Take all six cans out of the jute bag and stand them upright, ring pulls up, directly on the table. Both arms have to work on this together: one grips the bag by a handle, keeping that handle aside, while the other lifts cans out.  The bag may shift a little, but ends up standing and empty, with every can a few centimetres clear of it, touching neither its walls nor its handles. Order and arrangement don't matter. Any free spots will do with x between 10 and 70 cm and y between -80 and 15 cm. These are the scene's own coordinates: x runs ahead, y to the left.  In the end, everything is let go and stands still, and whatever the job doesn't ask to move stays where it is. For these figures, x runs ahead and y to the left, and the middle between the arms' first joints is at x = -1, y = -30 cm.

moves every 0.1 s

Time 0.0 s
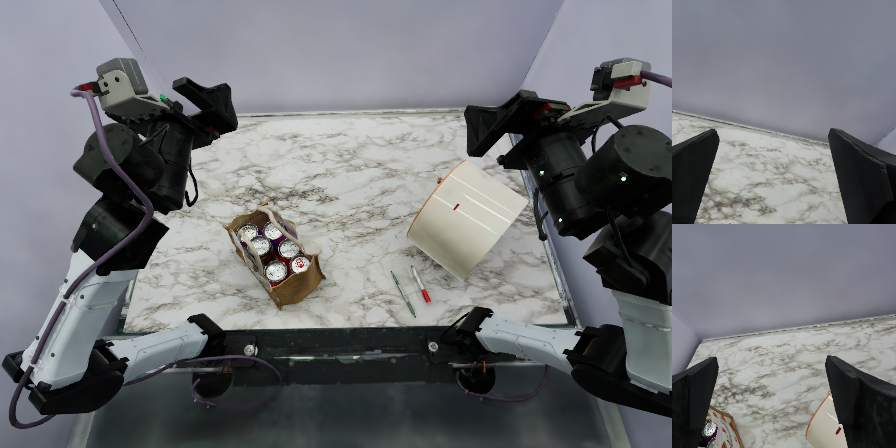C562 R558592344487494599595529514091 L447598356497485599592461497090

R487512499495498499470 L505510495498509507487
R475524498489497499470 L511521490496518514487
R453538496482491497478 L514534484493527523490
R441548496478490496500 L514539476493534527500
R436549495477489496500 L514540471493537530500
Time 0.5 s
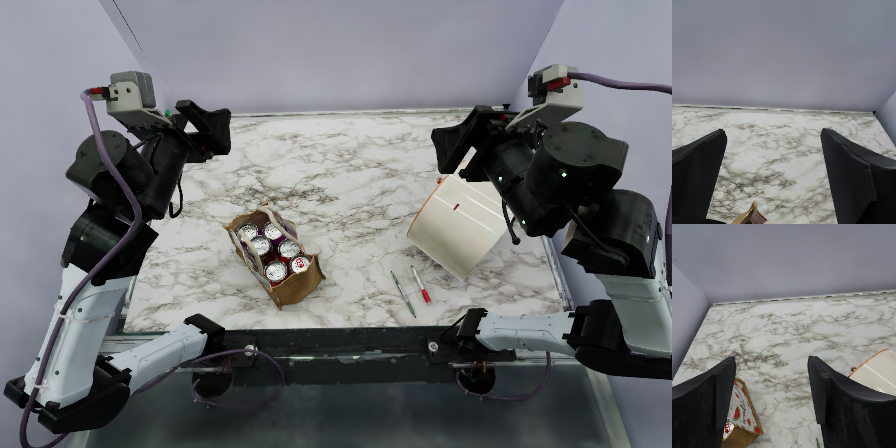C562 R541603343473511596594527523061 L445607354516494599596477483078

R436548492477488497500 L517544470493540531500
R439544490477487499500 L519546470492541531500
R437542488477485501500 L519548470492541531500
R437539486477484502500 L517549471492540531500
R434538485477483502500 L515548470492540531500
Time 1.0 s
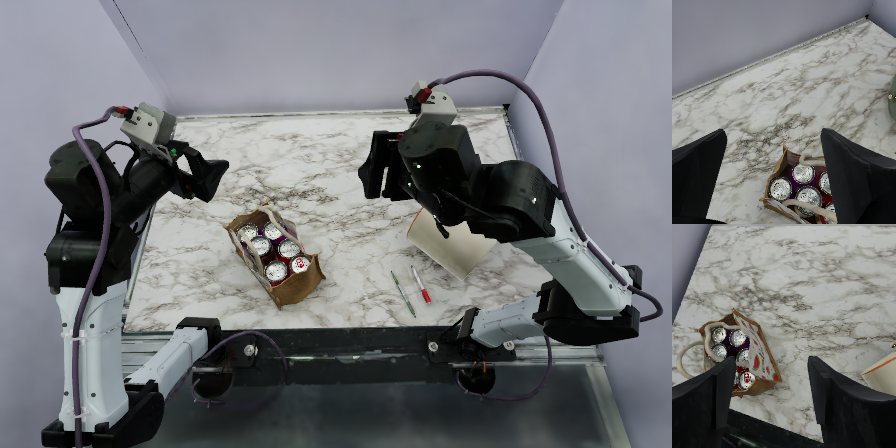C562 R518622343463539585593525528061 L443620347545513588589503455078

R431539485476482502500 L512546472493539530500
R431540486476482501500 L509543473493538530500
R432540487476482501500 L507541473494538529500
R434538489477483502500 L505540472495537529500
R437538491477483502500 L504538475495535527500
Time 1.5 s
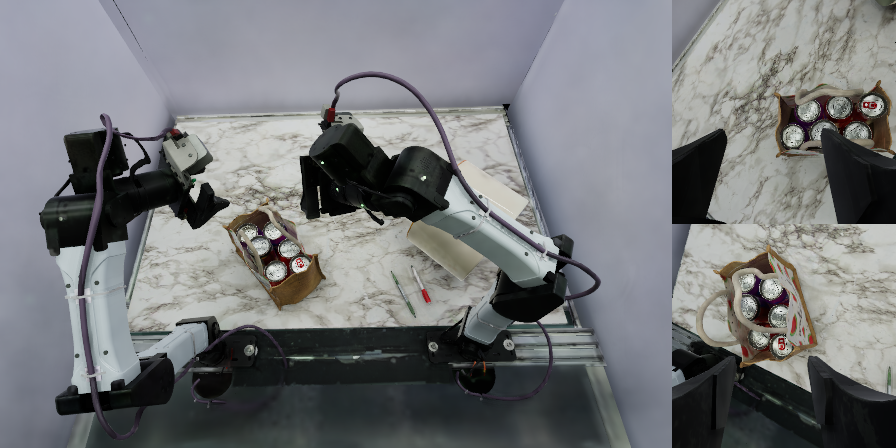C562 R491642340452564560587530539061 L443636343564545563560522423078

R440537494478484502500 L503536477495532526500
R447532498480486502500 L503529482496528522500
R453528500483488502500 L502525485497525520500
R466520502487491502500 L501519490498519515500
R475514505491493502500 L502513492499516511500
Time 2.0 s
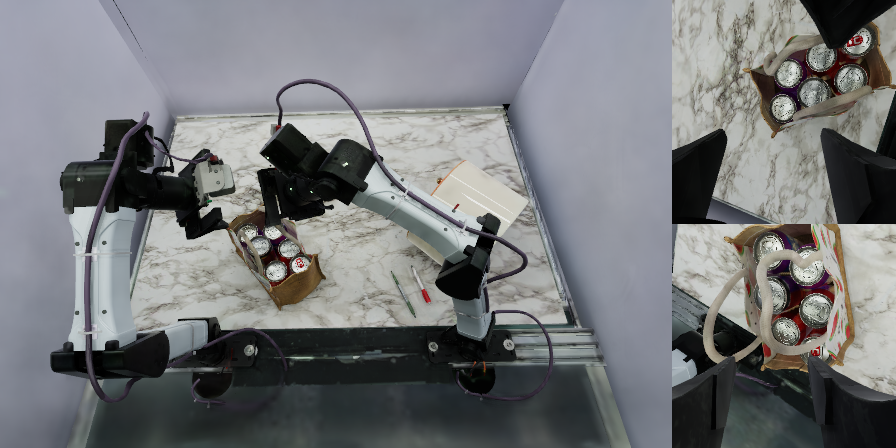C562 R470661341448578534583537542061 L444648341565567537527525407078

R487503503495495503500 L502506494500511507500
R494494501498497503500 L502501495501507504500
R499489499500497503500 L502497496501504502500
R500487499501498503500 L503496496501503500500
R500489500501498503500 L503495496
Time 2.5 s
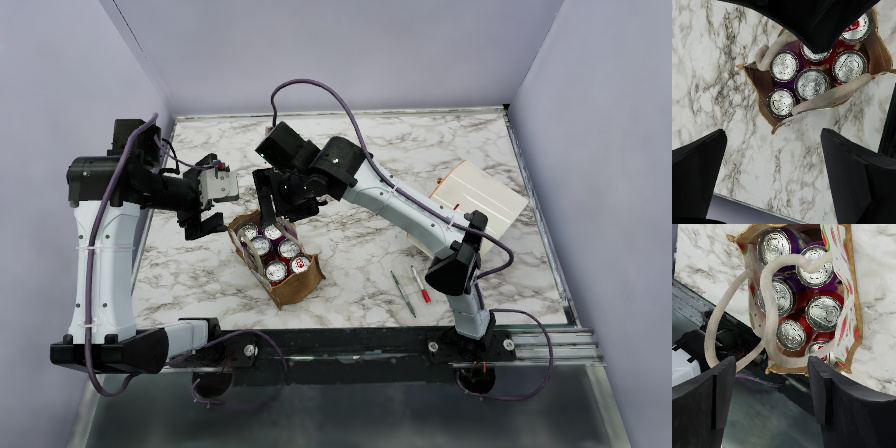C562 R467664342447580528582540542061 L443651341563571532519526405078

R500491500502498502500 L504495496
R500491501 L504495496
R500492501 L503497497
R501495501 L502498498
L502499499
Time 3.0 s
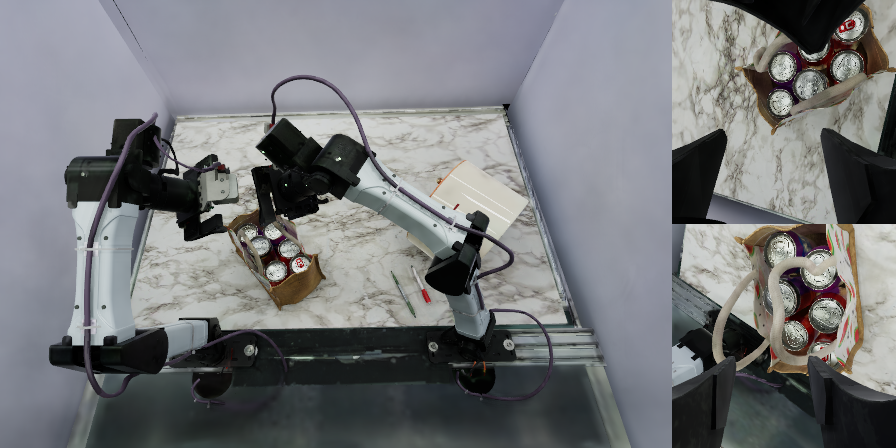C562 R467662342445578529580540544061 L444650340563571531517527405078

L502499500
L502499500
L502499500
hold
hold
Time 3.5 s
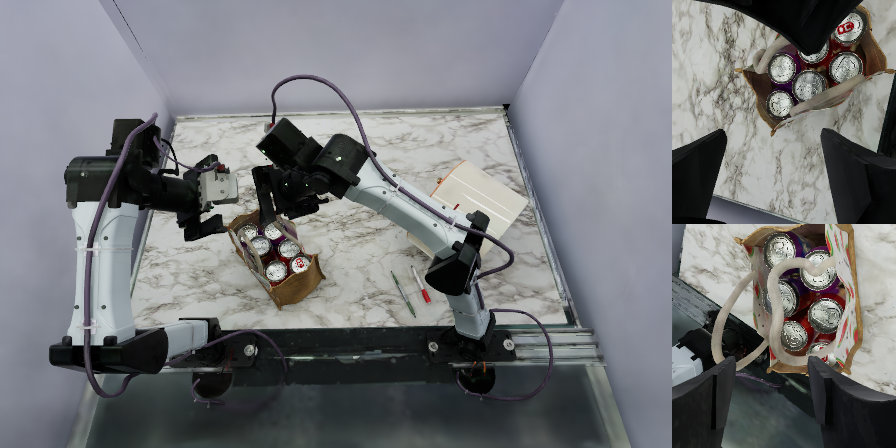C562 R467662342445578529580540544061 L444649339564571531517527405078

hold
hold
hold
R493507503500499500500
R486514507501497501500
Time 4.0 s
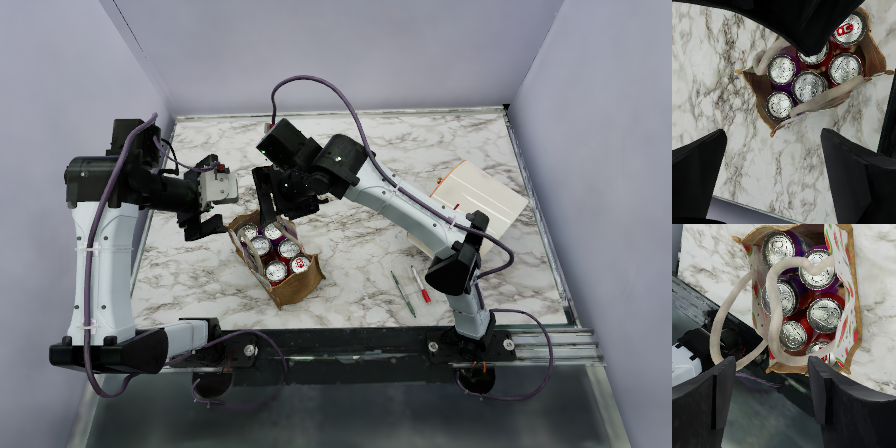C562 R467662342445579529580540544061 L444649339564570531516527405078

R482520509501496501500
R479527511501495500500
R481526510501496499500
R484523509500497498500
R488517506500498499460
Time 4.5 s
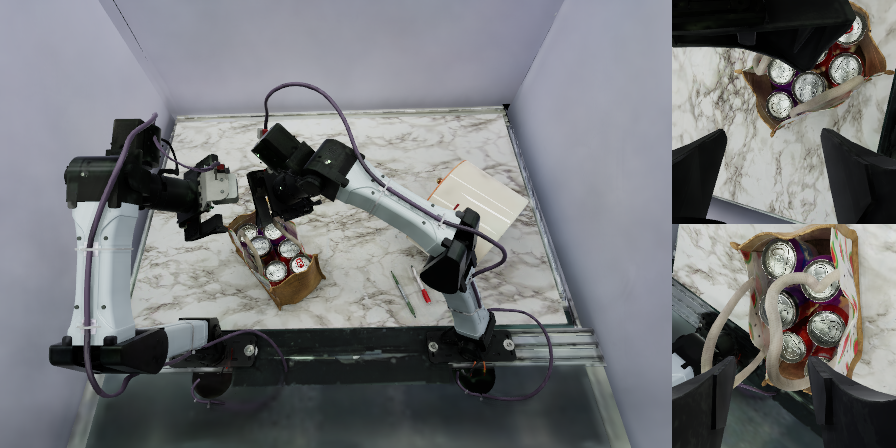C562 R464668344445579527579539547055 L444649339564570531516527405078

R490512504500499500460
R492507504500499501460
R492507504500500500477
R493507503500500500482
R494507503500500500490
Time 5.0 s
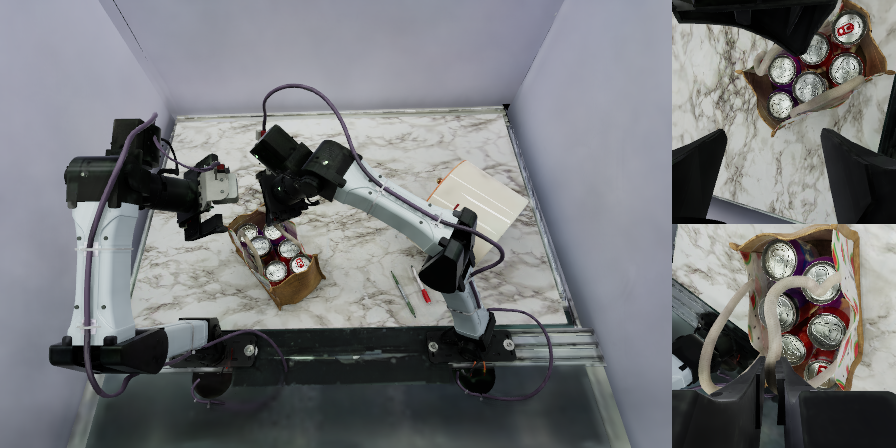C562 R463669344444579526579539548011 L444649339564570531516527405078

R494507503500500500490
R494507503500500500490
R496501507495498508490
R499495511490497515490
R513490523481496526490 L507502505498496503500
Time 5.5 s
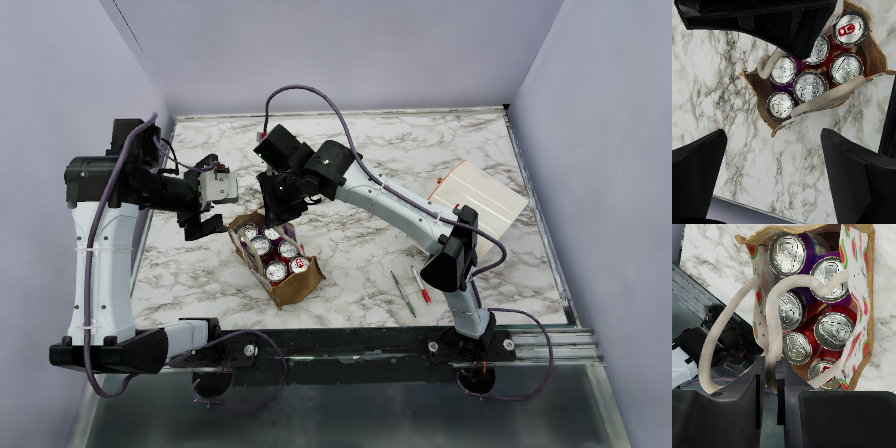C562 R463670344439577518574548547011 L445649340564570531517527405078

R527481534476497535490 L515504509496493506500
R539480544473499540490 L533516513491492513500
R543482547471499543490 L544528518488489520500
R538492543473500539490 L544546519485489525500
R532499538475500535490 L538558519484489529500
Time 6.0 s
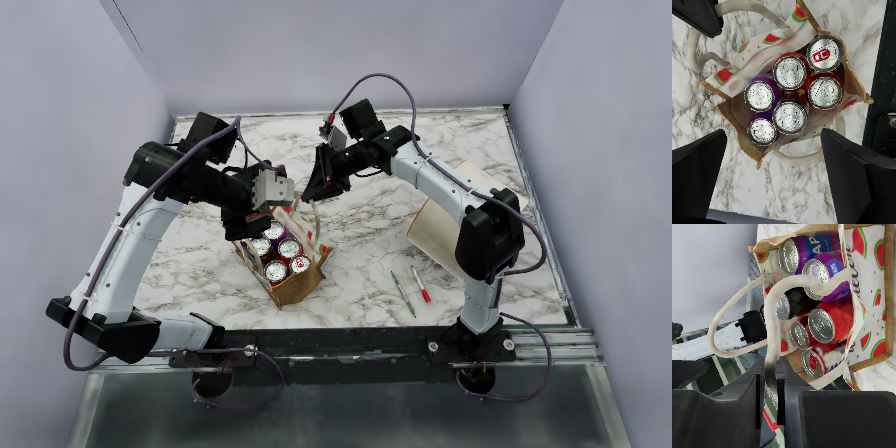C562 R481671360415552496550584522011 L462656339555581518508516402078

R521502528482502525490 L521562518487489526500
R513505521487503516490 L510561512490491523500
R505502511492502509490 L500552506493493518500
R500500505496502504490 L496543503496496514500
R498499503497502501490 L495527504499497509500
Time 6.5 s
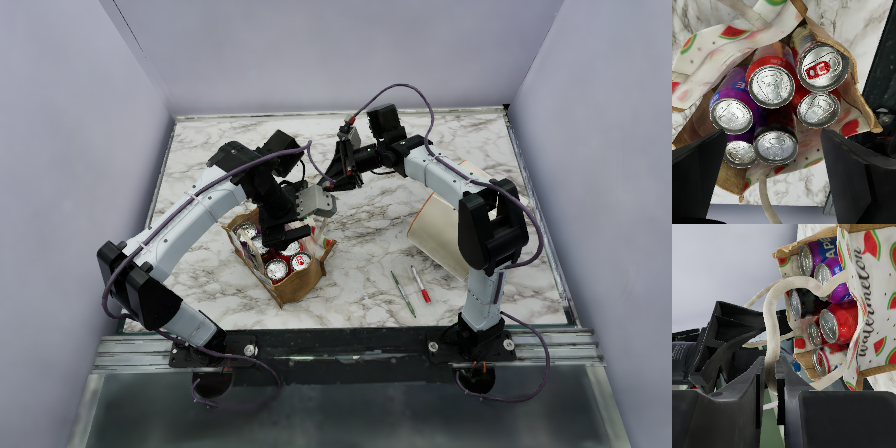C562 R488673368405530491530595506011 L470679342531595503511499401078

R498501502498502499490 L494515504501498506500
R499502502498503498490 L495506505502498504500
R499503501498503498490 L495505505502499504500
R500503501498503498490 L494505503501499505500
R500503502498503498490 L494505503501499505500
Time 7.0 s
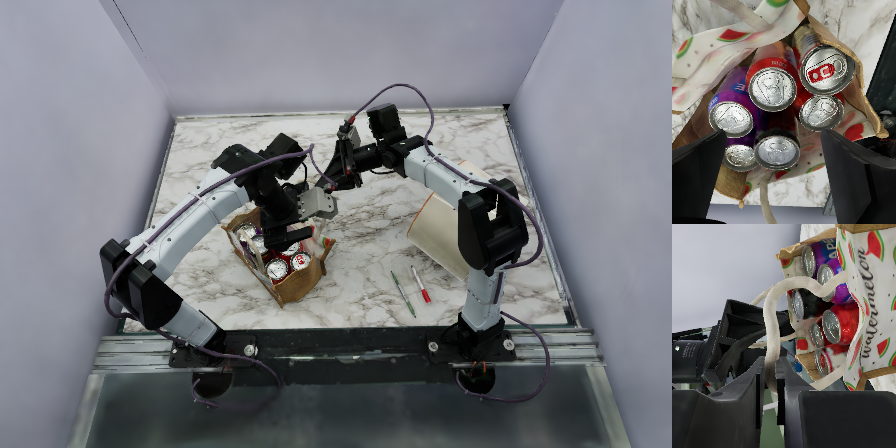C562 R488673368405529491529596506011 L470680343530595504512500401078

R501503501498503498490 L494505502500499505500
R501502501498502498490 L496504500500499503500
R501502501499502498490 L497503499
L498501498
hold
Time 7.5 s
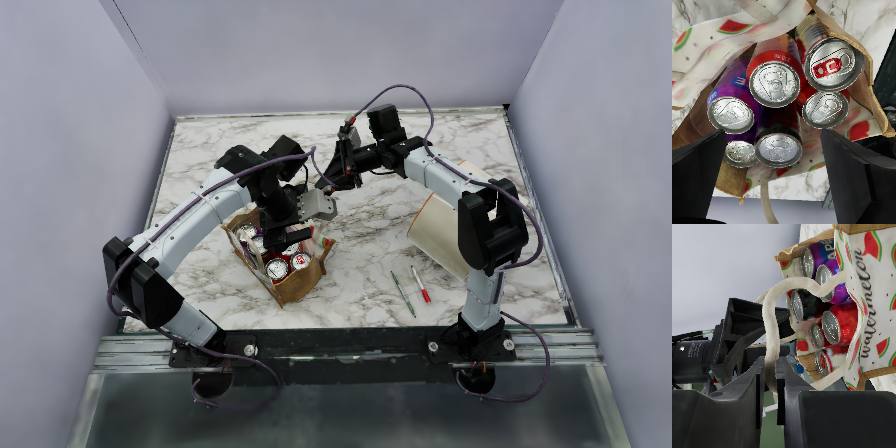C562 R487673369405530492529595504011 L469682344526596504513501401078

L501498500
L501498500
L501498500
L501498500
R500498499 L501498500
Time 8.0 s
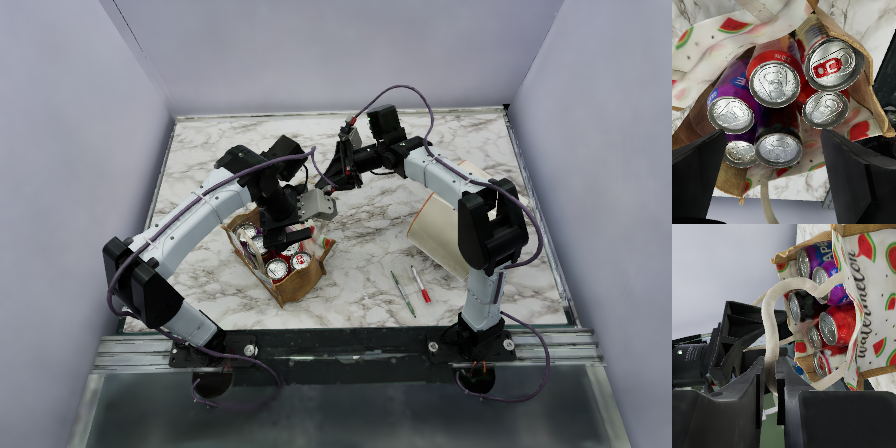C562 R488674369405531493531595504011 L469682344526596504513501401078

R500498498 L501498500
R500498498 L501498500
R500498499 L501498500
R500497499 L501498500
R500497499
R500497498 L501498500
R500497499
R500497498
R500497499
R500497499 L487503499501502499500
R500497499 L473507498501503499500
R500498499 L462513497
R500498499 L456517497
R500497499 L466520499501503500500
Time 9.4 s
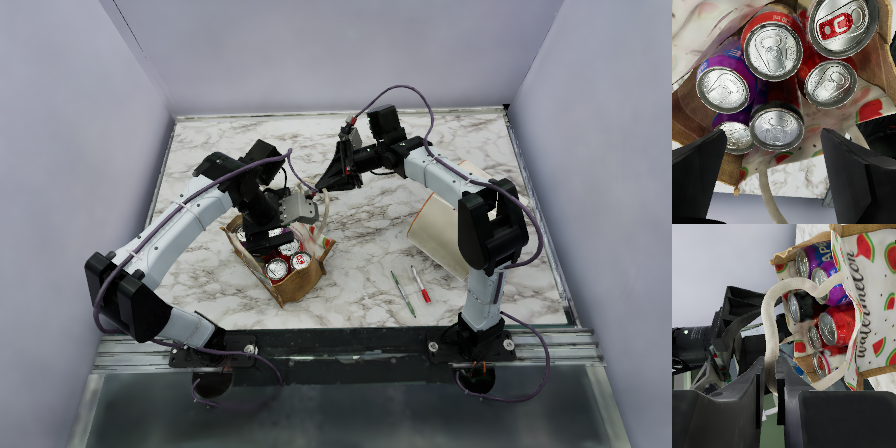C562 R488674369405532493532595503011 L460683342527596505515501401078

R500498499 L476521500500503500500
R500498499 L488521501
R500498499 L495521503
L499523502
L499525502
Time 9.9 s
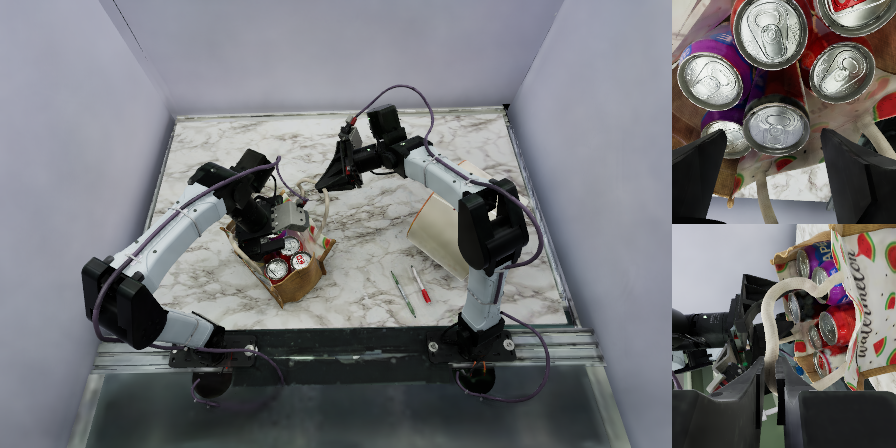C562 R488674369405532493532595503011 L454691342526596504513501401078

L498522500
L497518499500501499500
L498511500
L498507500
L497506500
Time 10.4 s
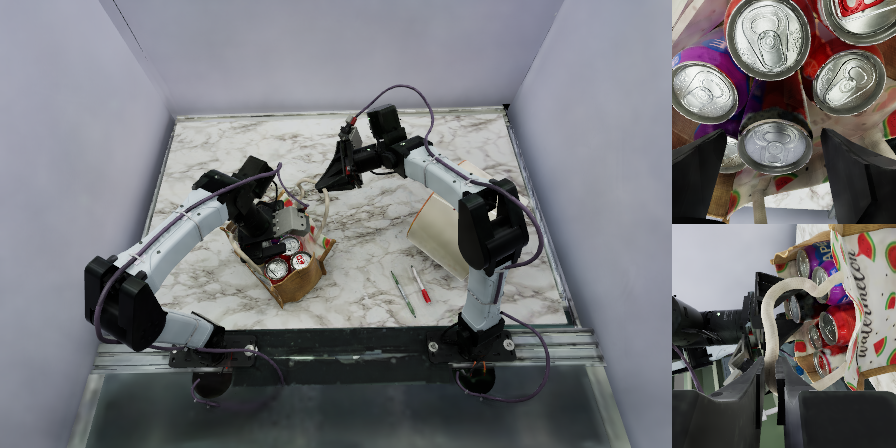C562 R488674369405532493532595503011 L454695342527596505513501401078

L497506499
L496506498
L496506498
L497505498
L498503499
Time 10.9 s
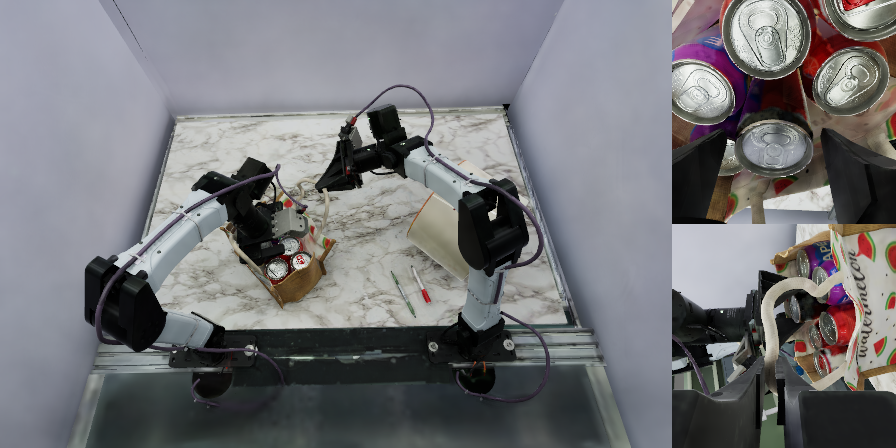C562 R488674369405532493532595503011 L454696341527596504513501401078

hold
hold
hold
hold
hold
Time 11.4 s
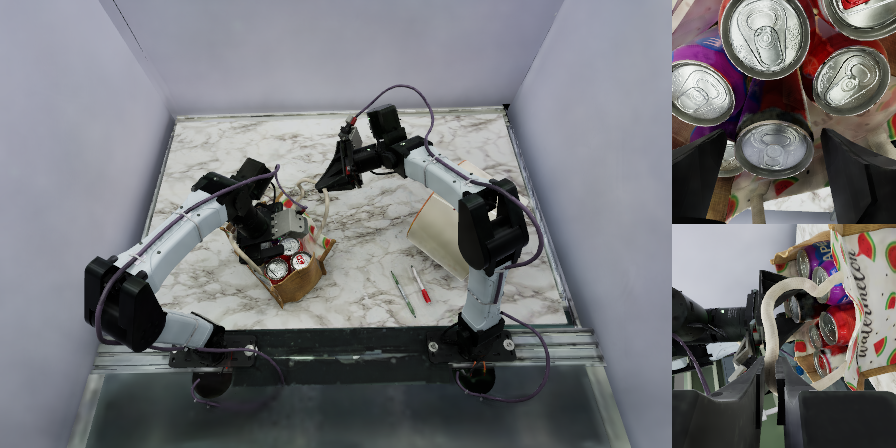C562 R488674369405532493532595503011 L454696341527596504512501401078

L500500500500500501460
L500500500500500501460
L500500500500500501460
L500500500499499501460
L500500500499499501460
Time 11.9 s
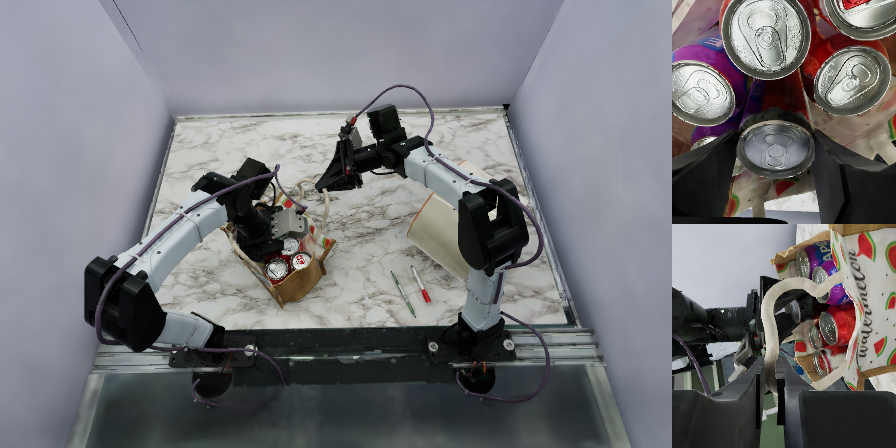C562 R488674369405532493532595503011 L454696342527596504512501401057

L500500500499499501460
L499486498
L498472496
L497451494
L497436495499499501490
L497429496
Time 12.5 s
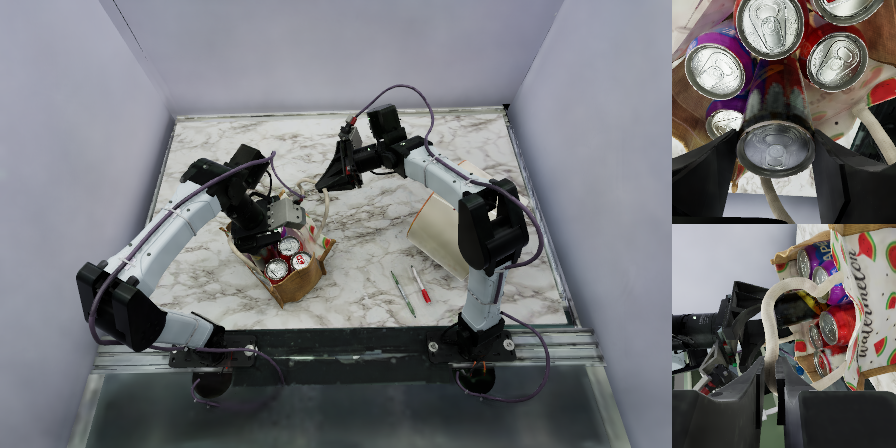C562 R488674369405532493531595503011 L454683342528596505512502401057

L497430495498499501490
L496433501507499497490
L496433508517500493490
L481438523523498492490
L466439537527496493490
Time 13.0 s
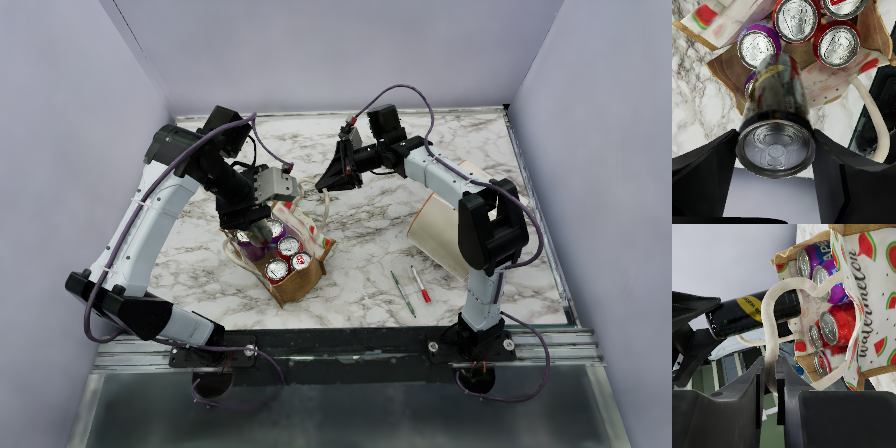C562 R488674369405532493531595503011 L451660345533593518516513402057

L449451551524492497490
L442464558521491501490
L442491560509490503490
L443513561500490503490
L446531558493489501490
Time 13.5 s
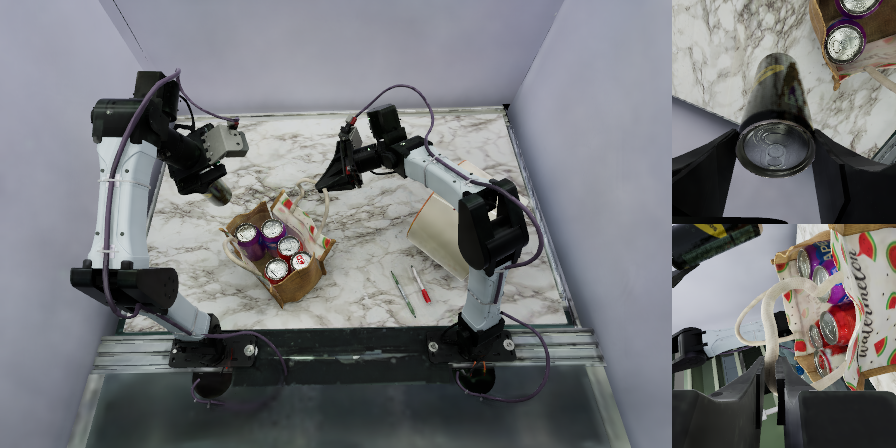C562 R488674369405532493531595503011 L426655364525591533536523409057

L448538554491489500490
L452542549491489498490
L454543548491489498490
L457543545494490497490
L460542544496491498490
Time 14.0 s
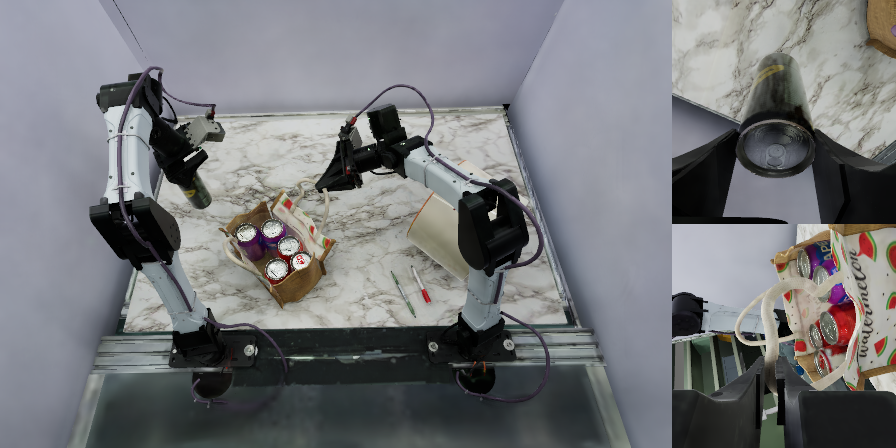C562 R488674369405531493531595503011 L406677381522596517552503415057

L467537537501494499490
L472531535505496500490
L483523526507498500490
L492522517507500500490
L498522508504501500490
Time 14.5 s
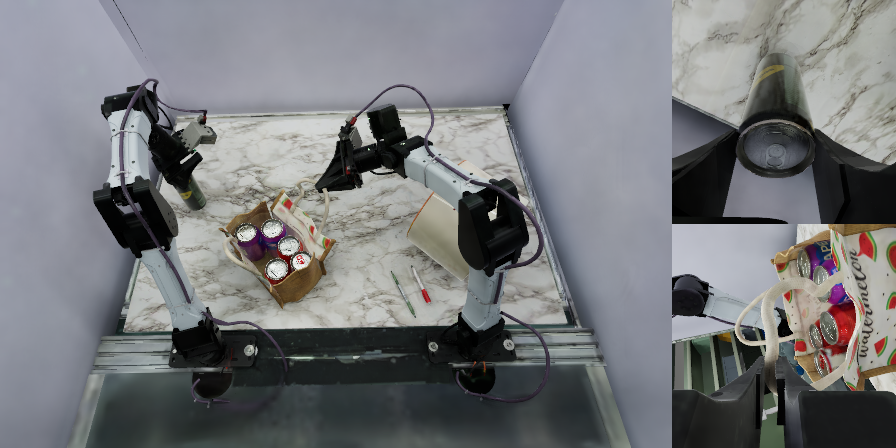C562 R488674369405531493531595503011 L397693389521596516557501418057

L501518504503501499490
L501506504503501500490
L501505504502501499490
L501504504
L501504504
L502504504
L501504504
L501504504
L501504504
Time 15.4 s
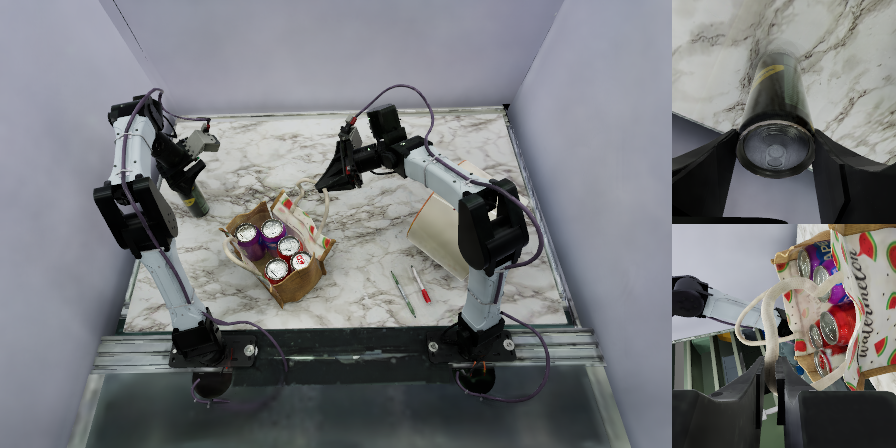C562 R488674369405531493531595503011 L397697388522597514558499418057

L501504504
L501504504
L501504504502501499525
L501504504502501499525
L501504504502501499524
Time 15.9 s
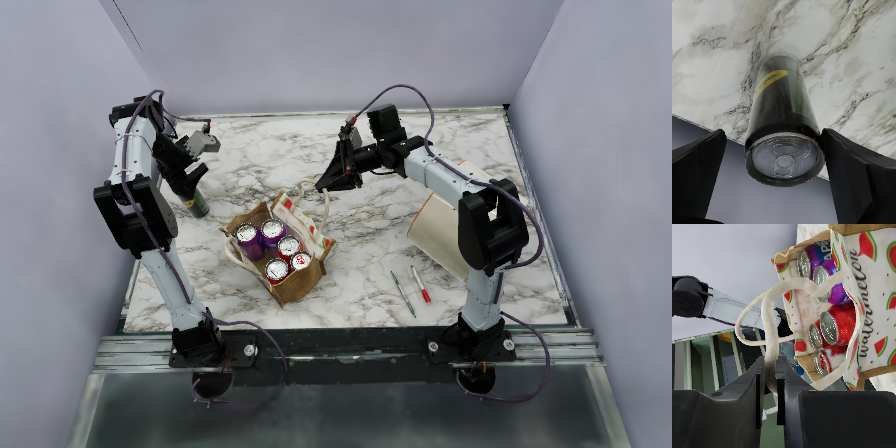C562 R488674369405531493531595503011 L397698389522596515557499418079

L501500503
L501498501
L501498499
L501498498
L502481494497500500500
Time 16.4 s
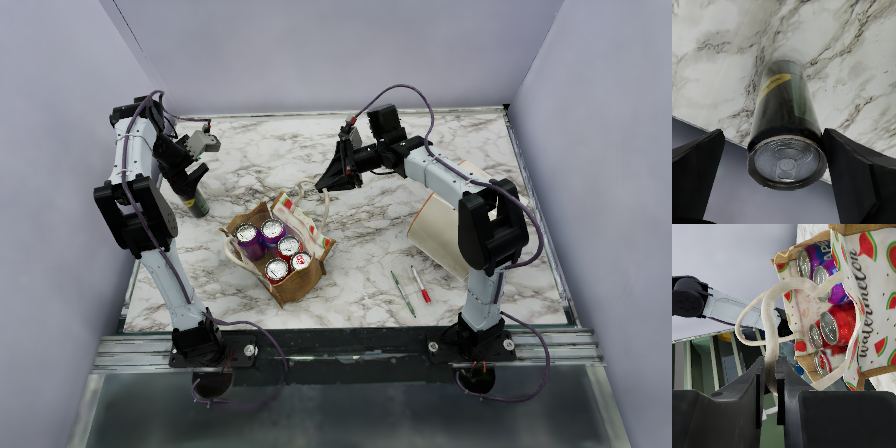C562 R488674369405531493531595503011 L398698390523596516557501418081

L503465489495500499500
L510456489497502499500
L517461486498504499500
L539477472496511496493
L557481464497518495493
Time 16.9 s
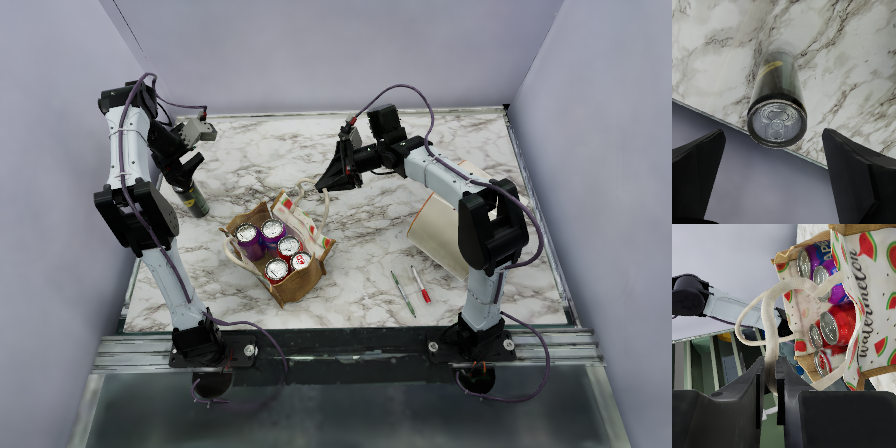C562 R488674369405531493531595503011 L402686387525596515553499415078

L574478457499525494494
L579473455503530493500
L578476456503532492500
L576484455501533491500
L574491455500534491500
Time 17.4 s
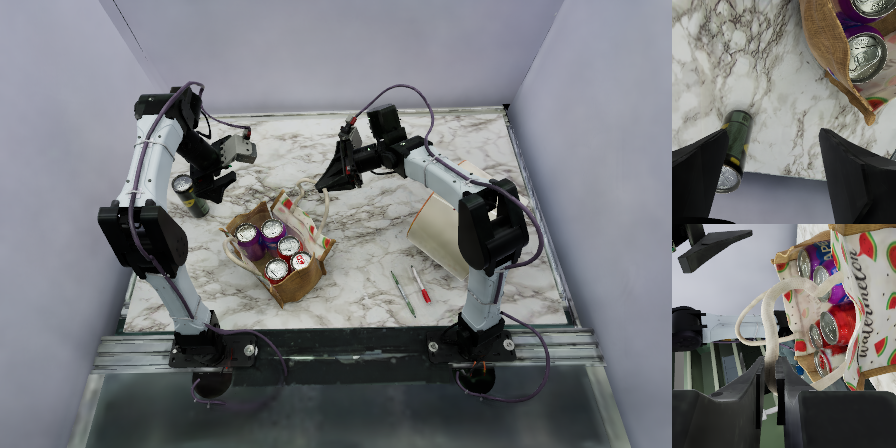C562 R488674369405531493531595503011 L432679373536593505517499402075

L573496454499535491500
L570497448499534491500
L566497445500533491500
L561498440500531491500
L558499440501528492500
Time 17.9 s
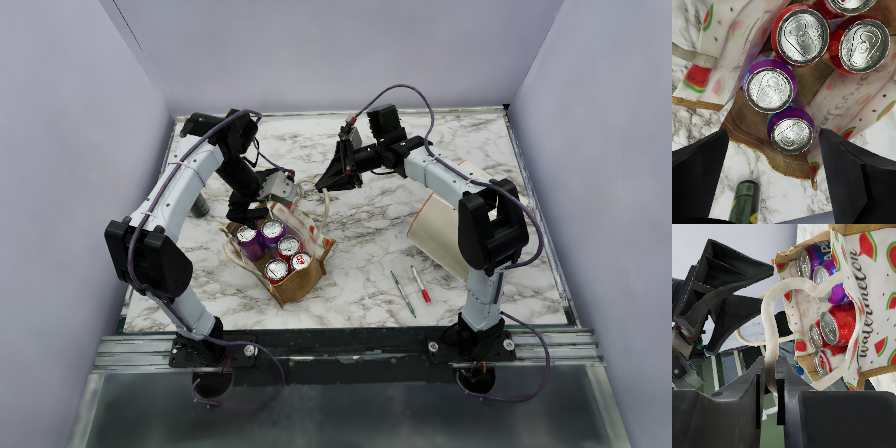C562 R488674369405531493531595503011 L456679356543590487477497403075

L551500445501523493500
L545502451501518494500
L533505461500512496500
L525507468499508497500
L515505481498503498500
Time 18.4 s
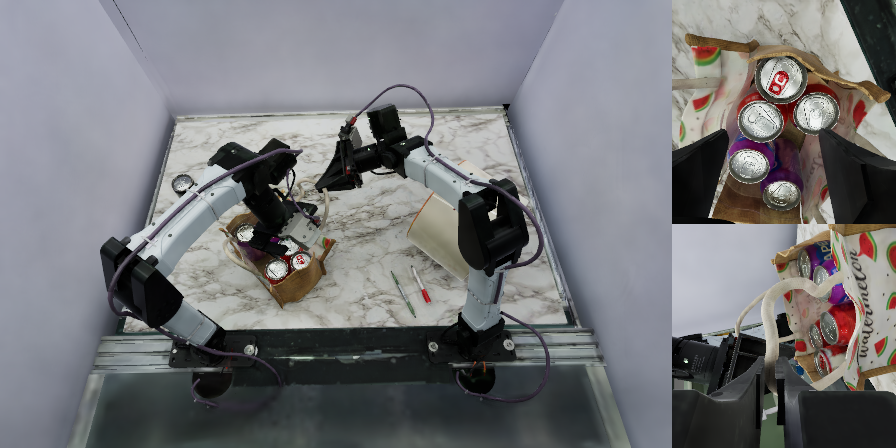C562 R488674369405531493531595504011 L474681336543587476450500414075

L508502490
L504500496
L502500497
L501500496
L501500495
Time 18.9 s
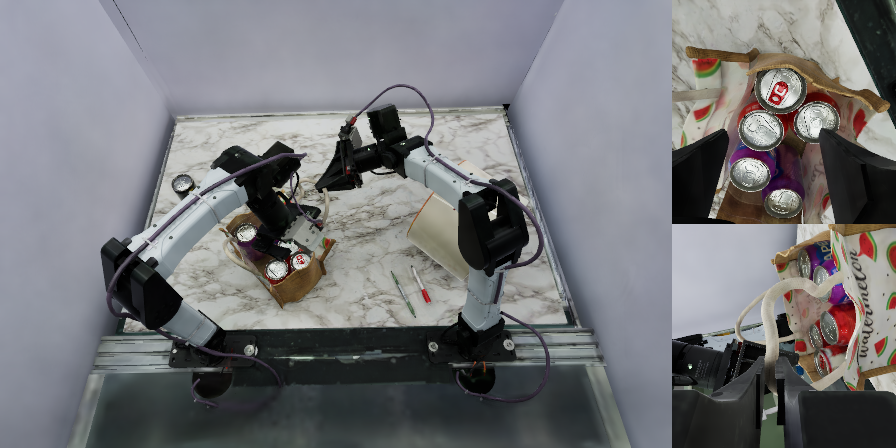C562 R488674369405531493531595504011 L475681335544587475450501414075

L500500496
L500499497
L501499498
hold
hold
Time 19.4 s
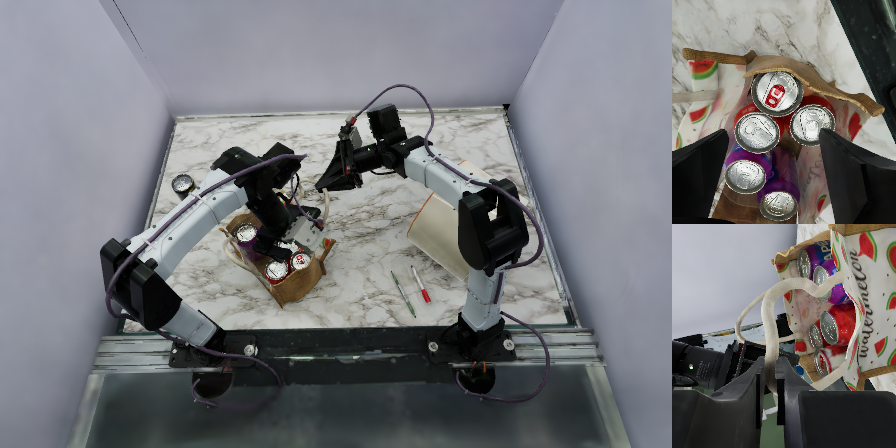C562 R488674369405531493531595504011 L475681335544586475451500413075

hold
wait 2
L501508502502500500500
L502517505
L502525505
L503527506502499499500
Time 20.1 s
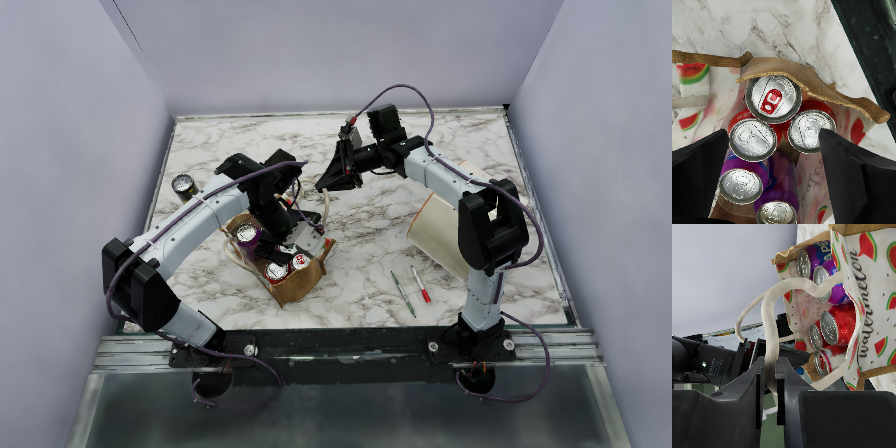C562 R488674369405531493531595504011 L475687334544586474451499413075

L509521502
L516513497502498499500
L517505497503499499500
L514503498
L506508503
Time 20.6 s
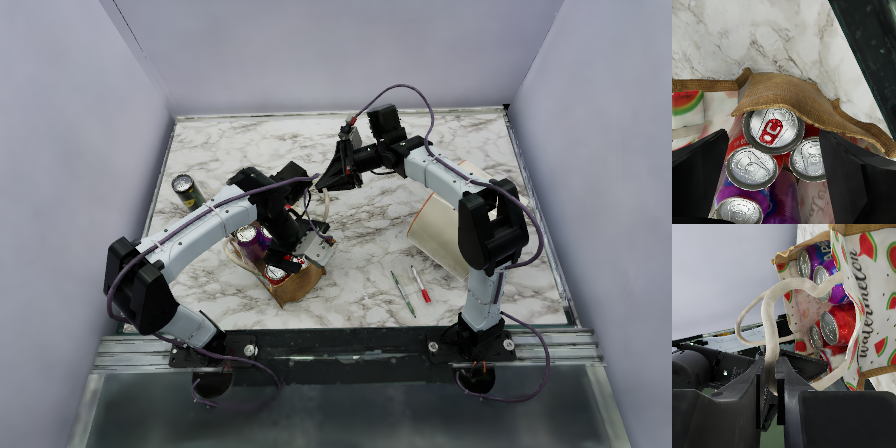C562 R488674369405531493531595504011 L479691331544586474450500413075

L503513505502499500500
L501518505
L501520505
L500518505
L500514504502500500500
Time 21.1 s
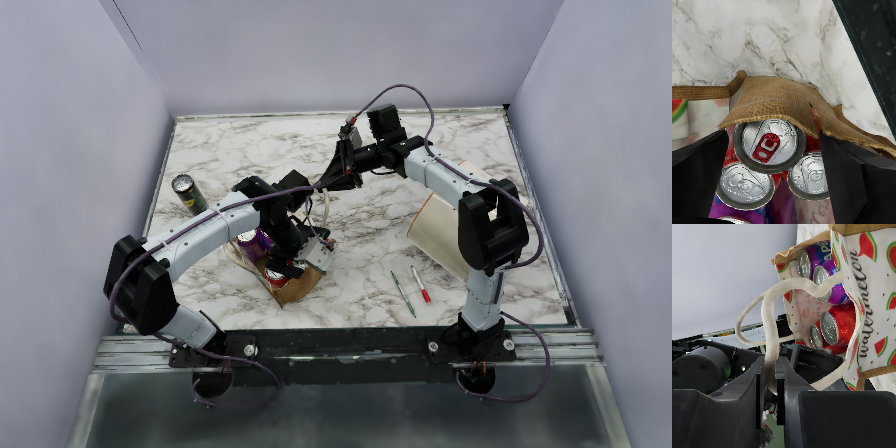C562 R488674369405531493531595504011 L479697331544586474451499413075

L501508505
L501504505
L501502505
L500502504
L499502504
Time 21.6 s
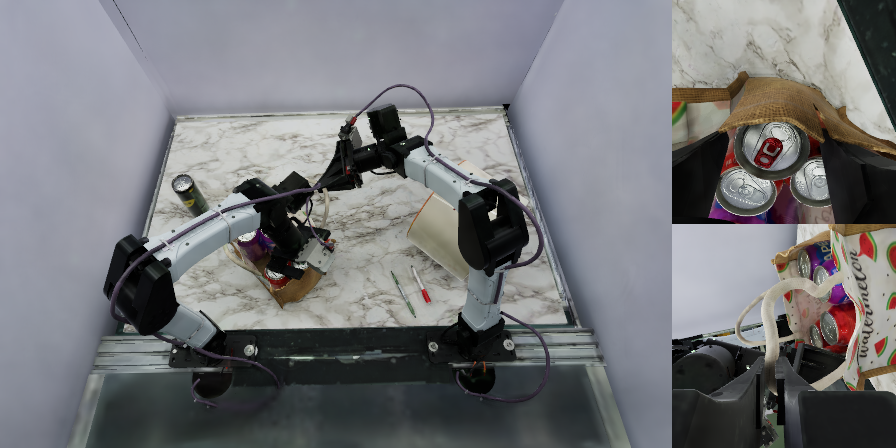C562 R488674369405531493531595504011 L480699331544586475451500413075

L499502503
L499502503
L499502503
L499501502
L498501502
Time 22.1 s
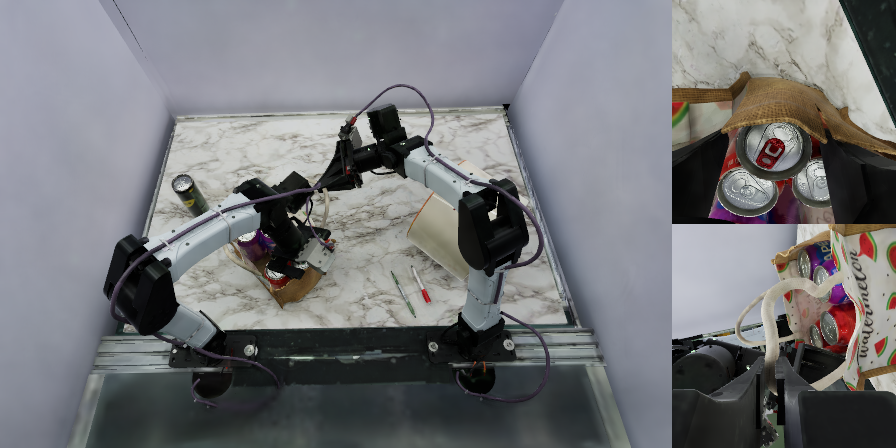C562 R488674369405531493531595504011 L480699332545586475451500413075

L498501502
L498501502
L499501501
hold
L500501500500500501460
L499501501500500501460
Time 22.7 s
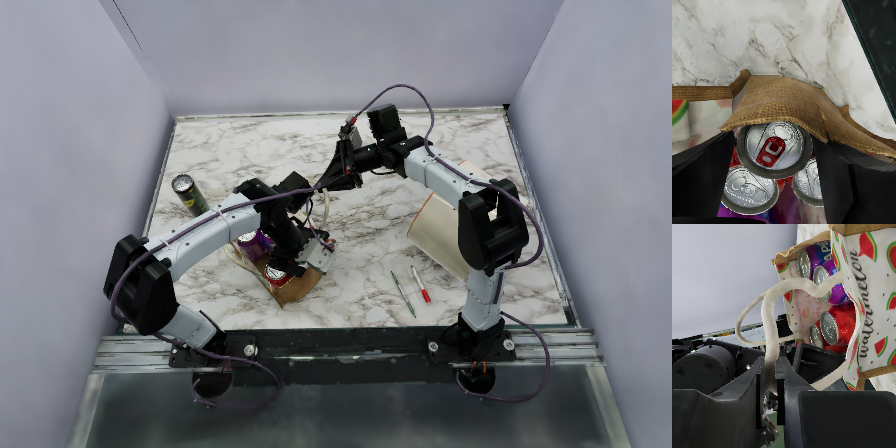C562 R488674369405531493531595504011 L479699332544586476451501413059

L500501500500500500460
L500501500499500500460
L500501500499500501460
L500501500499500501460
L499486497
L498472494497500500490
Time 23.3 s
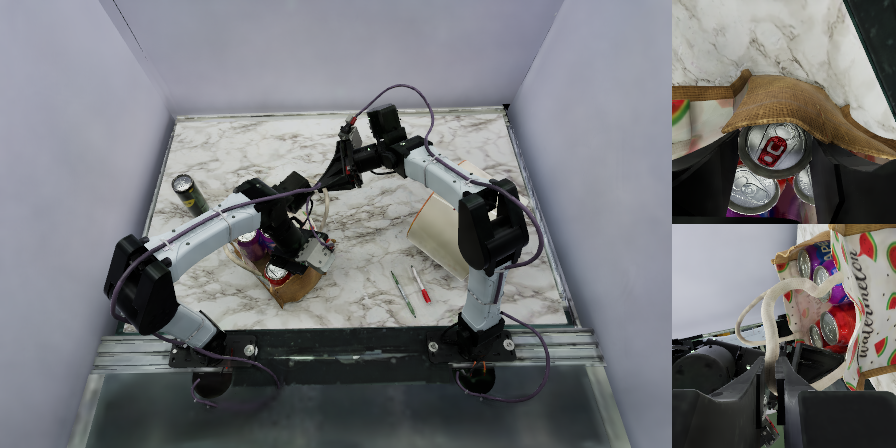C562 R488674369405531493531595504011 L479699332544587476451500413053

L497452494
L496434492498500500490
L497426493
L497425492
L494433497503500496490
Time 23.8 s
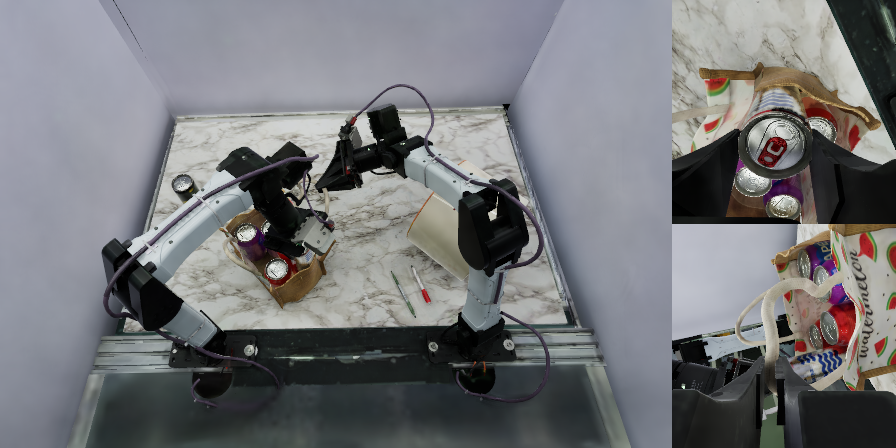C562 R488674369405531493531595504011 L480676333545587477451502413053

L491440501508500492490
L470451514515496489490
L452454529521492487490
L437455541525486488490
L433456545526484490490
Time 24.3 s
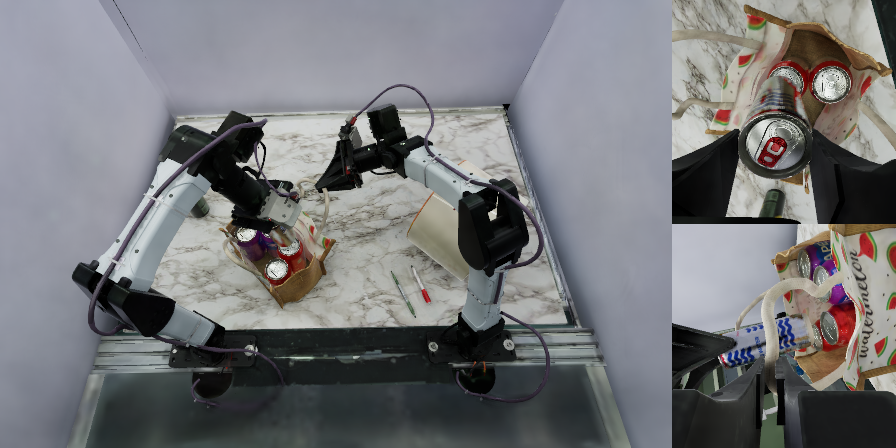C562 R488674369405531493531595504011 L464662343553585498466520408053

L437461548522482494490
L440464553520480496490
L446469560514478496490
L451476567509476496490
L461491575501475494490
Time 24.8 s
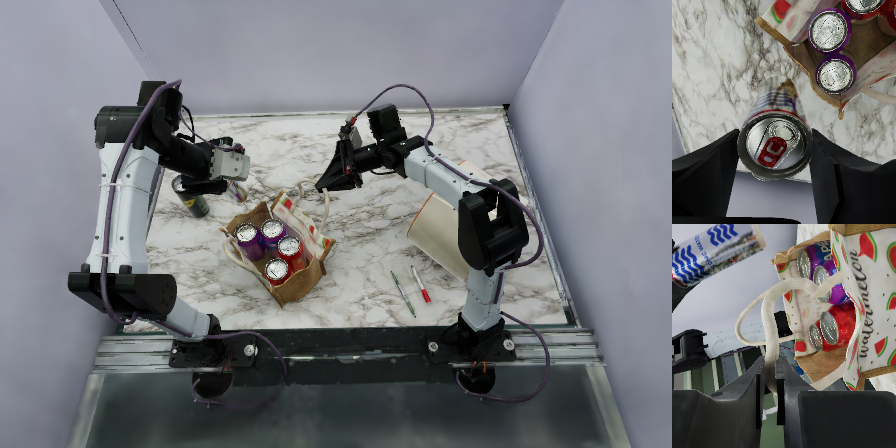C562 R488674369405531493531595504011 L440654361550583526495533406053

L469502578496474492490
L475517576491472491490
L477526572489471491490
L475536563488472492490
L471540558489472493490
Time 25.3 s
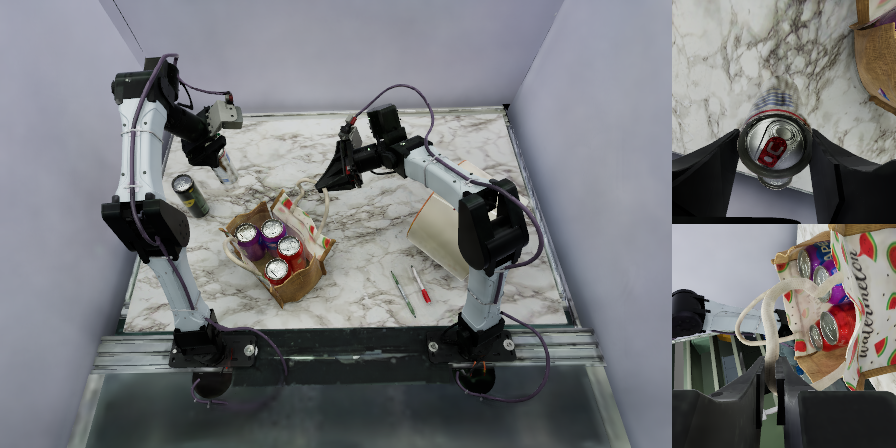C562 R488674369405531493531595504011 L427667389546585526528514405053

L469542551492476495490
L470540547495478496490
L477535539502484498490
L484529534507487499490
L492521522509492499490
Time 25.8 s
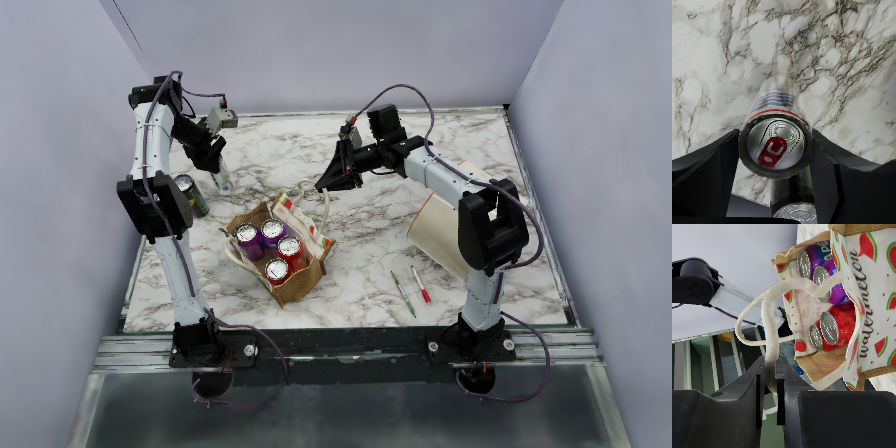C562 R488674369405531493531595504011 L415693403543588522550497414053

L496510515510495500490
L499492513513497500490
L500500500500500500490
L500500500500500500490
L501499502
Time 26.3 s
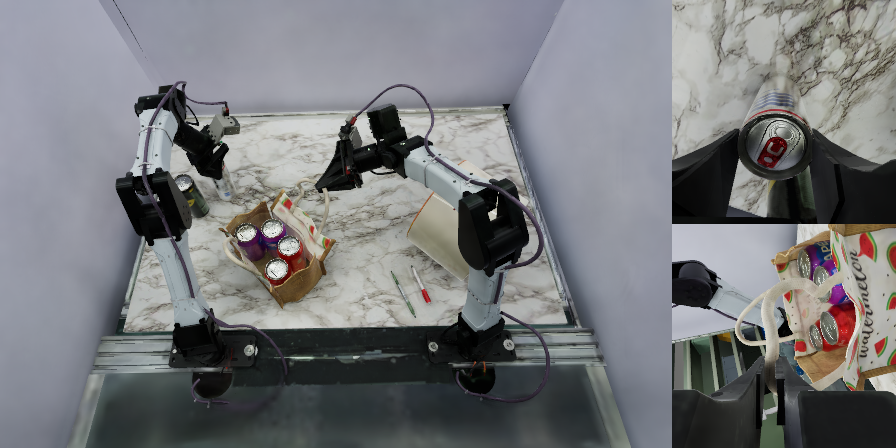C562 R488674369405531493531595504011 L415699403543588521552494415053

hold
hold
hold
L500499501500500500533
L500499501500500500533
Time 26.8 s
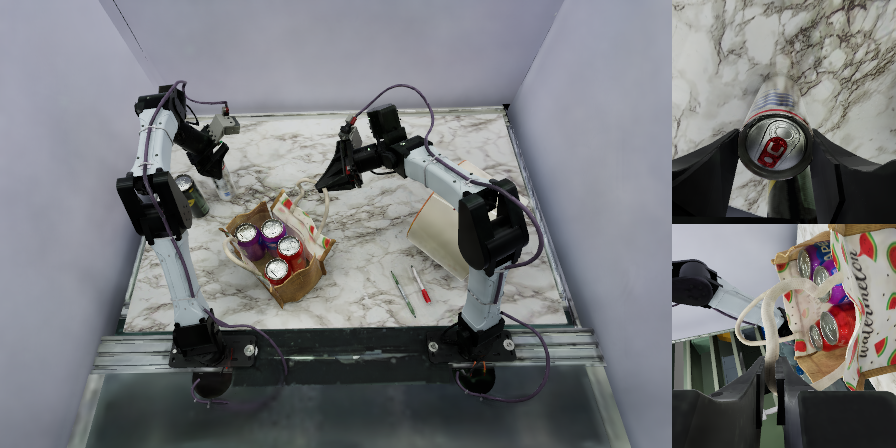C562 R488674369405531493531595504011 L415700403543588520552494415068

L500499501500500500531
L500498501
L500496501
L500496501
L500497501
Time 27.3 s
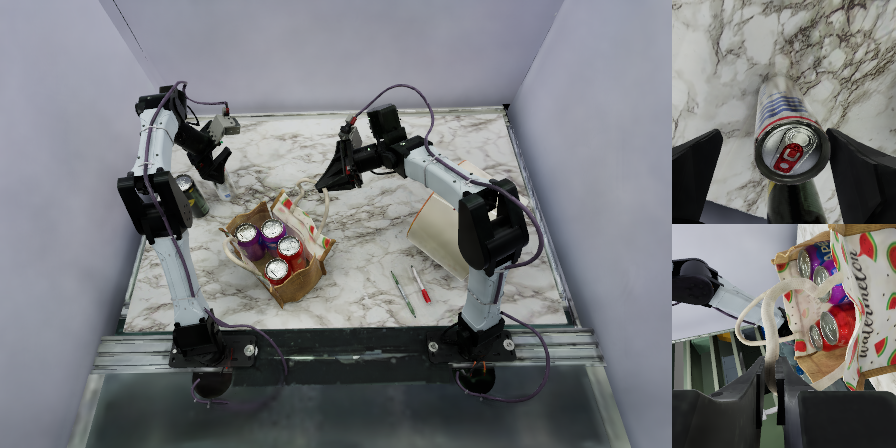C562 R488674369405531493531595504011 L415700403543588520552493415085

L500479498500499500500
L500461495498499500500
L508453492500493500500
L517460483500487500500
L535476456494474499493
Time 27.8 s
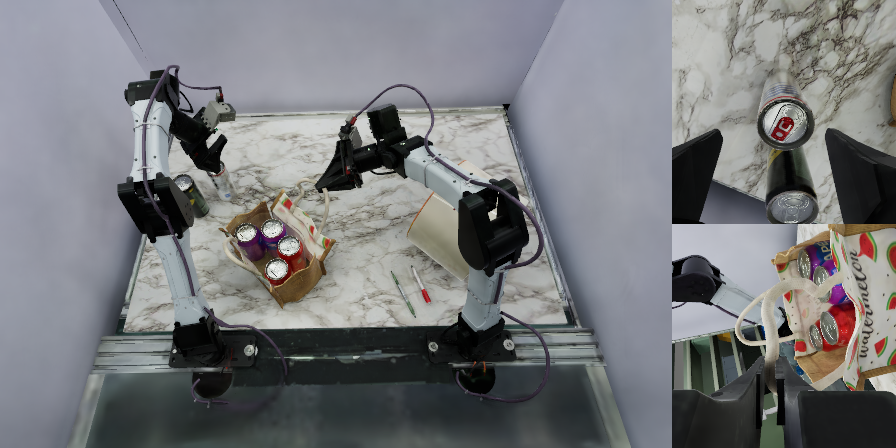C562 R488674369405531493531595504011 L416689401541588522558493419084

L549470450499465501493
L559464447505456504495
L559463450508449505500
L555479451507443504500
L552496450504439503500
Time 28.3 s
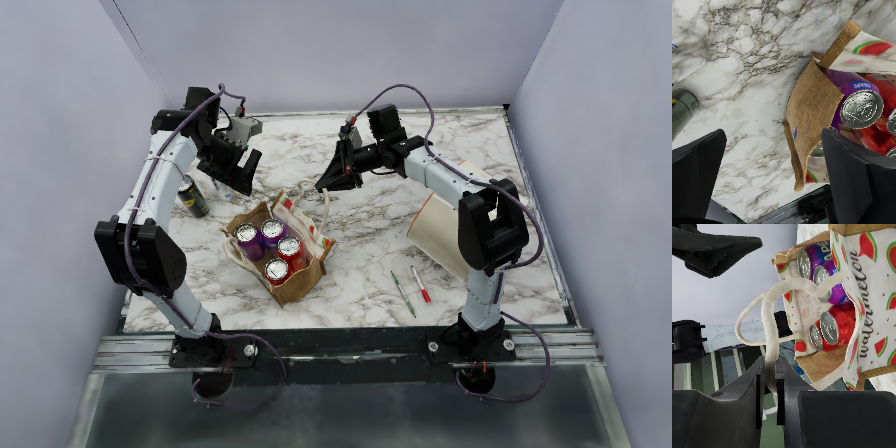C562 R488674369405531493531595504011 L440679373522592533587496452079

L551505447502440503500
L550504446503442504500
L546500452504450503500
L540500454504457503500
L529504462503469502500
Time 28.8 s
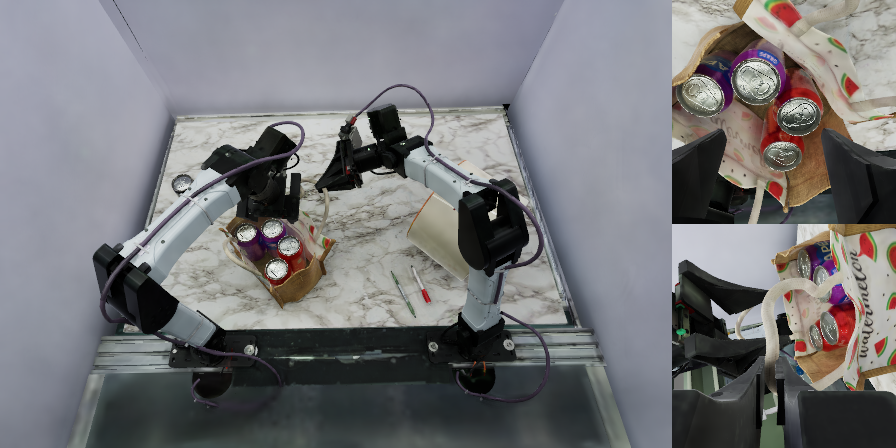C562 R488674369405531493531595504011 L464680350500593537600501497079

L522507469503478502500
L509506484503485502500
L499505493503489502500
L493504500503492502500
L493504501502494503500
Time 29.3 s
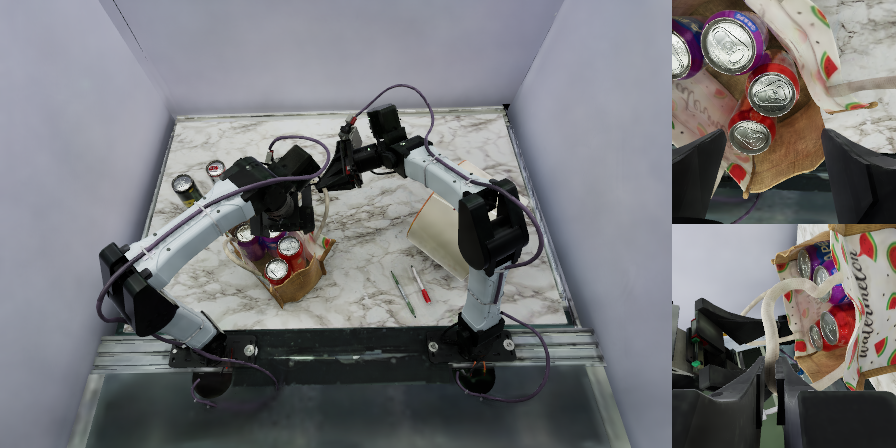C562 R488674369405531493531595504011 L470680343495593538599501510079

L493504501502496503500
L493503501502497503500
L495503501502498502500
L497501501
hold
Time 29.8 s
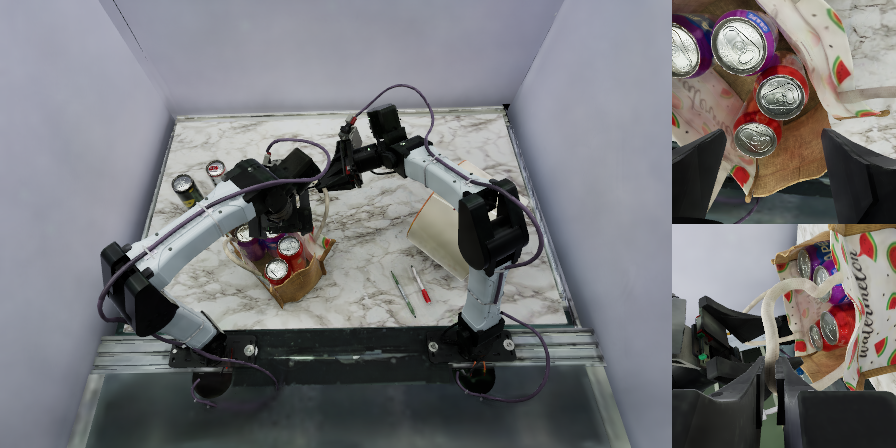C562 R488674369405531493531595504011 L468682343491592538599504513079

L501497501
L501497501
L502499501
L502500501
L502501501
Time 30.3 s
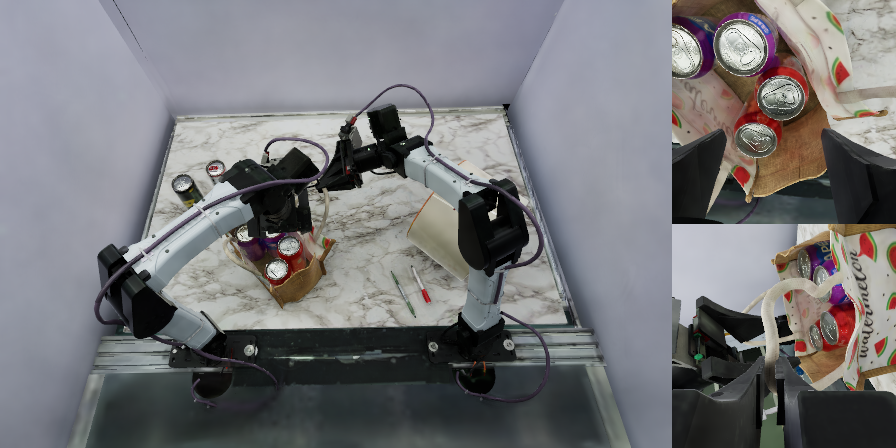C562 R488674369405531493531595504011 L468681343492592539599503514079

hold
hold
hold
hold
L503516502500496499500
L506531504502492498500
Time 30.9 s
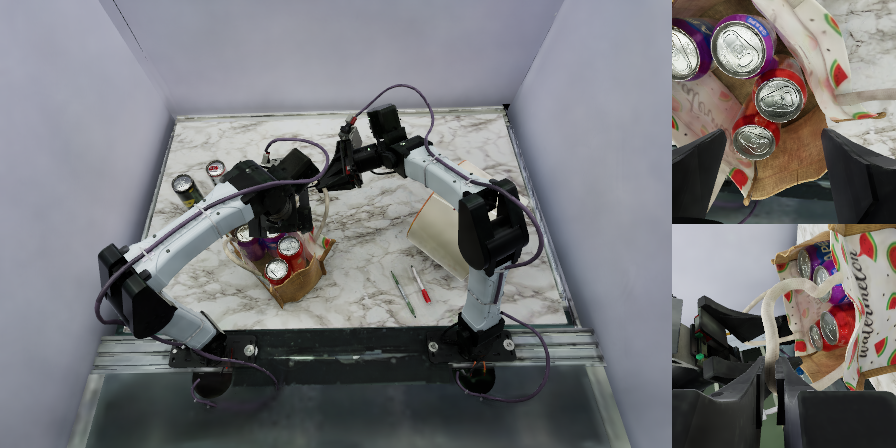C562 R488673369405531493531595504011 L468683343491592539599503515079

L506544503501492498500
L507546504502493498500
L507536506503495497500
L506529506503497498500
L505523506503498498500
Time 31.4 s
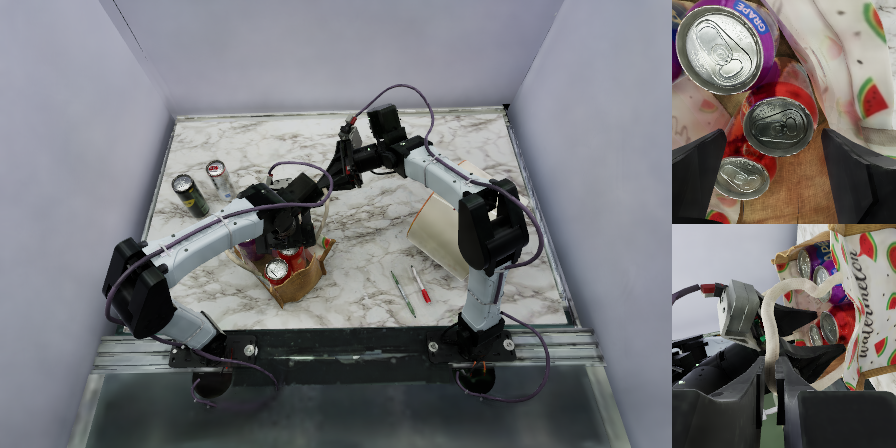C562 R488673369405531493531595504011 L468699342489592537598504520079

L504520505
L502517503501499500500
L501513502
L501507503
L501506502
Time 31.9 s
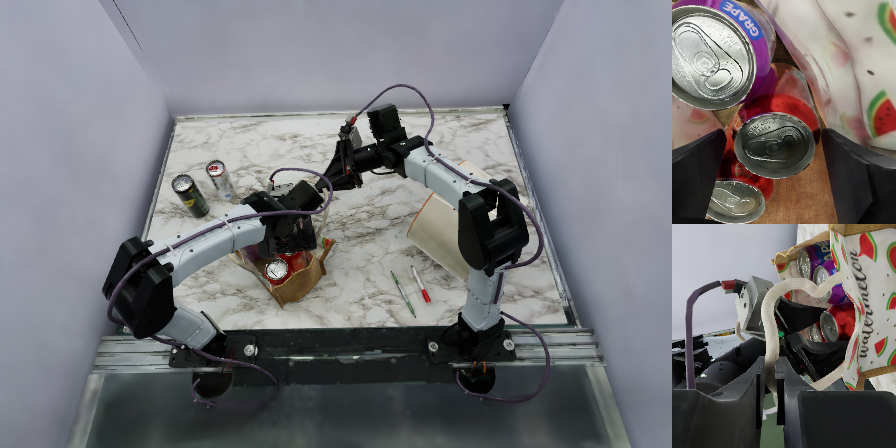C562 R488673369405531493531595504011 L468704342490592538598502520079

L500504502
L500504501
L499504501
L499504501
L499504500
L500503500
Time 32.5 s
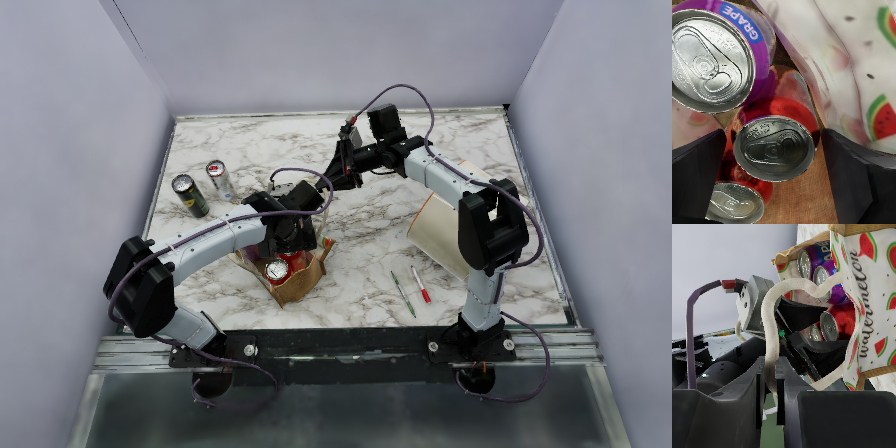C562 R488673369405531493531595504011 L468704343489592539598503520079

L500502500
hold
hold
hold
hold
L501500500500500500460
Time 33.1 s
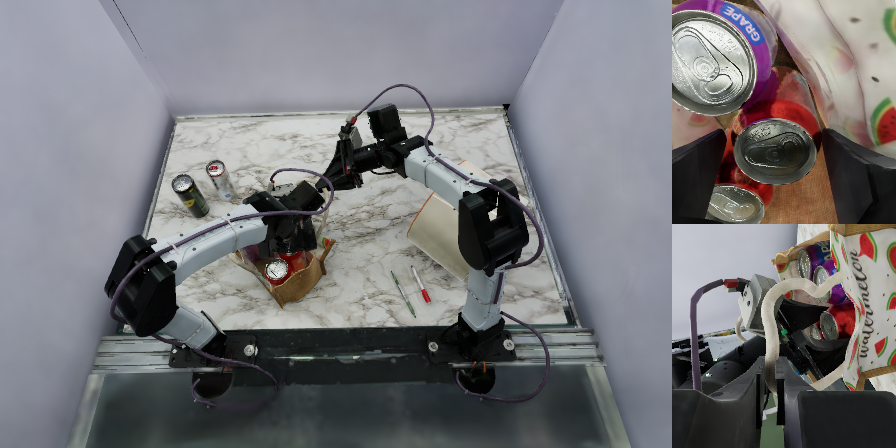C562 R488673369405531493531595504011 L468705343488592538598504521079

L501500500500500500460
L501499500500500500460
L501499500500500500460
L501499500500500500460
L501499500500500500460
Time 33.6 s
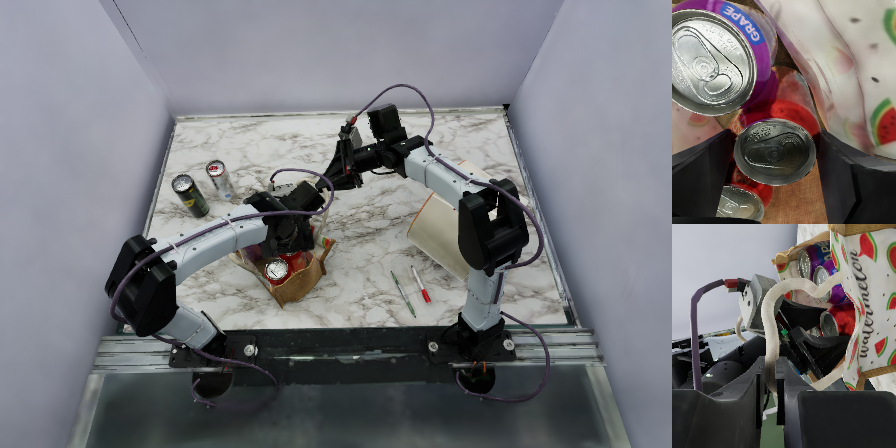C562 R488673369405531493531595504011 L468705343488592538598504521066

L500485500
L500471500501500500490
L501452499
L502437498500500501490
L500428497
L496427496
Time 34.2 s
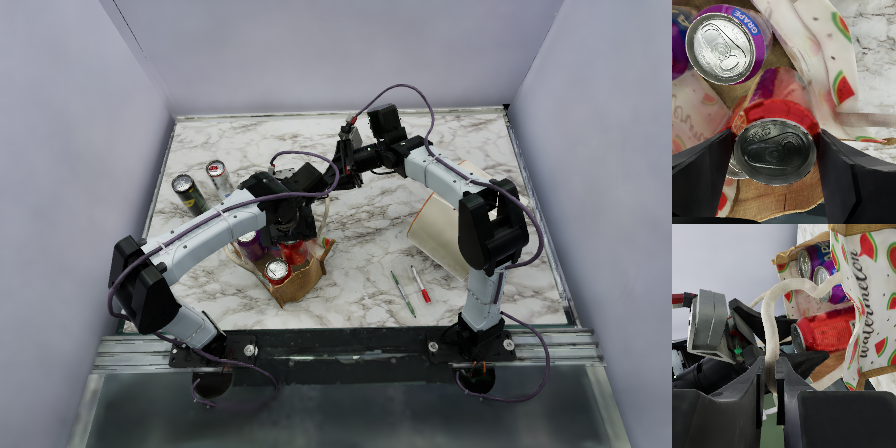C562 R488673369405531493531595504011 L471689343488592538598504521066

L491429496
L489428496
L477427502503496499490
L464426507505492496490
L447431515510488494490
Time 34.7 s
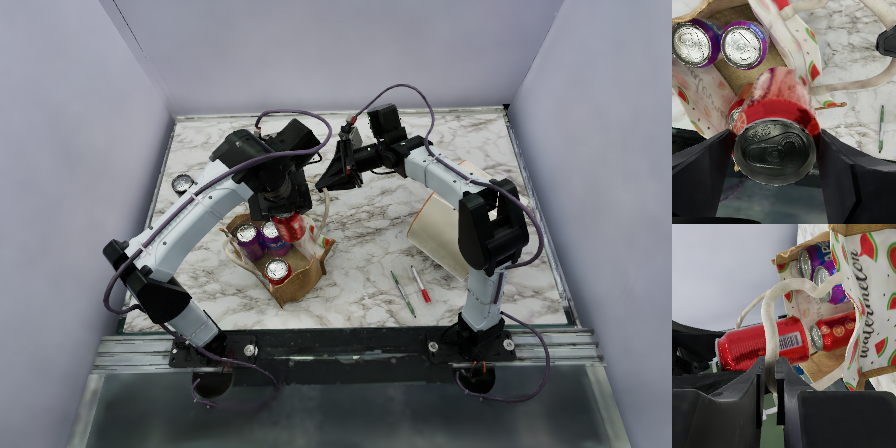C562 R488673369405531493531595504011 L469662347491590542597497526066

L435435522514486492490
L425453521512485496490
L419461517510486498490
L416475507505485501490
L418487500501485503490
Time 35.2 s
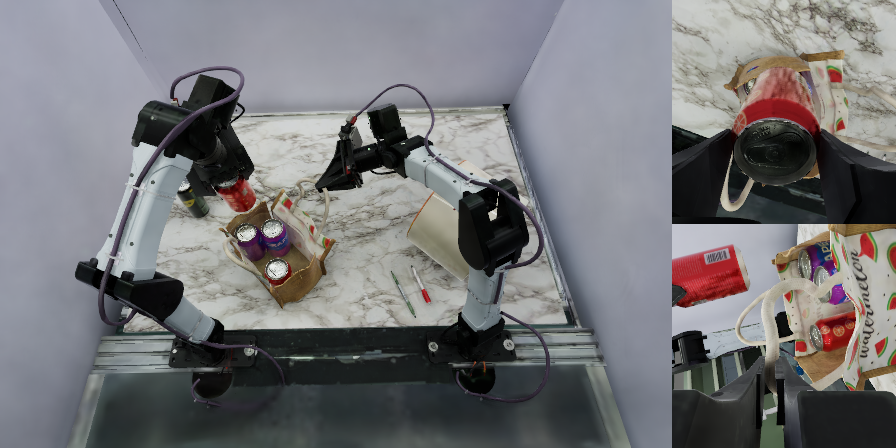C562 R488673369405531493531595504011 L440651356480588544585493552066

L426506484496485503490
L434521471491485503490
L447536462494484501490
L457540464502484500490
L468548468508484500490
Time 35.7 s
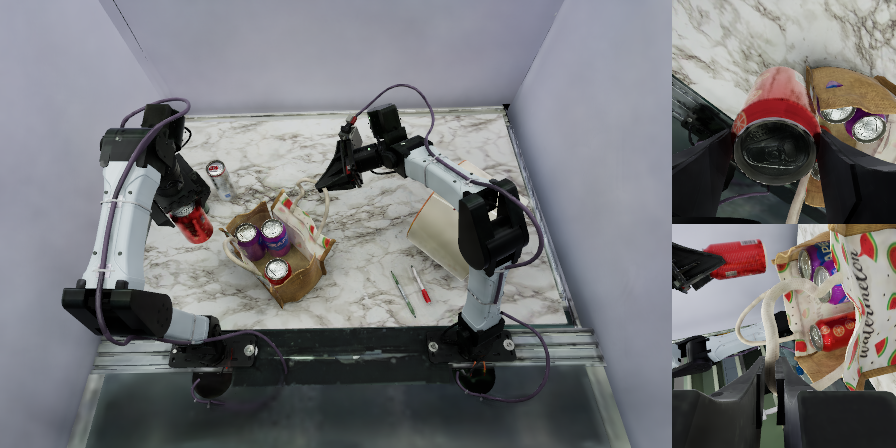C562 R488673369405531493531595504011 L417667343469592522569507572066

L474551476512484500490
L482553489513486501490
L485554499512486501490
L489547507511489502490
L490540511511491502490
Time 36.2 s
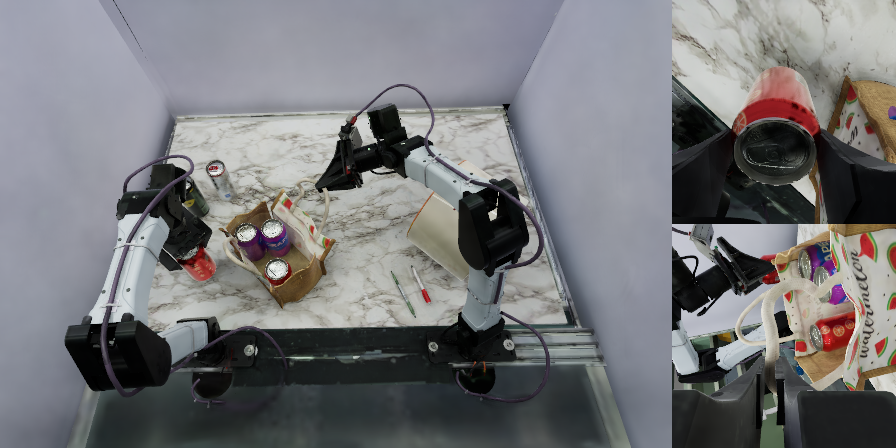C562 R488673369405531493531595504011 L413692332467593517558506581066

L491529513511493503490
L491522512510496503490
L492513511509497503490
L492509509508498503490
L493507504505498503490
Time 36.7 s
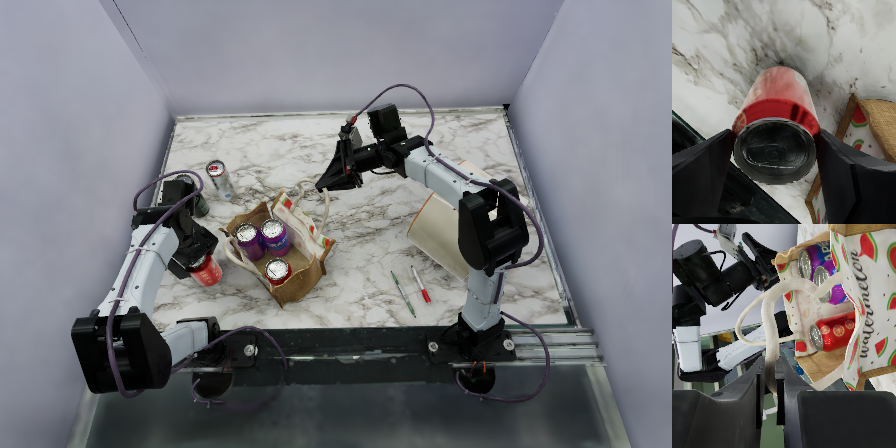C562 R488673369405531493531595504011 L413703333467593518556504583066

L494508499502498502490
L494503499502498502490
L494500500503498502490
L494498501503498502490
L494498501503498502490
L494498501503498502490
L494498501503498502490
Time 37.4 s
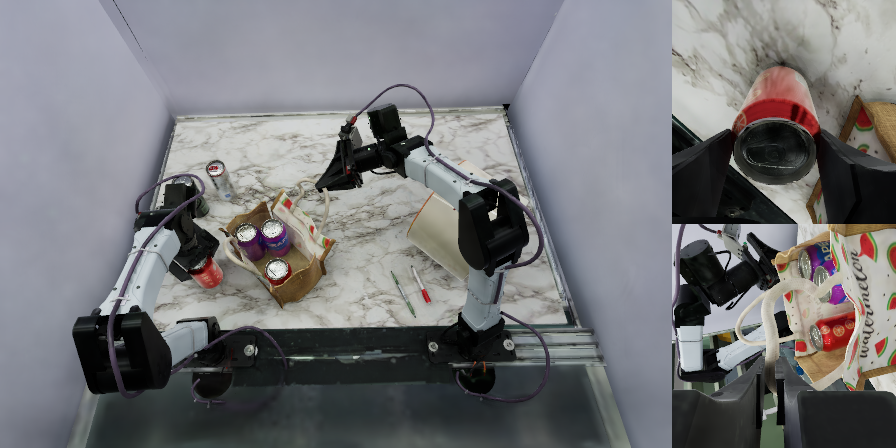C562 R488673369405531493531595504011 L413705332467593517556504583066

L494498501503498502490
L495498501502499502490
L497498501
L498498501
L499498501
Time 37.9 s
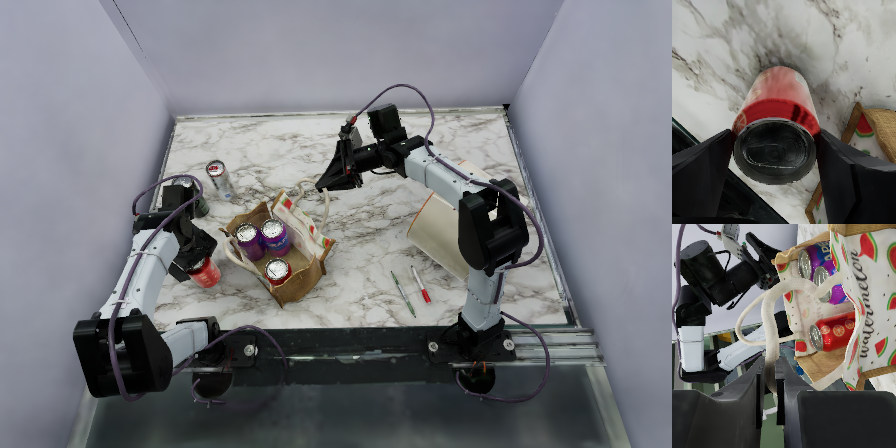C562 R488673369405531493531595504011 L412705332465592518554504584066

hold
hold
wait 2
L500499501500500500515
L500499501500500500515
L500499501500500500514
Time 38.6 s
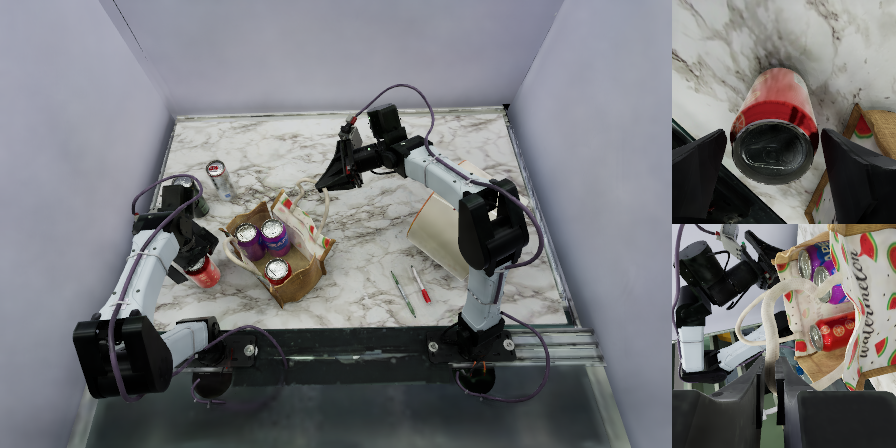C562 R488673369405531493531595504011 L412705333464591519554504584079

hold
hold
hold
hold
L502483495497500499500
L502466489495499499500
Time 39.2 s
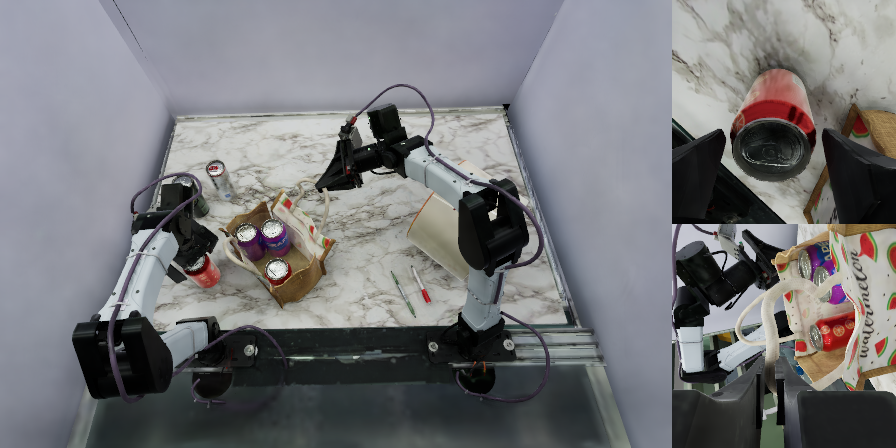C562 R488673369405531493531595504011 L412702333464591520554503584080

L509452498495497499500
L516451504495496499500
L529458517494493499500
L540463526494492499500
L550471533494490500500
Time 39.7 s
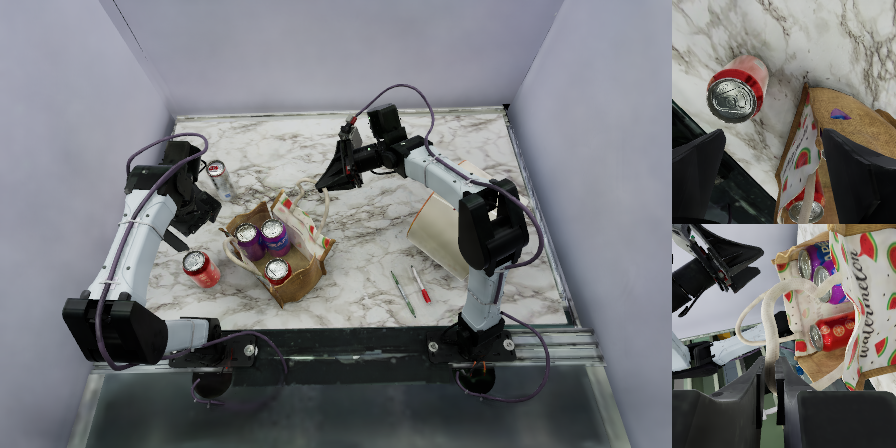C562 R488673369405531493531595504011 L421681345465591521553501585080

L555477535495488501500
L561490524496487501500
L565498513496487502500
L562507497496488502500
L557510490497490502500
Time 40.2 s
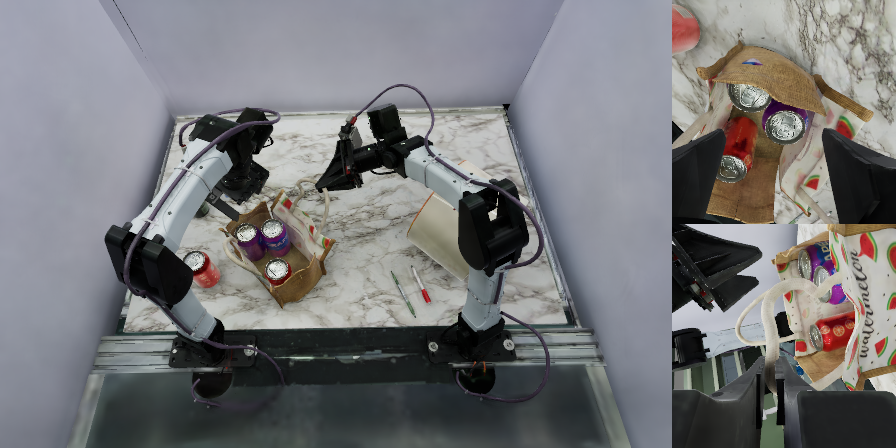C562 R488673369405531493531595504011 L448677358465592519548500588080

L542515485497492502500
L530516484496495503500
L514512487497496503500
L504509490497497503500
L498506491497497503500
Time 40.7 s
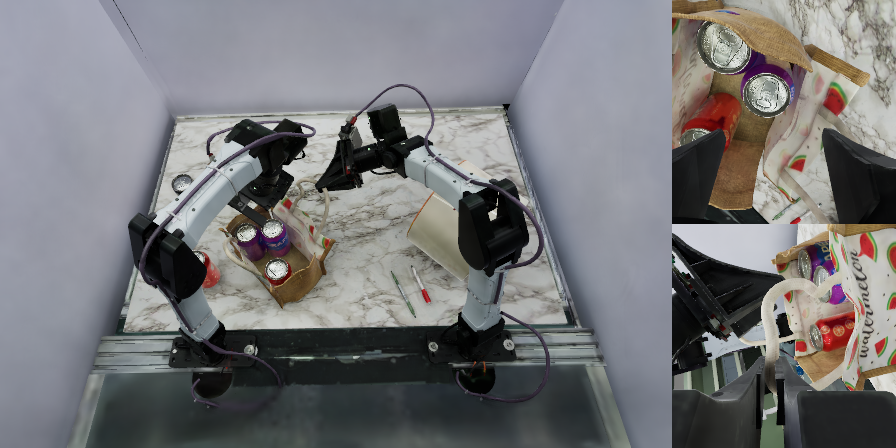C562 R488673369405531493531595504011 L459680356465592518544500590080

L496505492496498504500
L496505491496499504500
L496505491496499504500
L497505492496499504500
L497505493497500503500
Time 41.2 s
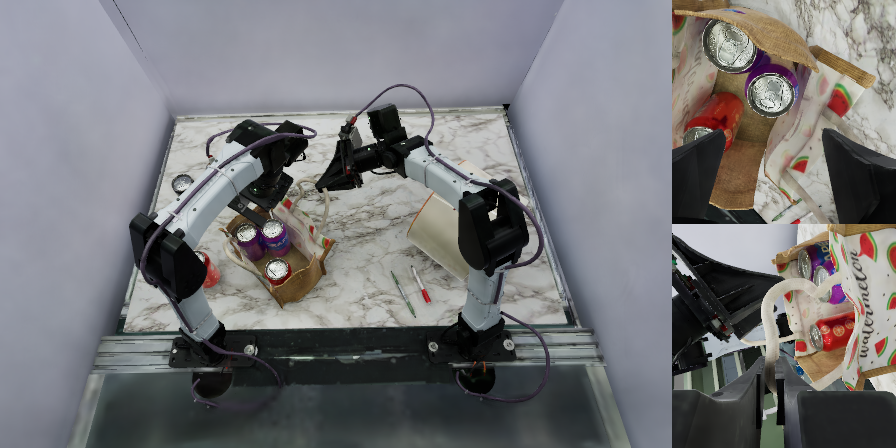C562 R488673369405531493531595504011 L459681355463591516543502590080

L498505495497500502500
L498503497
hold
hold
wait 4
L503515505502505499500
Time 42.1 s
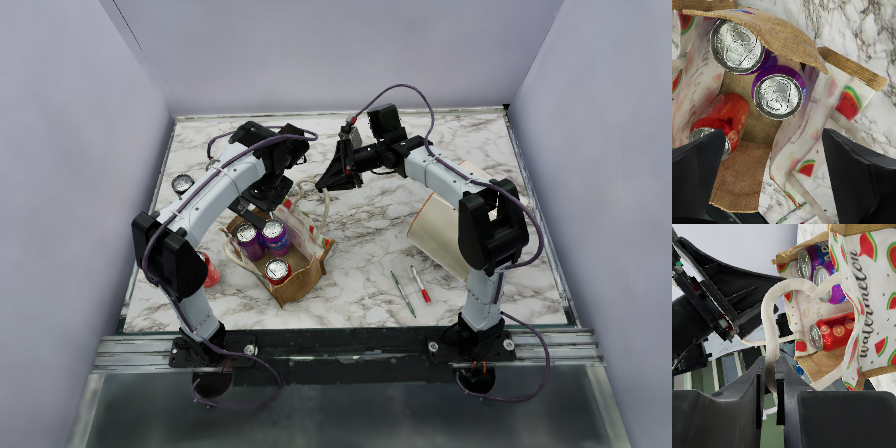C562 R488673369405531493531595504011 L458682354461591514543505590080

L505530508504510498500
L505542508504510498500
L507540510506509496500
L508527512508506494500
L507520511508504495500
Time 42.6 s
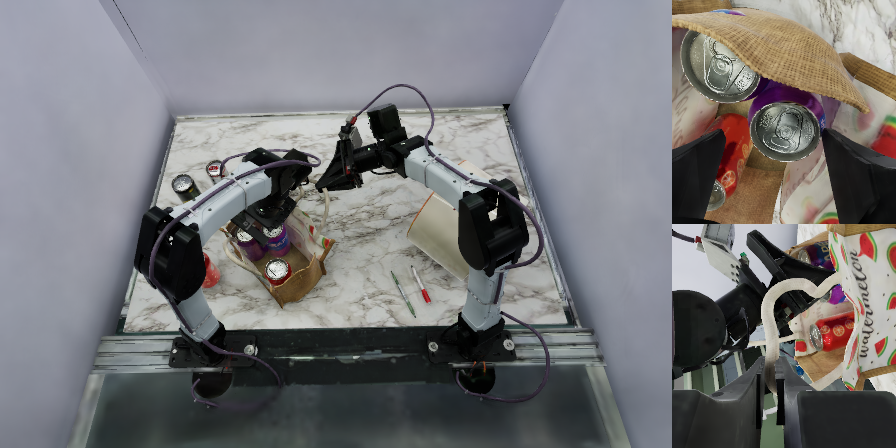C562 R488673369405531493531595504011 L457700352460591512548510587080

L507513510507503495500
L505511508506502496500
L505506507506502496500
L504503506505502497500
L504498506505502497500
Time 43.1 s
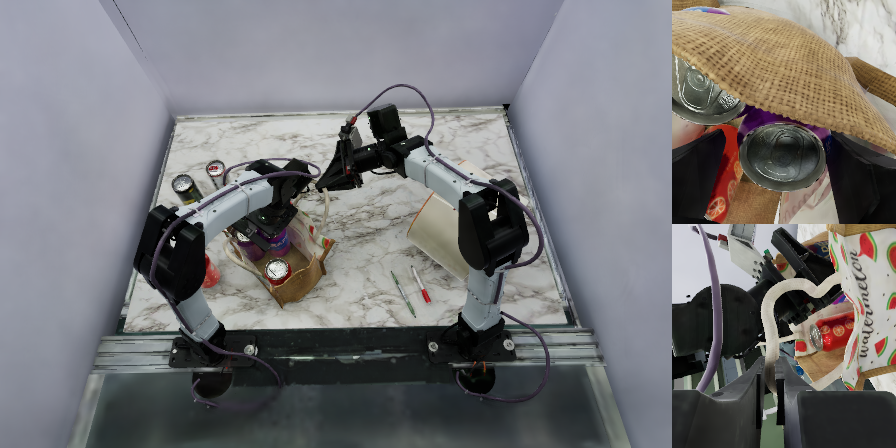C562 R488673369405531493531595504011 L457707352460591513549509587080

L504494506505502497500
L504493506504502497500
L504493505504502498500
L504492505504502498500
L504492505504502497500
L504493505504502498500
L503494505503502498500
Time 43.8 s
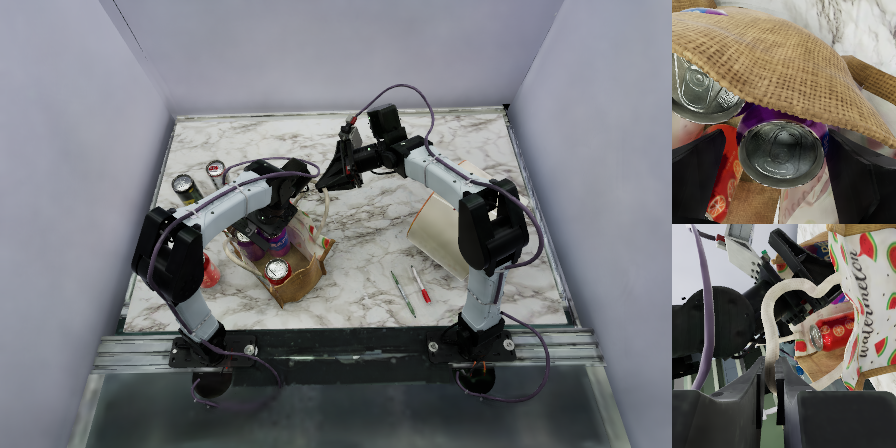C562 R488673369405531493531595504011 L457705352462591515550506586080

L503496504
L502499503
L502499503
L502499503
L502500503
L502500503
L502500503
L502499503
L502499503
L502499502
L502499502
L502500502
L502500502
L502500502
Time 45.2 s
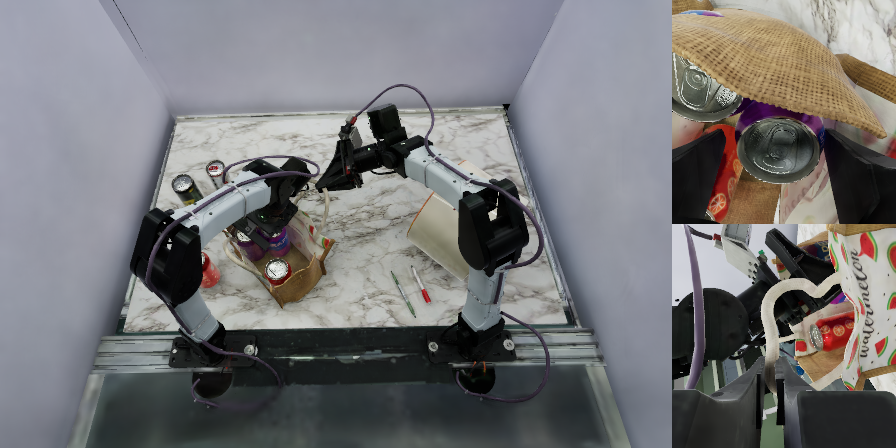C562 R488673369405531493531595504011 L457705353462591517551506586080

hold
hold
hold
hold
hold
L500502500500499500460
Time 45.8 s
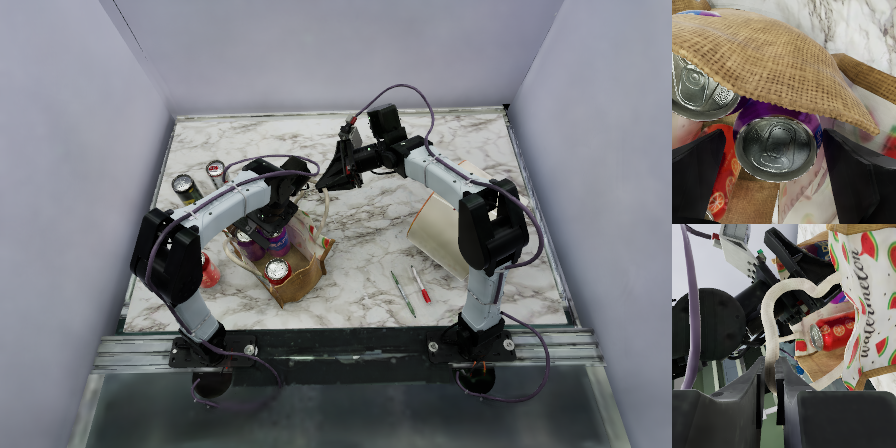C562 R488673369405531493531595504011 L458704353463591518551504586075

L500502500500499500460
L499502498499499500460
L499502498499499500460
L499502498499499500460
L499502498499499500460
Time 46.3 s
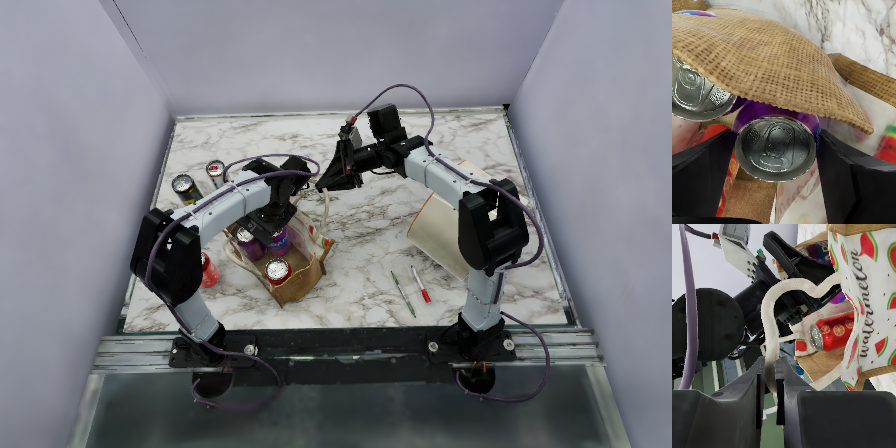C562 R488673369405531493531595504011 L458704354463591518551504586066

L497488497499499501490
L495474495
L495454495499499502490
L495437494498500502490
L495428494
L494428493499500502490
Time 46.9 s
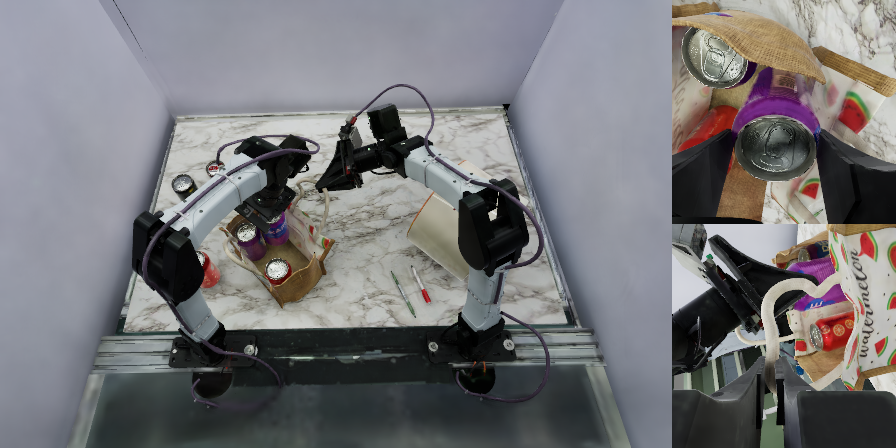C562 R488673369405531493531595504011 L459687355463591519551503586066

L496430495507501497490
L497429497514502492490
L493429498517506491490
L489425497519509492490
L479434511514513498490
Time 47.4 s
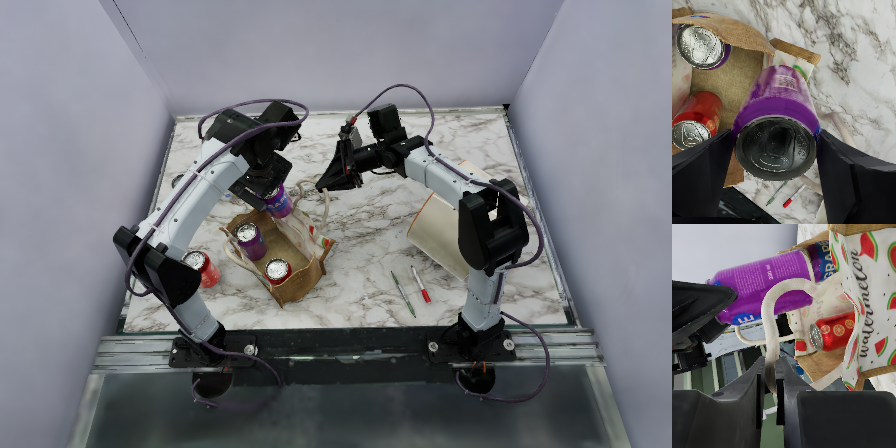C562 R488673369405531493531595504011 L461665359475590536552481583066

L471448527510516503490
L461475545501518510490
L458499557494521516490
L463527557487524517490
L469542554483526515490
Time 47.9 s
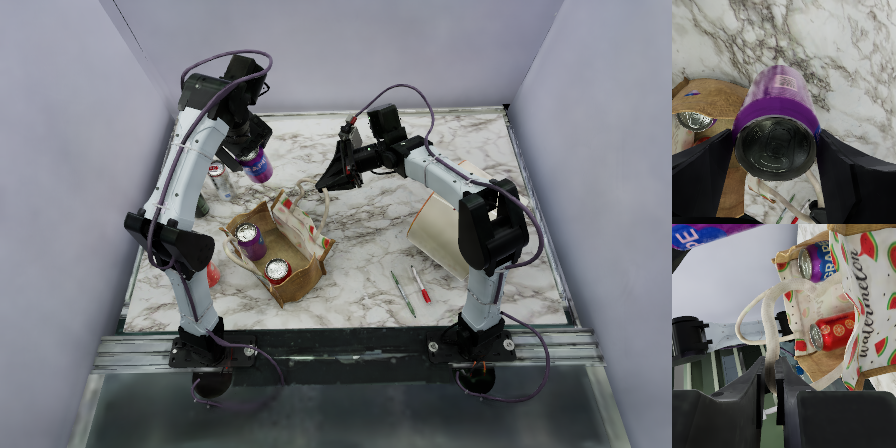C562 R488673369405531493531595504010 L450659378473587542563483576066

L476551544487525511490
L481551543494524507490
L486551532500521503490
L489549526504519501490
L494542519506515500490
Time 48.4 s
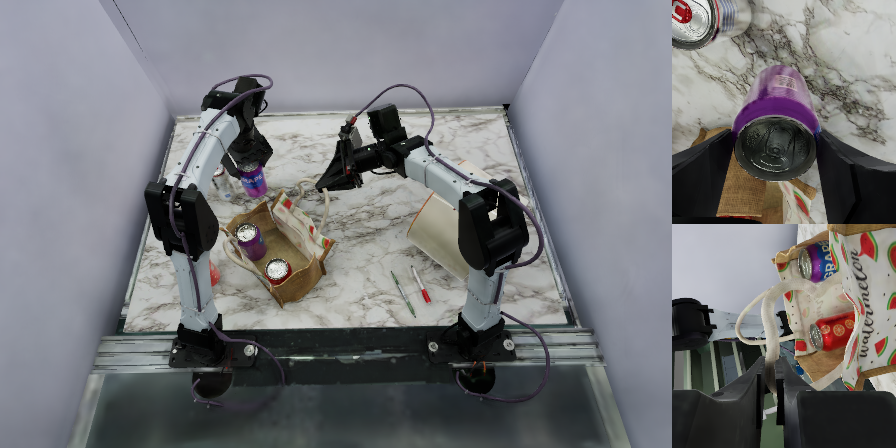C562 R488673369405531493531595504010 L441692392473592527580505560066

L496528514509512499490
L498508512512508499490
L498499509512506498490
L497490507510504499490
L497488504508503499490
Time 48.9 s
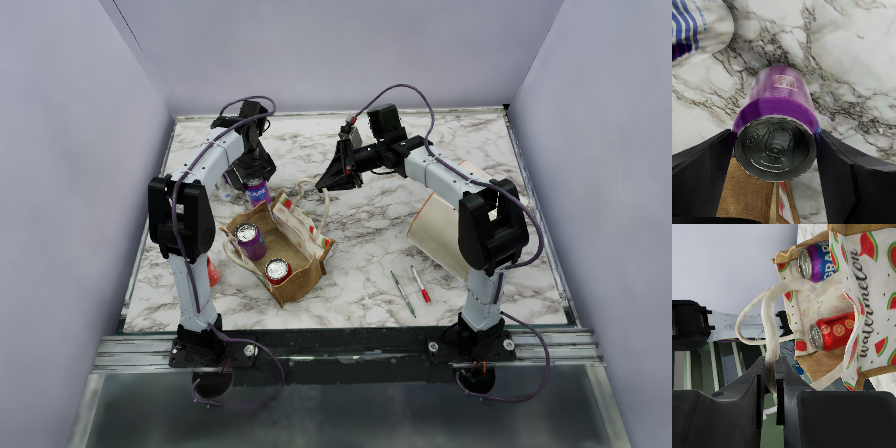C562 R488673369405531493531595504010 L441705393475592531583504555066

L496492501505503499490
L496496496502503500490
L495501493500503500490
L495504492498503500490
L495504492498503500490
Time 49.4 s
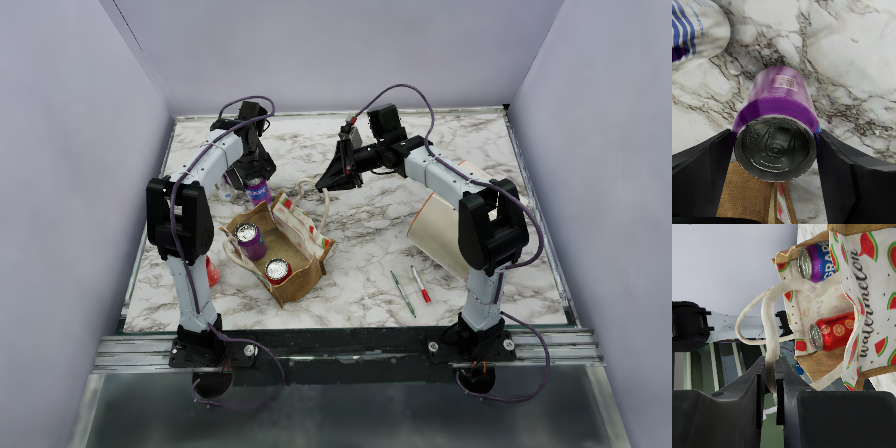C562 R488673369405531493531595504010 L441705394476591533583502555066

L496504492497503501490
L496504492497503501490
L496504492497502501490
L496504492497502501490
L496504492497502501490
L496504492497502501490
L496504492497502501490
L496504492497502501490
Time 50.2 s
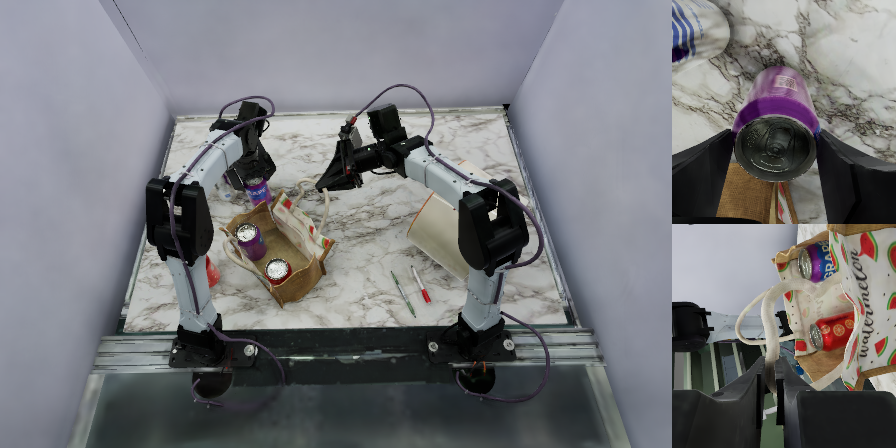C562 R488673369405531493531595504010 L440705394476591534584502554066

L496504492497501501490
L496504492497501501490
L496504492497501501490
L496504492497501501490
L496504492497501501524
L496504493497501501524
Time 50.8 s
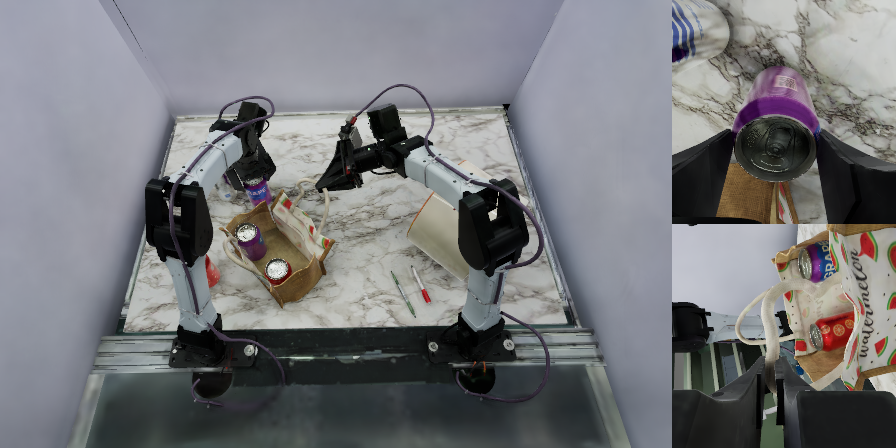C562 R488673369405531493531595504010 L440705393476591534584502554076

L496504493497501501523
L497500496
L498497498
L499497498
L500497498
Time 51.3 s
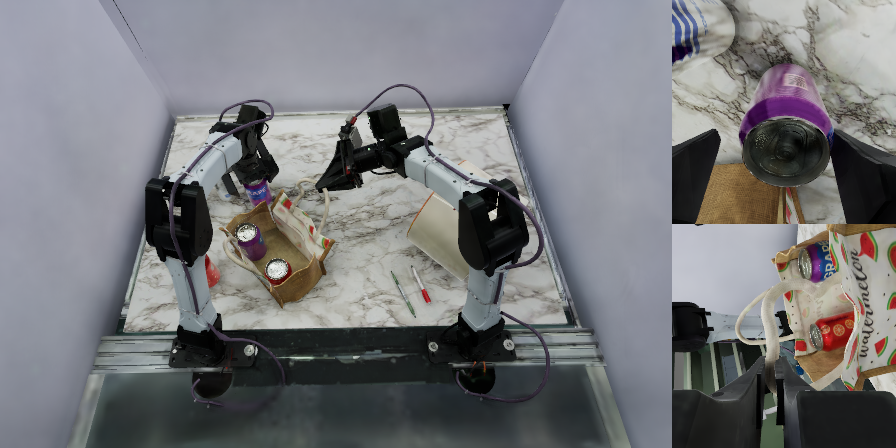C562 R488673369405531493531595504010 L439707392476592532585504553089

L499479494497500500500
L499462489495501500500
L502445482494508499500
L505438476493515499500
L509443454488529498489
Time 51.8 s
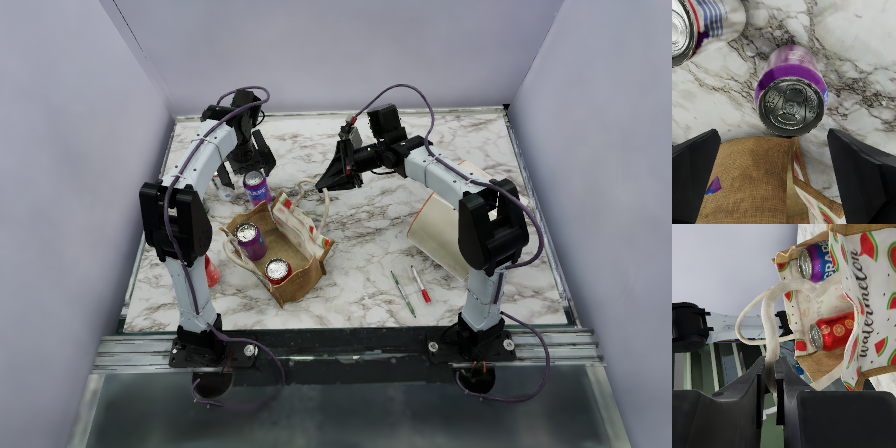C562 R488673369405531493531595504010 L440693389479593529588506546087

L514444437485540497489
L517456424485547496492
L521466420485551495500
L523484424487546495500
L521497430487539496500
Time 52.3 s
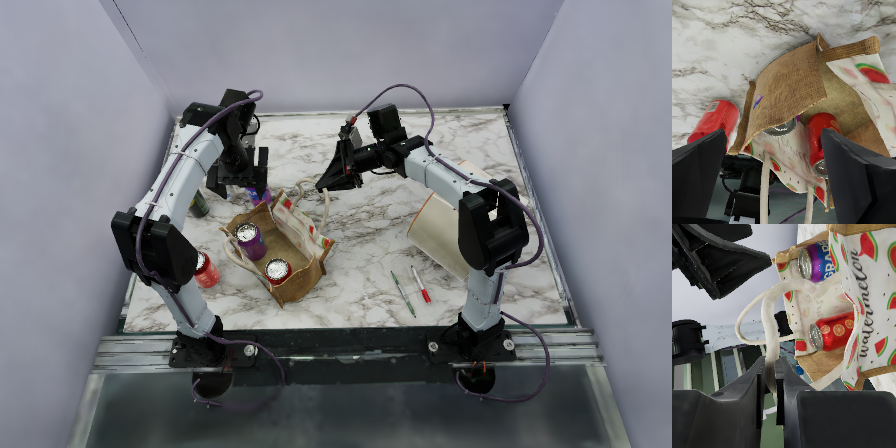C562 R488673369405531493531595504010 L443679365495598520600506497078

L517507445489528497500
L514510458492519498500
L510507476496511498500
L508503488499506498500
L507499497501503498500
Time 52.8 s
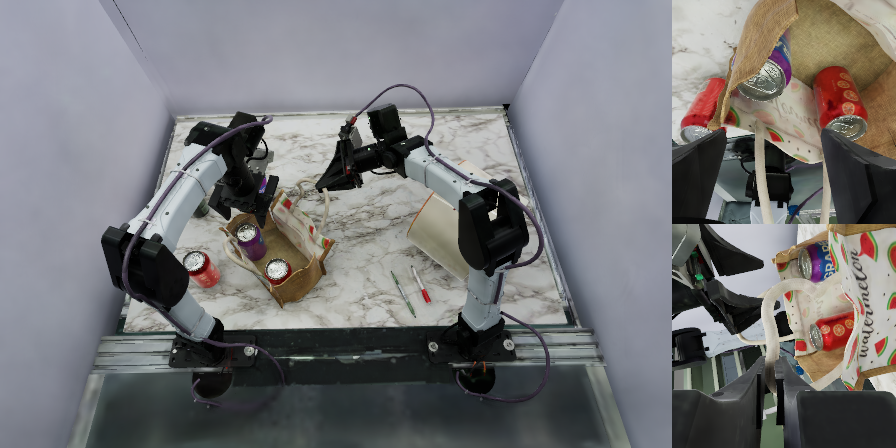C562 R488673369405531493531595504010 L446682352499599512597504477078

L506499499501502498500
L506499499
L506499500
L506499500
L504499500
L502499501
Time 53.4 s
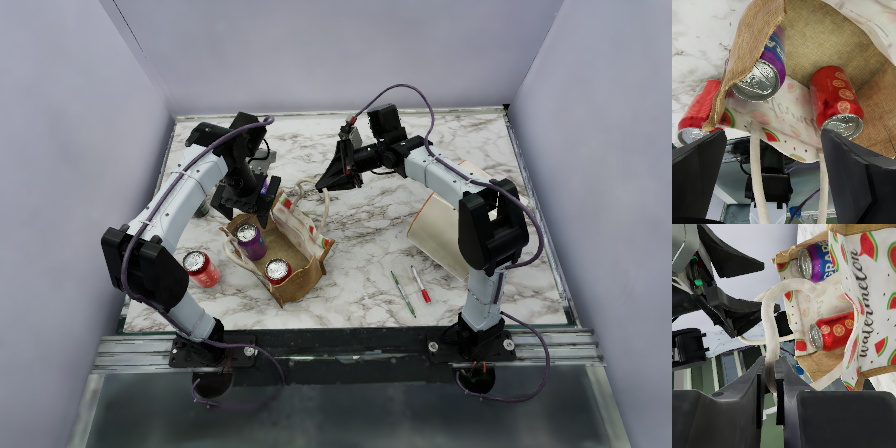C562 R488673369405531493531595504010 L447681352500599512597503476078

hold
hold
hold
L502511502501503500500
L503521504503506499500
L503530503502509500500
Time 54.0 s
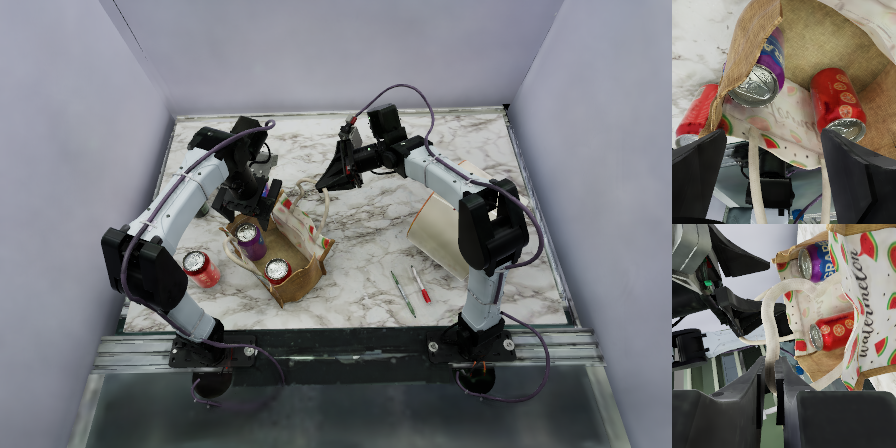C562 R488673369405531493531595504010 L447685352501599512596502473078

L503532503502510499500
L493525508502508499500
L482520512502505499500
L480513513503502499500
L482510512503499500500
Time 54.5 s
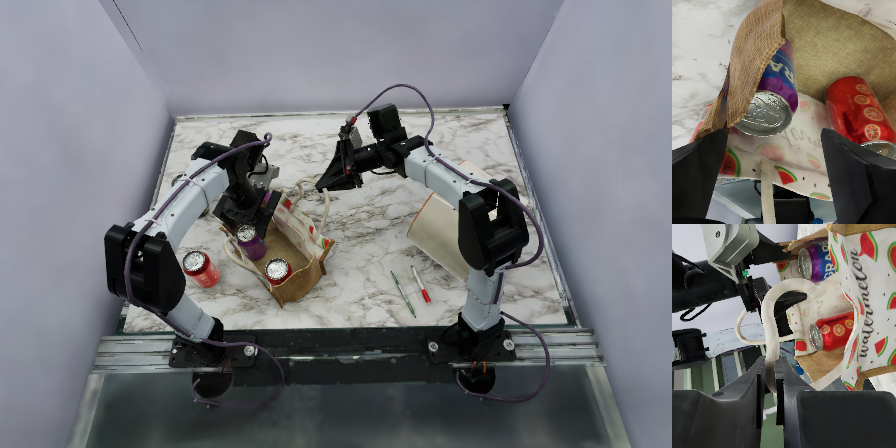C562 R488673369405531493531595504010 L443695353502599512594502467078

L491513508
L497516506
L498522504
L498525504
L498522503
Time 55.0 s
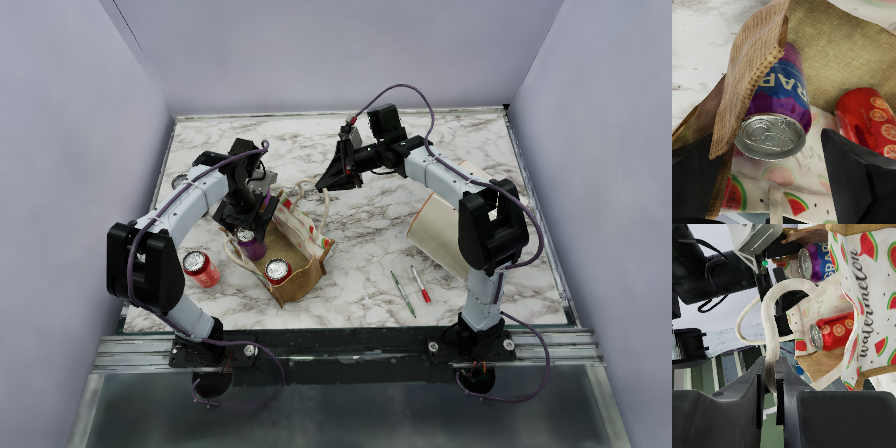C562 R488673369405531493531595504010 L442701353502599512594502467078

L497518502501499500500
L498511503
L498506503
L498502503
L498501503
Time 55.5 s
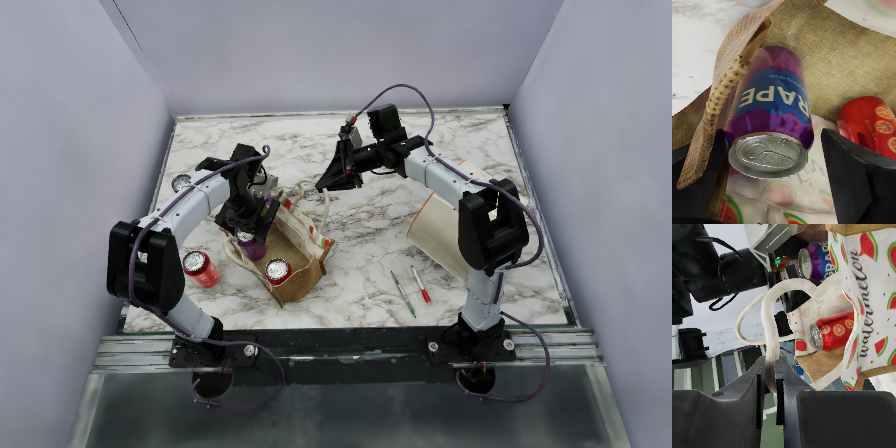C562 R488673369405531493531595504010 L442705353502599513594502467078

L497502502
L498501501
L499501500
L499501500
L498501500
L499501500
L499501500
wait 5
L499501500499500500460
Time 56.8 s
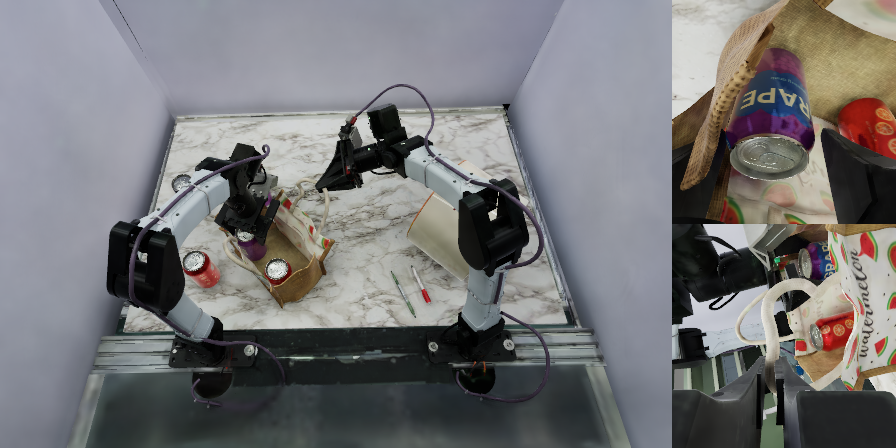C562 R488673369405531493531595504010 L442705354502599513594502467073

L499501499499500500460
L500501499499500500460
L501501499499500500460
L501501499499500500460
L501501499499500500460
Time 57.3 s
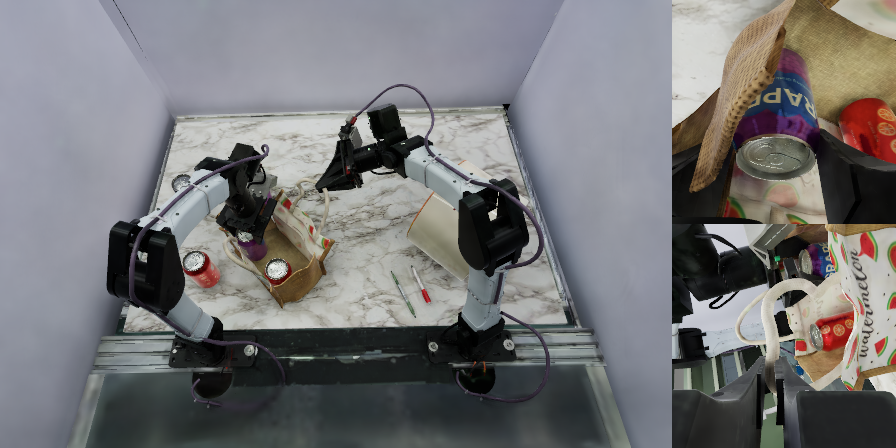C562 R488673369405531493531595504010 L442705354502599513594502467066

L503487497
L506474495499499500490
L517458493
L528444492500498500490
L527433491500499500490
L517430489499499501490
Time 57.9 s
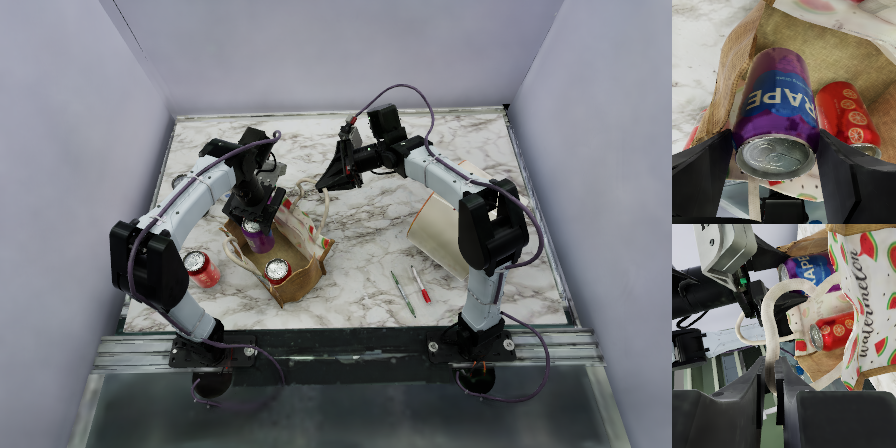C562 R488673369405531493531595504010 L449691354503599513593502465066

L503428488498497501490
L497427488498497502490
L494429494506497498490
L492433499514497495490
L470447506516496496490
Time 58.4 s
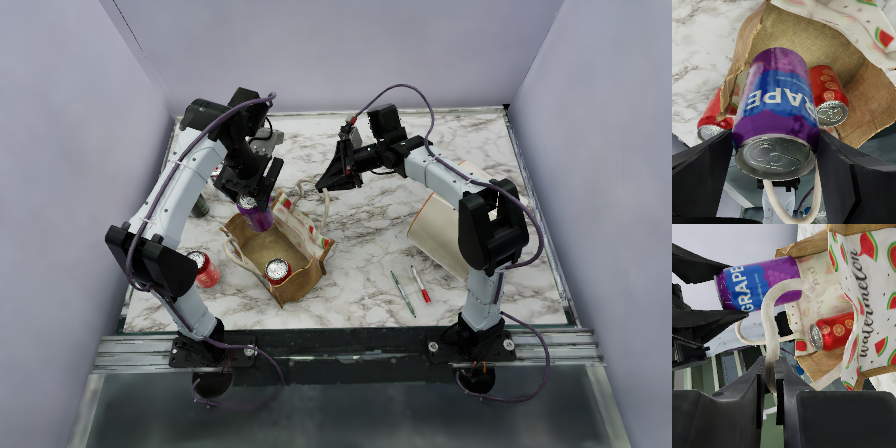C562 R488673369405531493531595504010 L451668356505598518594501466066

L450456515516495498490
L429467520514493500490
L421476521511493503490
L426499515502494504490
L434517511495495503490
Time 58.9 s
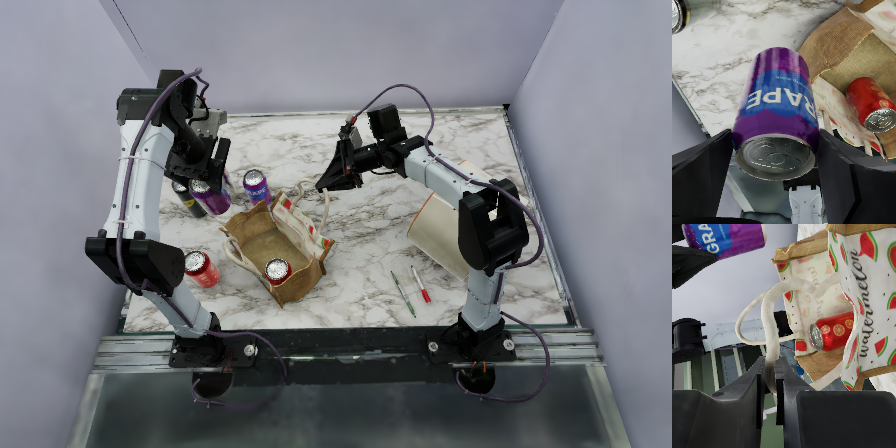C562 R488673369405531493531595504010 L423663363500597524598505482066

L445541509494495501490
L453558507496495500490
L464562503501496499490
L470555504507496500490
L478541507512498501490
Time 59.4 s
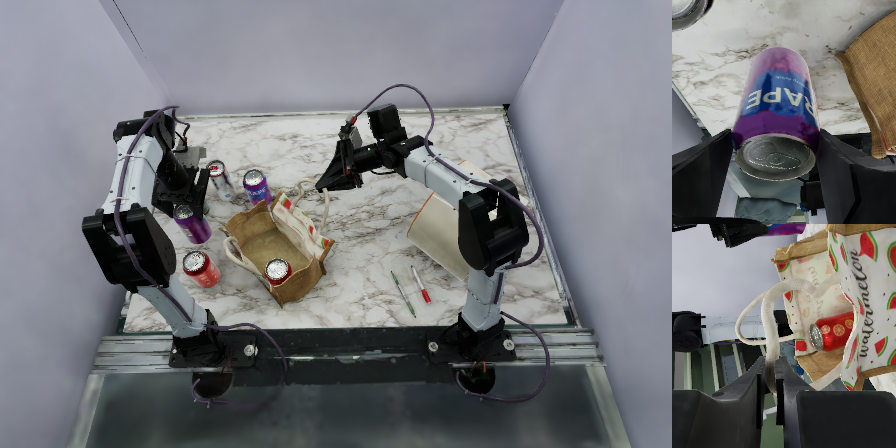C562 R488673369405531493531595504010 L406691360500600505600501492066

L483530507514498502490
L491519509514500502490
L496513509512500502490
L498506509511501501490
L499502508510501501490
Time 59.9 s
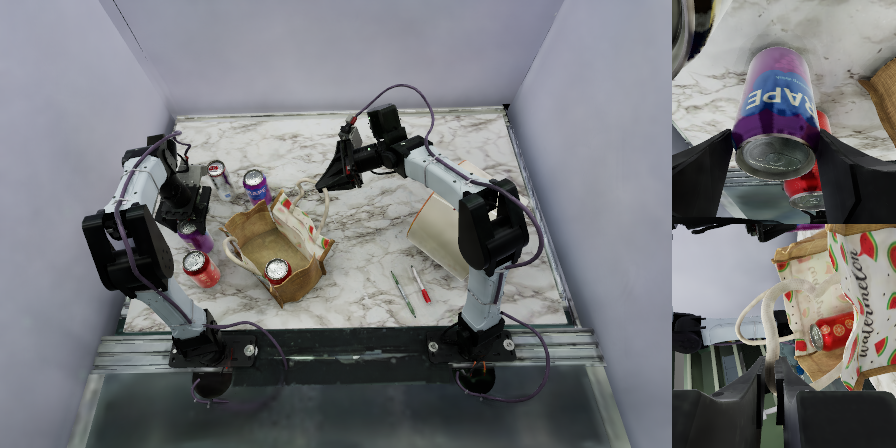C562 R488673369405531493531595504010 L403704358499600508600501494066

L500499505507501501490
L501501503505501500490
L501501503504501500490
L501501504504501500490
L500501504504501500490
L500501504504501500490
L500501504504501500490
L501501504504501500490
L501501504504501500490
L501501504504501500490
L500501504504501500516
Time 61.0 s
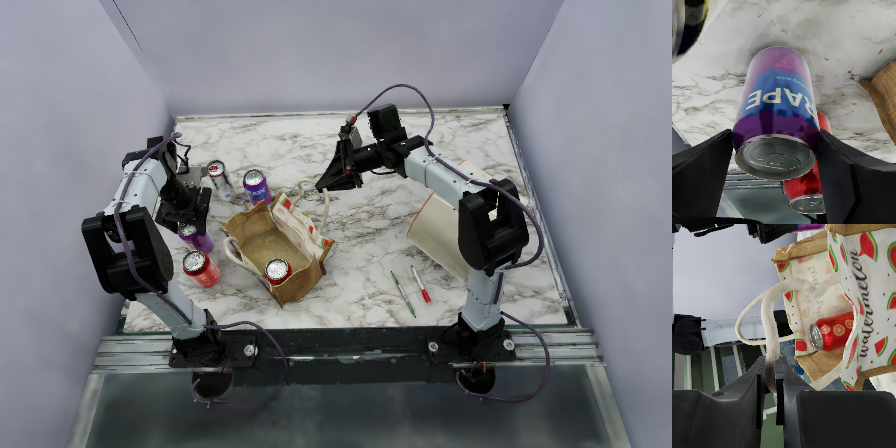C562 R488673369405531493531595504010 L403705358499600509600502494066

L500501504504501500516
L500501504504501500515
L501499504504501500500
L501497503503500500500
L501496501
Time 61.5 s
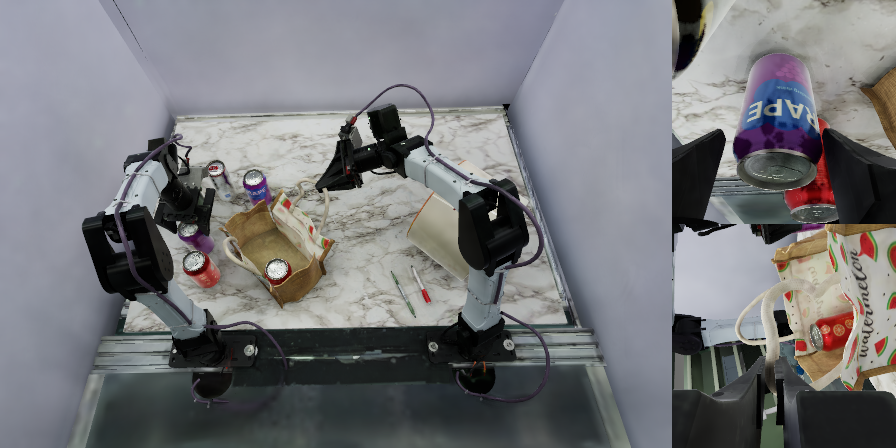C562 R488673369405531493531595504010 L403707359499599511600502493080

L501495500
L502475494499500499500
L503457489496499499500
L514440489495497499500
L524431491495496500500
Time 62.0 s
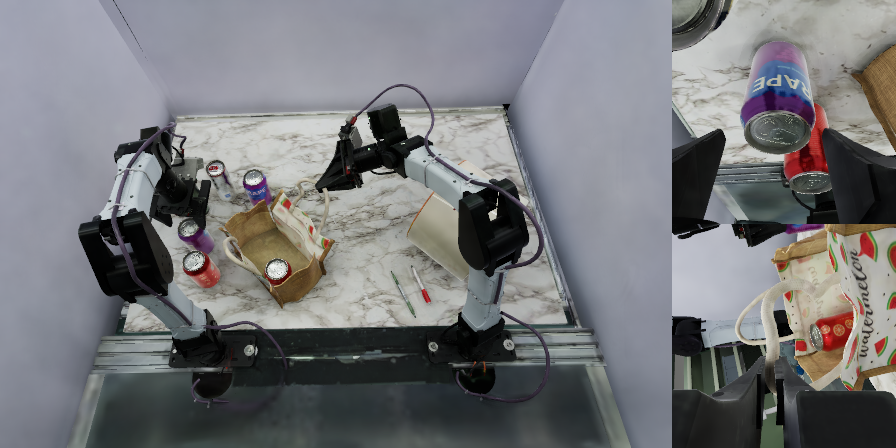C562 R488673369405531493531595504010 L404695359499599512600502494080

L545437488494493500500
L564446485491492500500
L576460482490490501500
L578469482489488502500
L578481479490486502500
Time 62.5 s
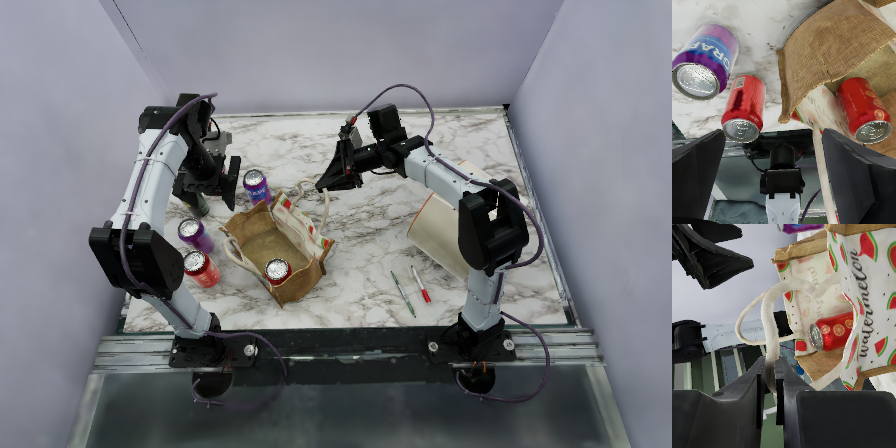C562 R488673369405531493531595504010 L431675359501599512600499493080

L577490478492485501500
L571500466492486502500
L565505458492487503500
L548512452492488504500
L533517447492489505500
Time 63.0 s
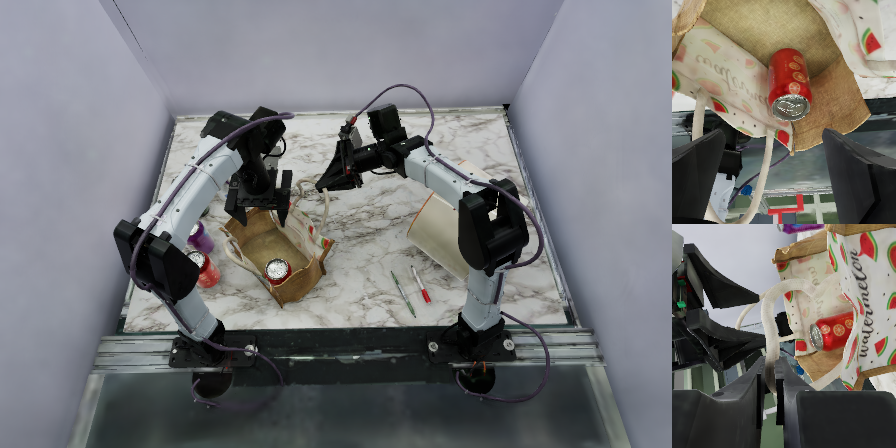C562 R488673369405531493531595504010 L459677345501600502600499498080

L515517453494491505500
L508515463498494503500
L503510480500495502500
L502507492501496502500
L502503501501496502500
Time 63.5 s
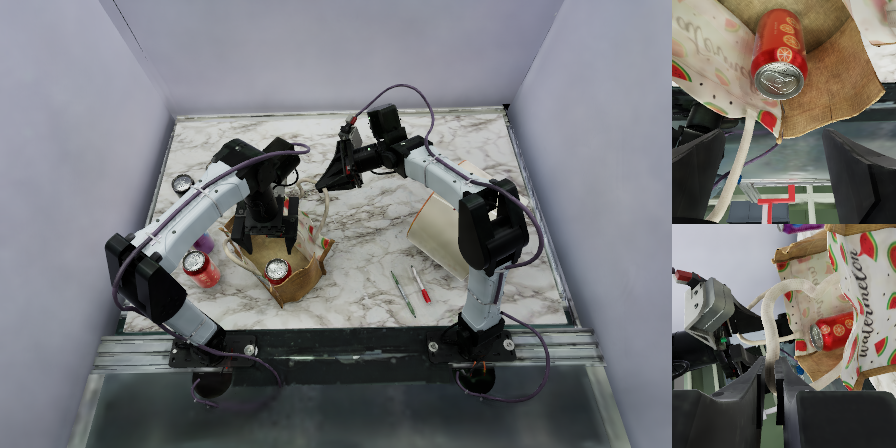C562 R488673369405531493531595504010 L462681333499600498600501501080

L501502502501497503500
L499502500500497503500
L499502500500498503500
L499502500499498503500
L498502500499499503500
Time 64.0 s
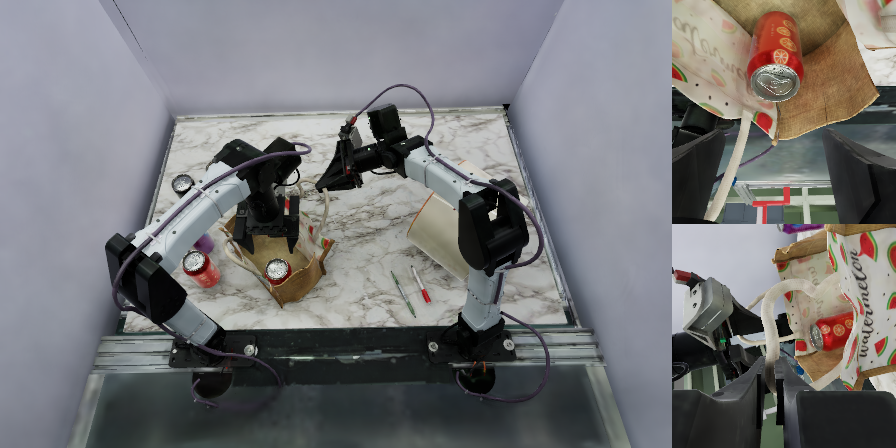C562 R488673369405531493531595504010 L463681333499600499600501503080

L498502500
L498502500
L498501500
L499501500
hold
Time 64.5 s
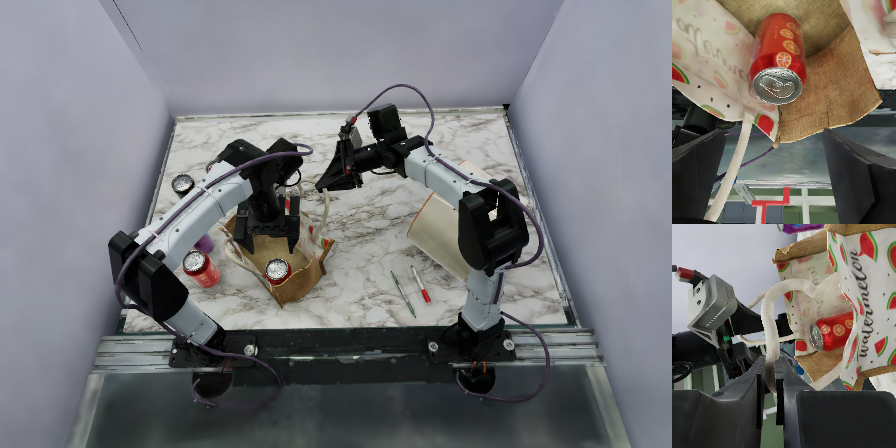C562 R488673369405531493531595504010 L462682333497600499600503504080

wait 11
L502510502501500499500
L503521504503500498500
L502531502
L501537501
L502529495503499498500
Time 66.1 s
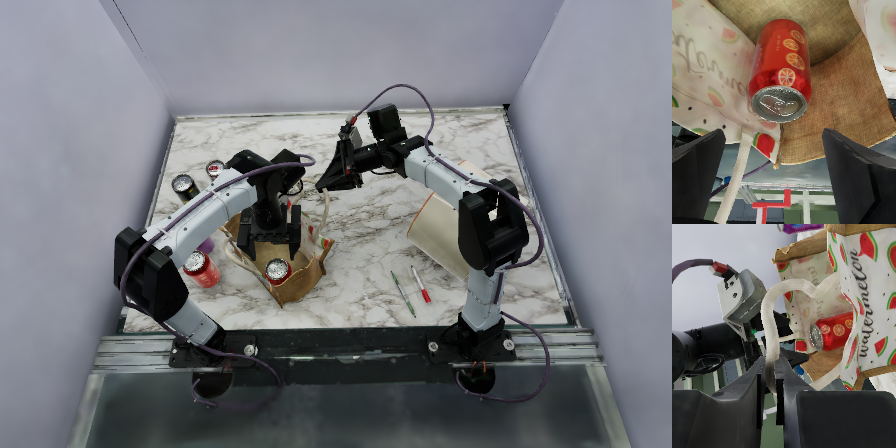C562 R488673369405531493531595504010 L462690333495600496600505504080

L503522490503499497500
L503515490504500497500
L503513491503499497500
L503515496503499497500
L503518499503499498500
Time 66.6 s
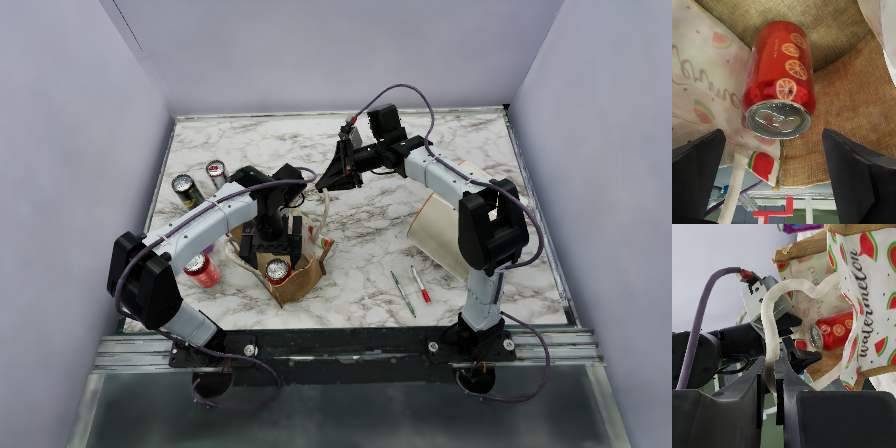C562 R488673369405531493531595504010 L462696330496600497600504503080

L503522500503499498500
L503524500503499498500
L501522499502498498500
L500518498501498499500
L501511499
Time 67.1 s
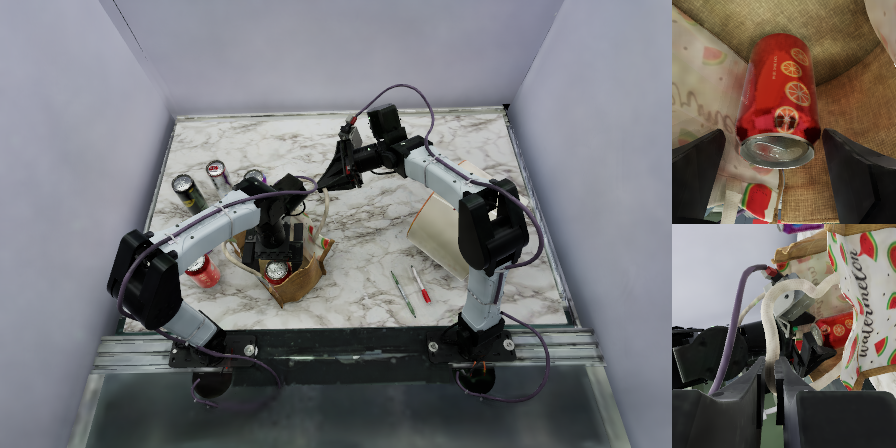C562 R488673369405531493531595504010 L462703329496600498600504503080

L501507499
L500505498
L500505497
L499504497
hold
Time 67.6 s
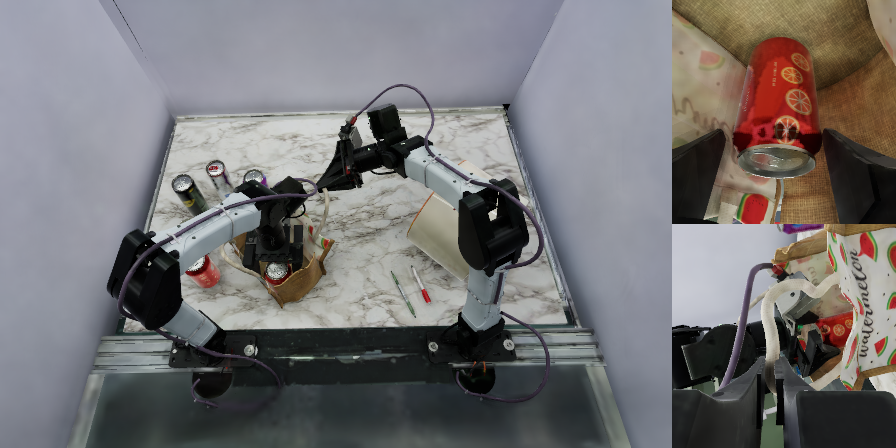C562 R488673369405531493531595504010 L462705329496600498600504504080

hold
L501498500
L501498500
hold
hold
hold
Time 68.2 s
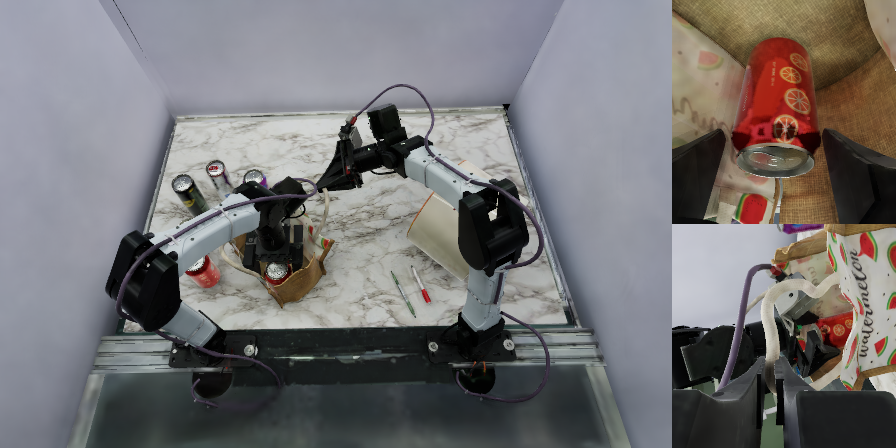C562 R488673369405531493531595504010 L462705329497600499600503504080

L500500500500501500460
L500500500500501500460
L500500500500500500460
L500500500500500500460
L500500500500500500460
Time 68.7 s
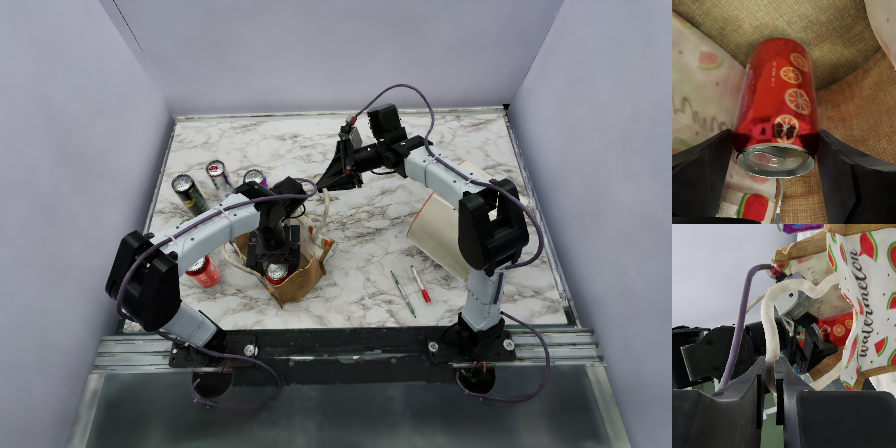C562 R488673369405531493531595504010 L462705329497600499600503504066

L500500500500500500460
L499487499499501500490
L499474498
L504458508498501501490
L508445517
L507437516
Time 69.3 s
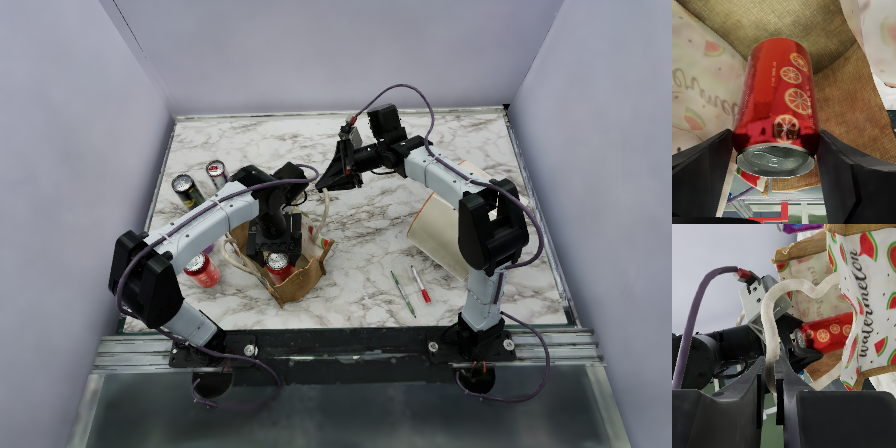C562 R488673369405531493531595504010 L464696331497600500600503504066

L501439508496500502490
L494439499499501501490
L492438496502501498490
L485441508510503494490
L479443521517505491490
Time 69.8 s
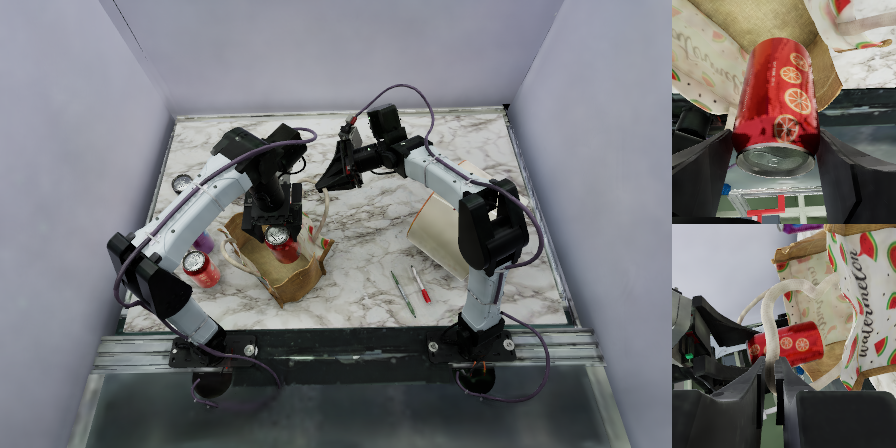C562 R488673369405531493531595504010 L467674336502600506600497503066

L464448537521506493490
L453450548523507495490
L444458554521508501490
L438468556519508505490
L436488554510509509490
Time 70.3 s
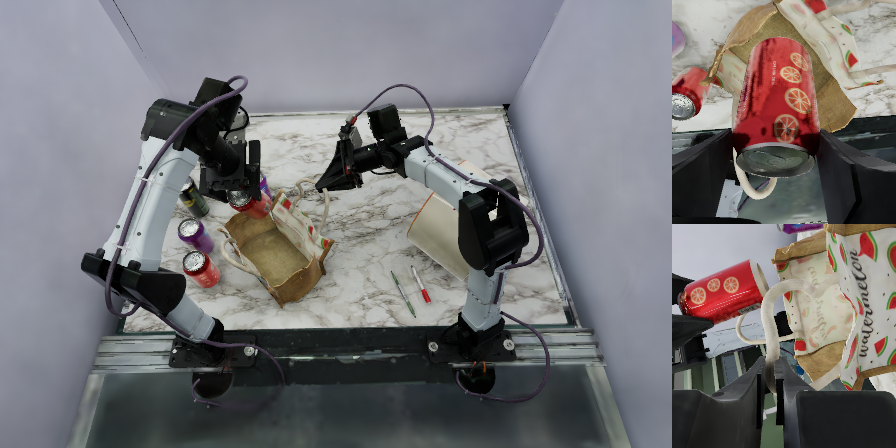C562 R488673369405531493531595504010 L450657352508595530600491502066

L436505554504509511490
L441527550494509511490
L447542545488509510490
L459555538483509507490
L466562533480508505490
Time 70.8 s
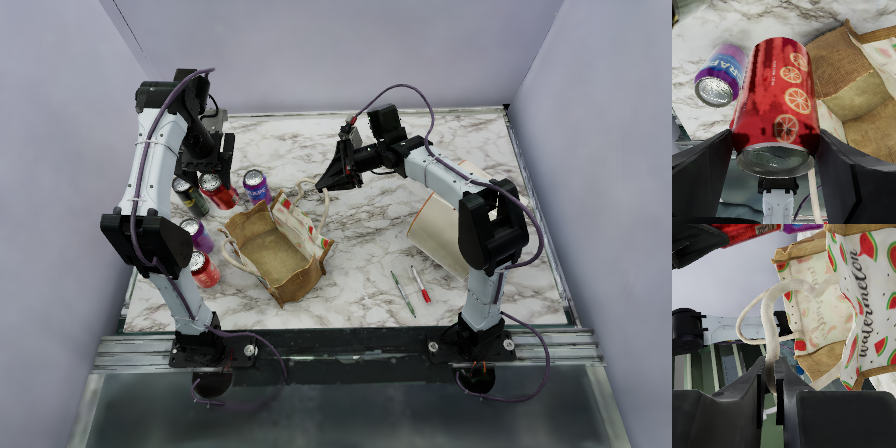C562 R488673369405531493531595504010 L427672369498599514600502497066

L475562530485507502490
L479560529491506501490
L485551523499505501490
L487547517502503500490
L491539511502502500490
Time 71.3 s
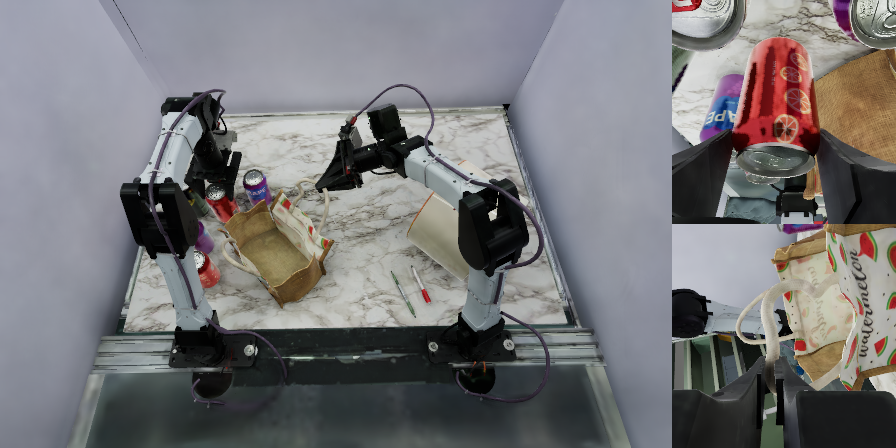C562 R488673369405531493531595504010 L422693376497600500600503492066

L493531509
L494522507
L494519505502501500490
L495515503500501500490
L495512502499501500490
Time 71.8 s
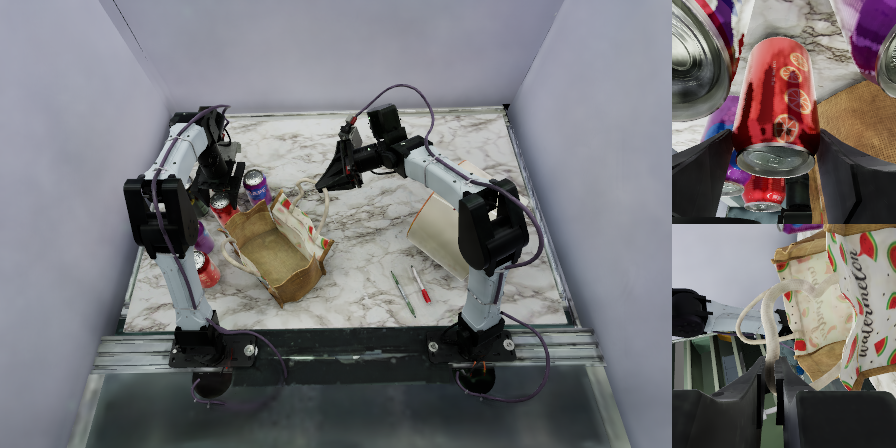C562 R488673369405531493531595504010 L421704377498600500600502491066

L495509500
L495508499
L495506498
L495505499
L495505499
L495504498
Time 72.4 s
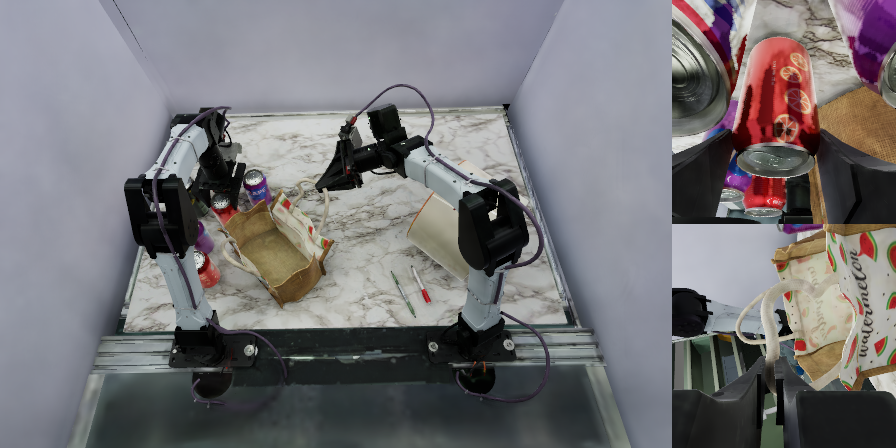C562 R488673369405531493531595504010 L421705377498600500600502491066

L495504498
L496502498
L496503499
R494501494504501492491 L496502499499500500522
R488501488508502485491 L496503499499500500522
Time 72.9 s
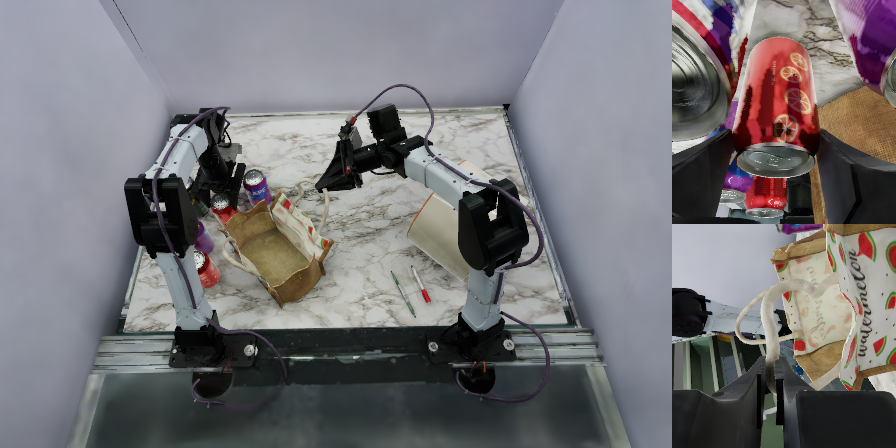C562 R487674369406533494533594504010 L421705377498600500600502490075

R478496478515502478491 L496503499499500500521
R472491470520502474491 L498502498
R473485469520501478491 L501502499
R477483473518500483491 L502502499
R491490486512500489536 L502502499
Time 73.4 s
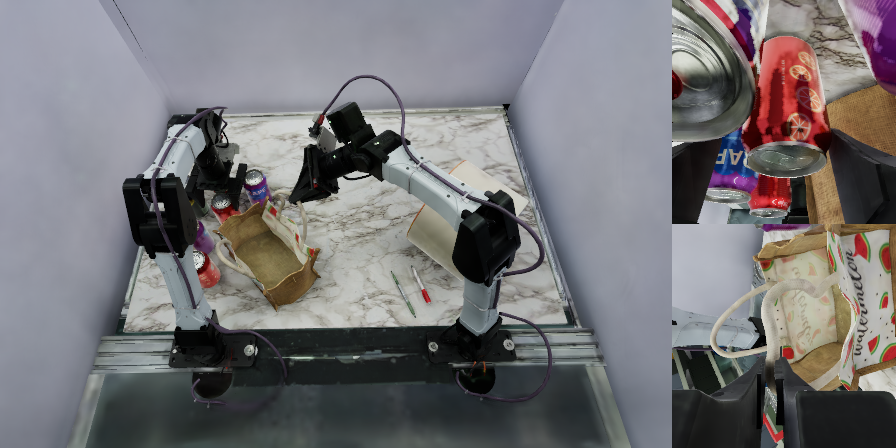C562 R473669357415553501552582524011 L420706377498600499600502491087

R501497496507501492536 L501502499
R507501502503502495532
R505495504
R502491504503500502500
R501489504503499503500
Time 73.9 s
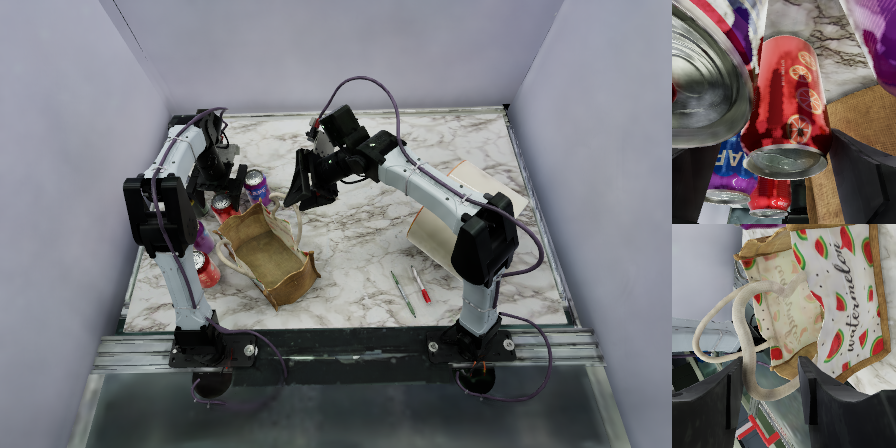C562 R474672356420560503559577525045 L420706377498600499600502491087

R500488503503499503500
R510483500502499502500 L500489496498499500500
R520479495500498502500 L500478493497499500500
R537472496 L501461494497499500500
R550461497498497502500 L501447497
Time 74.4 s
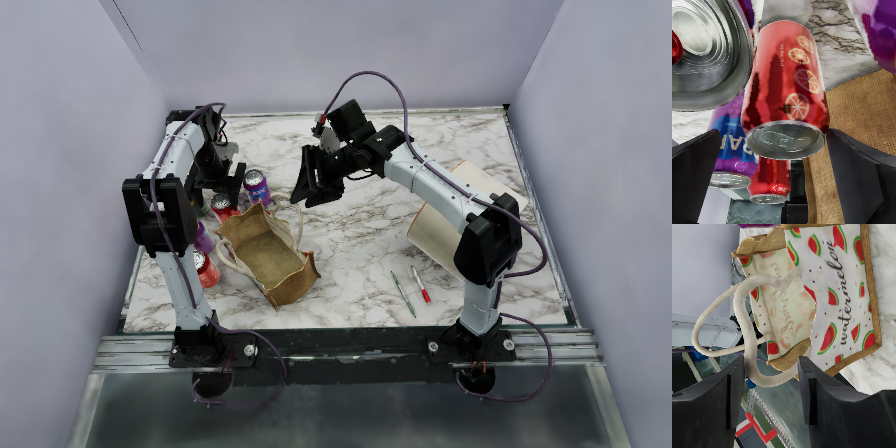C562 R480669358421561504560576525045 L420700376498600497600502491087

R548456504500498503500 L501448502501499500500
R540457508502498504500 L500456503502499500500
R523473500501497504500 L500474499
R512487492498496502500 L500487497
R504495488497496502500 L500495496
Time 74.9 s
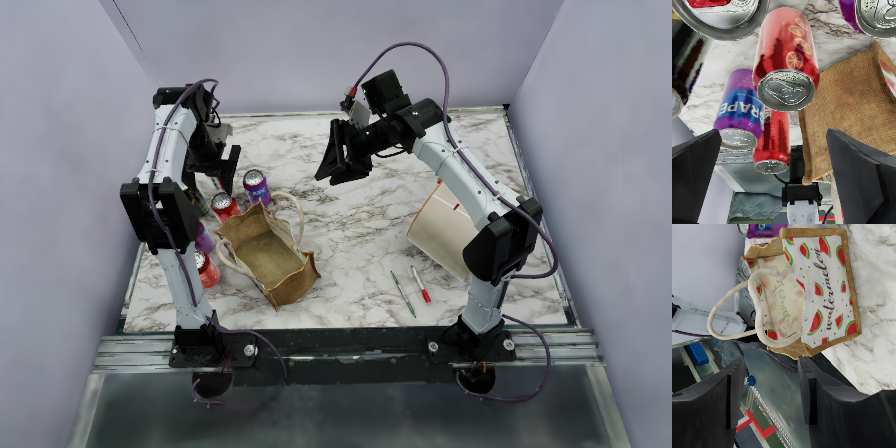C562 R492658364420559508559576526045 L420688378498600499600502491087

R500495488497496502500 L500496499
R499494491498497503500 L501496502
R499493491498497503500 L501495503
R499494493499498503500 L501496503
R500495494 L500497502
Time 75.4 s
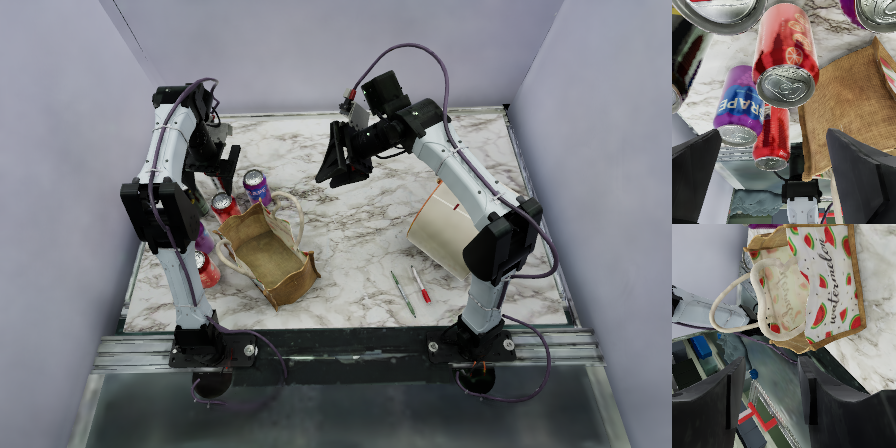C562 R492658362419558505557578526045 L420688377498600499600502491087

R500496496
R500497497
hold
R499504500
R499505501
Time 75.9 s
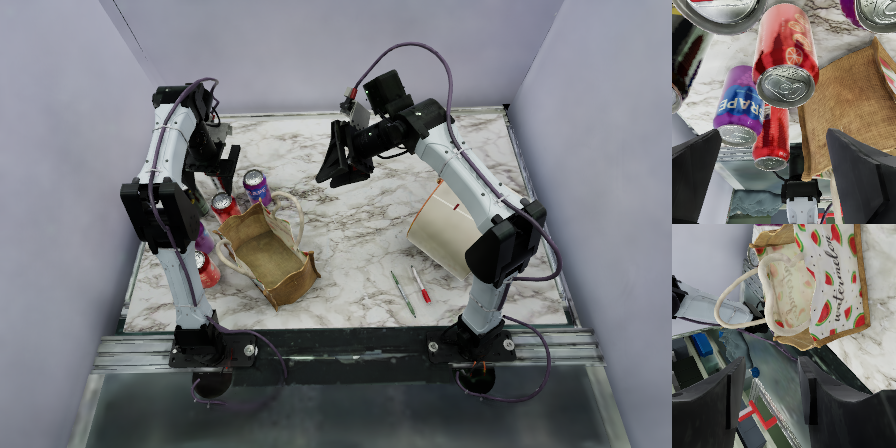C562 R493656361418557504556578527045 L420687377498600499600502491087

R499503501
R499501502
R499500502
R499500502
hold
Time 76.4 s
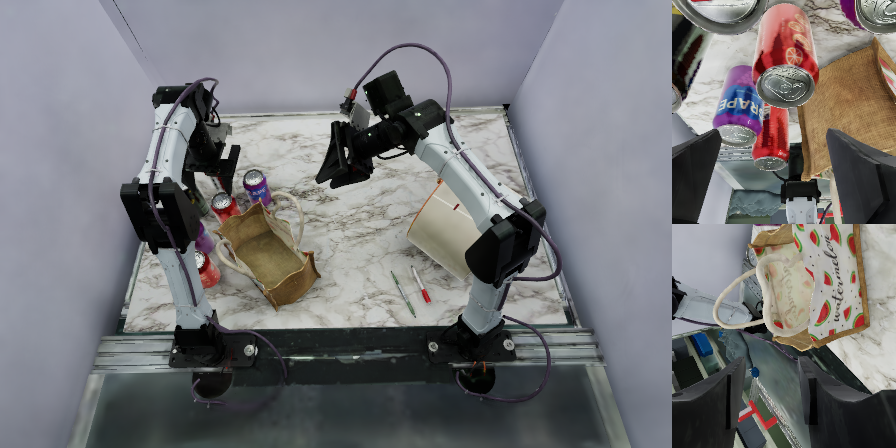C562 R492657361418557504556578527045 L420687377498600499600502491087

hold
hold
hold
hold
hold
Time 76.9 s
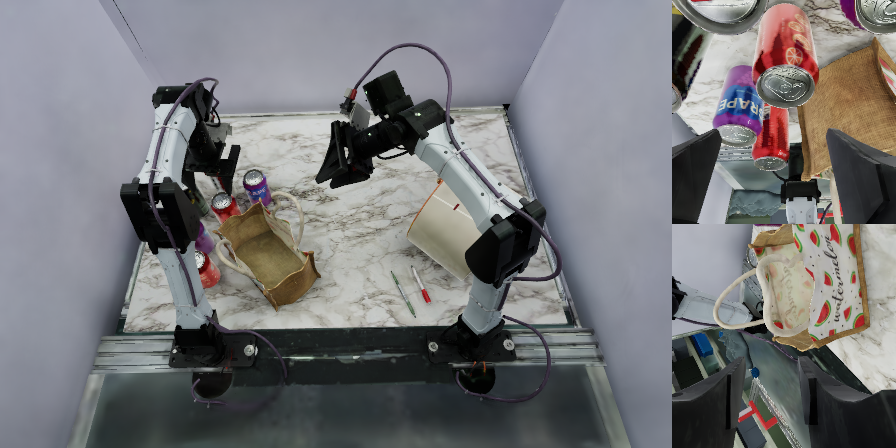C562 R492657361418557504556578527045 L420687377498600499600502491087

hold
hold
hold
hold
hold
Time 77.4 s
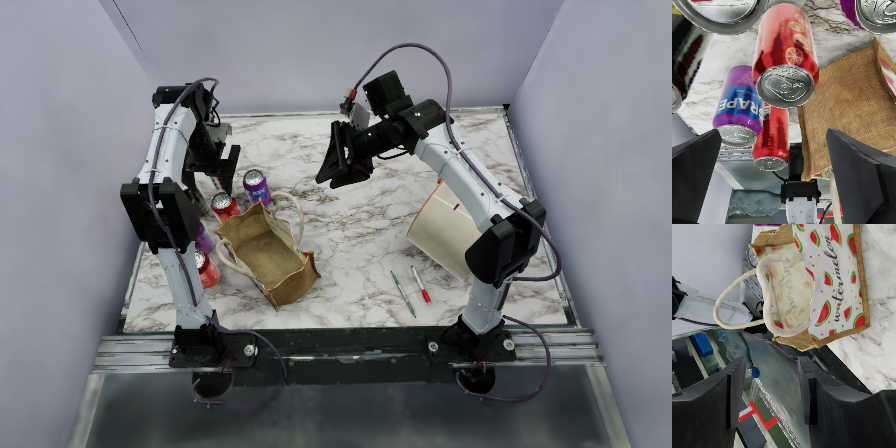C562 R492657361418557504556578527045 L420687377498600499600502491087

done
